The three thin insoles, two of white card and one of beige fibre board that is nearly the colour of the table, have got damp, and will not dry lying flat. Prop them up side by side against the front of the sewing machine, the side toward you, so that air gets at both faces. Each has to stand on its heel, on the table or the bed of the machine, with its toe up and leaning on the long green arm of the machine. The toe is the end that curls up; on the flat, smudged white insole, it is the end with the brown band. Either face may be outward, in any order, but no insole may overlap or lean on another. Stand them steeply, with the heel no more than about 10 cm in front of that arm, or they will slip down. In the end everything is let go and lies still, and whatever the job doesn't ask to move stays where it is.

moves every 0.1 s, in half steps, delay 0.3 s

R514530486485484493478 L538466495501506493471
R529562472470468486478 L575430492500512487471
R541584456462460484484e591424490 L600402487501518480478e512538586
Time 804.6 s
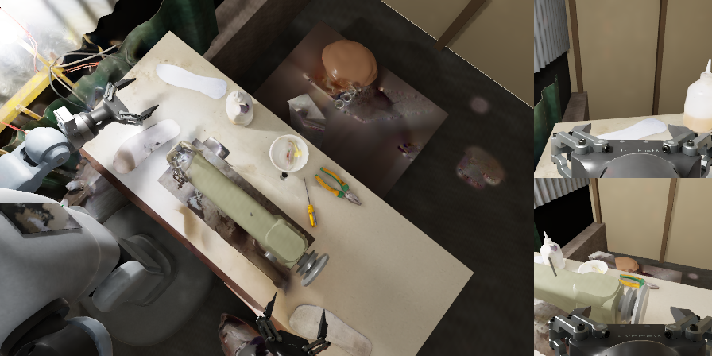C580 R516699224526558577594503465103e419669123 L417737359573527562565501424104e299715247

R544590451459456484500e597428500 L605396483499520479494e514540602
R547594443456454484500 L612402478498520480500
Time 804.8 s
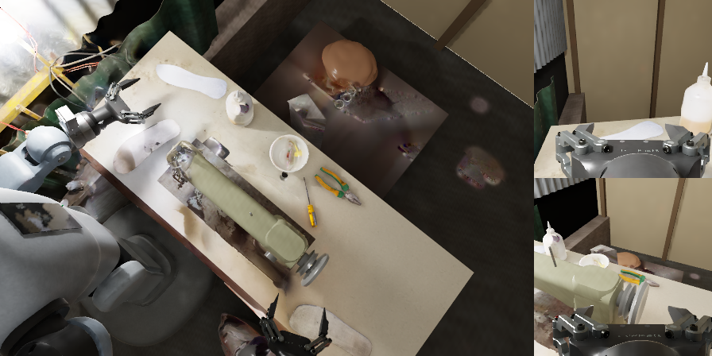C580 R518702223523562575596497474092e423666123 L421733359575526561563499422089e300716249

R551592441456452484500 L617398475498518480500
R554592438456450487500 L624410470495518481500e574542593
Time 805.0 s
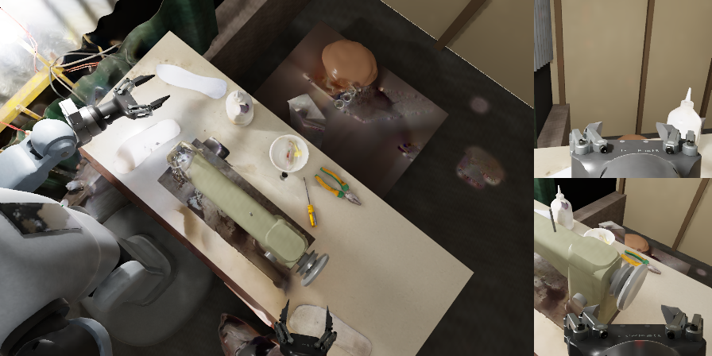C580 R522711219516571568599487491082e432659122 L432723357581520555557494418075e302721257

R555592437455450488500 L626422467493520481500e577534601
R554588435455452488500 L634442464490520487500
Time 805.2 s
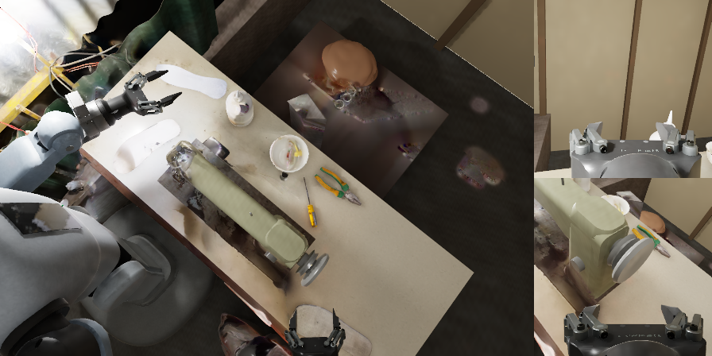C580 R527720213510581558597480511082e442653123 L443714355586515549551489415075e308725266

R551584439456450490500 L640452463489518488500
R550580440460452492500 L647458461488520493500e620510581
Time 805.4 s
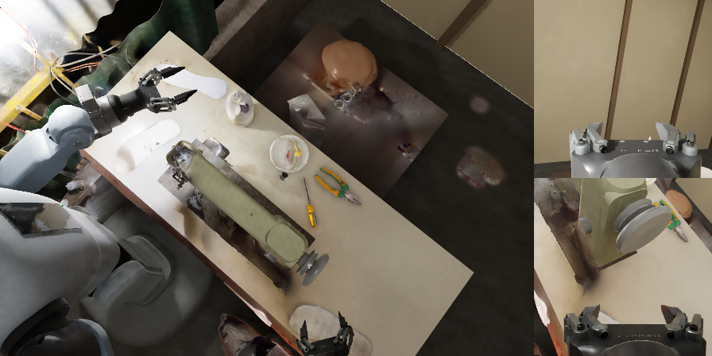C580 R533730207504589546592478533082e453650126 L456704352590510543544483412075e316730275

R547576443461456494500 L652468465487520497500e619498591
R540568452467464496500 L658470473495524503500
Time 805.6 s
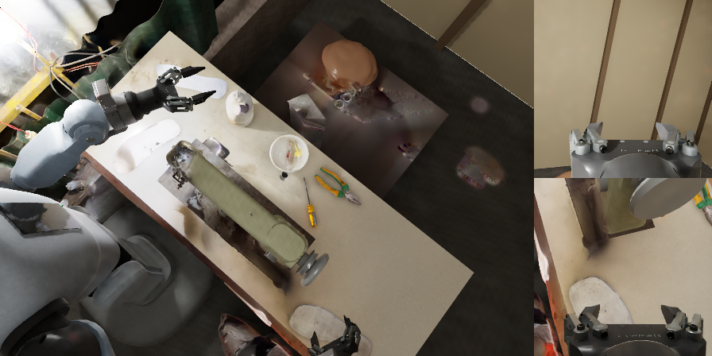C580 R538738201502595531582481553082e463647131 L470698348593507537537478410075e327732282

R531564463474470500500 L662474474498528509500
R520554473484480500500 L655478483507532511500e618440624
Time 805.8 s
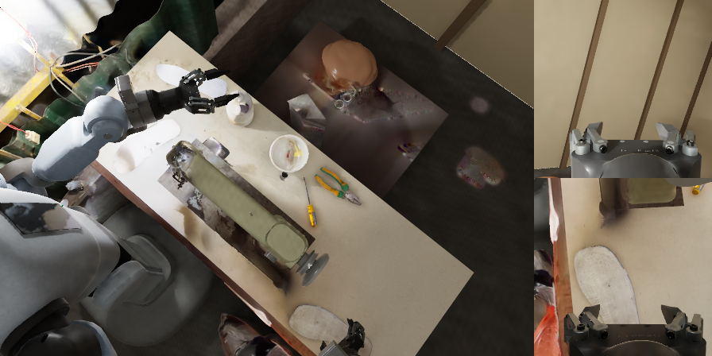C580 R542744197500598520573486566082e469646134 L481695345595506531532473409075e337734288

R511548481492490501500 L649486481513536513500e601418641
R503526490 L634496489514530517500
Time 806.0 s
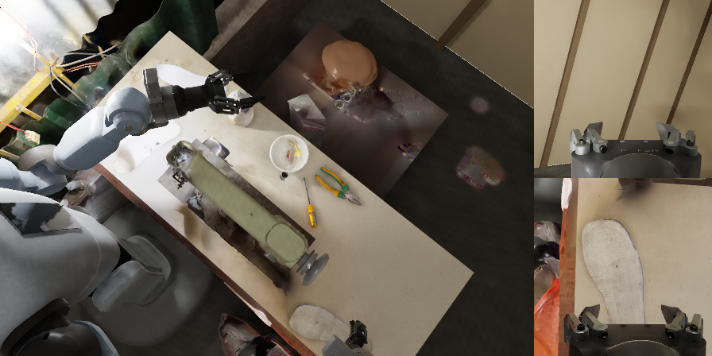C580 R547753191500600506561495579082e477645140 L501691341598508520522471407075e353731300

R499508494 L625496482512528517500
R503502497 L573502488507516511500e557436553
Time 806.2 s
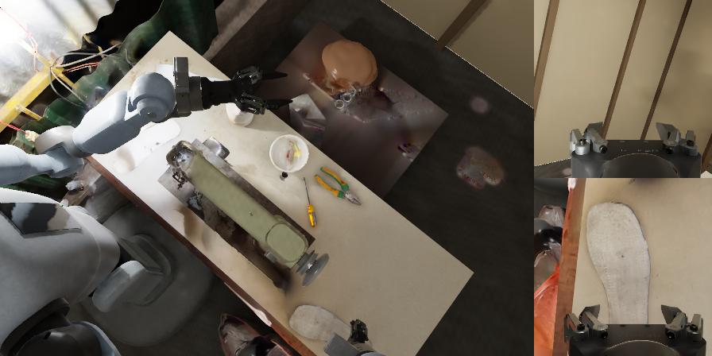C580 R549758189500600502556498583082e480645143 L517688337599511507510474404075e366725311

R501502498 L522508505502502504500e514474527
L501512506
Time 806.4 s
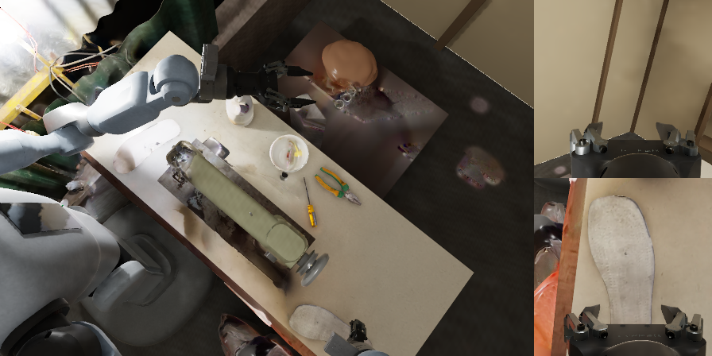C580 R549760189500600501555500584082e482645144 L530686335599516497500479402075e375716322

hold
hold
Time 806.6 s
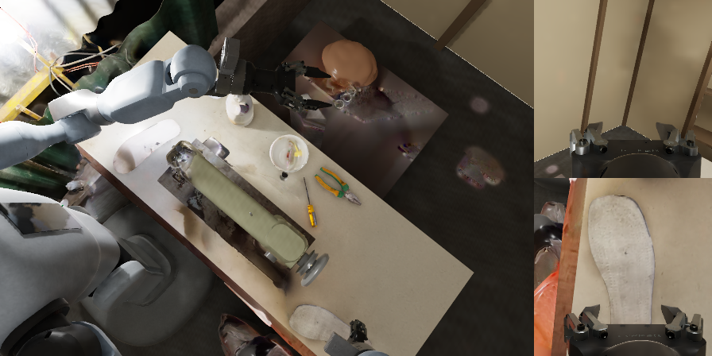C580 R549760188500600500555500584082e482645144 L536685334598518493496481402075e381710326

hold
R501504498500500500494
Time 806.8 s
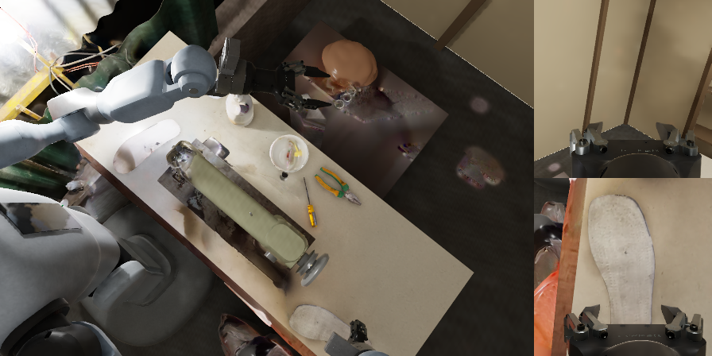C580 R549760188500600500555500584082e482645144 L536686335598519493497481402075e380710327

R503508500498500499494
R504510498
R503510500
R503506497
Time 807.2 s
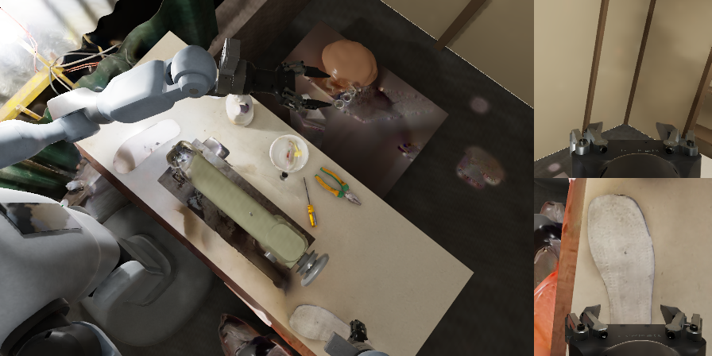C580 R549761188500600501555499584081e482645144 L536687335598519493497481402075e380710327

R503506497
R503508500
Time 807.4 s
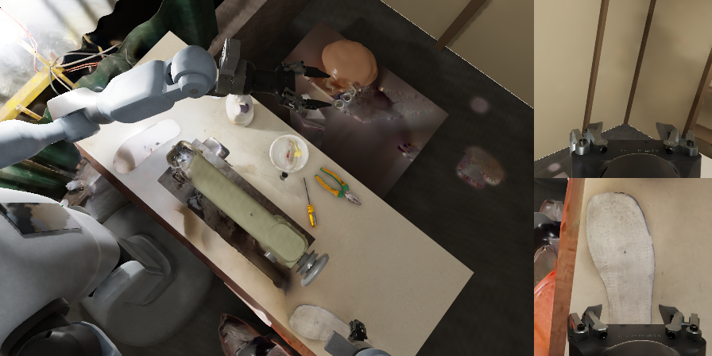C580 R550762189501600500555500584077e482645145 L536687335598519493497481402075e380710327

R501510498
R501510498
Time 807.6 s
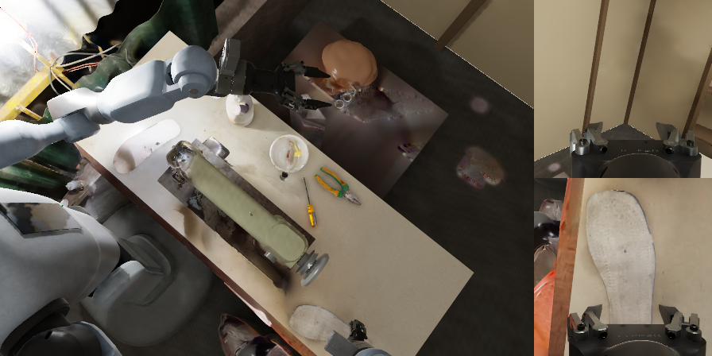C580 R550762188500600500555500584077e483645145 L536687335598519493497481402075e380710327

R501510498
R500510500
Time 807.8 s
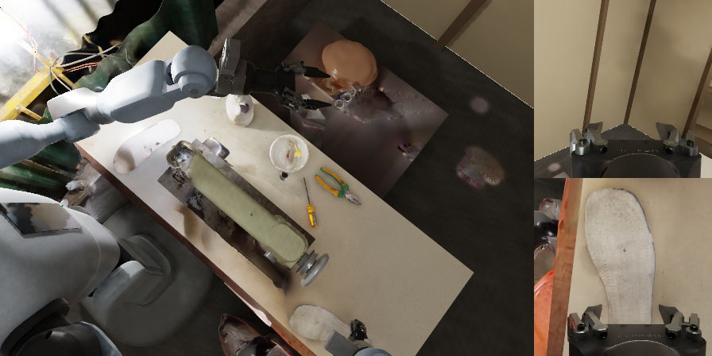C580 R550763188501600500555500584077e483645146 L536687335598519493497481402075e380710327

R498510499
R500510497
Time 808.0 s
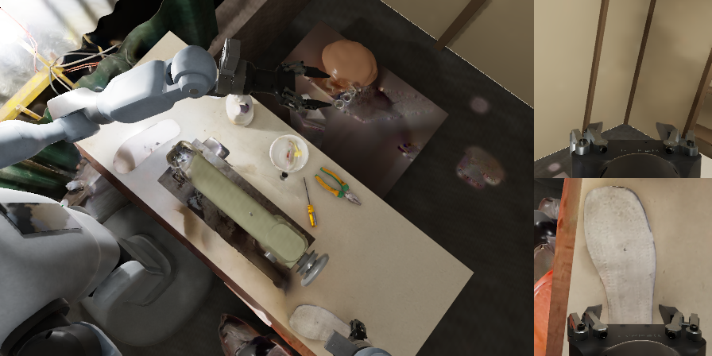C580 R550764188501600500555500584077e484645146 L536687335598519493497481402075e380710327

R501510498
R500500500
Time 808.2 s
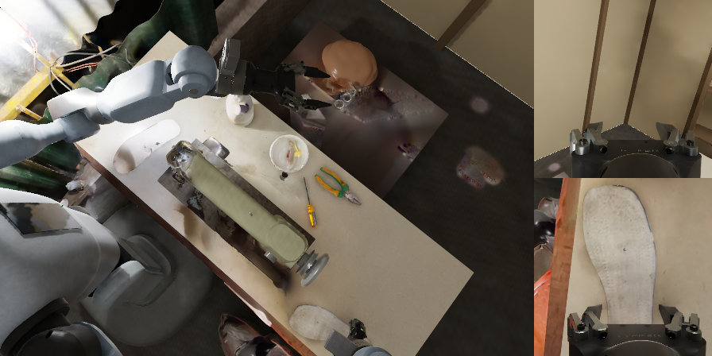C580 R550765188501600500555500584077e484645147 L536687335598519493497481402075e380710327

R500500500
R500498500
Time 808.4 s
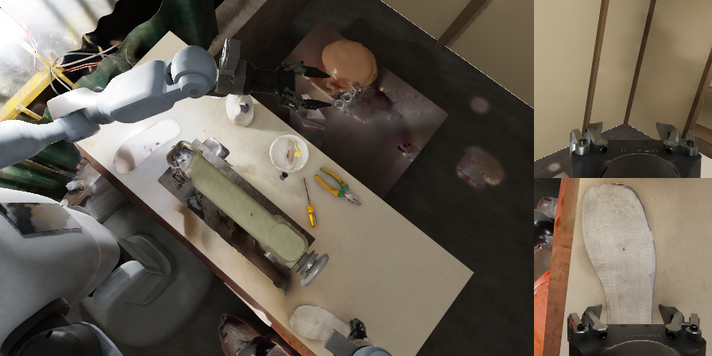C580 R551766189501600500555500584077e484645147 L536687335598519493497481402075e380710327

hold
R498500499500500500494
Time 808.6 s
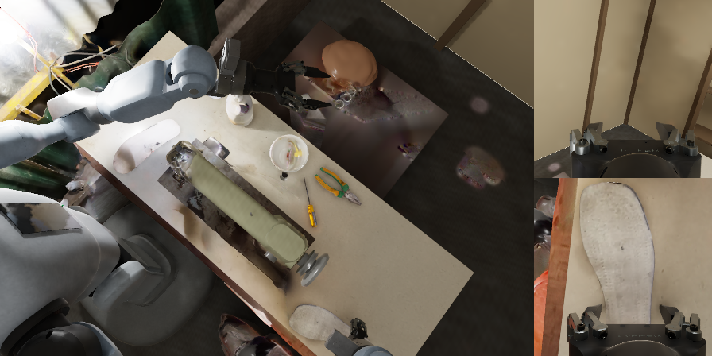C580 R551766189501600500555499584077e485645147 L536687335598519493497481402075e380710327

R500500500500500500494
R500500500500500500488
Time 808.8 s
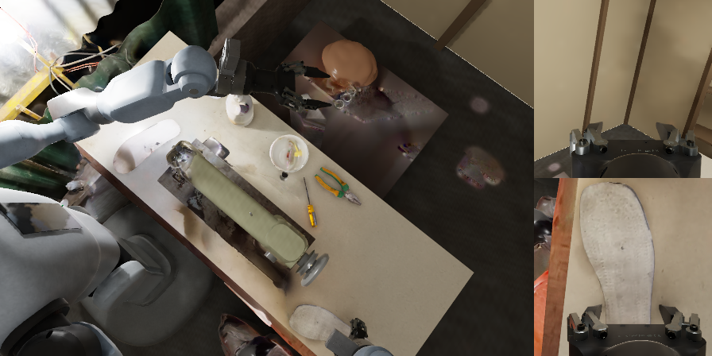C580 R551766189501600500555500584077e485645147 L536687335598519493497481402075e380710327

R499500502500500500488
R497500500500500500488
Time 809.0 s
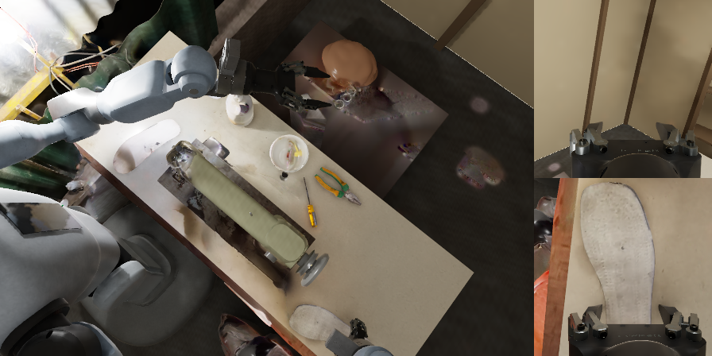C580 R551766189501600500555500584074e485645147 L536687335598519493497481402075e380710327

R497498500500500500488
R497498500500500500488
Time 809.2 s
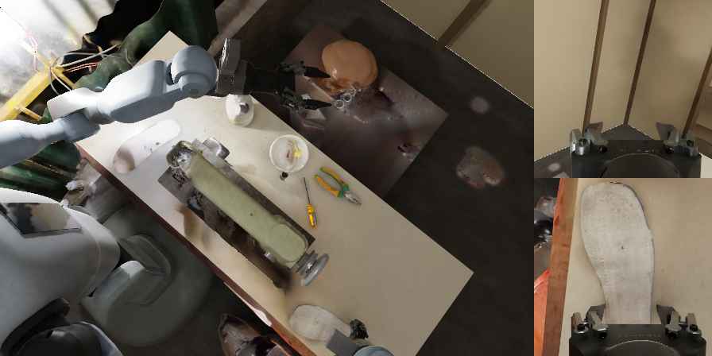C580 R551765188501600500555500584068e485645147 L536687335598519493497481402075e380710327

R499498502500500500494
R500500500500500500494
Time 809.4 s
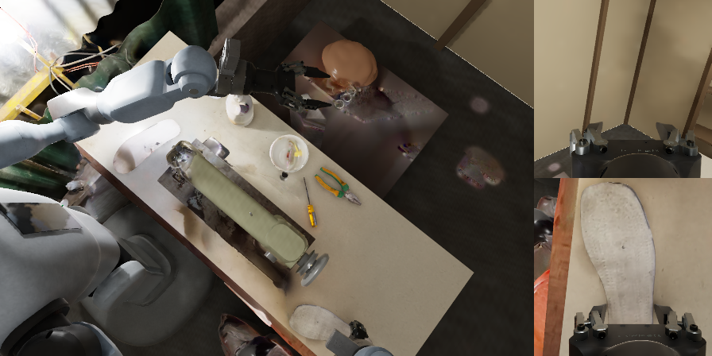C580 R551765188501600500555500584065e484645147 L536687335598519493497481402075e380710327

R500500500500500500494
R500484500500500500504 L533506488508514509495
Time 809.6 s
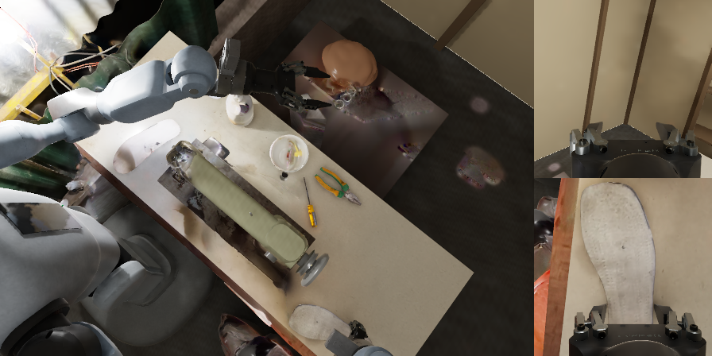C580 R551765188501600500555500584064e484645147 L536687335598519493497481402075e380710327

R500468500 L565514478517528517495
R489458507510506498500 L563512490525534523500e563368578
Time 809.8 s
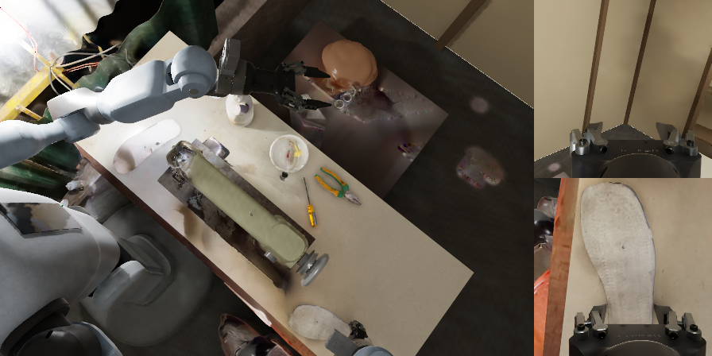C580 R551765189501600500555500584064e484645147 L536687335598519493497481402075e381709327

R475456511518510497500 L544520500527534527500e556350573
R454460514527518499500 L509516523531534531500
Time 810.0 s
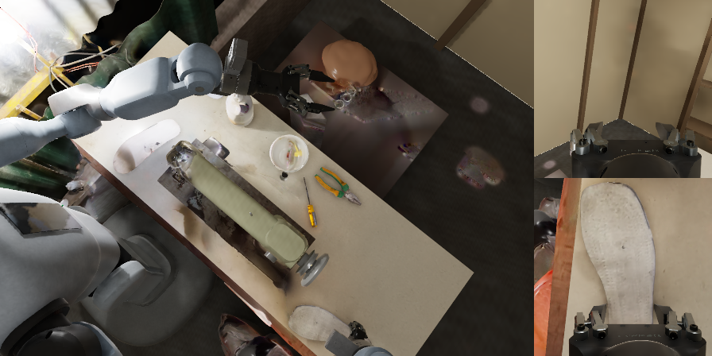C580 R551764188500600499555501584064e484645147 L538688332597521489493482402074e382708329

R441464524534522500500 L484514531532534534500
R429470526538526501500 L454508543532532537500
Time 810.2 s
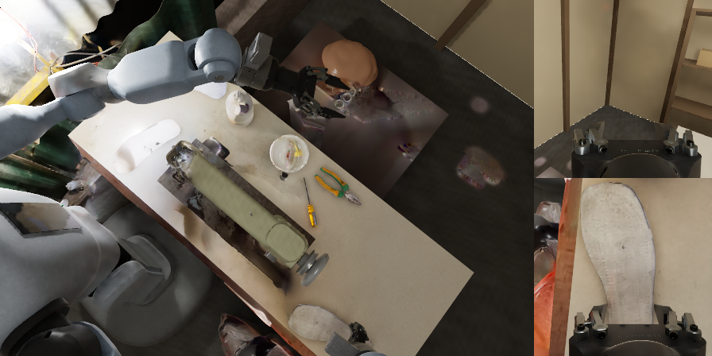C580 R549759189501600504557496582064e480645142 L546689328591532475477491403071e391691337

R420470530543530499500 L433504549532530540500e520354519
R412472536544534500500e371518442 L409498562531524541500e507364516
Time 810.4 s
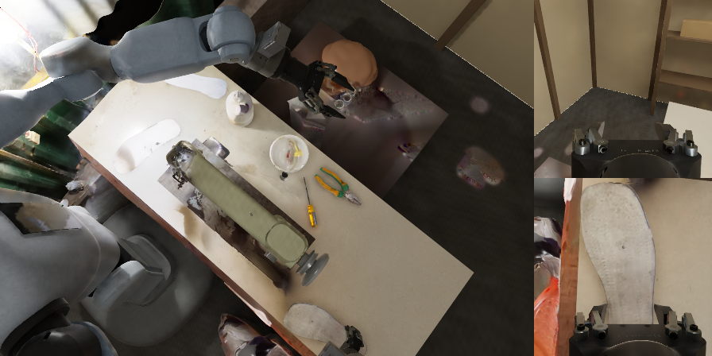C580 R544755190502599514563488577064e472645136 L546691328583545467464498407071e395676343

R406472541547536503500e365524453 L393496572532522542500
R407470555549538504500 L379498576528516544500
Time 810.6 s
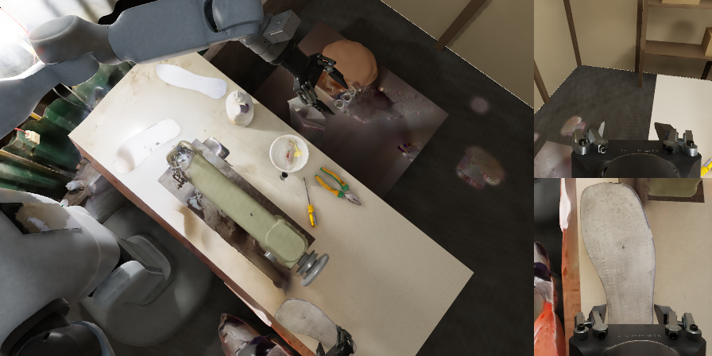C580 R537752193505596528571477567064e461645130 L540693331571560462452502412071e398662345

R410472555547540503500 L374498580527512543500
R412470565547540503500 L370504581524504540500
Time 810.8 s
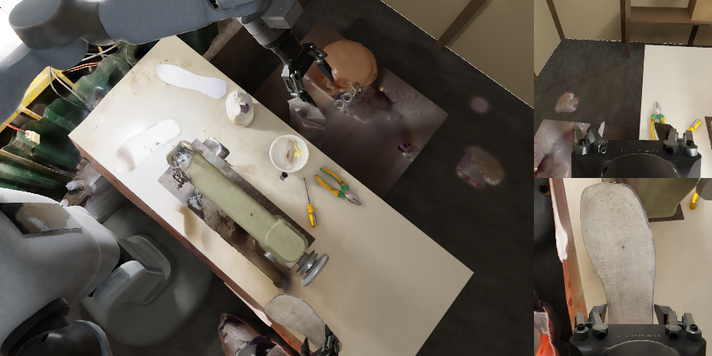C580 R528749196509590543579467552064e448647125 L530693336557574463443503418071e399649347

R414472569549540507500 L368510583523498538500
R420472574548542508500 L366520573521488538500e448440522
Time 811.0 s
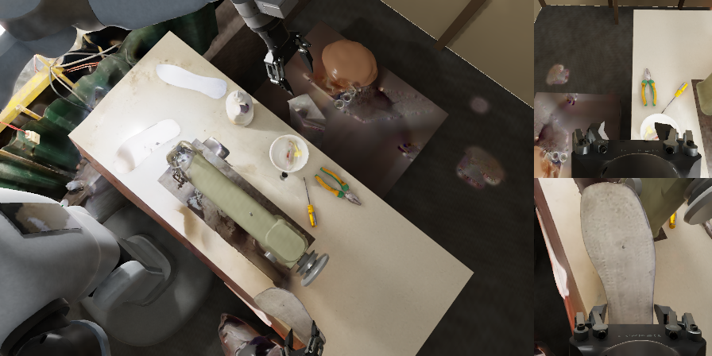C580 R519746201516581556586461533064e434649121 L517693343541585468437501422071e398640347

R424474575548542508500 L368524562518480538500e453390497
R431476580546542510500 L367538566516478534500
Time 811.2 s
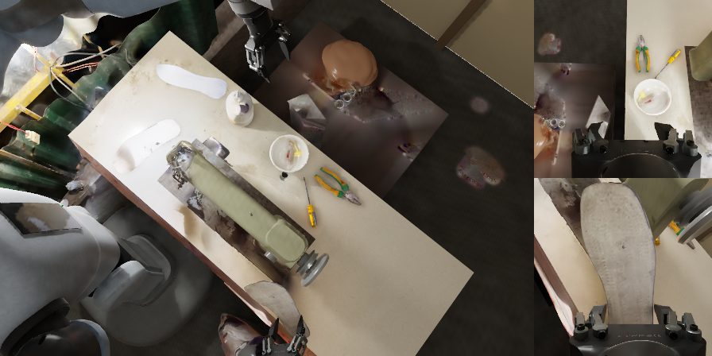C580 R511744207524571566590458512064e420652121 L503694352528593475437499423071e395633348

R436478580547542513500 L360548584518476531500
R442482579545540514500 L366572576514474527500
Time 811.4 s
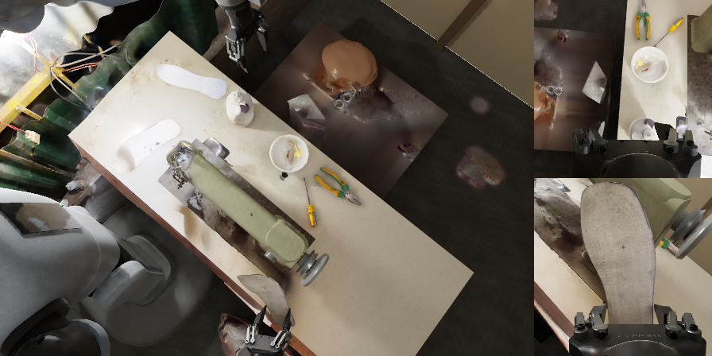C580 R503741213534560572591460491064e407655122 L490697358517597482441495419071e390626350

R449486577543540515500 L379590558511472522500
R460490573538538514500 L399614543507482514500e486488501
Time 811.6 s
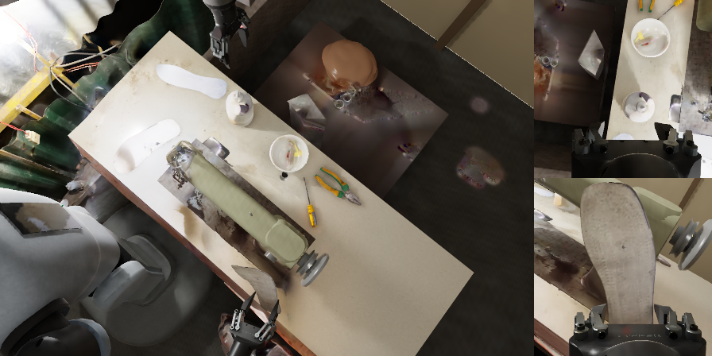C580 R497740221543550575590467470064e395659125 L477701364507599488449493414071e387615348

R465494570534536515500e462530530 L414628538503492505500
R476500563528530513500e494526513 L435642519500494503500
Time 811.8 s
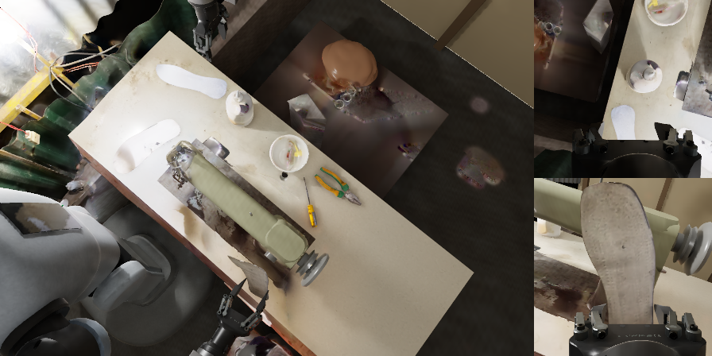C580 R492739226550542576587475457064e387663129 L468706371502600491456493411071e384609346

R478506557524522512500 L448648506503492503500
R491510542515516507500 L461636494504492501500
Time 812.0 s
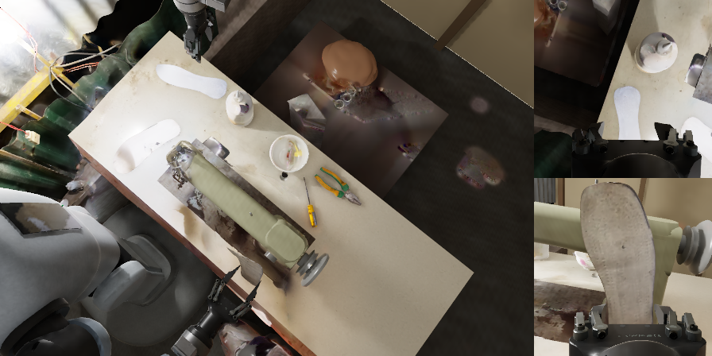C580 R487738235561534572578489438065e377668135 L456720377498600495464495407071e383608347

R501514530506510502500e528530495 L465622492503492500500e506550515
R504510514e553510471 L475592490501494498500e511532506
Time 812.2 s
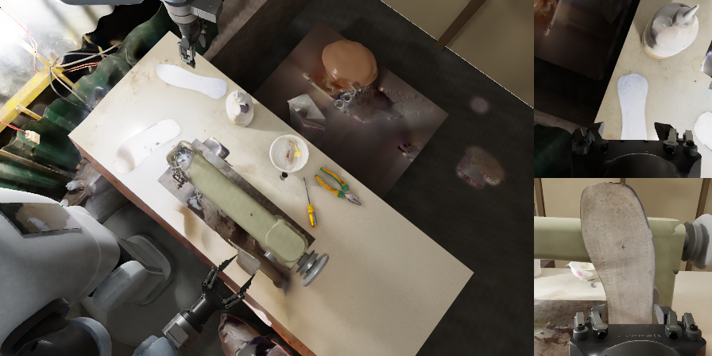C580 R485738241567530568572499430065e376671137 L450735380498600497466496406071e380614351

R499504507 L480566493503496497500
L489532494
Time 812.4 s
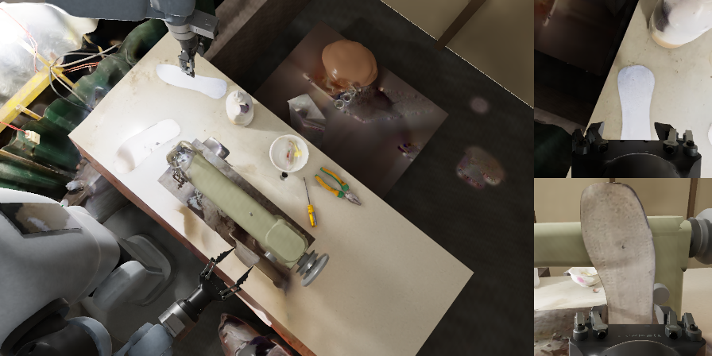C580 R485739245570528566568503426065e376675139 L447749380498600499469498405071e380620354

Re516496490 L494512495e503500500
Re516496490 L503498497e507494495
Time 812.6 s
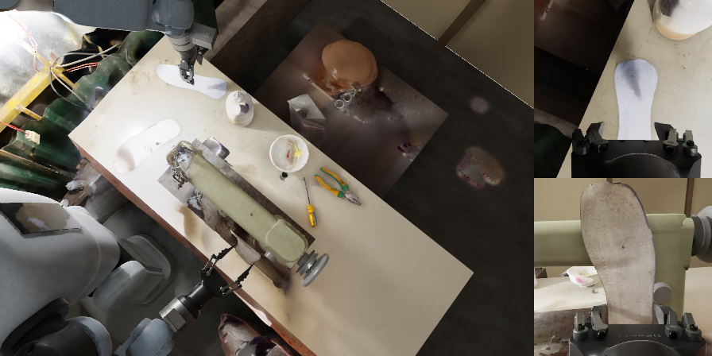C580 R485740246570528565567503426065e380676136 L445757380499600500471500404071e381624355

hold
hold
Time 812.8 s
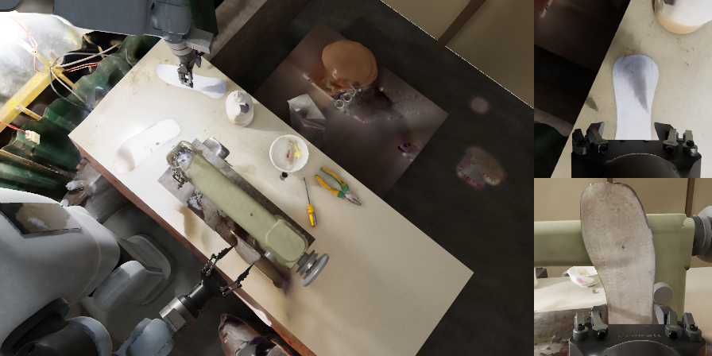C580 R485740246570528565567503426065e382676135 L444760379500600500472500404071e380625355

hold
hold
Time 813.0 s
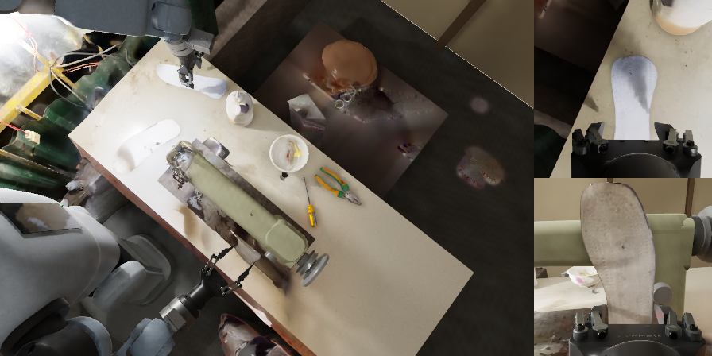C580 R485740246570528565567503426065e383675135 L444760379500600499472499404071e381625355

R502504504
R505508507
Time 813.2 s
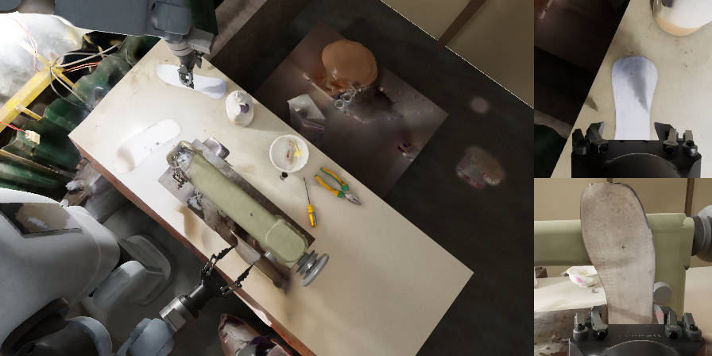C580 R485740246570528565567503426065e383675135 L444760379500600499472500404071e381624355

R509510510e541512485
R511510512e548512483
R507508514500498503500
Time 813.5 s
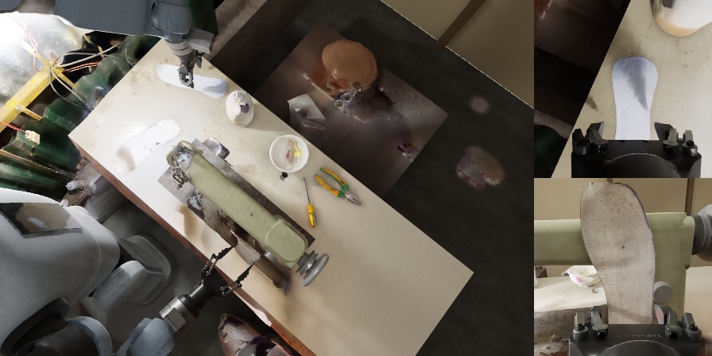C580 R485741246570528565567503426065e384676134 L444760379500600500472500404071e381624355

R507508511
R505504507
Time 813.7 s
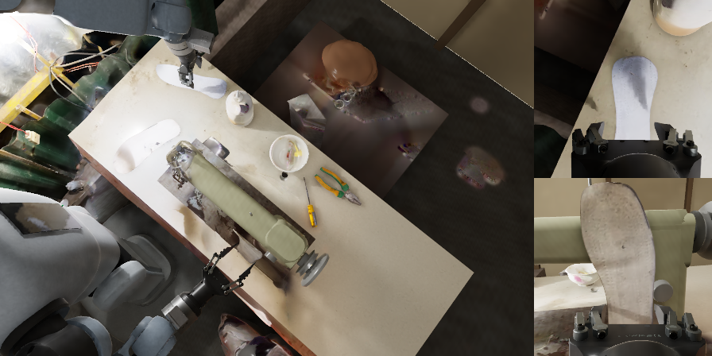C580 R486742247571528565567503426065e387677133 L444760379500600500472500404071e381624355

R502502504
hold
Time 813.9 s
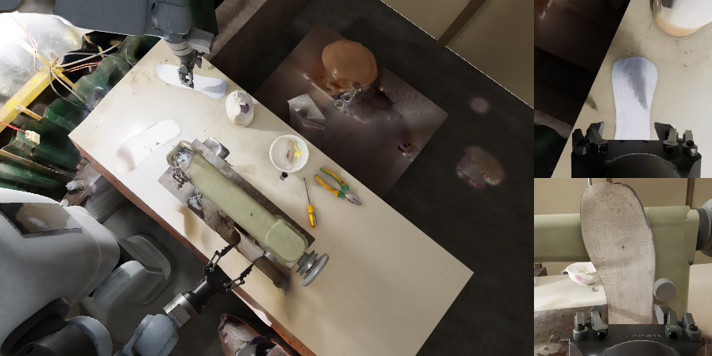C580 R486743248570529565567504426065e389678133 L444760379500600500472500404071e381624355

hold
R502500501500500500518
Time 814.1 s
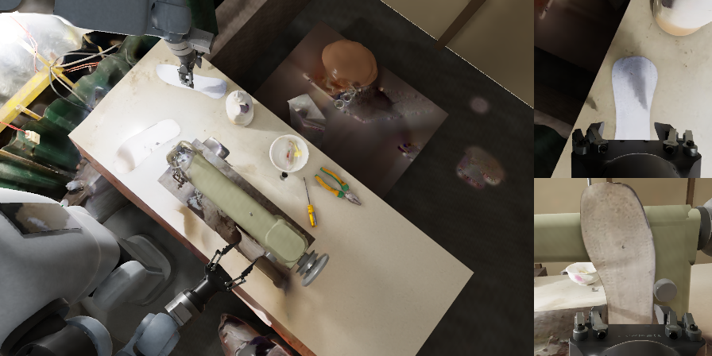C580 R487743249570529565567504426065e390679133 L444760379500600500472500404071e381624355

R500500500500500500518
R500500500500500500514
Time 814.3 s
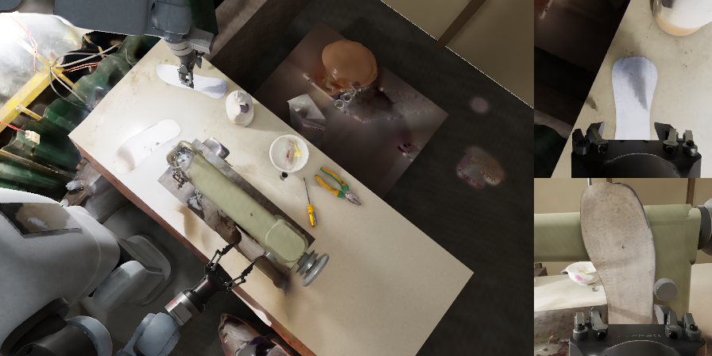C580 R487743249570529565567504426065e390679133 L444760379500600500472500404071e381624355

R498498499e516494490
R491496492e513482487
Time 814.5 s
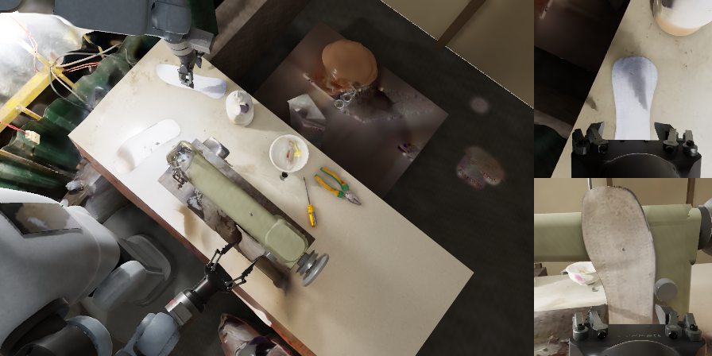C580 R487743249570529565567504426073e390679133 L444760379500600500472500404071e381624355

R483492486
R472488474
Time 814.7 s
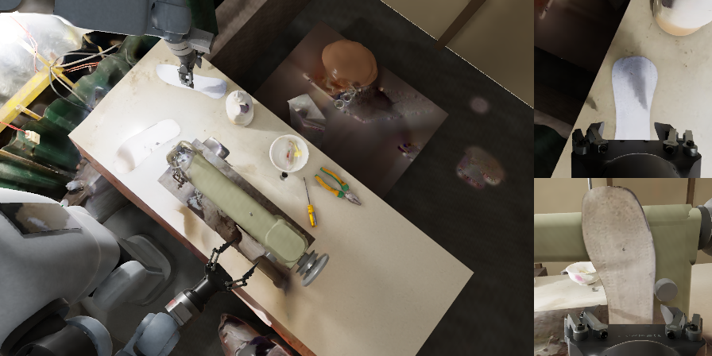C580 R487743249570529565567504426081e391679133 L444760379500600500472500404071e381624355

R464482465
R458482460
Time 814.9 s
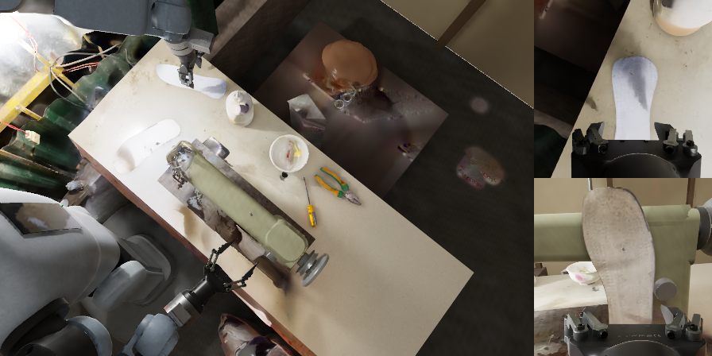C580 R486743248570529565567504426082e392677131 L444760379500600500472500404071e381624355

R460482461
R475490477e499458492
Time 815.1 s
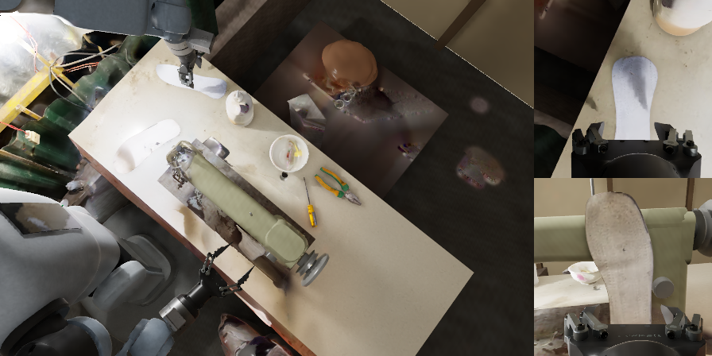C580 R484742246570529565567504426082e391674131 L444760379500600500472500404071e381624355

R494496492e508486494
hold
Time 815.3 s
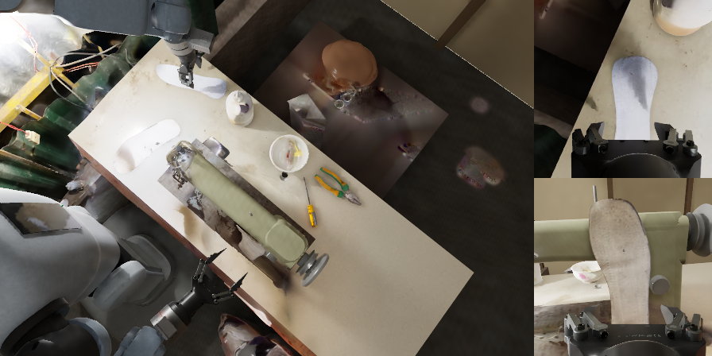C580 R480740242570529565567504426082e388667129 L444760379500600500472500404071e381624355

hold
hold
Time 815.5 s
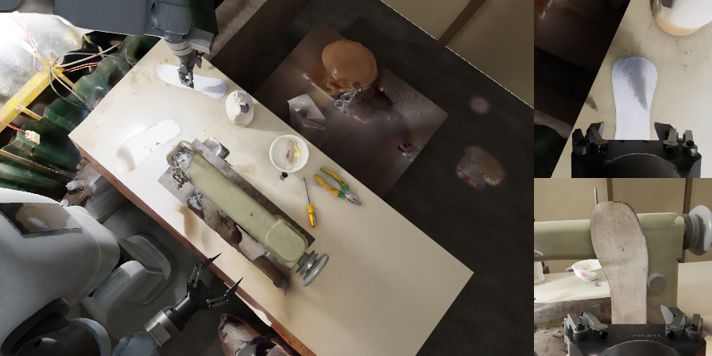C580 R477739239570530565567504426082e387662129 L444760379500600500472500404071e381624355

L500506497500500500494
L497512495500500500494
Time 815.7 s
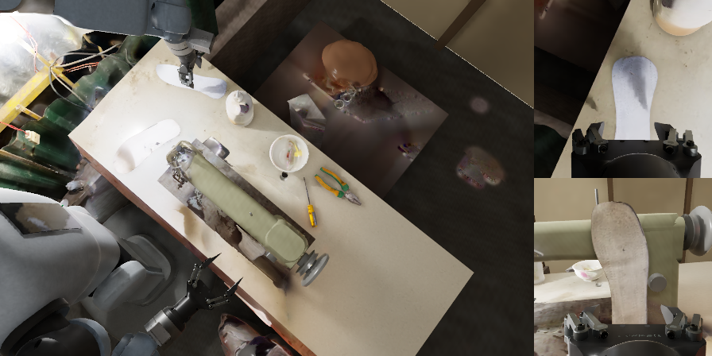C580 R477739239570529565567504426082e388662128 L444760379500600500472500404071e381624355

L495516491500500500495e520492488
L498512490e527488483
L498508496
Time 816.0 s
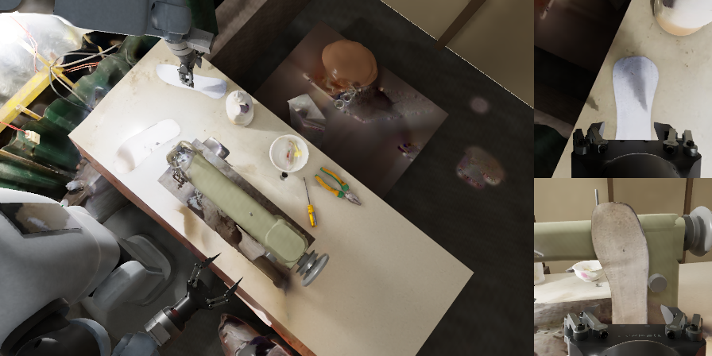C580 R477739239570529565567504426082e388662128 L444760379500600500472500404068e381624355

L500510500
L501516496
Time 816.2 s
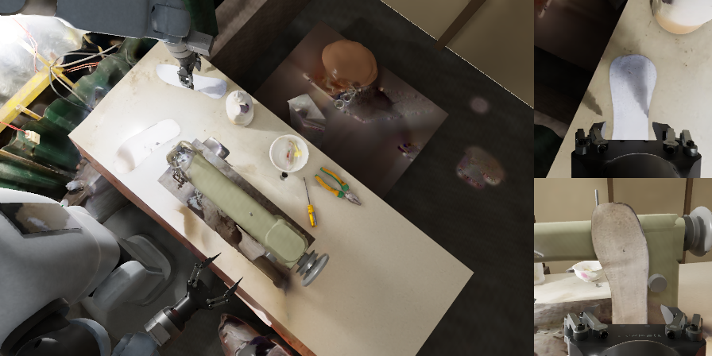C580 R477739239570529565567504426082e388662128 L443762378500600499473499404065e382624354

L501516496e522502489
L503512497e524498486
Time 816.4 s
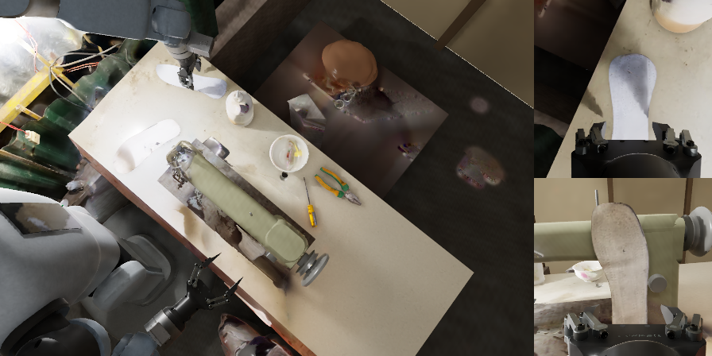C580 R477739239570529565567504426082e388662128 L443762378500600500472500404065e384623353

L502508504
L500500500
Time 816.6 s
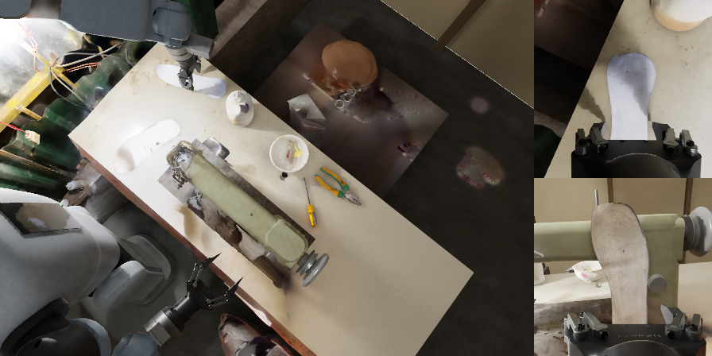C580 R477739239570529565567504426082e388662128 L443764377500600500472500404065e384624353

L500500500
hold
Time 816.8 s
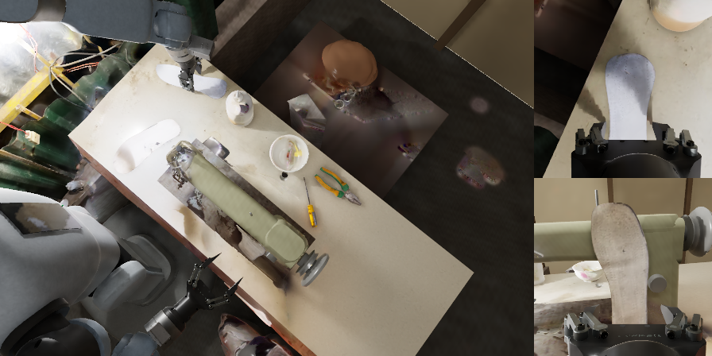C580 R477739239570529565567504426082e388662128 L443765377500600500472500404065e386623351

hold
L502500501500500500494
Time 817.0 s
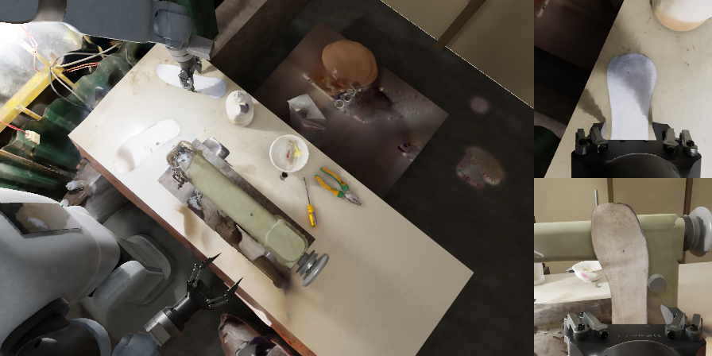C580 R477739239570529565567504426082e388662128 L443765378500600500472500404065e387623351

L502500501500500500494
L501500498500500500488
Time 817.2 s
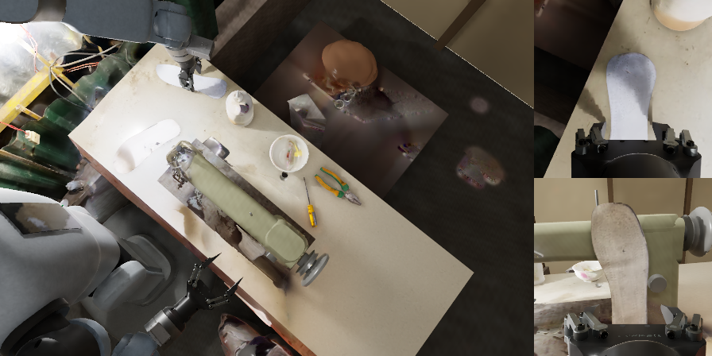C580 R477739239570529565567504426082e388662128 L443765377500600500472500404065e387623351

L501500498500500500488
L500502497500500500488
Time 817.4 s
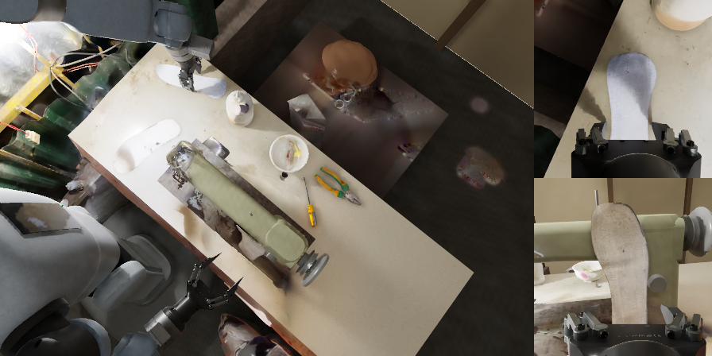C580 R477739239570529565567504426082e388662128 L443765378500600500472500404062e387623351

L500502497500500500488e508496494
L500502497500500500488e508496494
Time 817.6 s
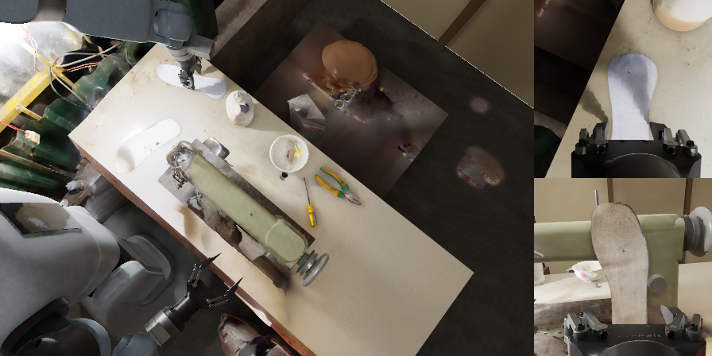C580 R477739239570529565567504426082e388662128 L443765378500600500472500404055e387623351

L498502499500500500494
L497502497500500500494
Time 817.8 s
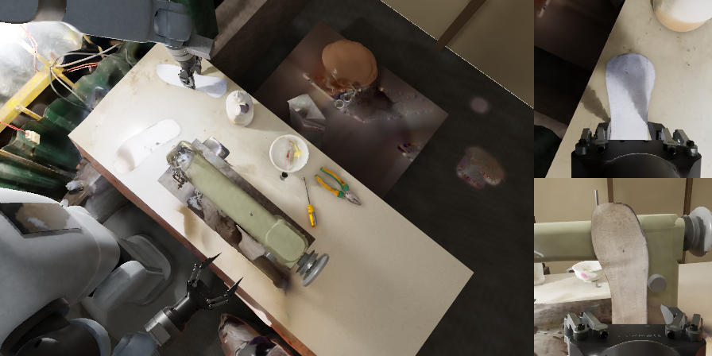C580 R477739239570529565567504426082e388662128 L444765378500600500472500404052e387623351

L497502497500500500494
L497502497499500502504
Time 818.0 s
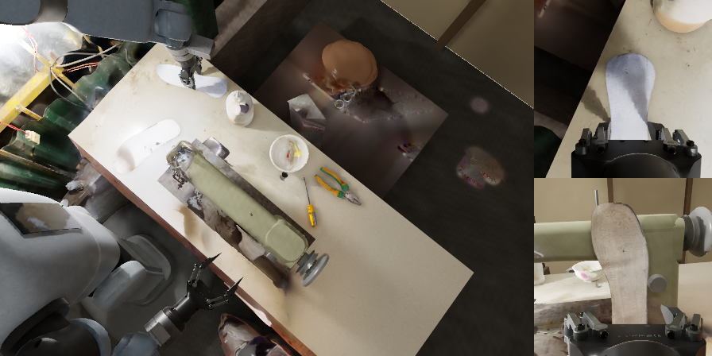C580 R477739239570529565567504426082e388662128 L444764378500600500472500404052e388623350

hold
hold
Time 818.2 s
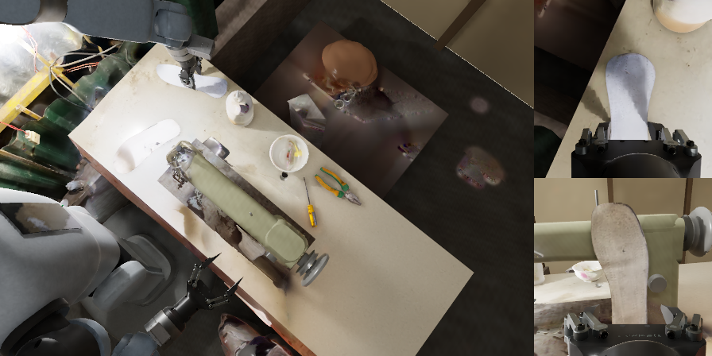C580 R477739239570529565567504426082e388662128 L444764378500600500472501404052e388623350

hold
hold
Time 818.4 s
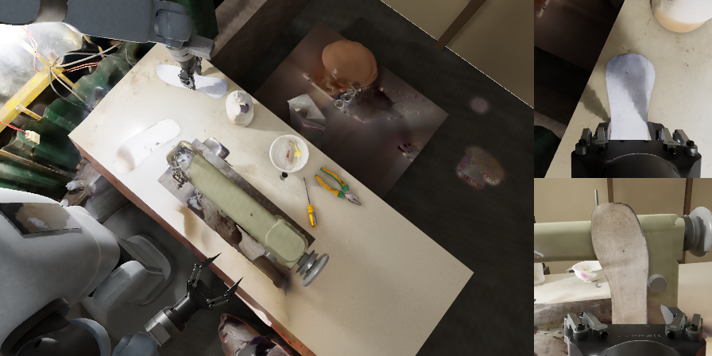C580 R477739239570529565567504426082e388662128 L444764378500600500472500404052e388623350

R495468522498486480494 L500486500
R491434542498470462494 L498472499
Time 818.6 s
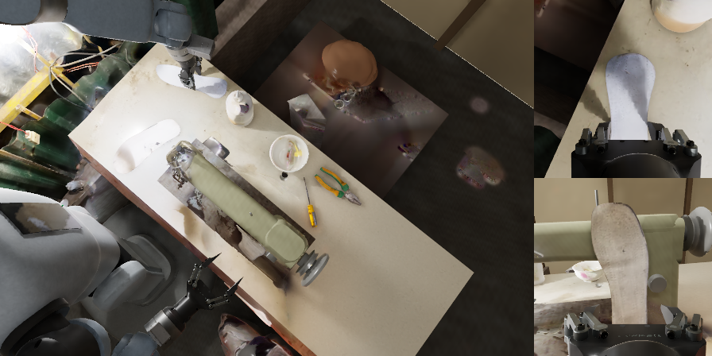C580 R477739239570529565567504426082e388662128 L444764378500600500472500404052e388623350

R486420554498462452488 L493454502508510499500
R484418557498462449488 L487448503516520500500
R480416561498462446488 L475452495523534501500
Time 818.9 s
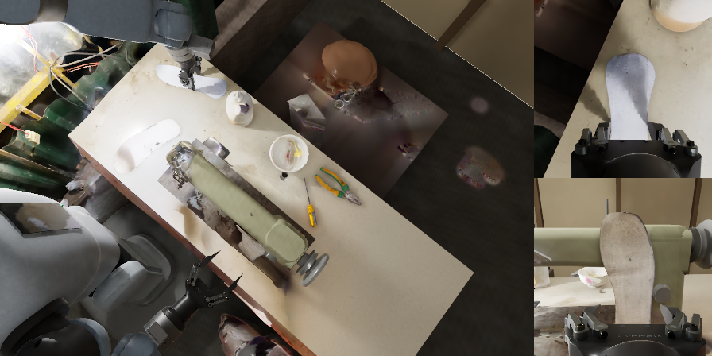C580 R476734242568523570572497431079e389662128 L443764377500600500472500404052e387622350

R479412566499460442488 L468458492529544503500
R481412570499460439488 L464460481530550504500
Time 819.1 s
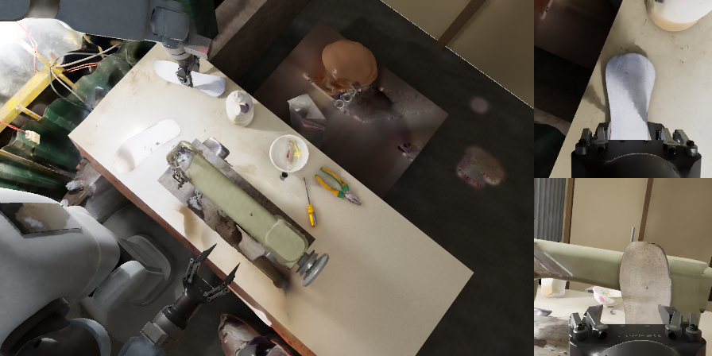C580 R474725248560511579580482442072e391662127 L442759378500600504468504405052e386617349

R482414571500460438488 L462462476533556504500
R486418577500462435488 L464460468533562501500e472442474
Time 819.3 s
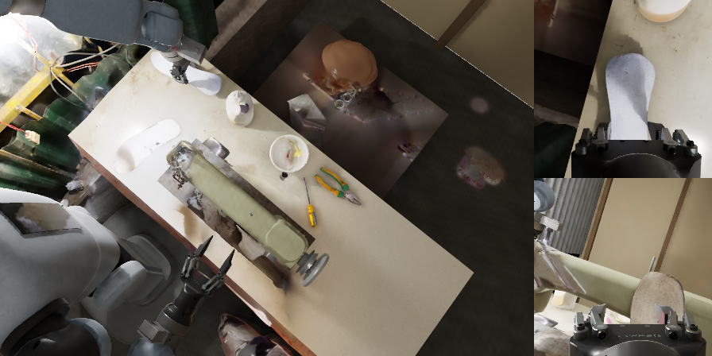C580 R472718253552504585582470451066e393664127 L441755379501599511459511409052e385612347

R490426578498464433488 L468462458530564502500e467450480
R493430577498464433488e627558510 L474460447528564500500
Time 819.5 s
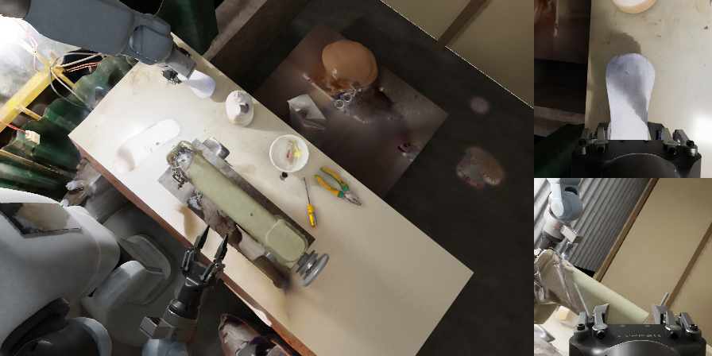C580 R470707262535492593578447466056e400670126 L437750378504596526439523424052e384603343

R496436577498466431488e652542515 L478456445528568500500
R500442572496468429488 L479452441527570502500
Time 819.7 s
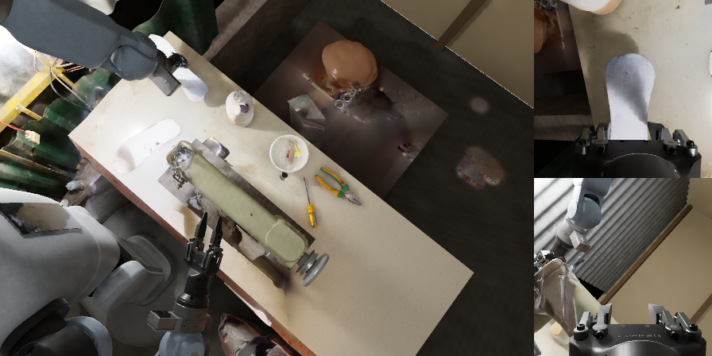C580 R468701268523487597570434475050e405675127 L435747377509593535427530439052e382599341

R502444567496470429489 L482452438524570502500e466458475
R503448559495472428493 L488448433522570505500e457456477
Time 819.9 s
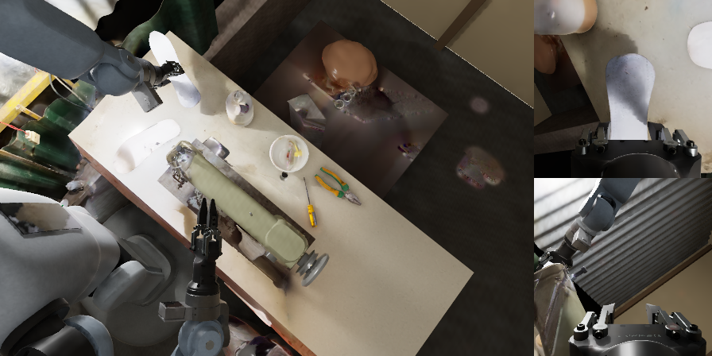C580 R466692278502484599550415486040e421682128 L433742371522588543413538469052e380592337

R502452557495472428500e664440538 L491444433519568505500
R502454548494472430500e664400538 L498436431518570507500
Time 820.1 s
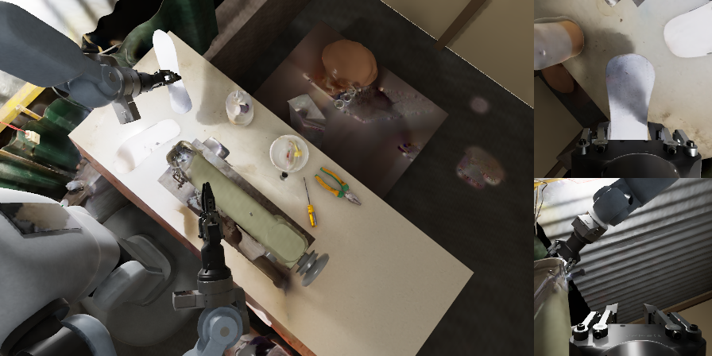C580 R466687285487487598528404492032e437684131 L432736365534583544408539497052e378587333

R501460543491474430500 L495434431518570510500e449438437
R502464535488476430500 L499428432518570513500e429440436
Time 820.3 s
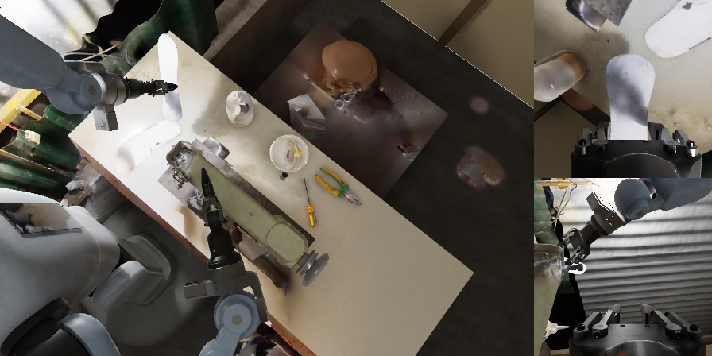C580 R465681291474494596503400495027e452682135 L432731358544580540410537525052e375583329

R503468531488476430500e594352550 L504426430516568516500
R503480528488476436500e575334554 L506420430516568518500
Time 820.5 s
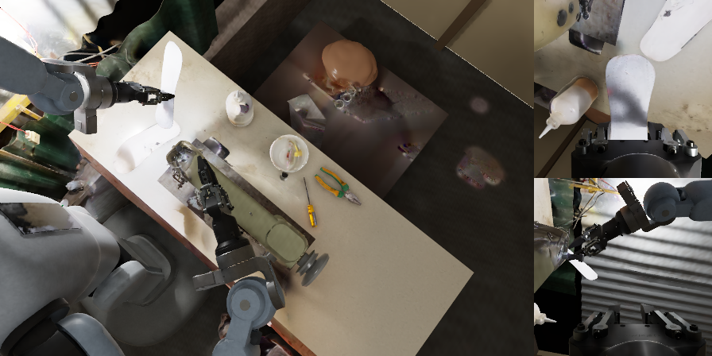C580 R465677296464505593478402497027e468672139 L432725350552580532420532550052e372576322

R502488525488478443500 L508418431517566520500e411456423
R502500517486482452500 L508416431517564520500e394470446
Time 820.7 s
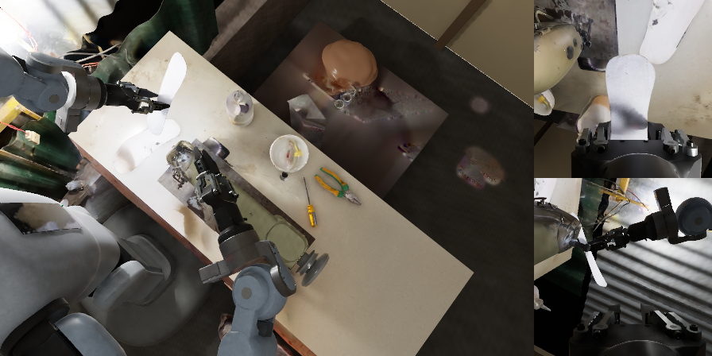C580 R465674299458519589455411498027e479659144 L432718341554581522434525571052e366570315

R501498508488484459500e511386543 L515410429516560518500
R503500500489490473500e500414526 L512414432516554518500
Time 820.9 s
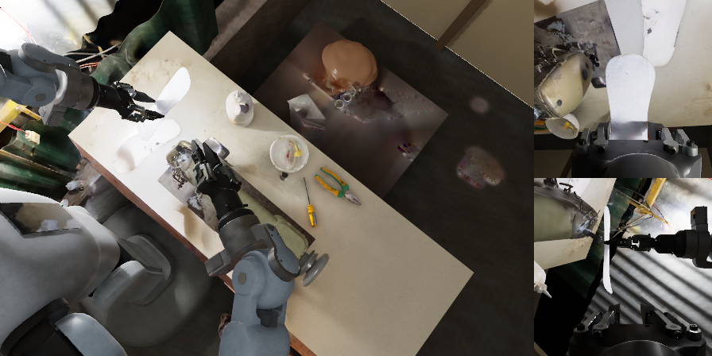C580 R464672302457533584436423497027e486643149 L431711333551585512453516587052e360565304

R505500494492496485500 L510416438516550518500e426498483
R504502495495500496500 L510448469509528508500e443504518
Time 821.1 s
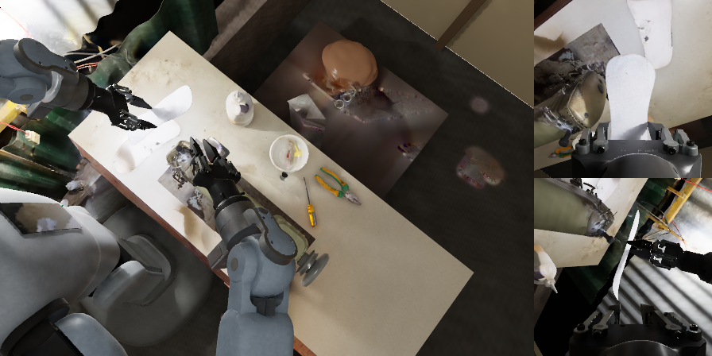C580 R464672303457544579425435495027e489633154 L431704324546589504474509596052e350562298

R504500498 L518474494503508497500
R506500499 L506494502
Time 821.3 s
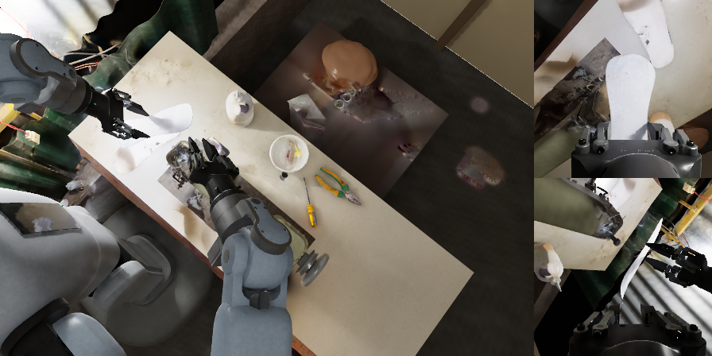C580 R463672303458550576419441495027e489625156 L430696317538592500493503600052e345561292

R504500501e499492502 L506494505
R504500501e499490502 L505494504
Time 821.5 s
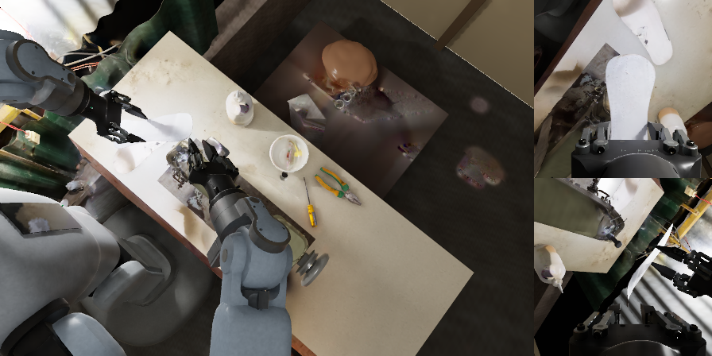C580 R463672303459551575419442495027e489624157 L431692314537593499500501600052e339561294

R504500501 L505496504
L503496503
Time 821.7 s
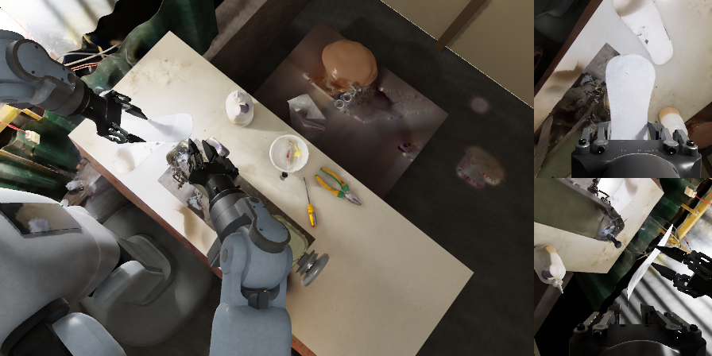C580 R463672303459552575419442495027e489624157 L431692314537593499500501600052e339561294

L503498503
hold
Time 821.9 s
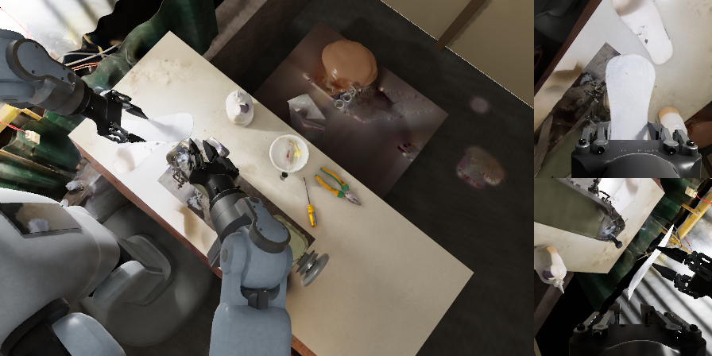C580 R464672303459552575419442496027e489623157 L431692314537593499501501600052e339561294

hold
hold
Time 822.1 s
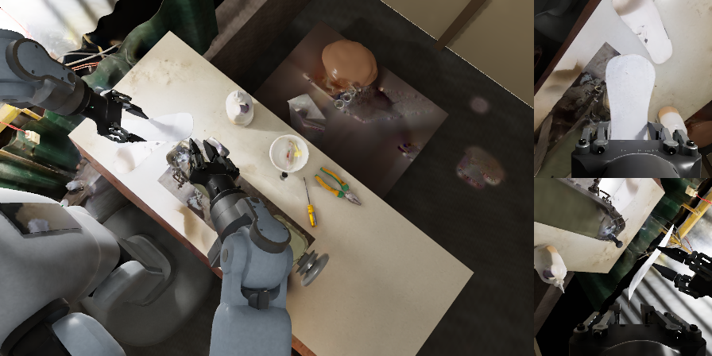C580 R464672303459552575419442496027e489623157 L432692314537593499501501600052e339561294

hold
R494508511500500497492
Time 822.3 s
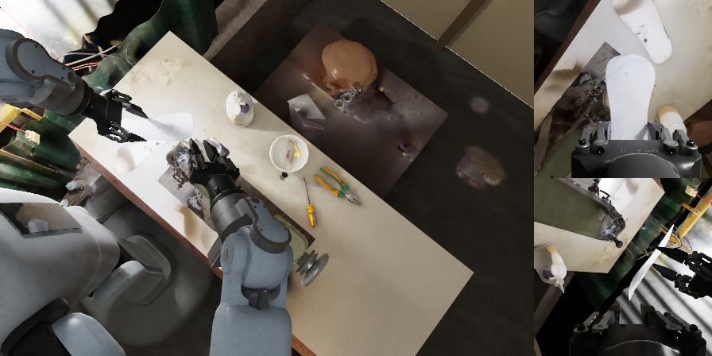C580 R464672303459551575419441496027e489623157 L432692314537593499501501600052e339561294

R488516524500500497492
R479524529497498500494
R476528532e511442556
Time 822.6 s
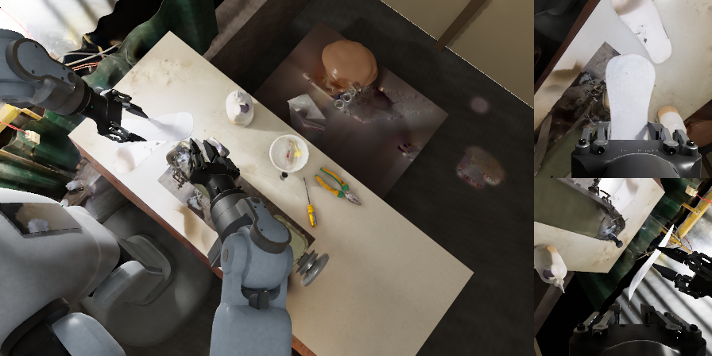C580 R464672303459551575419442496026e489622157 L432692314537593499501500600052e339561294

R479526532e508450553
R483526527
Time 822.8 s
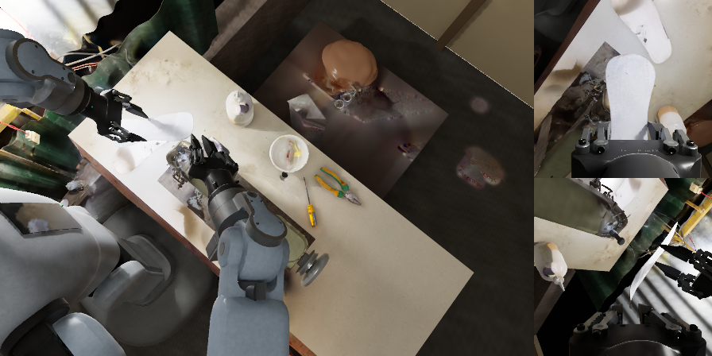C580 R463674306460552576418443496020e489618161 L432692314537593499501500600052e339561294

R490514515500500500482
R497506503500500500482
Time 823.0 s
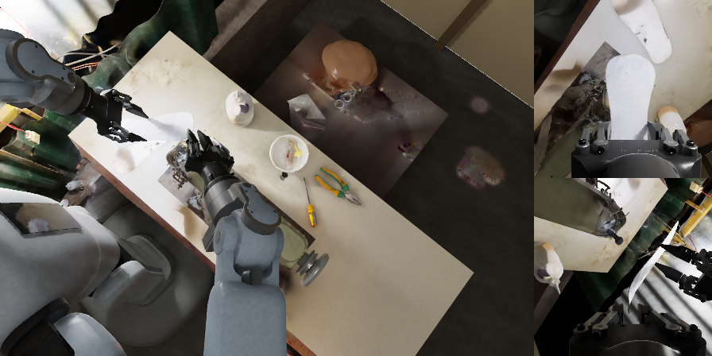C580 R460676310459552575418442496019e491612166 L432691314537593499501500600052e339561294

R498502499500500500490
hold
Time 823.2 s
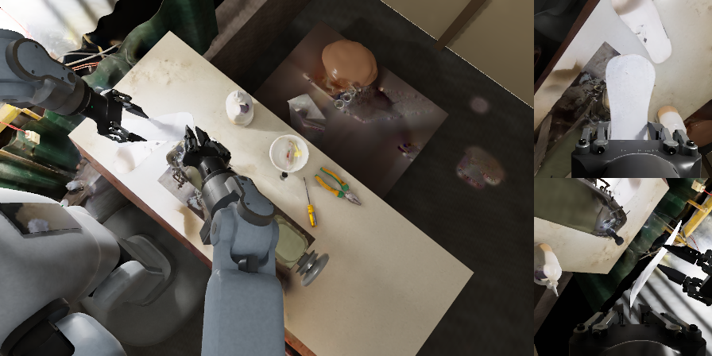C580 R459678312459552575418442496015e491609170 L432691314537593499501500600052e339561294

hold
hold
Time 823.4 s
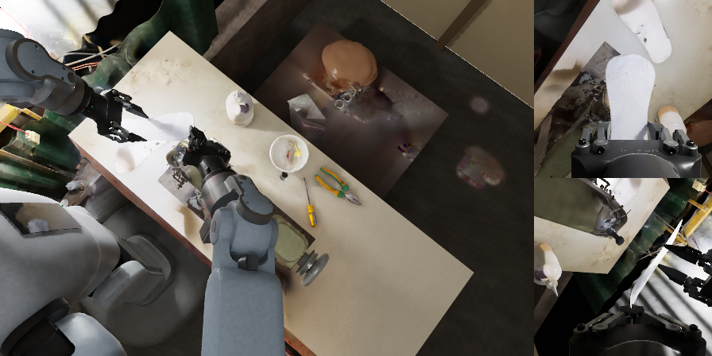C580 R459678313459552575418442496002e492609171 L432691314537593499501500600052e339561294

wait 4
L500498500500500500540
L500498500500500500540
L500498500500500500531e477510540
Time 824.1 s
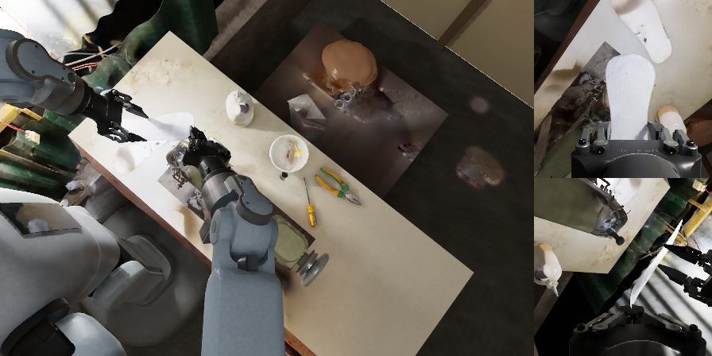C580 R459678312459552575418442496002e492609171 L432691314537593499501500600052e339561294

L498498499500500500512e471514551
R462524486503486487500 L497492495
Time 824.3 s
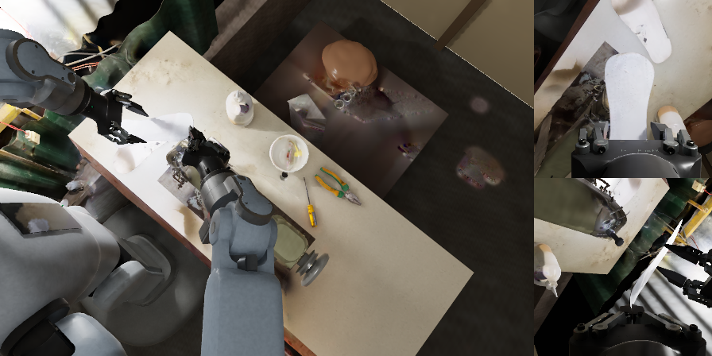C580 R458679312459552575418442496002e492609171 L432691314537593499501500600070e339561295

R423550470507472472500 L493484499
R399564450507462470500 L481482505502494507500
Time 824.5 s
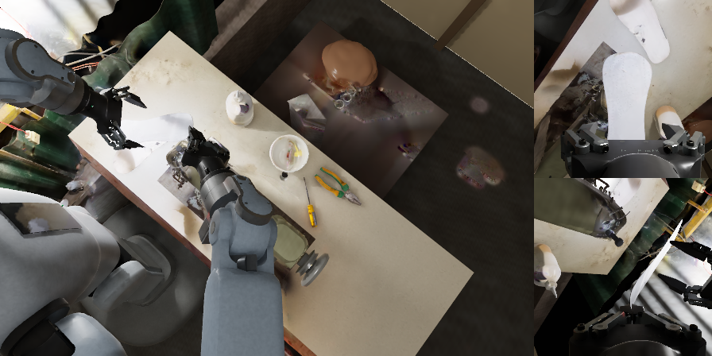C580 R458679312459552575418442496002e492609171 L432691315537593500500500600091e337562297

R402566437506460471500 L471482504503488513500
R428564427506458471500 L465506510502484520500e506500499
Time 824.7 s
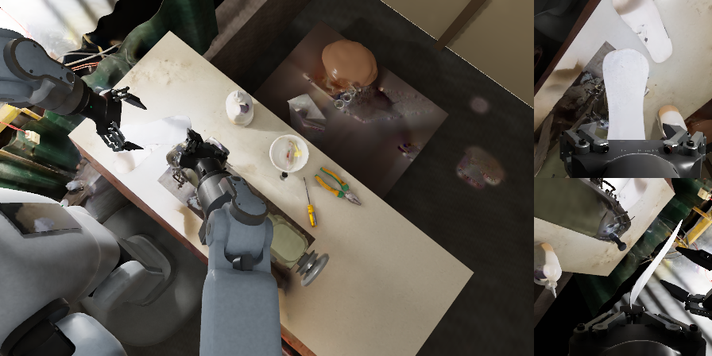C580 R455682311459554574414449489002e492609171 L431690314537593499501501600091e336562298

R447564420504458470500 L463528516498482524500e532500518
R486558420503462469500 L463560519494478526500
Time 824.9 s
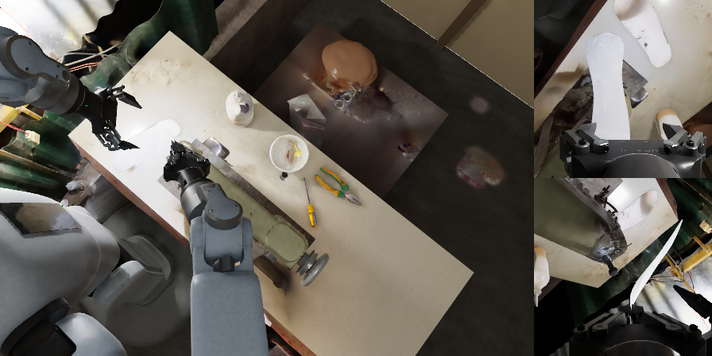C580 R445689305456557569411461475002e492610171 L429689314534594500498501600091e335562296

R505550419502462470500e487536450 L465580526494474526500
R542536431504468470500e482548438 L463606529492472525500e586526587
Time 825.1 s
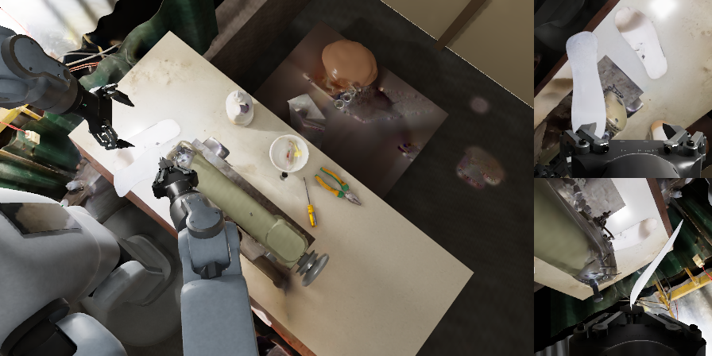C580 R438696297452561563413472461002e492611170 L425690315527596502491500600091e337561294

R563524440506470471500 L466620532492470522500e581546625
R587510452510476472500 L467636524490472518500
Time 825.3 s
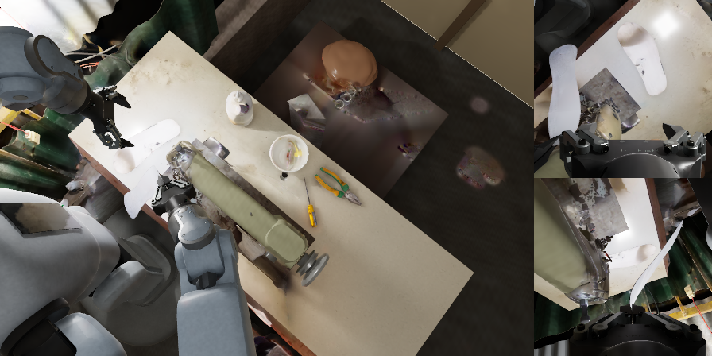C580 R437702288451567556417483447002e491614166 L422697317518598502482501598091e345561296

R597500461515480476500 L470642527493474515500
R597492468519484480500 L467646530497474513500e561600642
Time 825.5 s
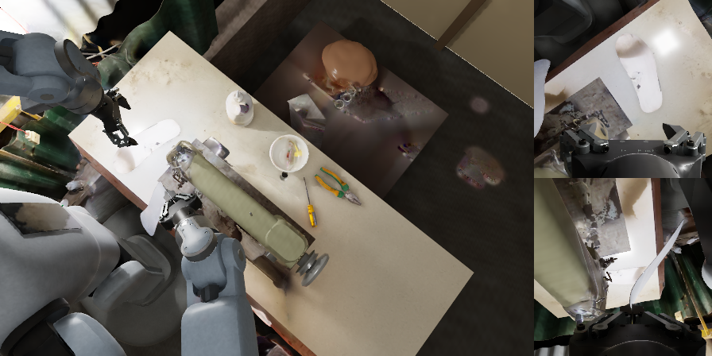C580 R442706281452572550423493437002e489619159 L419708321509600501472501596091e355564303

R598490470521488481500 L469646531499476510500e533622657
R584496471520492483499 L473638517496482505500
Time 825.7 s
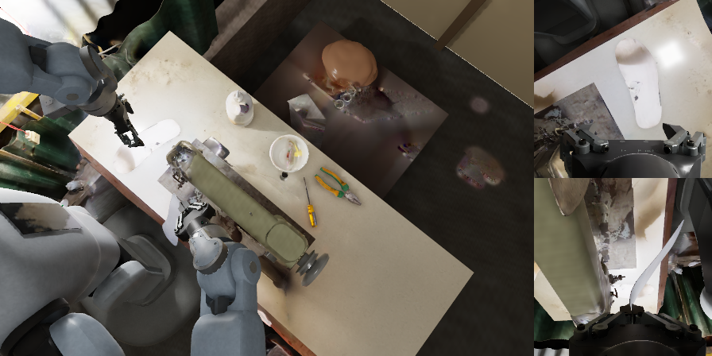C580 R448707276454574548428500431002e487623154 L417718323506600500464502593091e363568312

R566502474519496487500 L476626516499488504500
R536502485512498495500 L478598513500490503500e501600584
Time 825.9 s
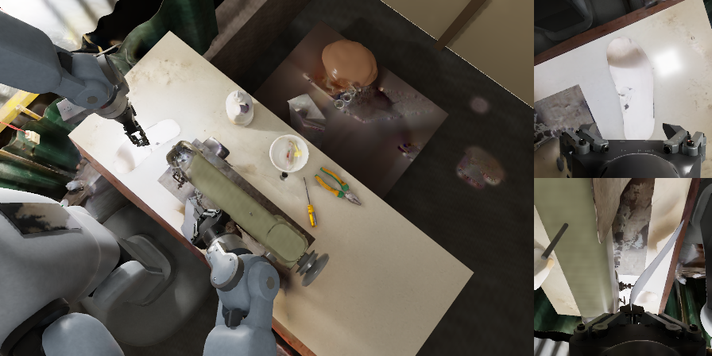C580 R457707273455574551434510426002e483623150 L414733327502600501456500590091e372577323

R515500494 L484572507e479586576
R504498501 L491536498
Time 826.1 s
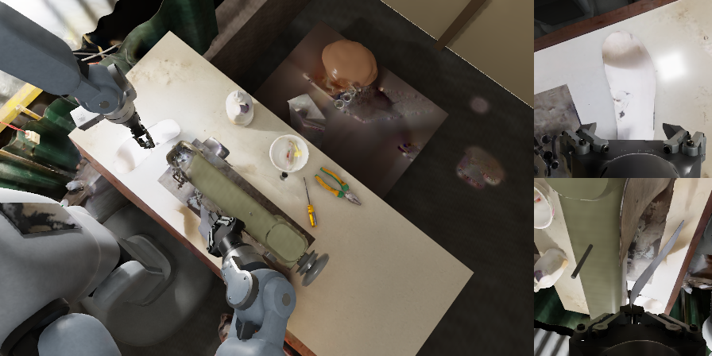C580 R467706269458572556438522425002e477616148 L412750330501600500449500586091e377591337

L494512498
hold
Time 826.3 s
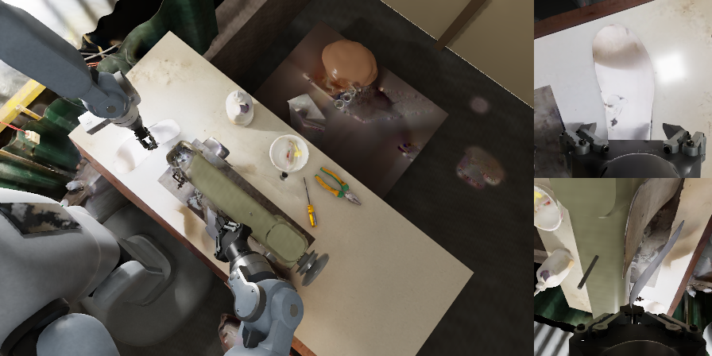C580 R469706268459571557439525425002e476614147 L410760332500600501447499585091e379600344

L494500501
L493500499
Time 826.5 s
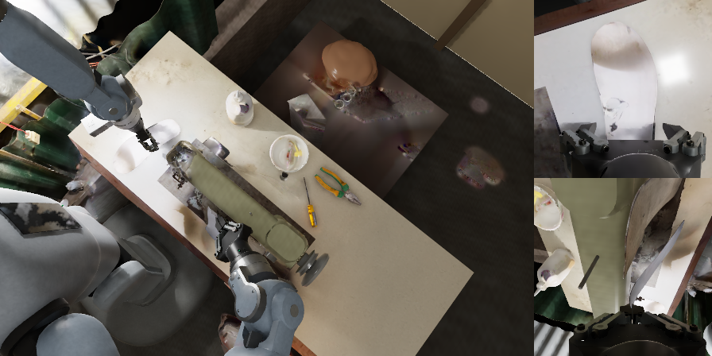C580 R470706268459571558439526425002e476614147 L410763331500600500447500585091e378604347

L493502499
L494502498
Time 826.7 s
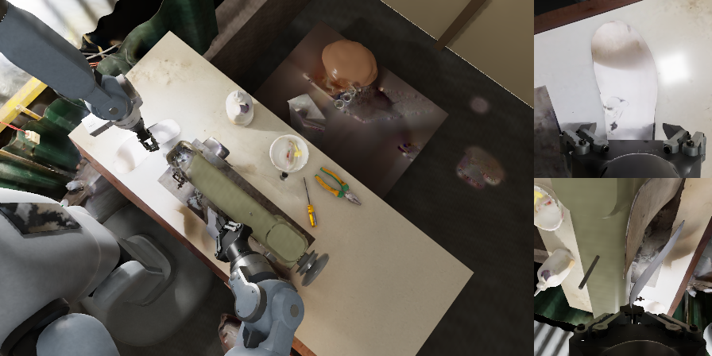C580 R470706268459571558439526425002e476614147 L410763331500600500447500585091e378604347

hold
hold
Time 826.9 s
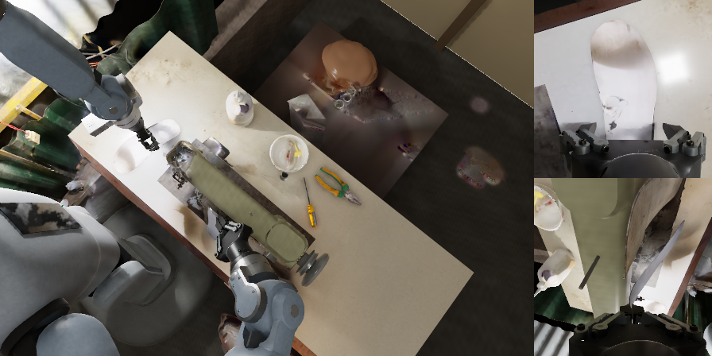C580 R470706268459571558439526425002e476614147 L410763332500600501446500584091e377604347

hold
hold
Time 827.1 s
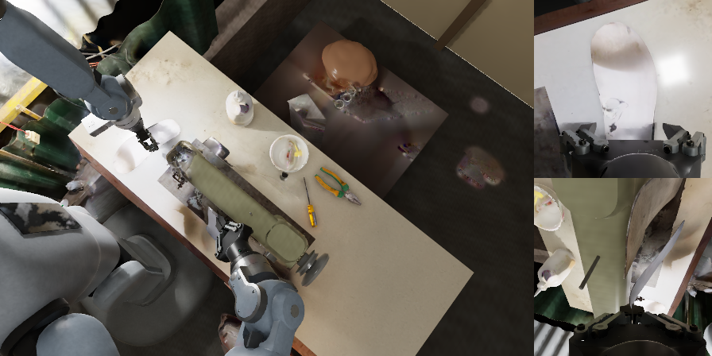C580 R470706268459571558439526425002e476614147 L410763331500600500446500584091e377604348

hold
R502504501503502497499
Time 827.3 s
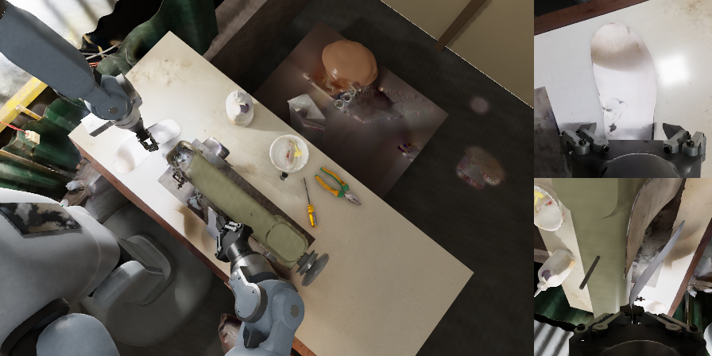C580 R470706268459571558439526425002e476614147 L410763331500600500446500584091e377604348

R503510503505502494499
R499514502505500494499
R499514502507500495499
R499514502507500495499
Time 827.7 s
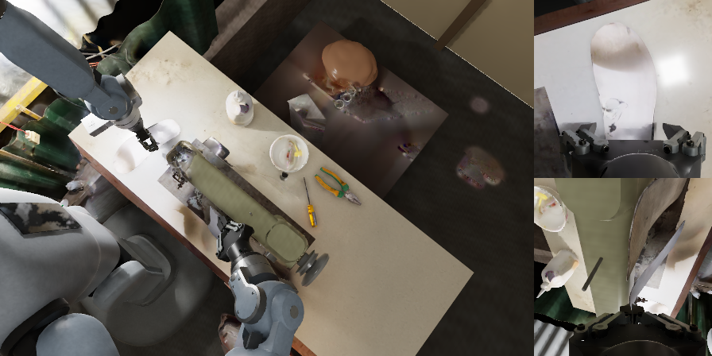C580 R471707269461570559438528426002e475613147 L410763331500600500446500584091e376604348

R500514500507500495499
R497506500
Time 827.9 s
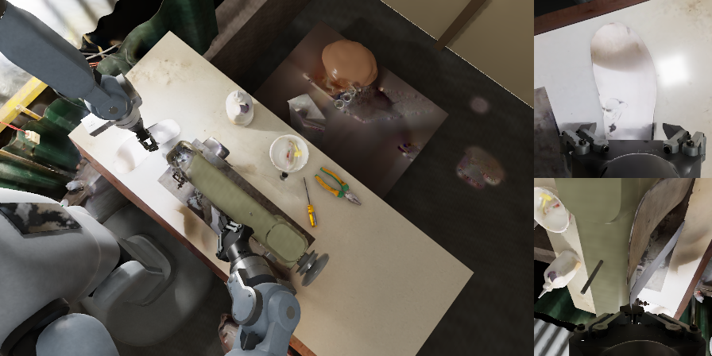C580 R471708269462570561439530427002e475613147 L410763331500600500446500584091e376604348

R496502499
hold
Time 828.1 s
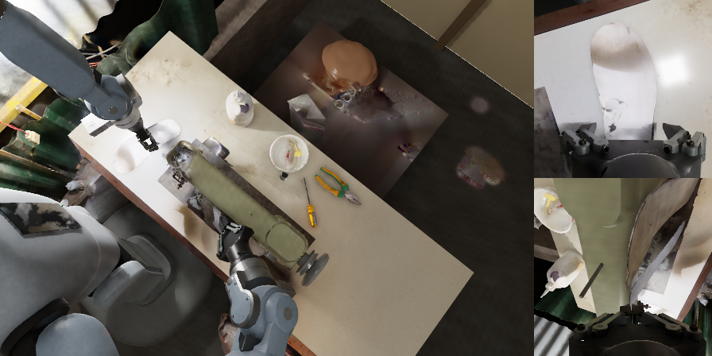C580 R472710269464569563440535428002e475613147 L410763331500600500446500584091e376604348

hold
R497500500500500500515
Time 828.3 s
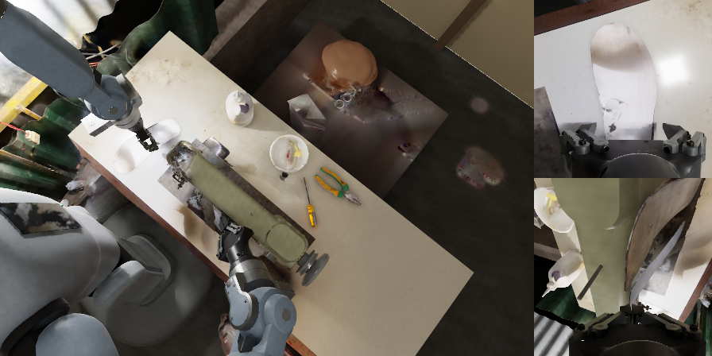C580 R472710269465568564440536429002e475613147 L410763331500600500446500584091e376604348

R500500500500500500515
R500500500500500500512
R500498500
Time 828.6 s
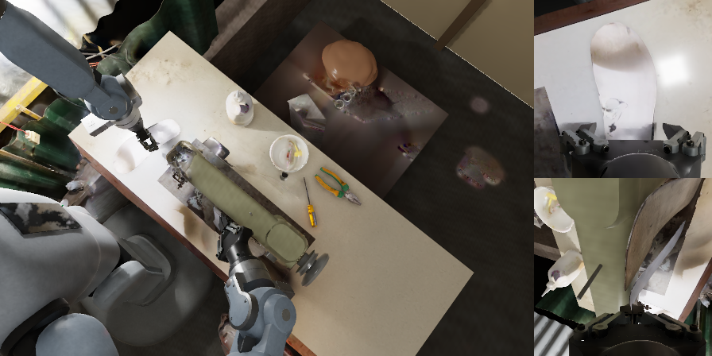C580 R471710269465568564440536429002e475613147 L410763331500600500446500584091e376604348

R498488496
R497478495
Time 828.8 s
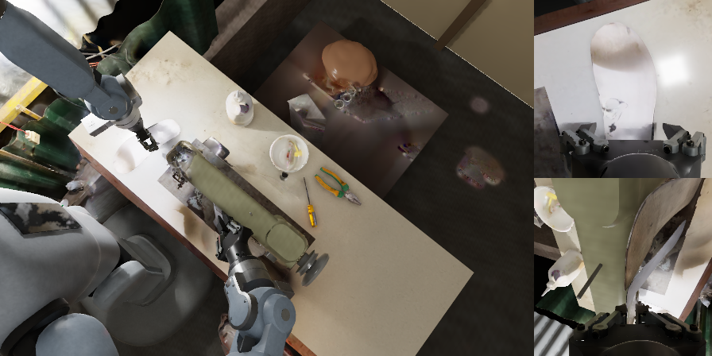C580 R471710269465568564440536429014e475613147 L410763331500600500446500584091e376604348

R492466491
R489456491
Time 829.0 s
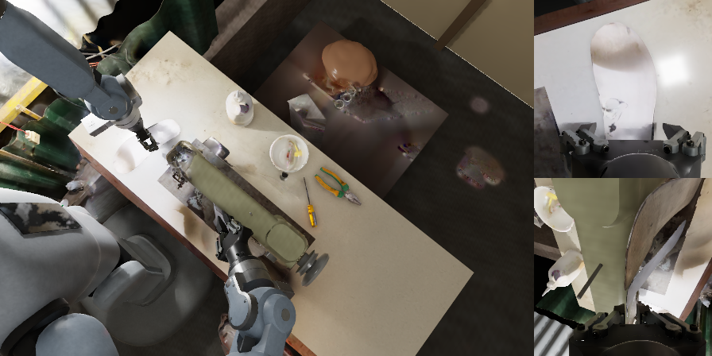C580 R471710269465568564440536429016e474612147 L410763331500600500446500584091e376604348

R495446488
R499438486
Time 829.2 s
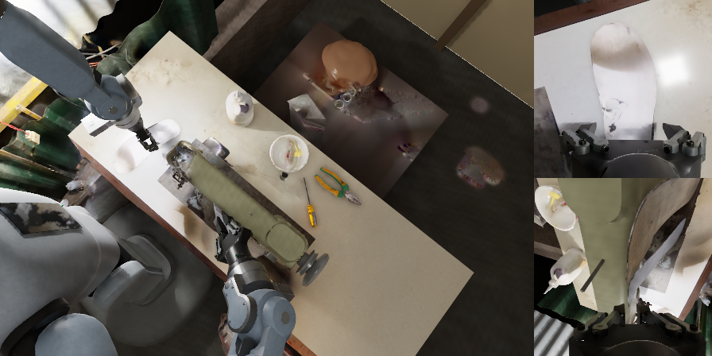C580 R471707269465568564440536429016e472609146 L410763331500600500446500584091e376604348

R504462493
R501488498
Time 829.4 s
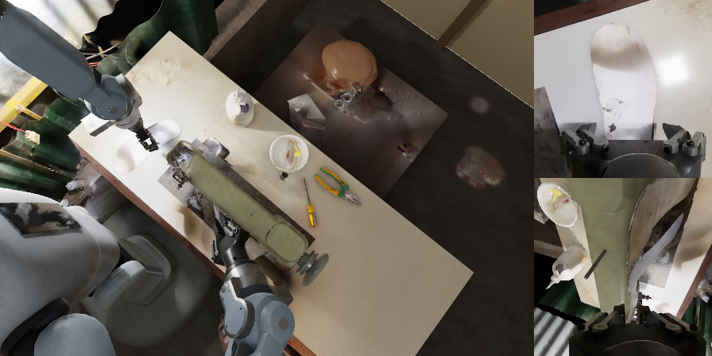C580 R470702267465568564439535429016e468605146 L410763331500600500446500584091e376604348

hold
hold
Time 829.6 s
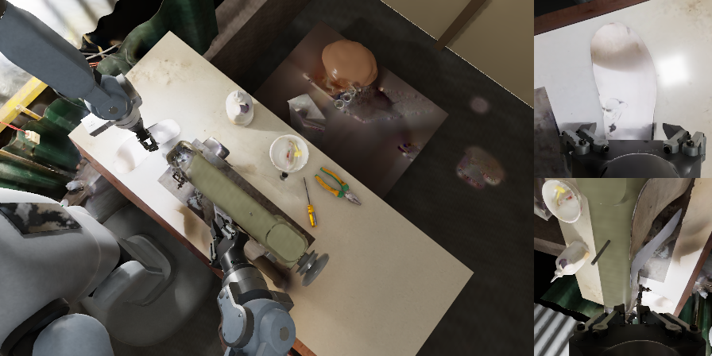C580 R470696266465568564440536429016e464602146 L410763331500600500446500584091e376604348

L498506499500500500494
L497512497498500499494
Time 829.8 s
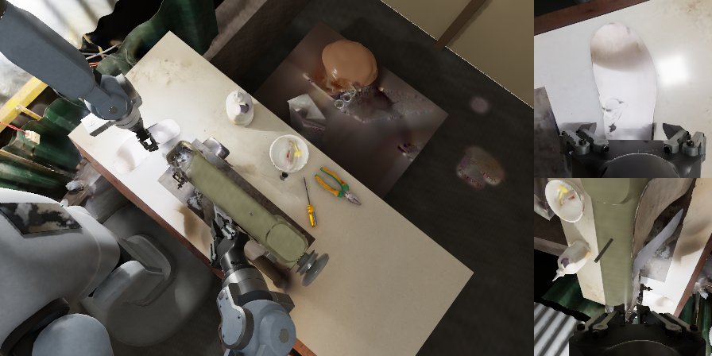C580 R470696266465568564440536429016e464601145 L410763331500600500446500584091e376605348

L498514499e487522518
L497510500e483518517
L500508497
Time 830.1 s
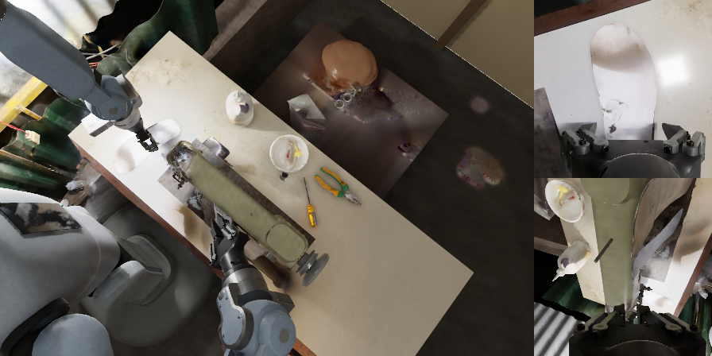C580 R470696266465568564440536429016e464601145 L410763331500600500446500584089e376605348

L500508497
L500510500
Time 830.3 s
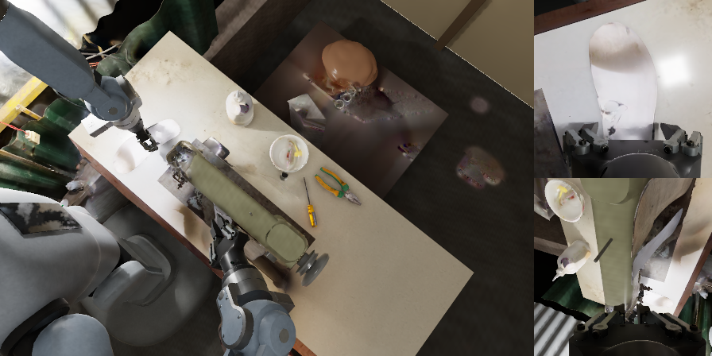C580 R470696266465568564440536429016e464601145 L409765331500600500446500584086e375607350

L502510501e494516511
L500500500
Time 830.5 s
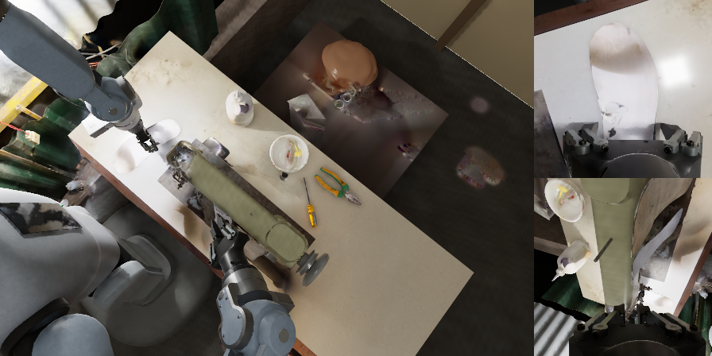C580 R470696266465568564440536429016e464601145 L409765331500600499446501584086e375608351

L500500500
hold
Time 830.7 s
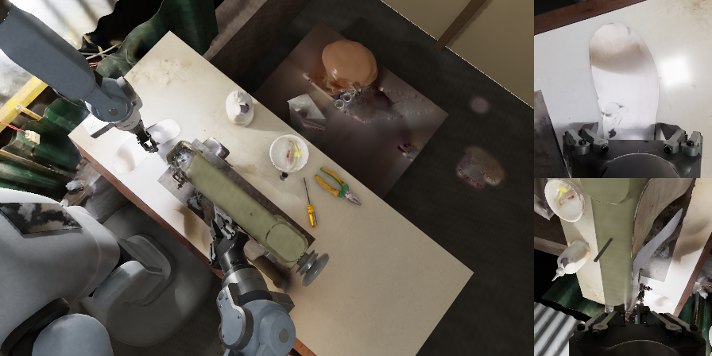C580 R470695266465568564440536429016e464601145 L409766331500600500446500584087e375609351

hold
L500500500500500500494
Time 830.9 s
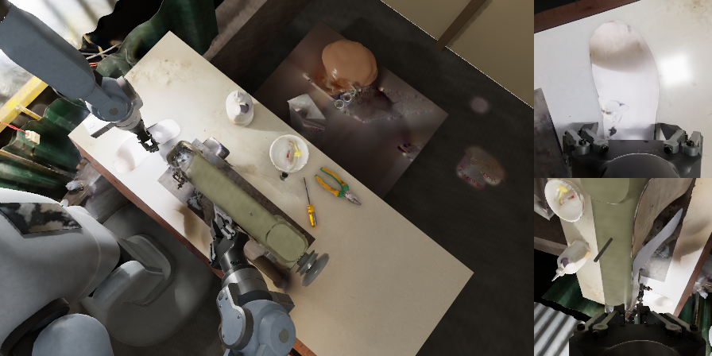C580 R470695266465568564440536429016e464601145 L410766331501600500446501584087e374609351

L500500500500500500494
L500500500500500500488
L498500499500500500488e488508508
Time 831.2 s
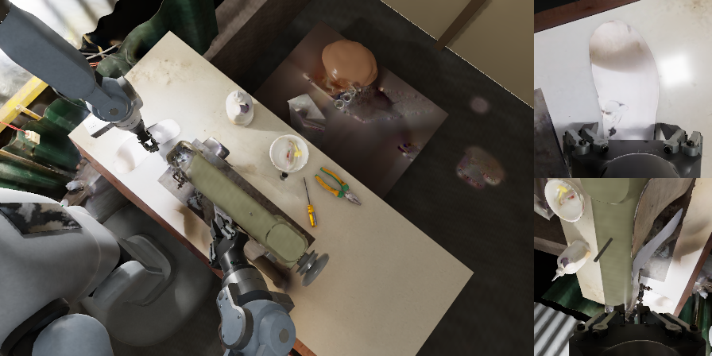C580 R470695266465568564440536429016e464601145 L410766331500600500446500584086e375609351

L498500499500500500488e488508508
L497502497500500500488
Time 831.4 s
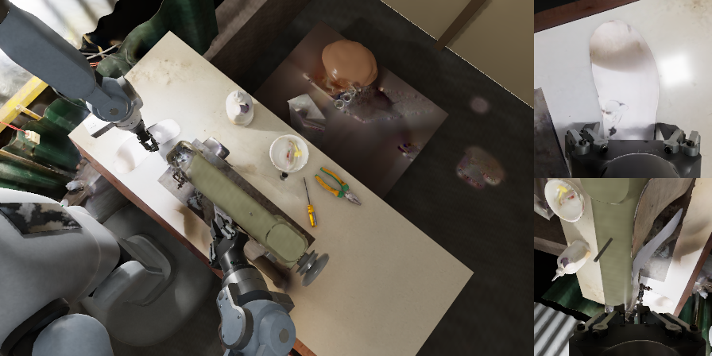C580 R470696266465568564440536429016e464601145 L410766331500600500446500584082e375609351

L495504496500502500488
L494504498499500502494
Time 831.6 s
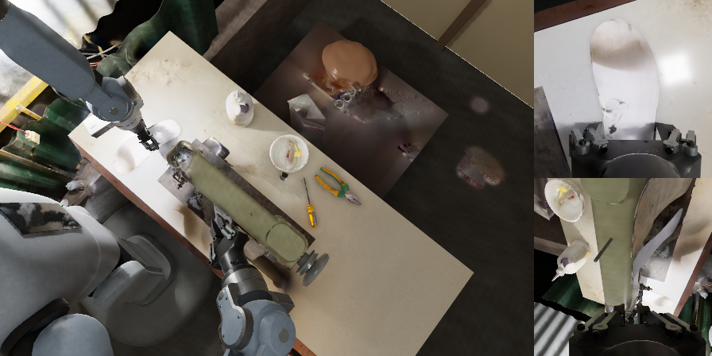C580 R470696266465568564440536429016e464601145 L410765331501600500446501584075e374609351

L494504498499500502494
L494504498499500502494
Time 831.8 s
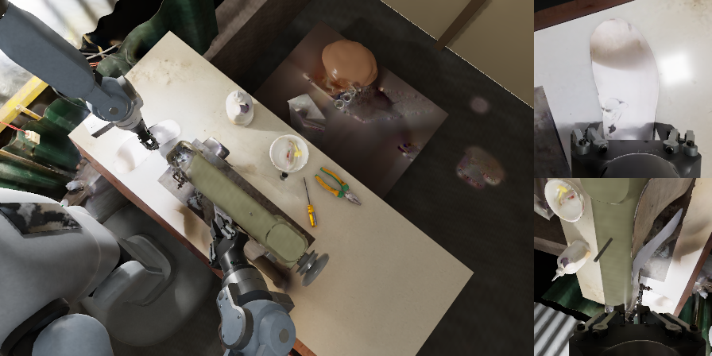C580 R470696266465568564440536429016e464601145 L410765331501600500447500584074e373609352

L494504498500500500504
L494504498
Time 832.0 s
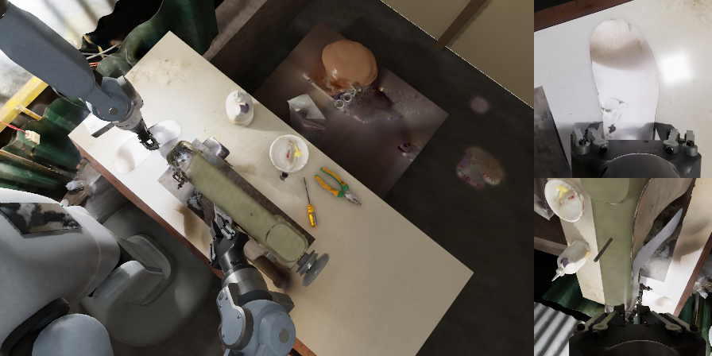C580 R470696266465568564440536429016e464601145 L410765331501600500447501585074e373609352

R496496505495508512511 L494488498
R490490509492516522511 L494472498
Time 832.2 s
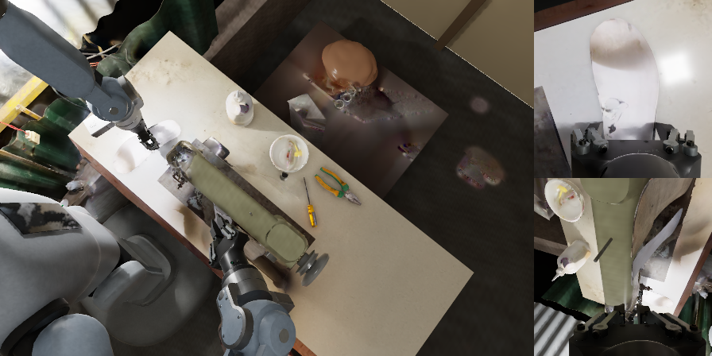C580 R470696266465568564440536429016e464601145 L410765331501600500447501585074e373609352

R491486514490518528507 L492430506499500510500
R493486515488520529500 L488400511499502520500
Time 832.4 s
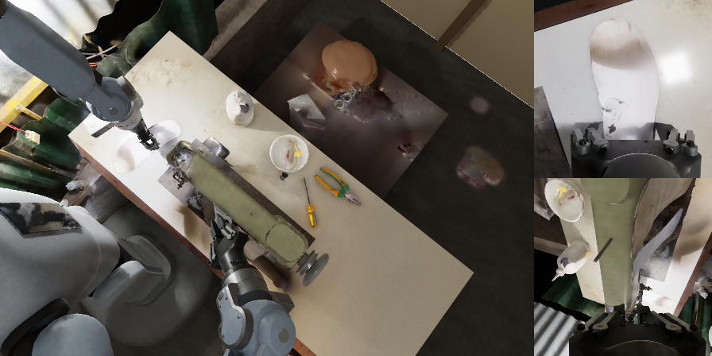C580 R470696266465568564440536429016e464601145 L410765331501600500447501585074e373609352

R496484517488522529500 L490372518502498520500e456416456
R492484516489522532500 L482362522503490521500e447416451
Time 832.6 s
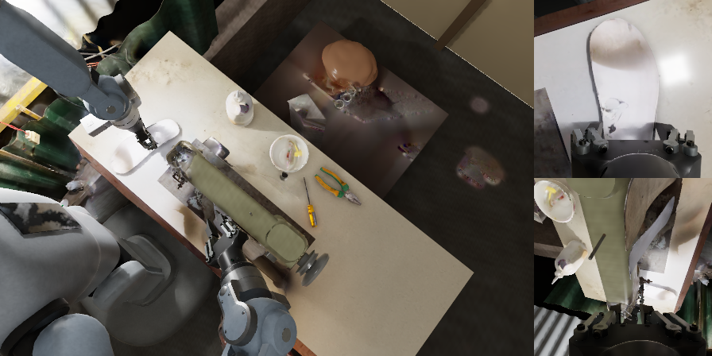C580 R468694267462567564431526432025e465601146 L409761331499600499446500584074e371605350

R493484518487522534500 L481360513506480518500
R495484519488522537500 L482364509512474517500
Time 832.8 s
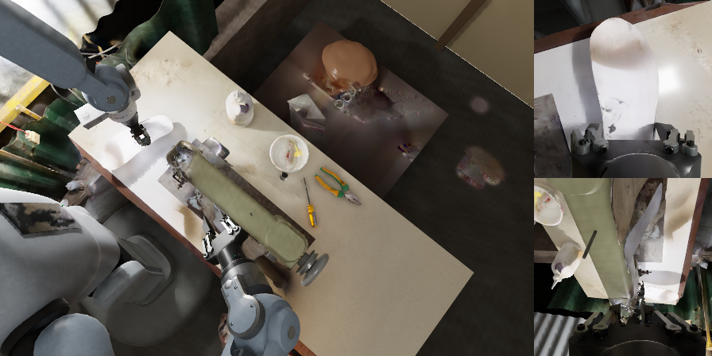C580 R467692269459565564423514437026e466601147 L406750332490599498447496584074e368597346

R495482522488522537500e520496519 L483368499514466517500
R495482522486522538500e519496521 L488374493517460517500e472440427
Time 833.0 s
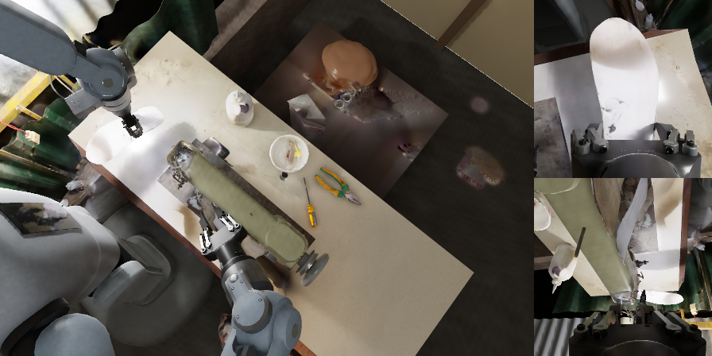C580 R466690271457562565417502444026e467601148 L404735332482598498442491581074e364589340

R496484520486522538500 L493380484519452511500e456456443
R496486523488522539500 L501386467520446504500
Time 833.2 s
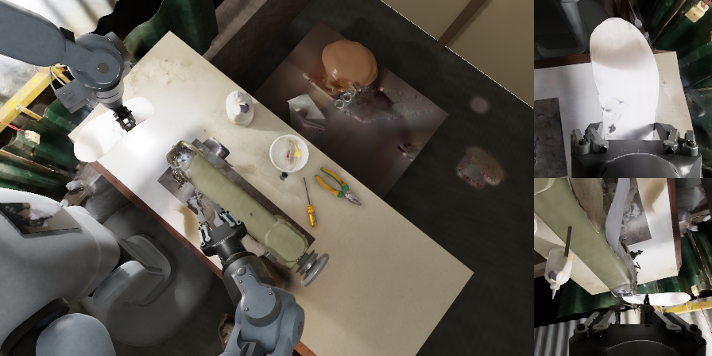C580 R465688273454559566414487451026e469602149 L401722332475597499434484574074e362579331

R498486524488522539500 L504394461521440499500
R501488524488522539500 L506404455519436495500e440470447
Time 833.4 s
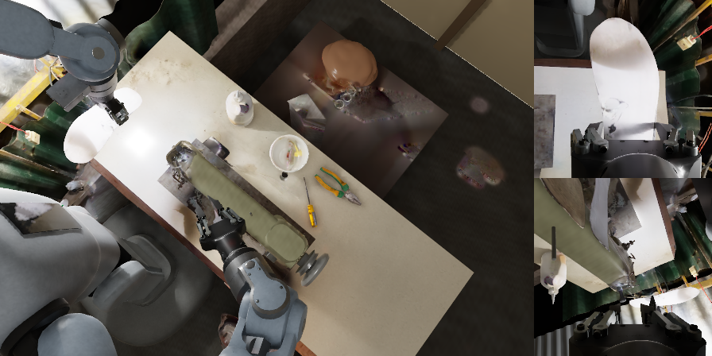C580 R464686275451555567413472459026e471601151 L400709330469595500424475561074e360573322

R502490525488520539500 L506420453516432490500e420484475
R502490525488520539500 L510434444510430482500
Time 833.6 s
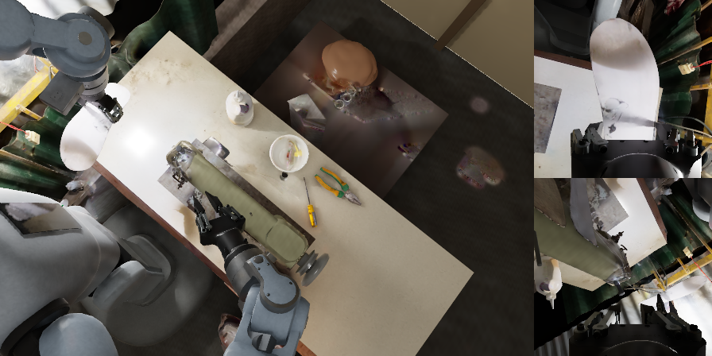C580 R463684278448550569416457468026e473603152 L400697325468595499414471541074e356568314

R504492524489520538500e520510514 L511458449507430480500
R502494523491520539500 L515474457504430477500
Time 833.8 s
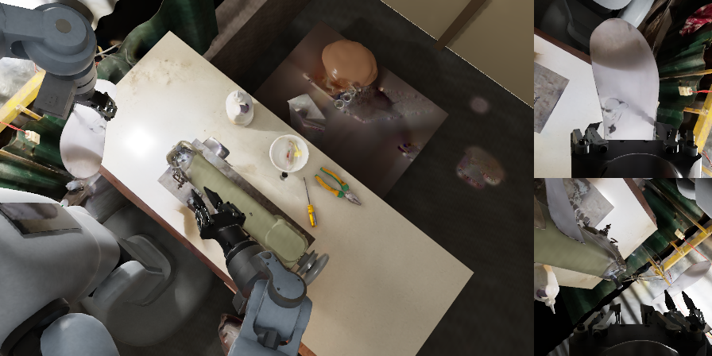C580 R463682280446545571421444476026e475604153 L400688321470595498406471516074e350565308

R501498524491518539500 L521494468500430474500e418510505
R501498524491518536500 L528506476499432473500e421518523
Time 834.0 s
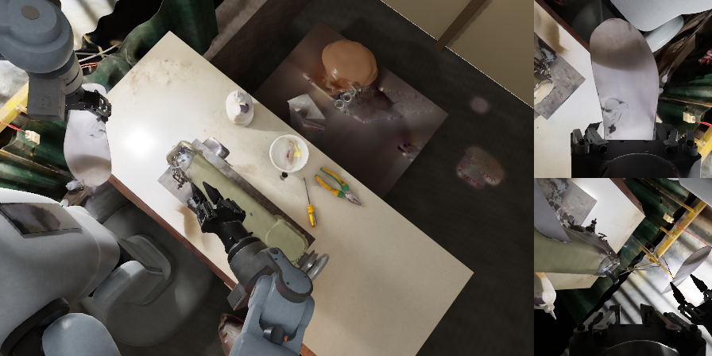C580 R463681283445540573429432484026e478606154 L402682314478597493403478490074e342563304

R501500524493518533500 L534520481495436475500
R498502524494516532500 L538528495496438476500
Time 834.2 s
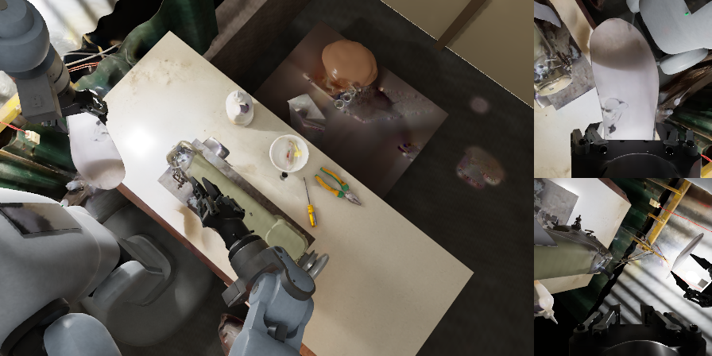C580 R463680286445534576439421492026e479607155 L405680311490599490407487465074e335563300

R492504522495512527500e517506517 L542540509497442479500
R492504522496512523500e516502518 L544546516497448482500e526492488
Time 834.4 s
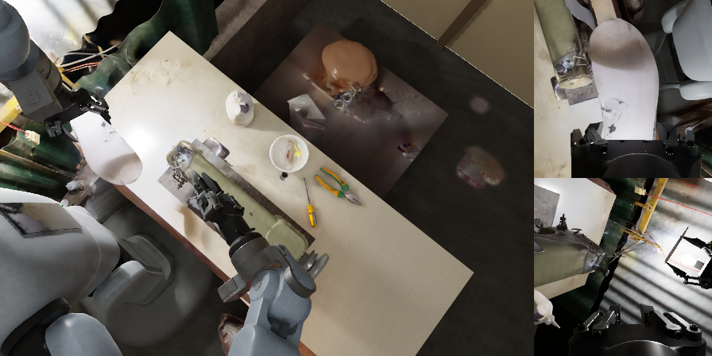C580 R463679288447529579449414498026e481609156 L409681308503599488418496443074e328564303

R488506521496508515500 L546554523498454483500e548488493
R483508520496504507500 L547558528502460486500
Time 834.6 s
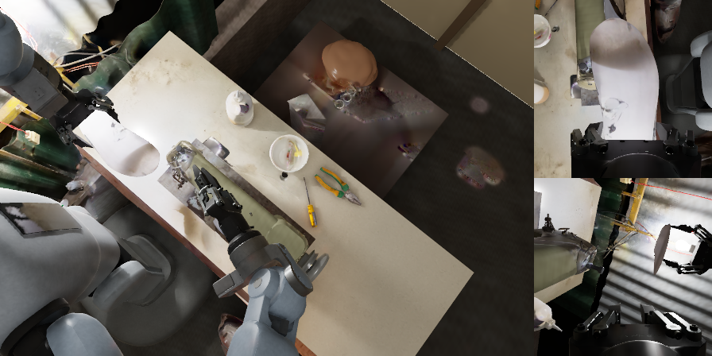C580 R463679291448525582460409502026e483611156 L415684308516598488433502425074e326565302

R488502514 L523540514499478494500
R495502503 L499516502
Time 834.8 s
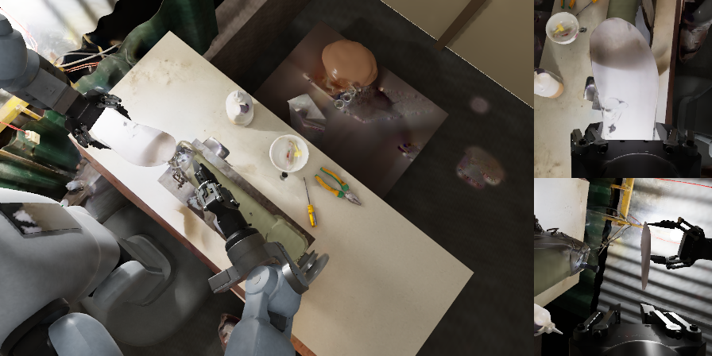C580 R462679293450522584467406505026e484611158 L421688311525596491449506414074e329564302

hold
hold
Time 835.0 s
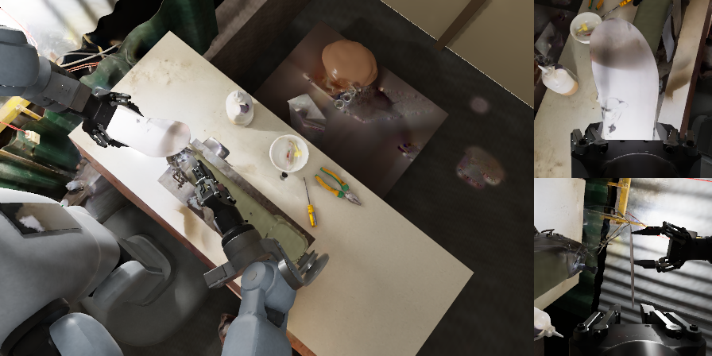C580 R461680295450522584469405506026e485612159 L426693313531595495460508409074e333564303

hold
hold
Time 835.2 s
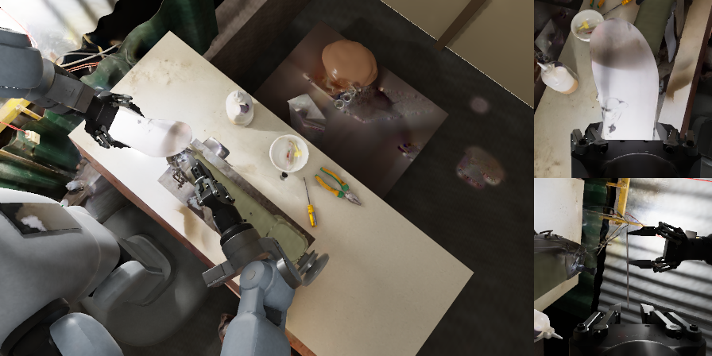C580 R461680296450522584469405506026e486613159 L426694313531595495461508408074e334564303

R493506512500500500492
R484508526500500500492
R476508535500498500495
R474510541
R476510538
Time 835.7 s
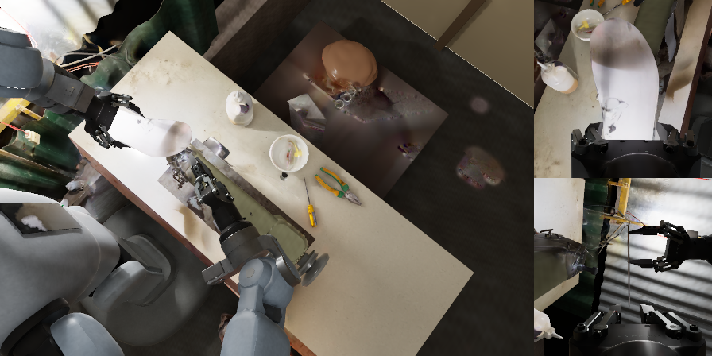C580 R460681297451522584469405506022e487614160 L425694313531595495461508408074e334564303

R479512532
R486508517500498500482
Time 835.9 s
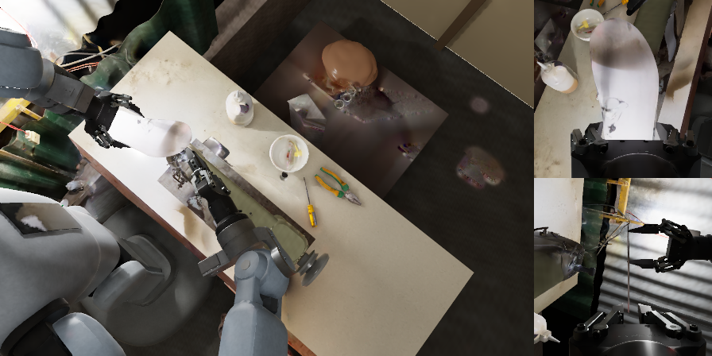C580 R458681301450522584468405506019e490615162 L425694313530595495461508408074e334564303

R493504505500498500482
R500500500500500500490
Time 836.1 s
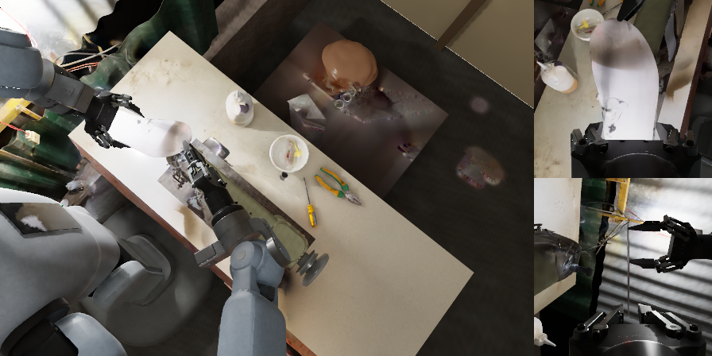C580 R456682305450522584468405506019e492615167 L425694313530595495461508408074e334564303

hold
hold
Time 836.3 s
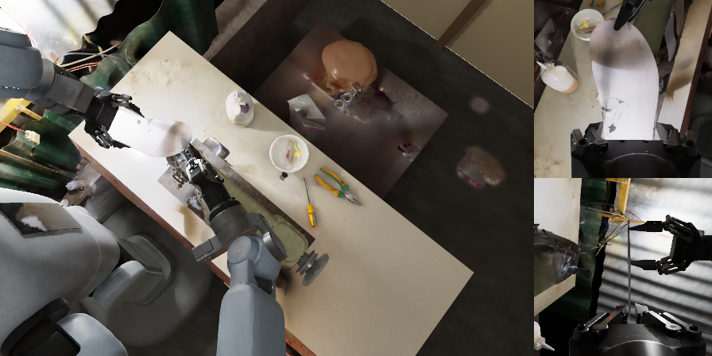C580 R454683306450522584469405506006e493615169 L425694313530595495461508408074e334564303

hold
hold
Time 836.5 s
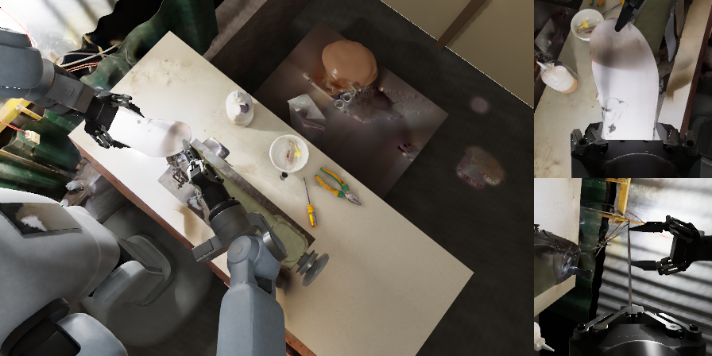C580 R454683306450522584468405506001e494615170 L425694313530595495461508408074e334564303

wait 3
L500500500500500500525
L500500500500500500525
L500498500500500500519
L500498500500500500506
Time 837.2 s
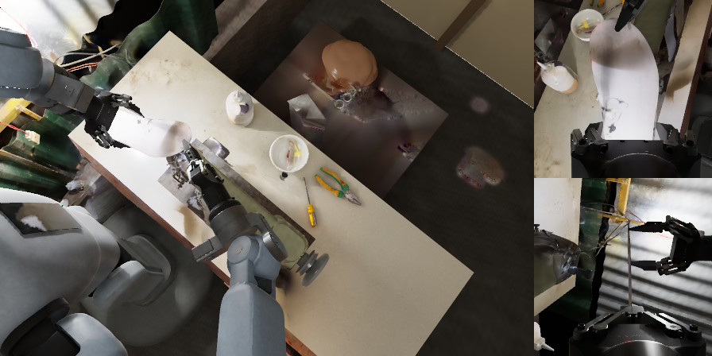C580 R454683306450522584468405506001e493615170 L425694313531595495461508408074e334564303

R486508486504484485500 L497488500
R472516471506466471500 L494480501
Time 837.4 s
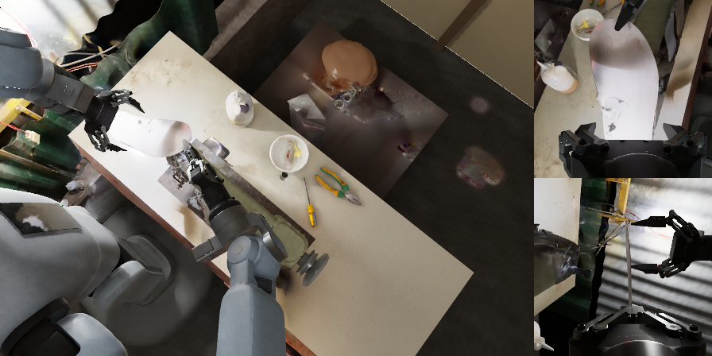C580 R454683306450522584468405505001e493615169 L425694313530595495461508408093e334564303

R470522464505458463500 L494468501
R472524461508456460500 L493458499503498500500
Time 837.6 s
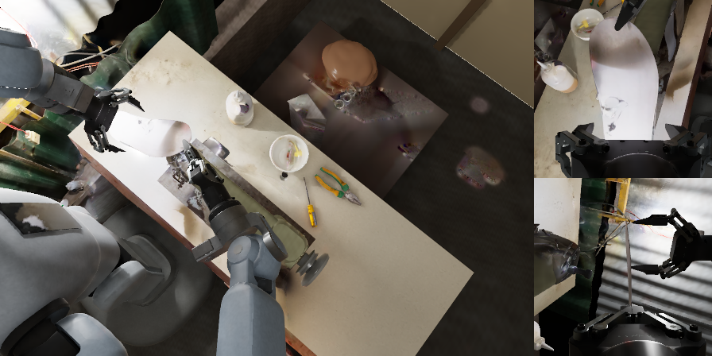C580 R454683306450522584468405505001e493615169 L425694313530595495461508408098e334564303

R475524458508454460500 L493454499506498499500e474492447
R477528455506452458500 L495456496506498499500e479492441
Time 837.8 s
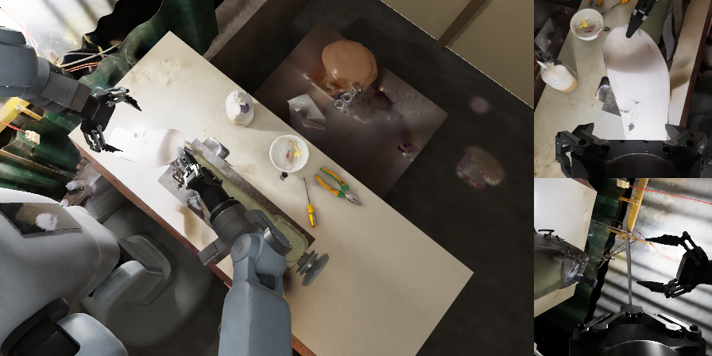C580 R450685302440527575455411496001e494613172 L424692313530595495461507408098e332563301

R483530458507450457500e501478530 L500474500
R488532459507450457500e500478531 L503490503
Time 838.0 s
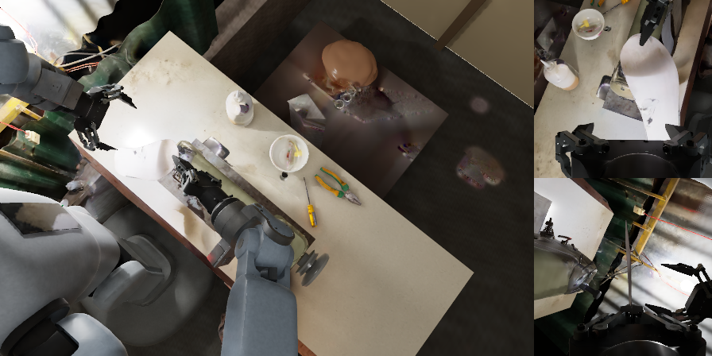C580 R447688298433535565443419485001e494610174 L423688313529596496462508408098e329563298

R499536463507452457500
R507540470509454458500 Le506496484
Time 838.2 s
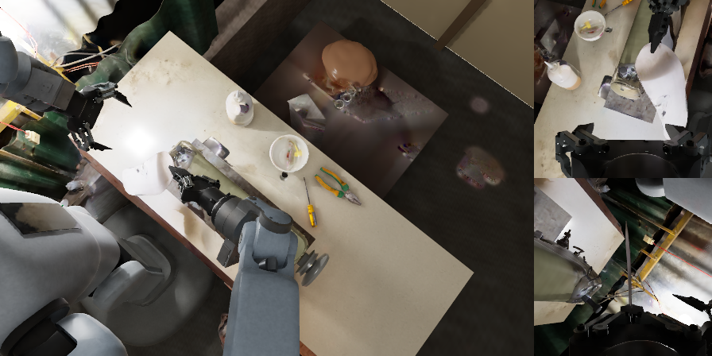C580 R445691292428545553435429472001e494607178 L422684312529596498462510408098e327562293

R518540481509460461500 Le506496484
R522540487509464464500 L502496501
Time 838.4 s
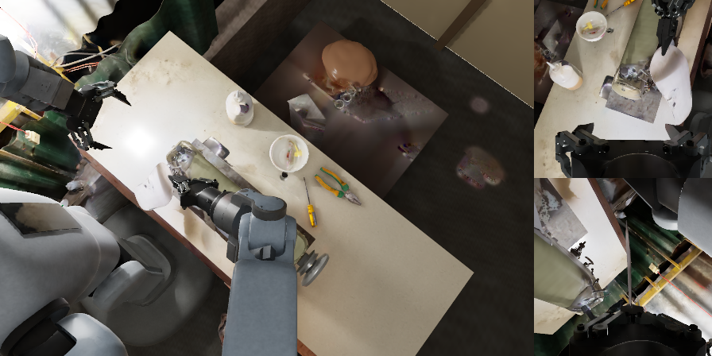C580 R444695288428555542431441458001e494604181 L422684312529596498462510408098e327562292

R523536498510472469500
R520532504510480475500
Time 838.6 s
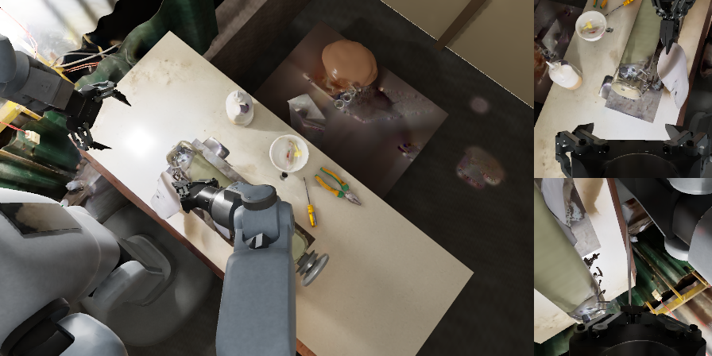C580 R445699285431565532431454445001e493601185 L422684312529596498462510408098e327562291

R512520505506490487500
R499506502
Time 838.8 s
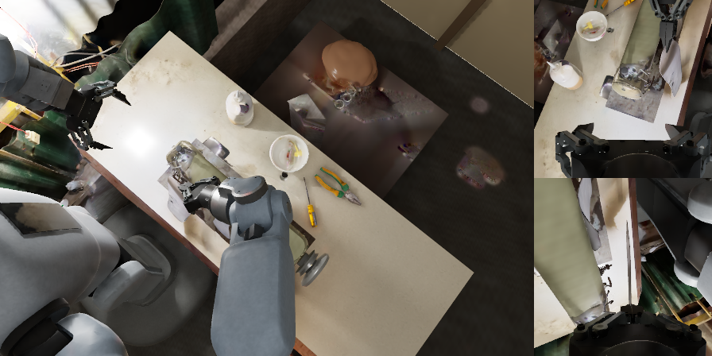C580 R447703284435571527432463437001e493599188 L422684312529596499463510408098e327562290

hold
hold
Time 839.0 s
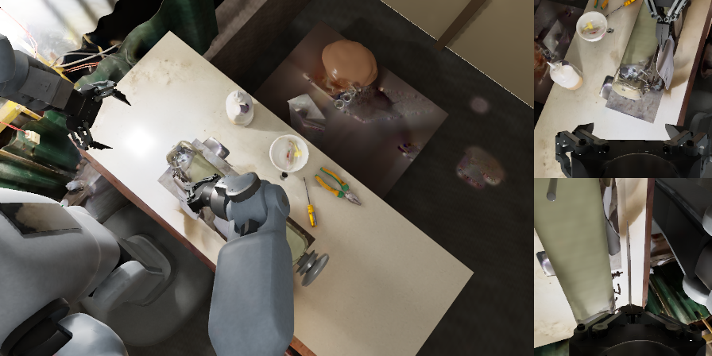C580 R450706285441576526434472430001e492598191 L422683312529596499463510408098e327562290

hold
hold
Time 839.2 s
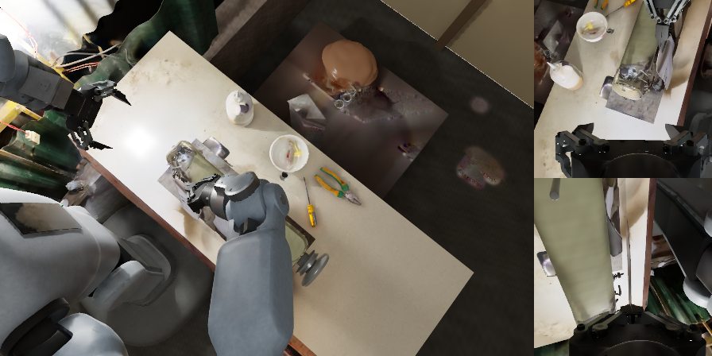C580 R450707285441577525435473429001e492598191 L422683312529596498463510408098e327562290

R500504500503498500500
R502510501
R504514501504498498500
R504516501505498497500
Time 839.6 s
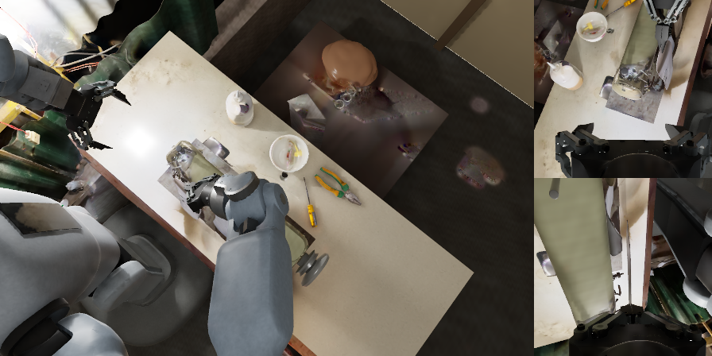C580 R450707285441576525435473429001e493598191 L422683312529596499463510408098e327562290

R504516501505498497500
R501516498504496498500
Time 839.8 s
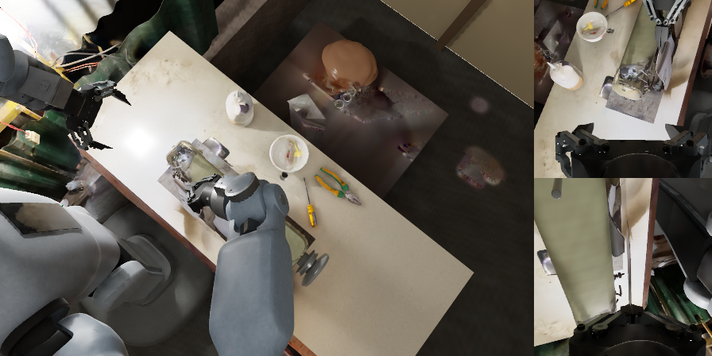C580 R450708285441576526435474428001e493598191 L422683312529596498463510408098e327562290

R501508498
hold
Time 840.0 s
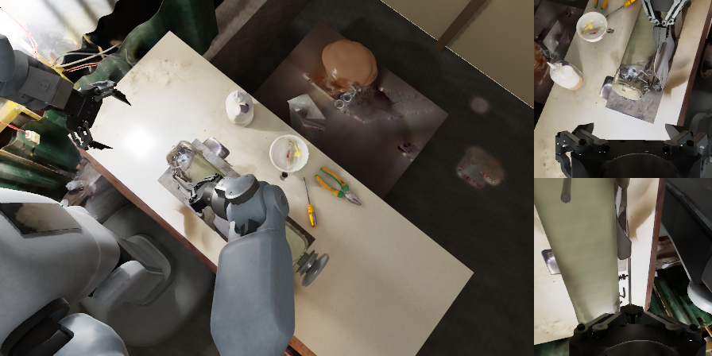C580 R451709286442577527435477427001e493599191 L422683312529596498463510408098e327562290

hold
hold
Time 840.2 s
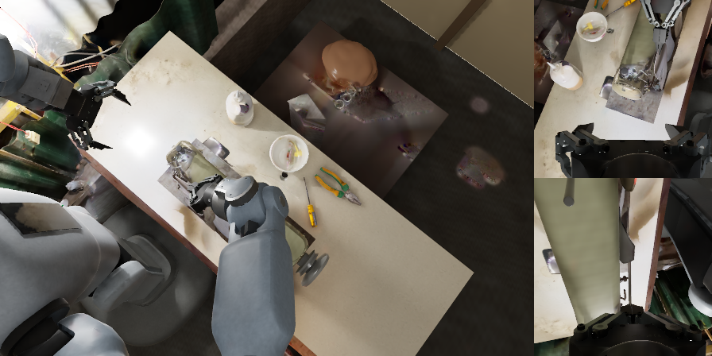C580 R451710285442577527437478426001e494600192 L422683312529596498463510408098e327562290

R501500498500502500514
R501500498500502500513
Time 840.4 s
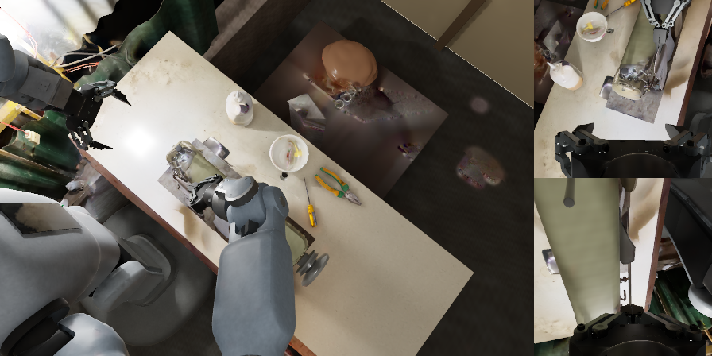C580 R451711285442576527437478426001e494600192 L422683312529596498463510408098e327562290

R498500499500500500510
hold
R502490501
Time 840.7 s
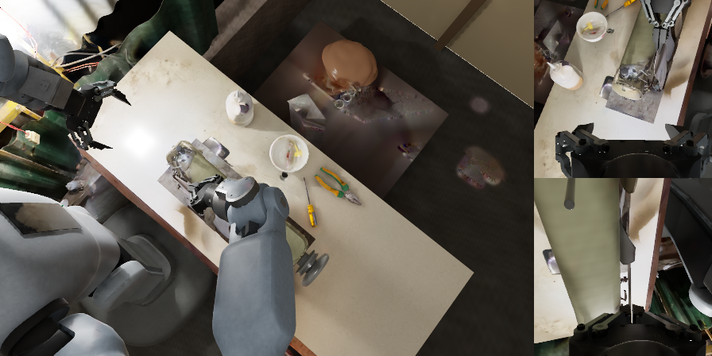C580 R451711285442576528436478426007e494600191 L422683312529596498463510408098e327562290

R503478505
R508462512
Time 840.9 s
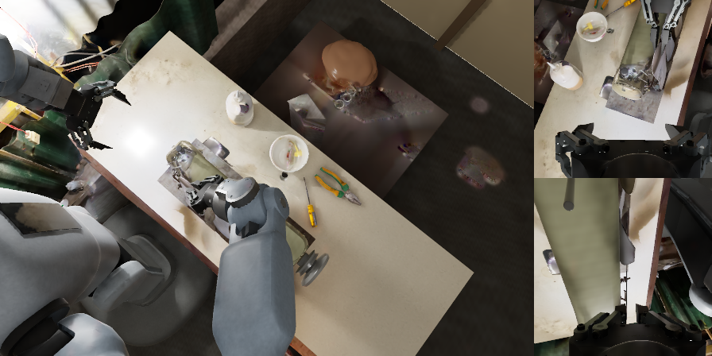C580 R451711285442576528436478426013e494600191 L422683312529596498463510408098e327562290

R513454513
R517442511
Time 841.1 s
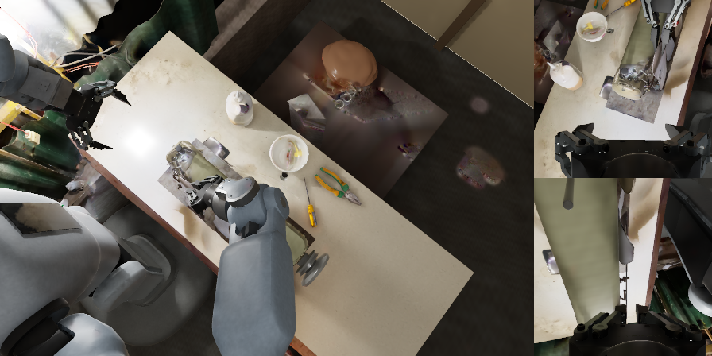C580 R451710285442576528436478426013e494600191 L422683312529596498463510408098e327562290

R516436506
R523420501501500498537
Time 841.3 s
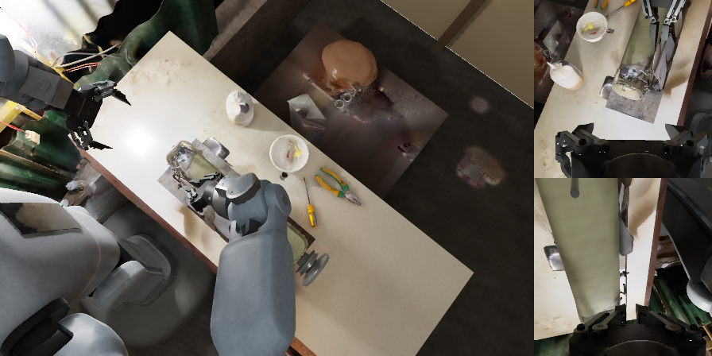C580 R452706286441576527436478426013e492598190 L422683312529596498463510408098e327562290

R526406493501500498537
R521440499501502498527
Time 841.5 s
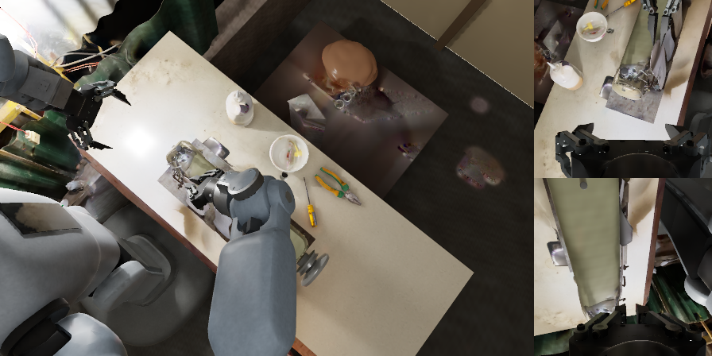C580 R453700287441576527437478426013e491596189 L422683312529596498463510408098e327562290

R510480503501502498509
hold
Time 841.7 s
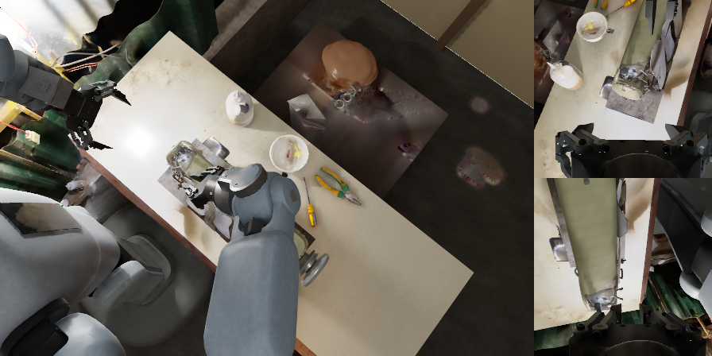C580 R454694286441576526437477426023e489595187 L422683312529596498463510408098e327562290

hold
hold
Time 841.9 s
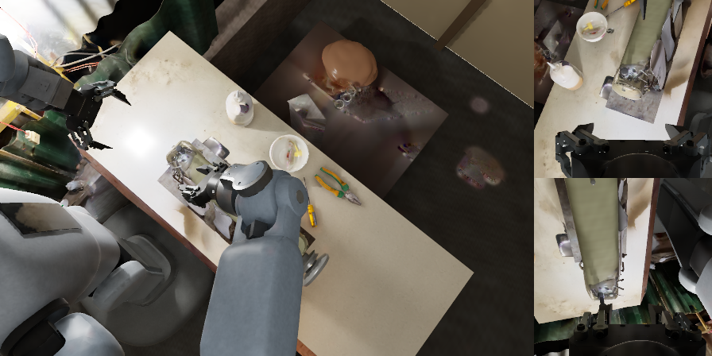C580 R457686286442577528436479426049e487593183 L422683312529596498463510408098e327562290

hold
hold
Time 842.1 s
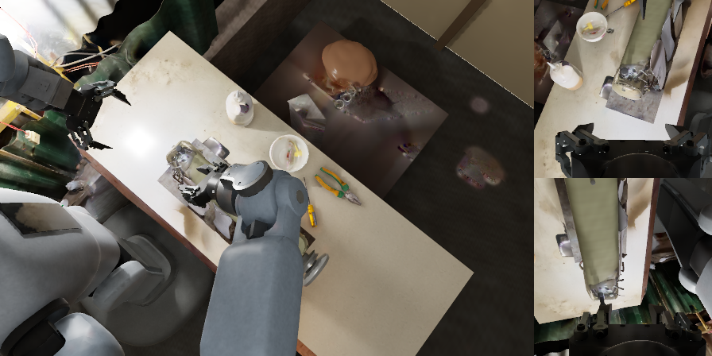C580 R457686286442577528436479426050e487593183 L422683312529596498463510408098e327562290

hold
hold
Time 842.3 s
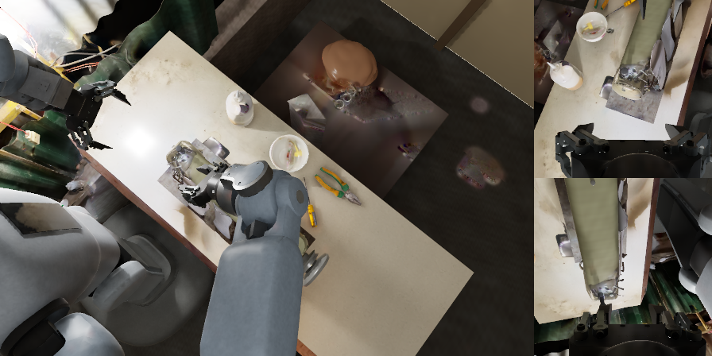C580 R457686286442577528436479426050e487593183 L422683312529596498463510408098e327562290

hold
hold
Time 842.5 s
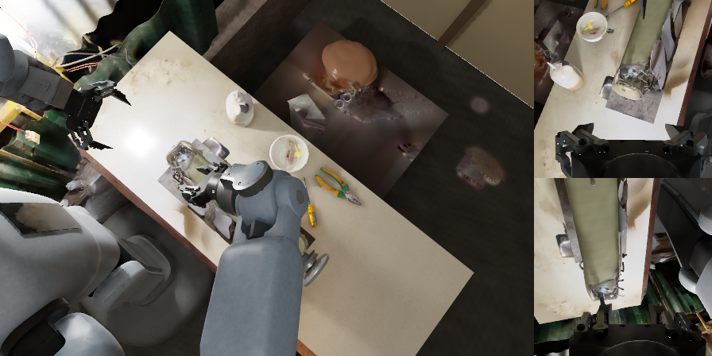C580 R457686286442577528436479426050e487593183 L422683312529596498463510408098e327562290

hold
hold
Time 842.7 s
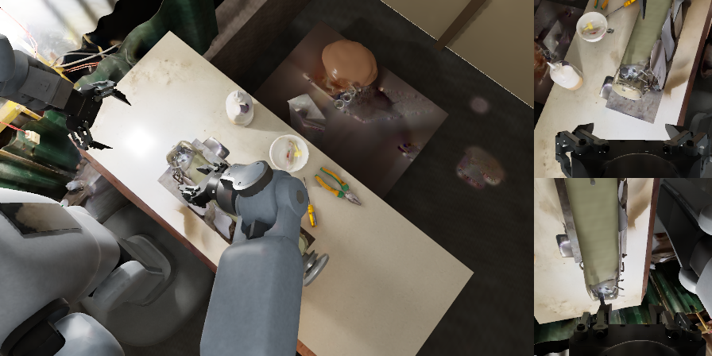C580 R457686286442577528436479426050e487593183 L422683312529596498463510408098e327562290

hold
hold
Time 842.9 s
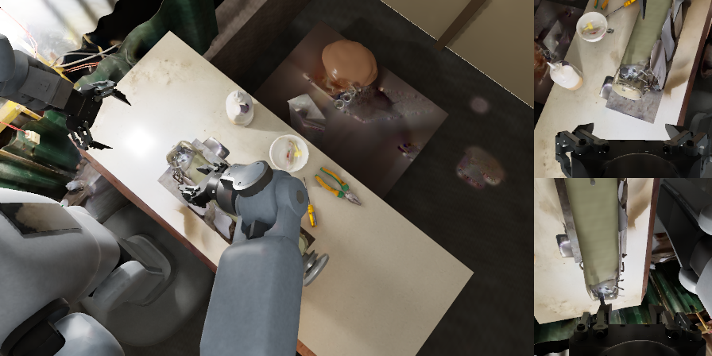C580 R457686286442577528436479426050e487593183 L422683312529596498463510408098e327562290

done
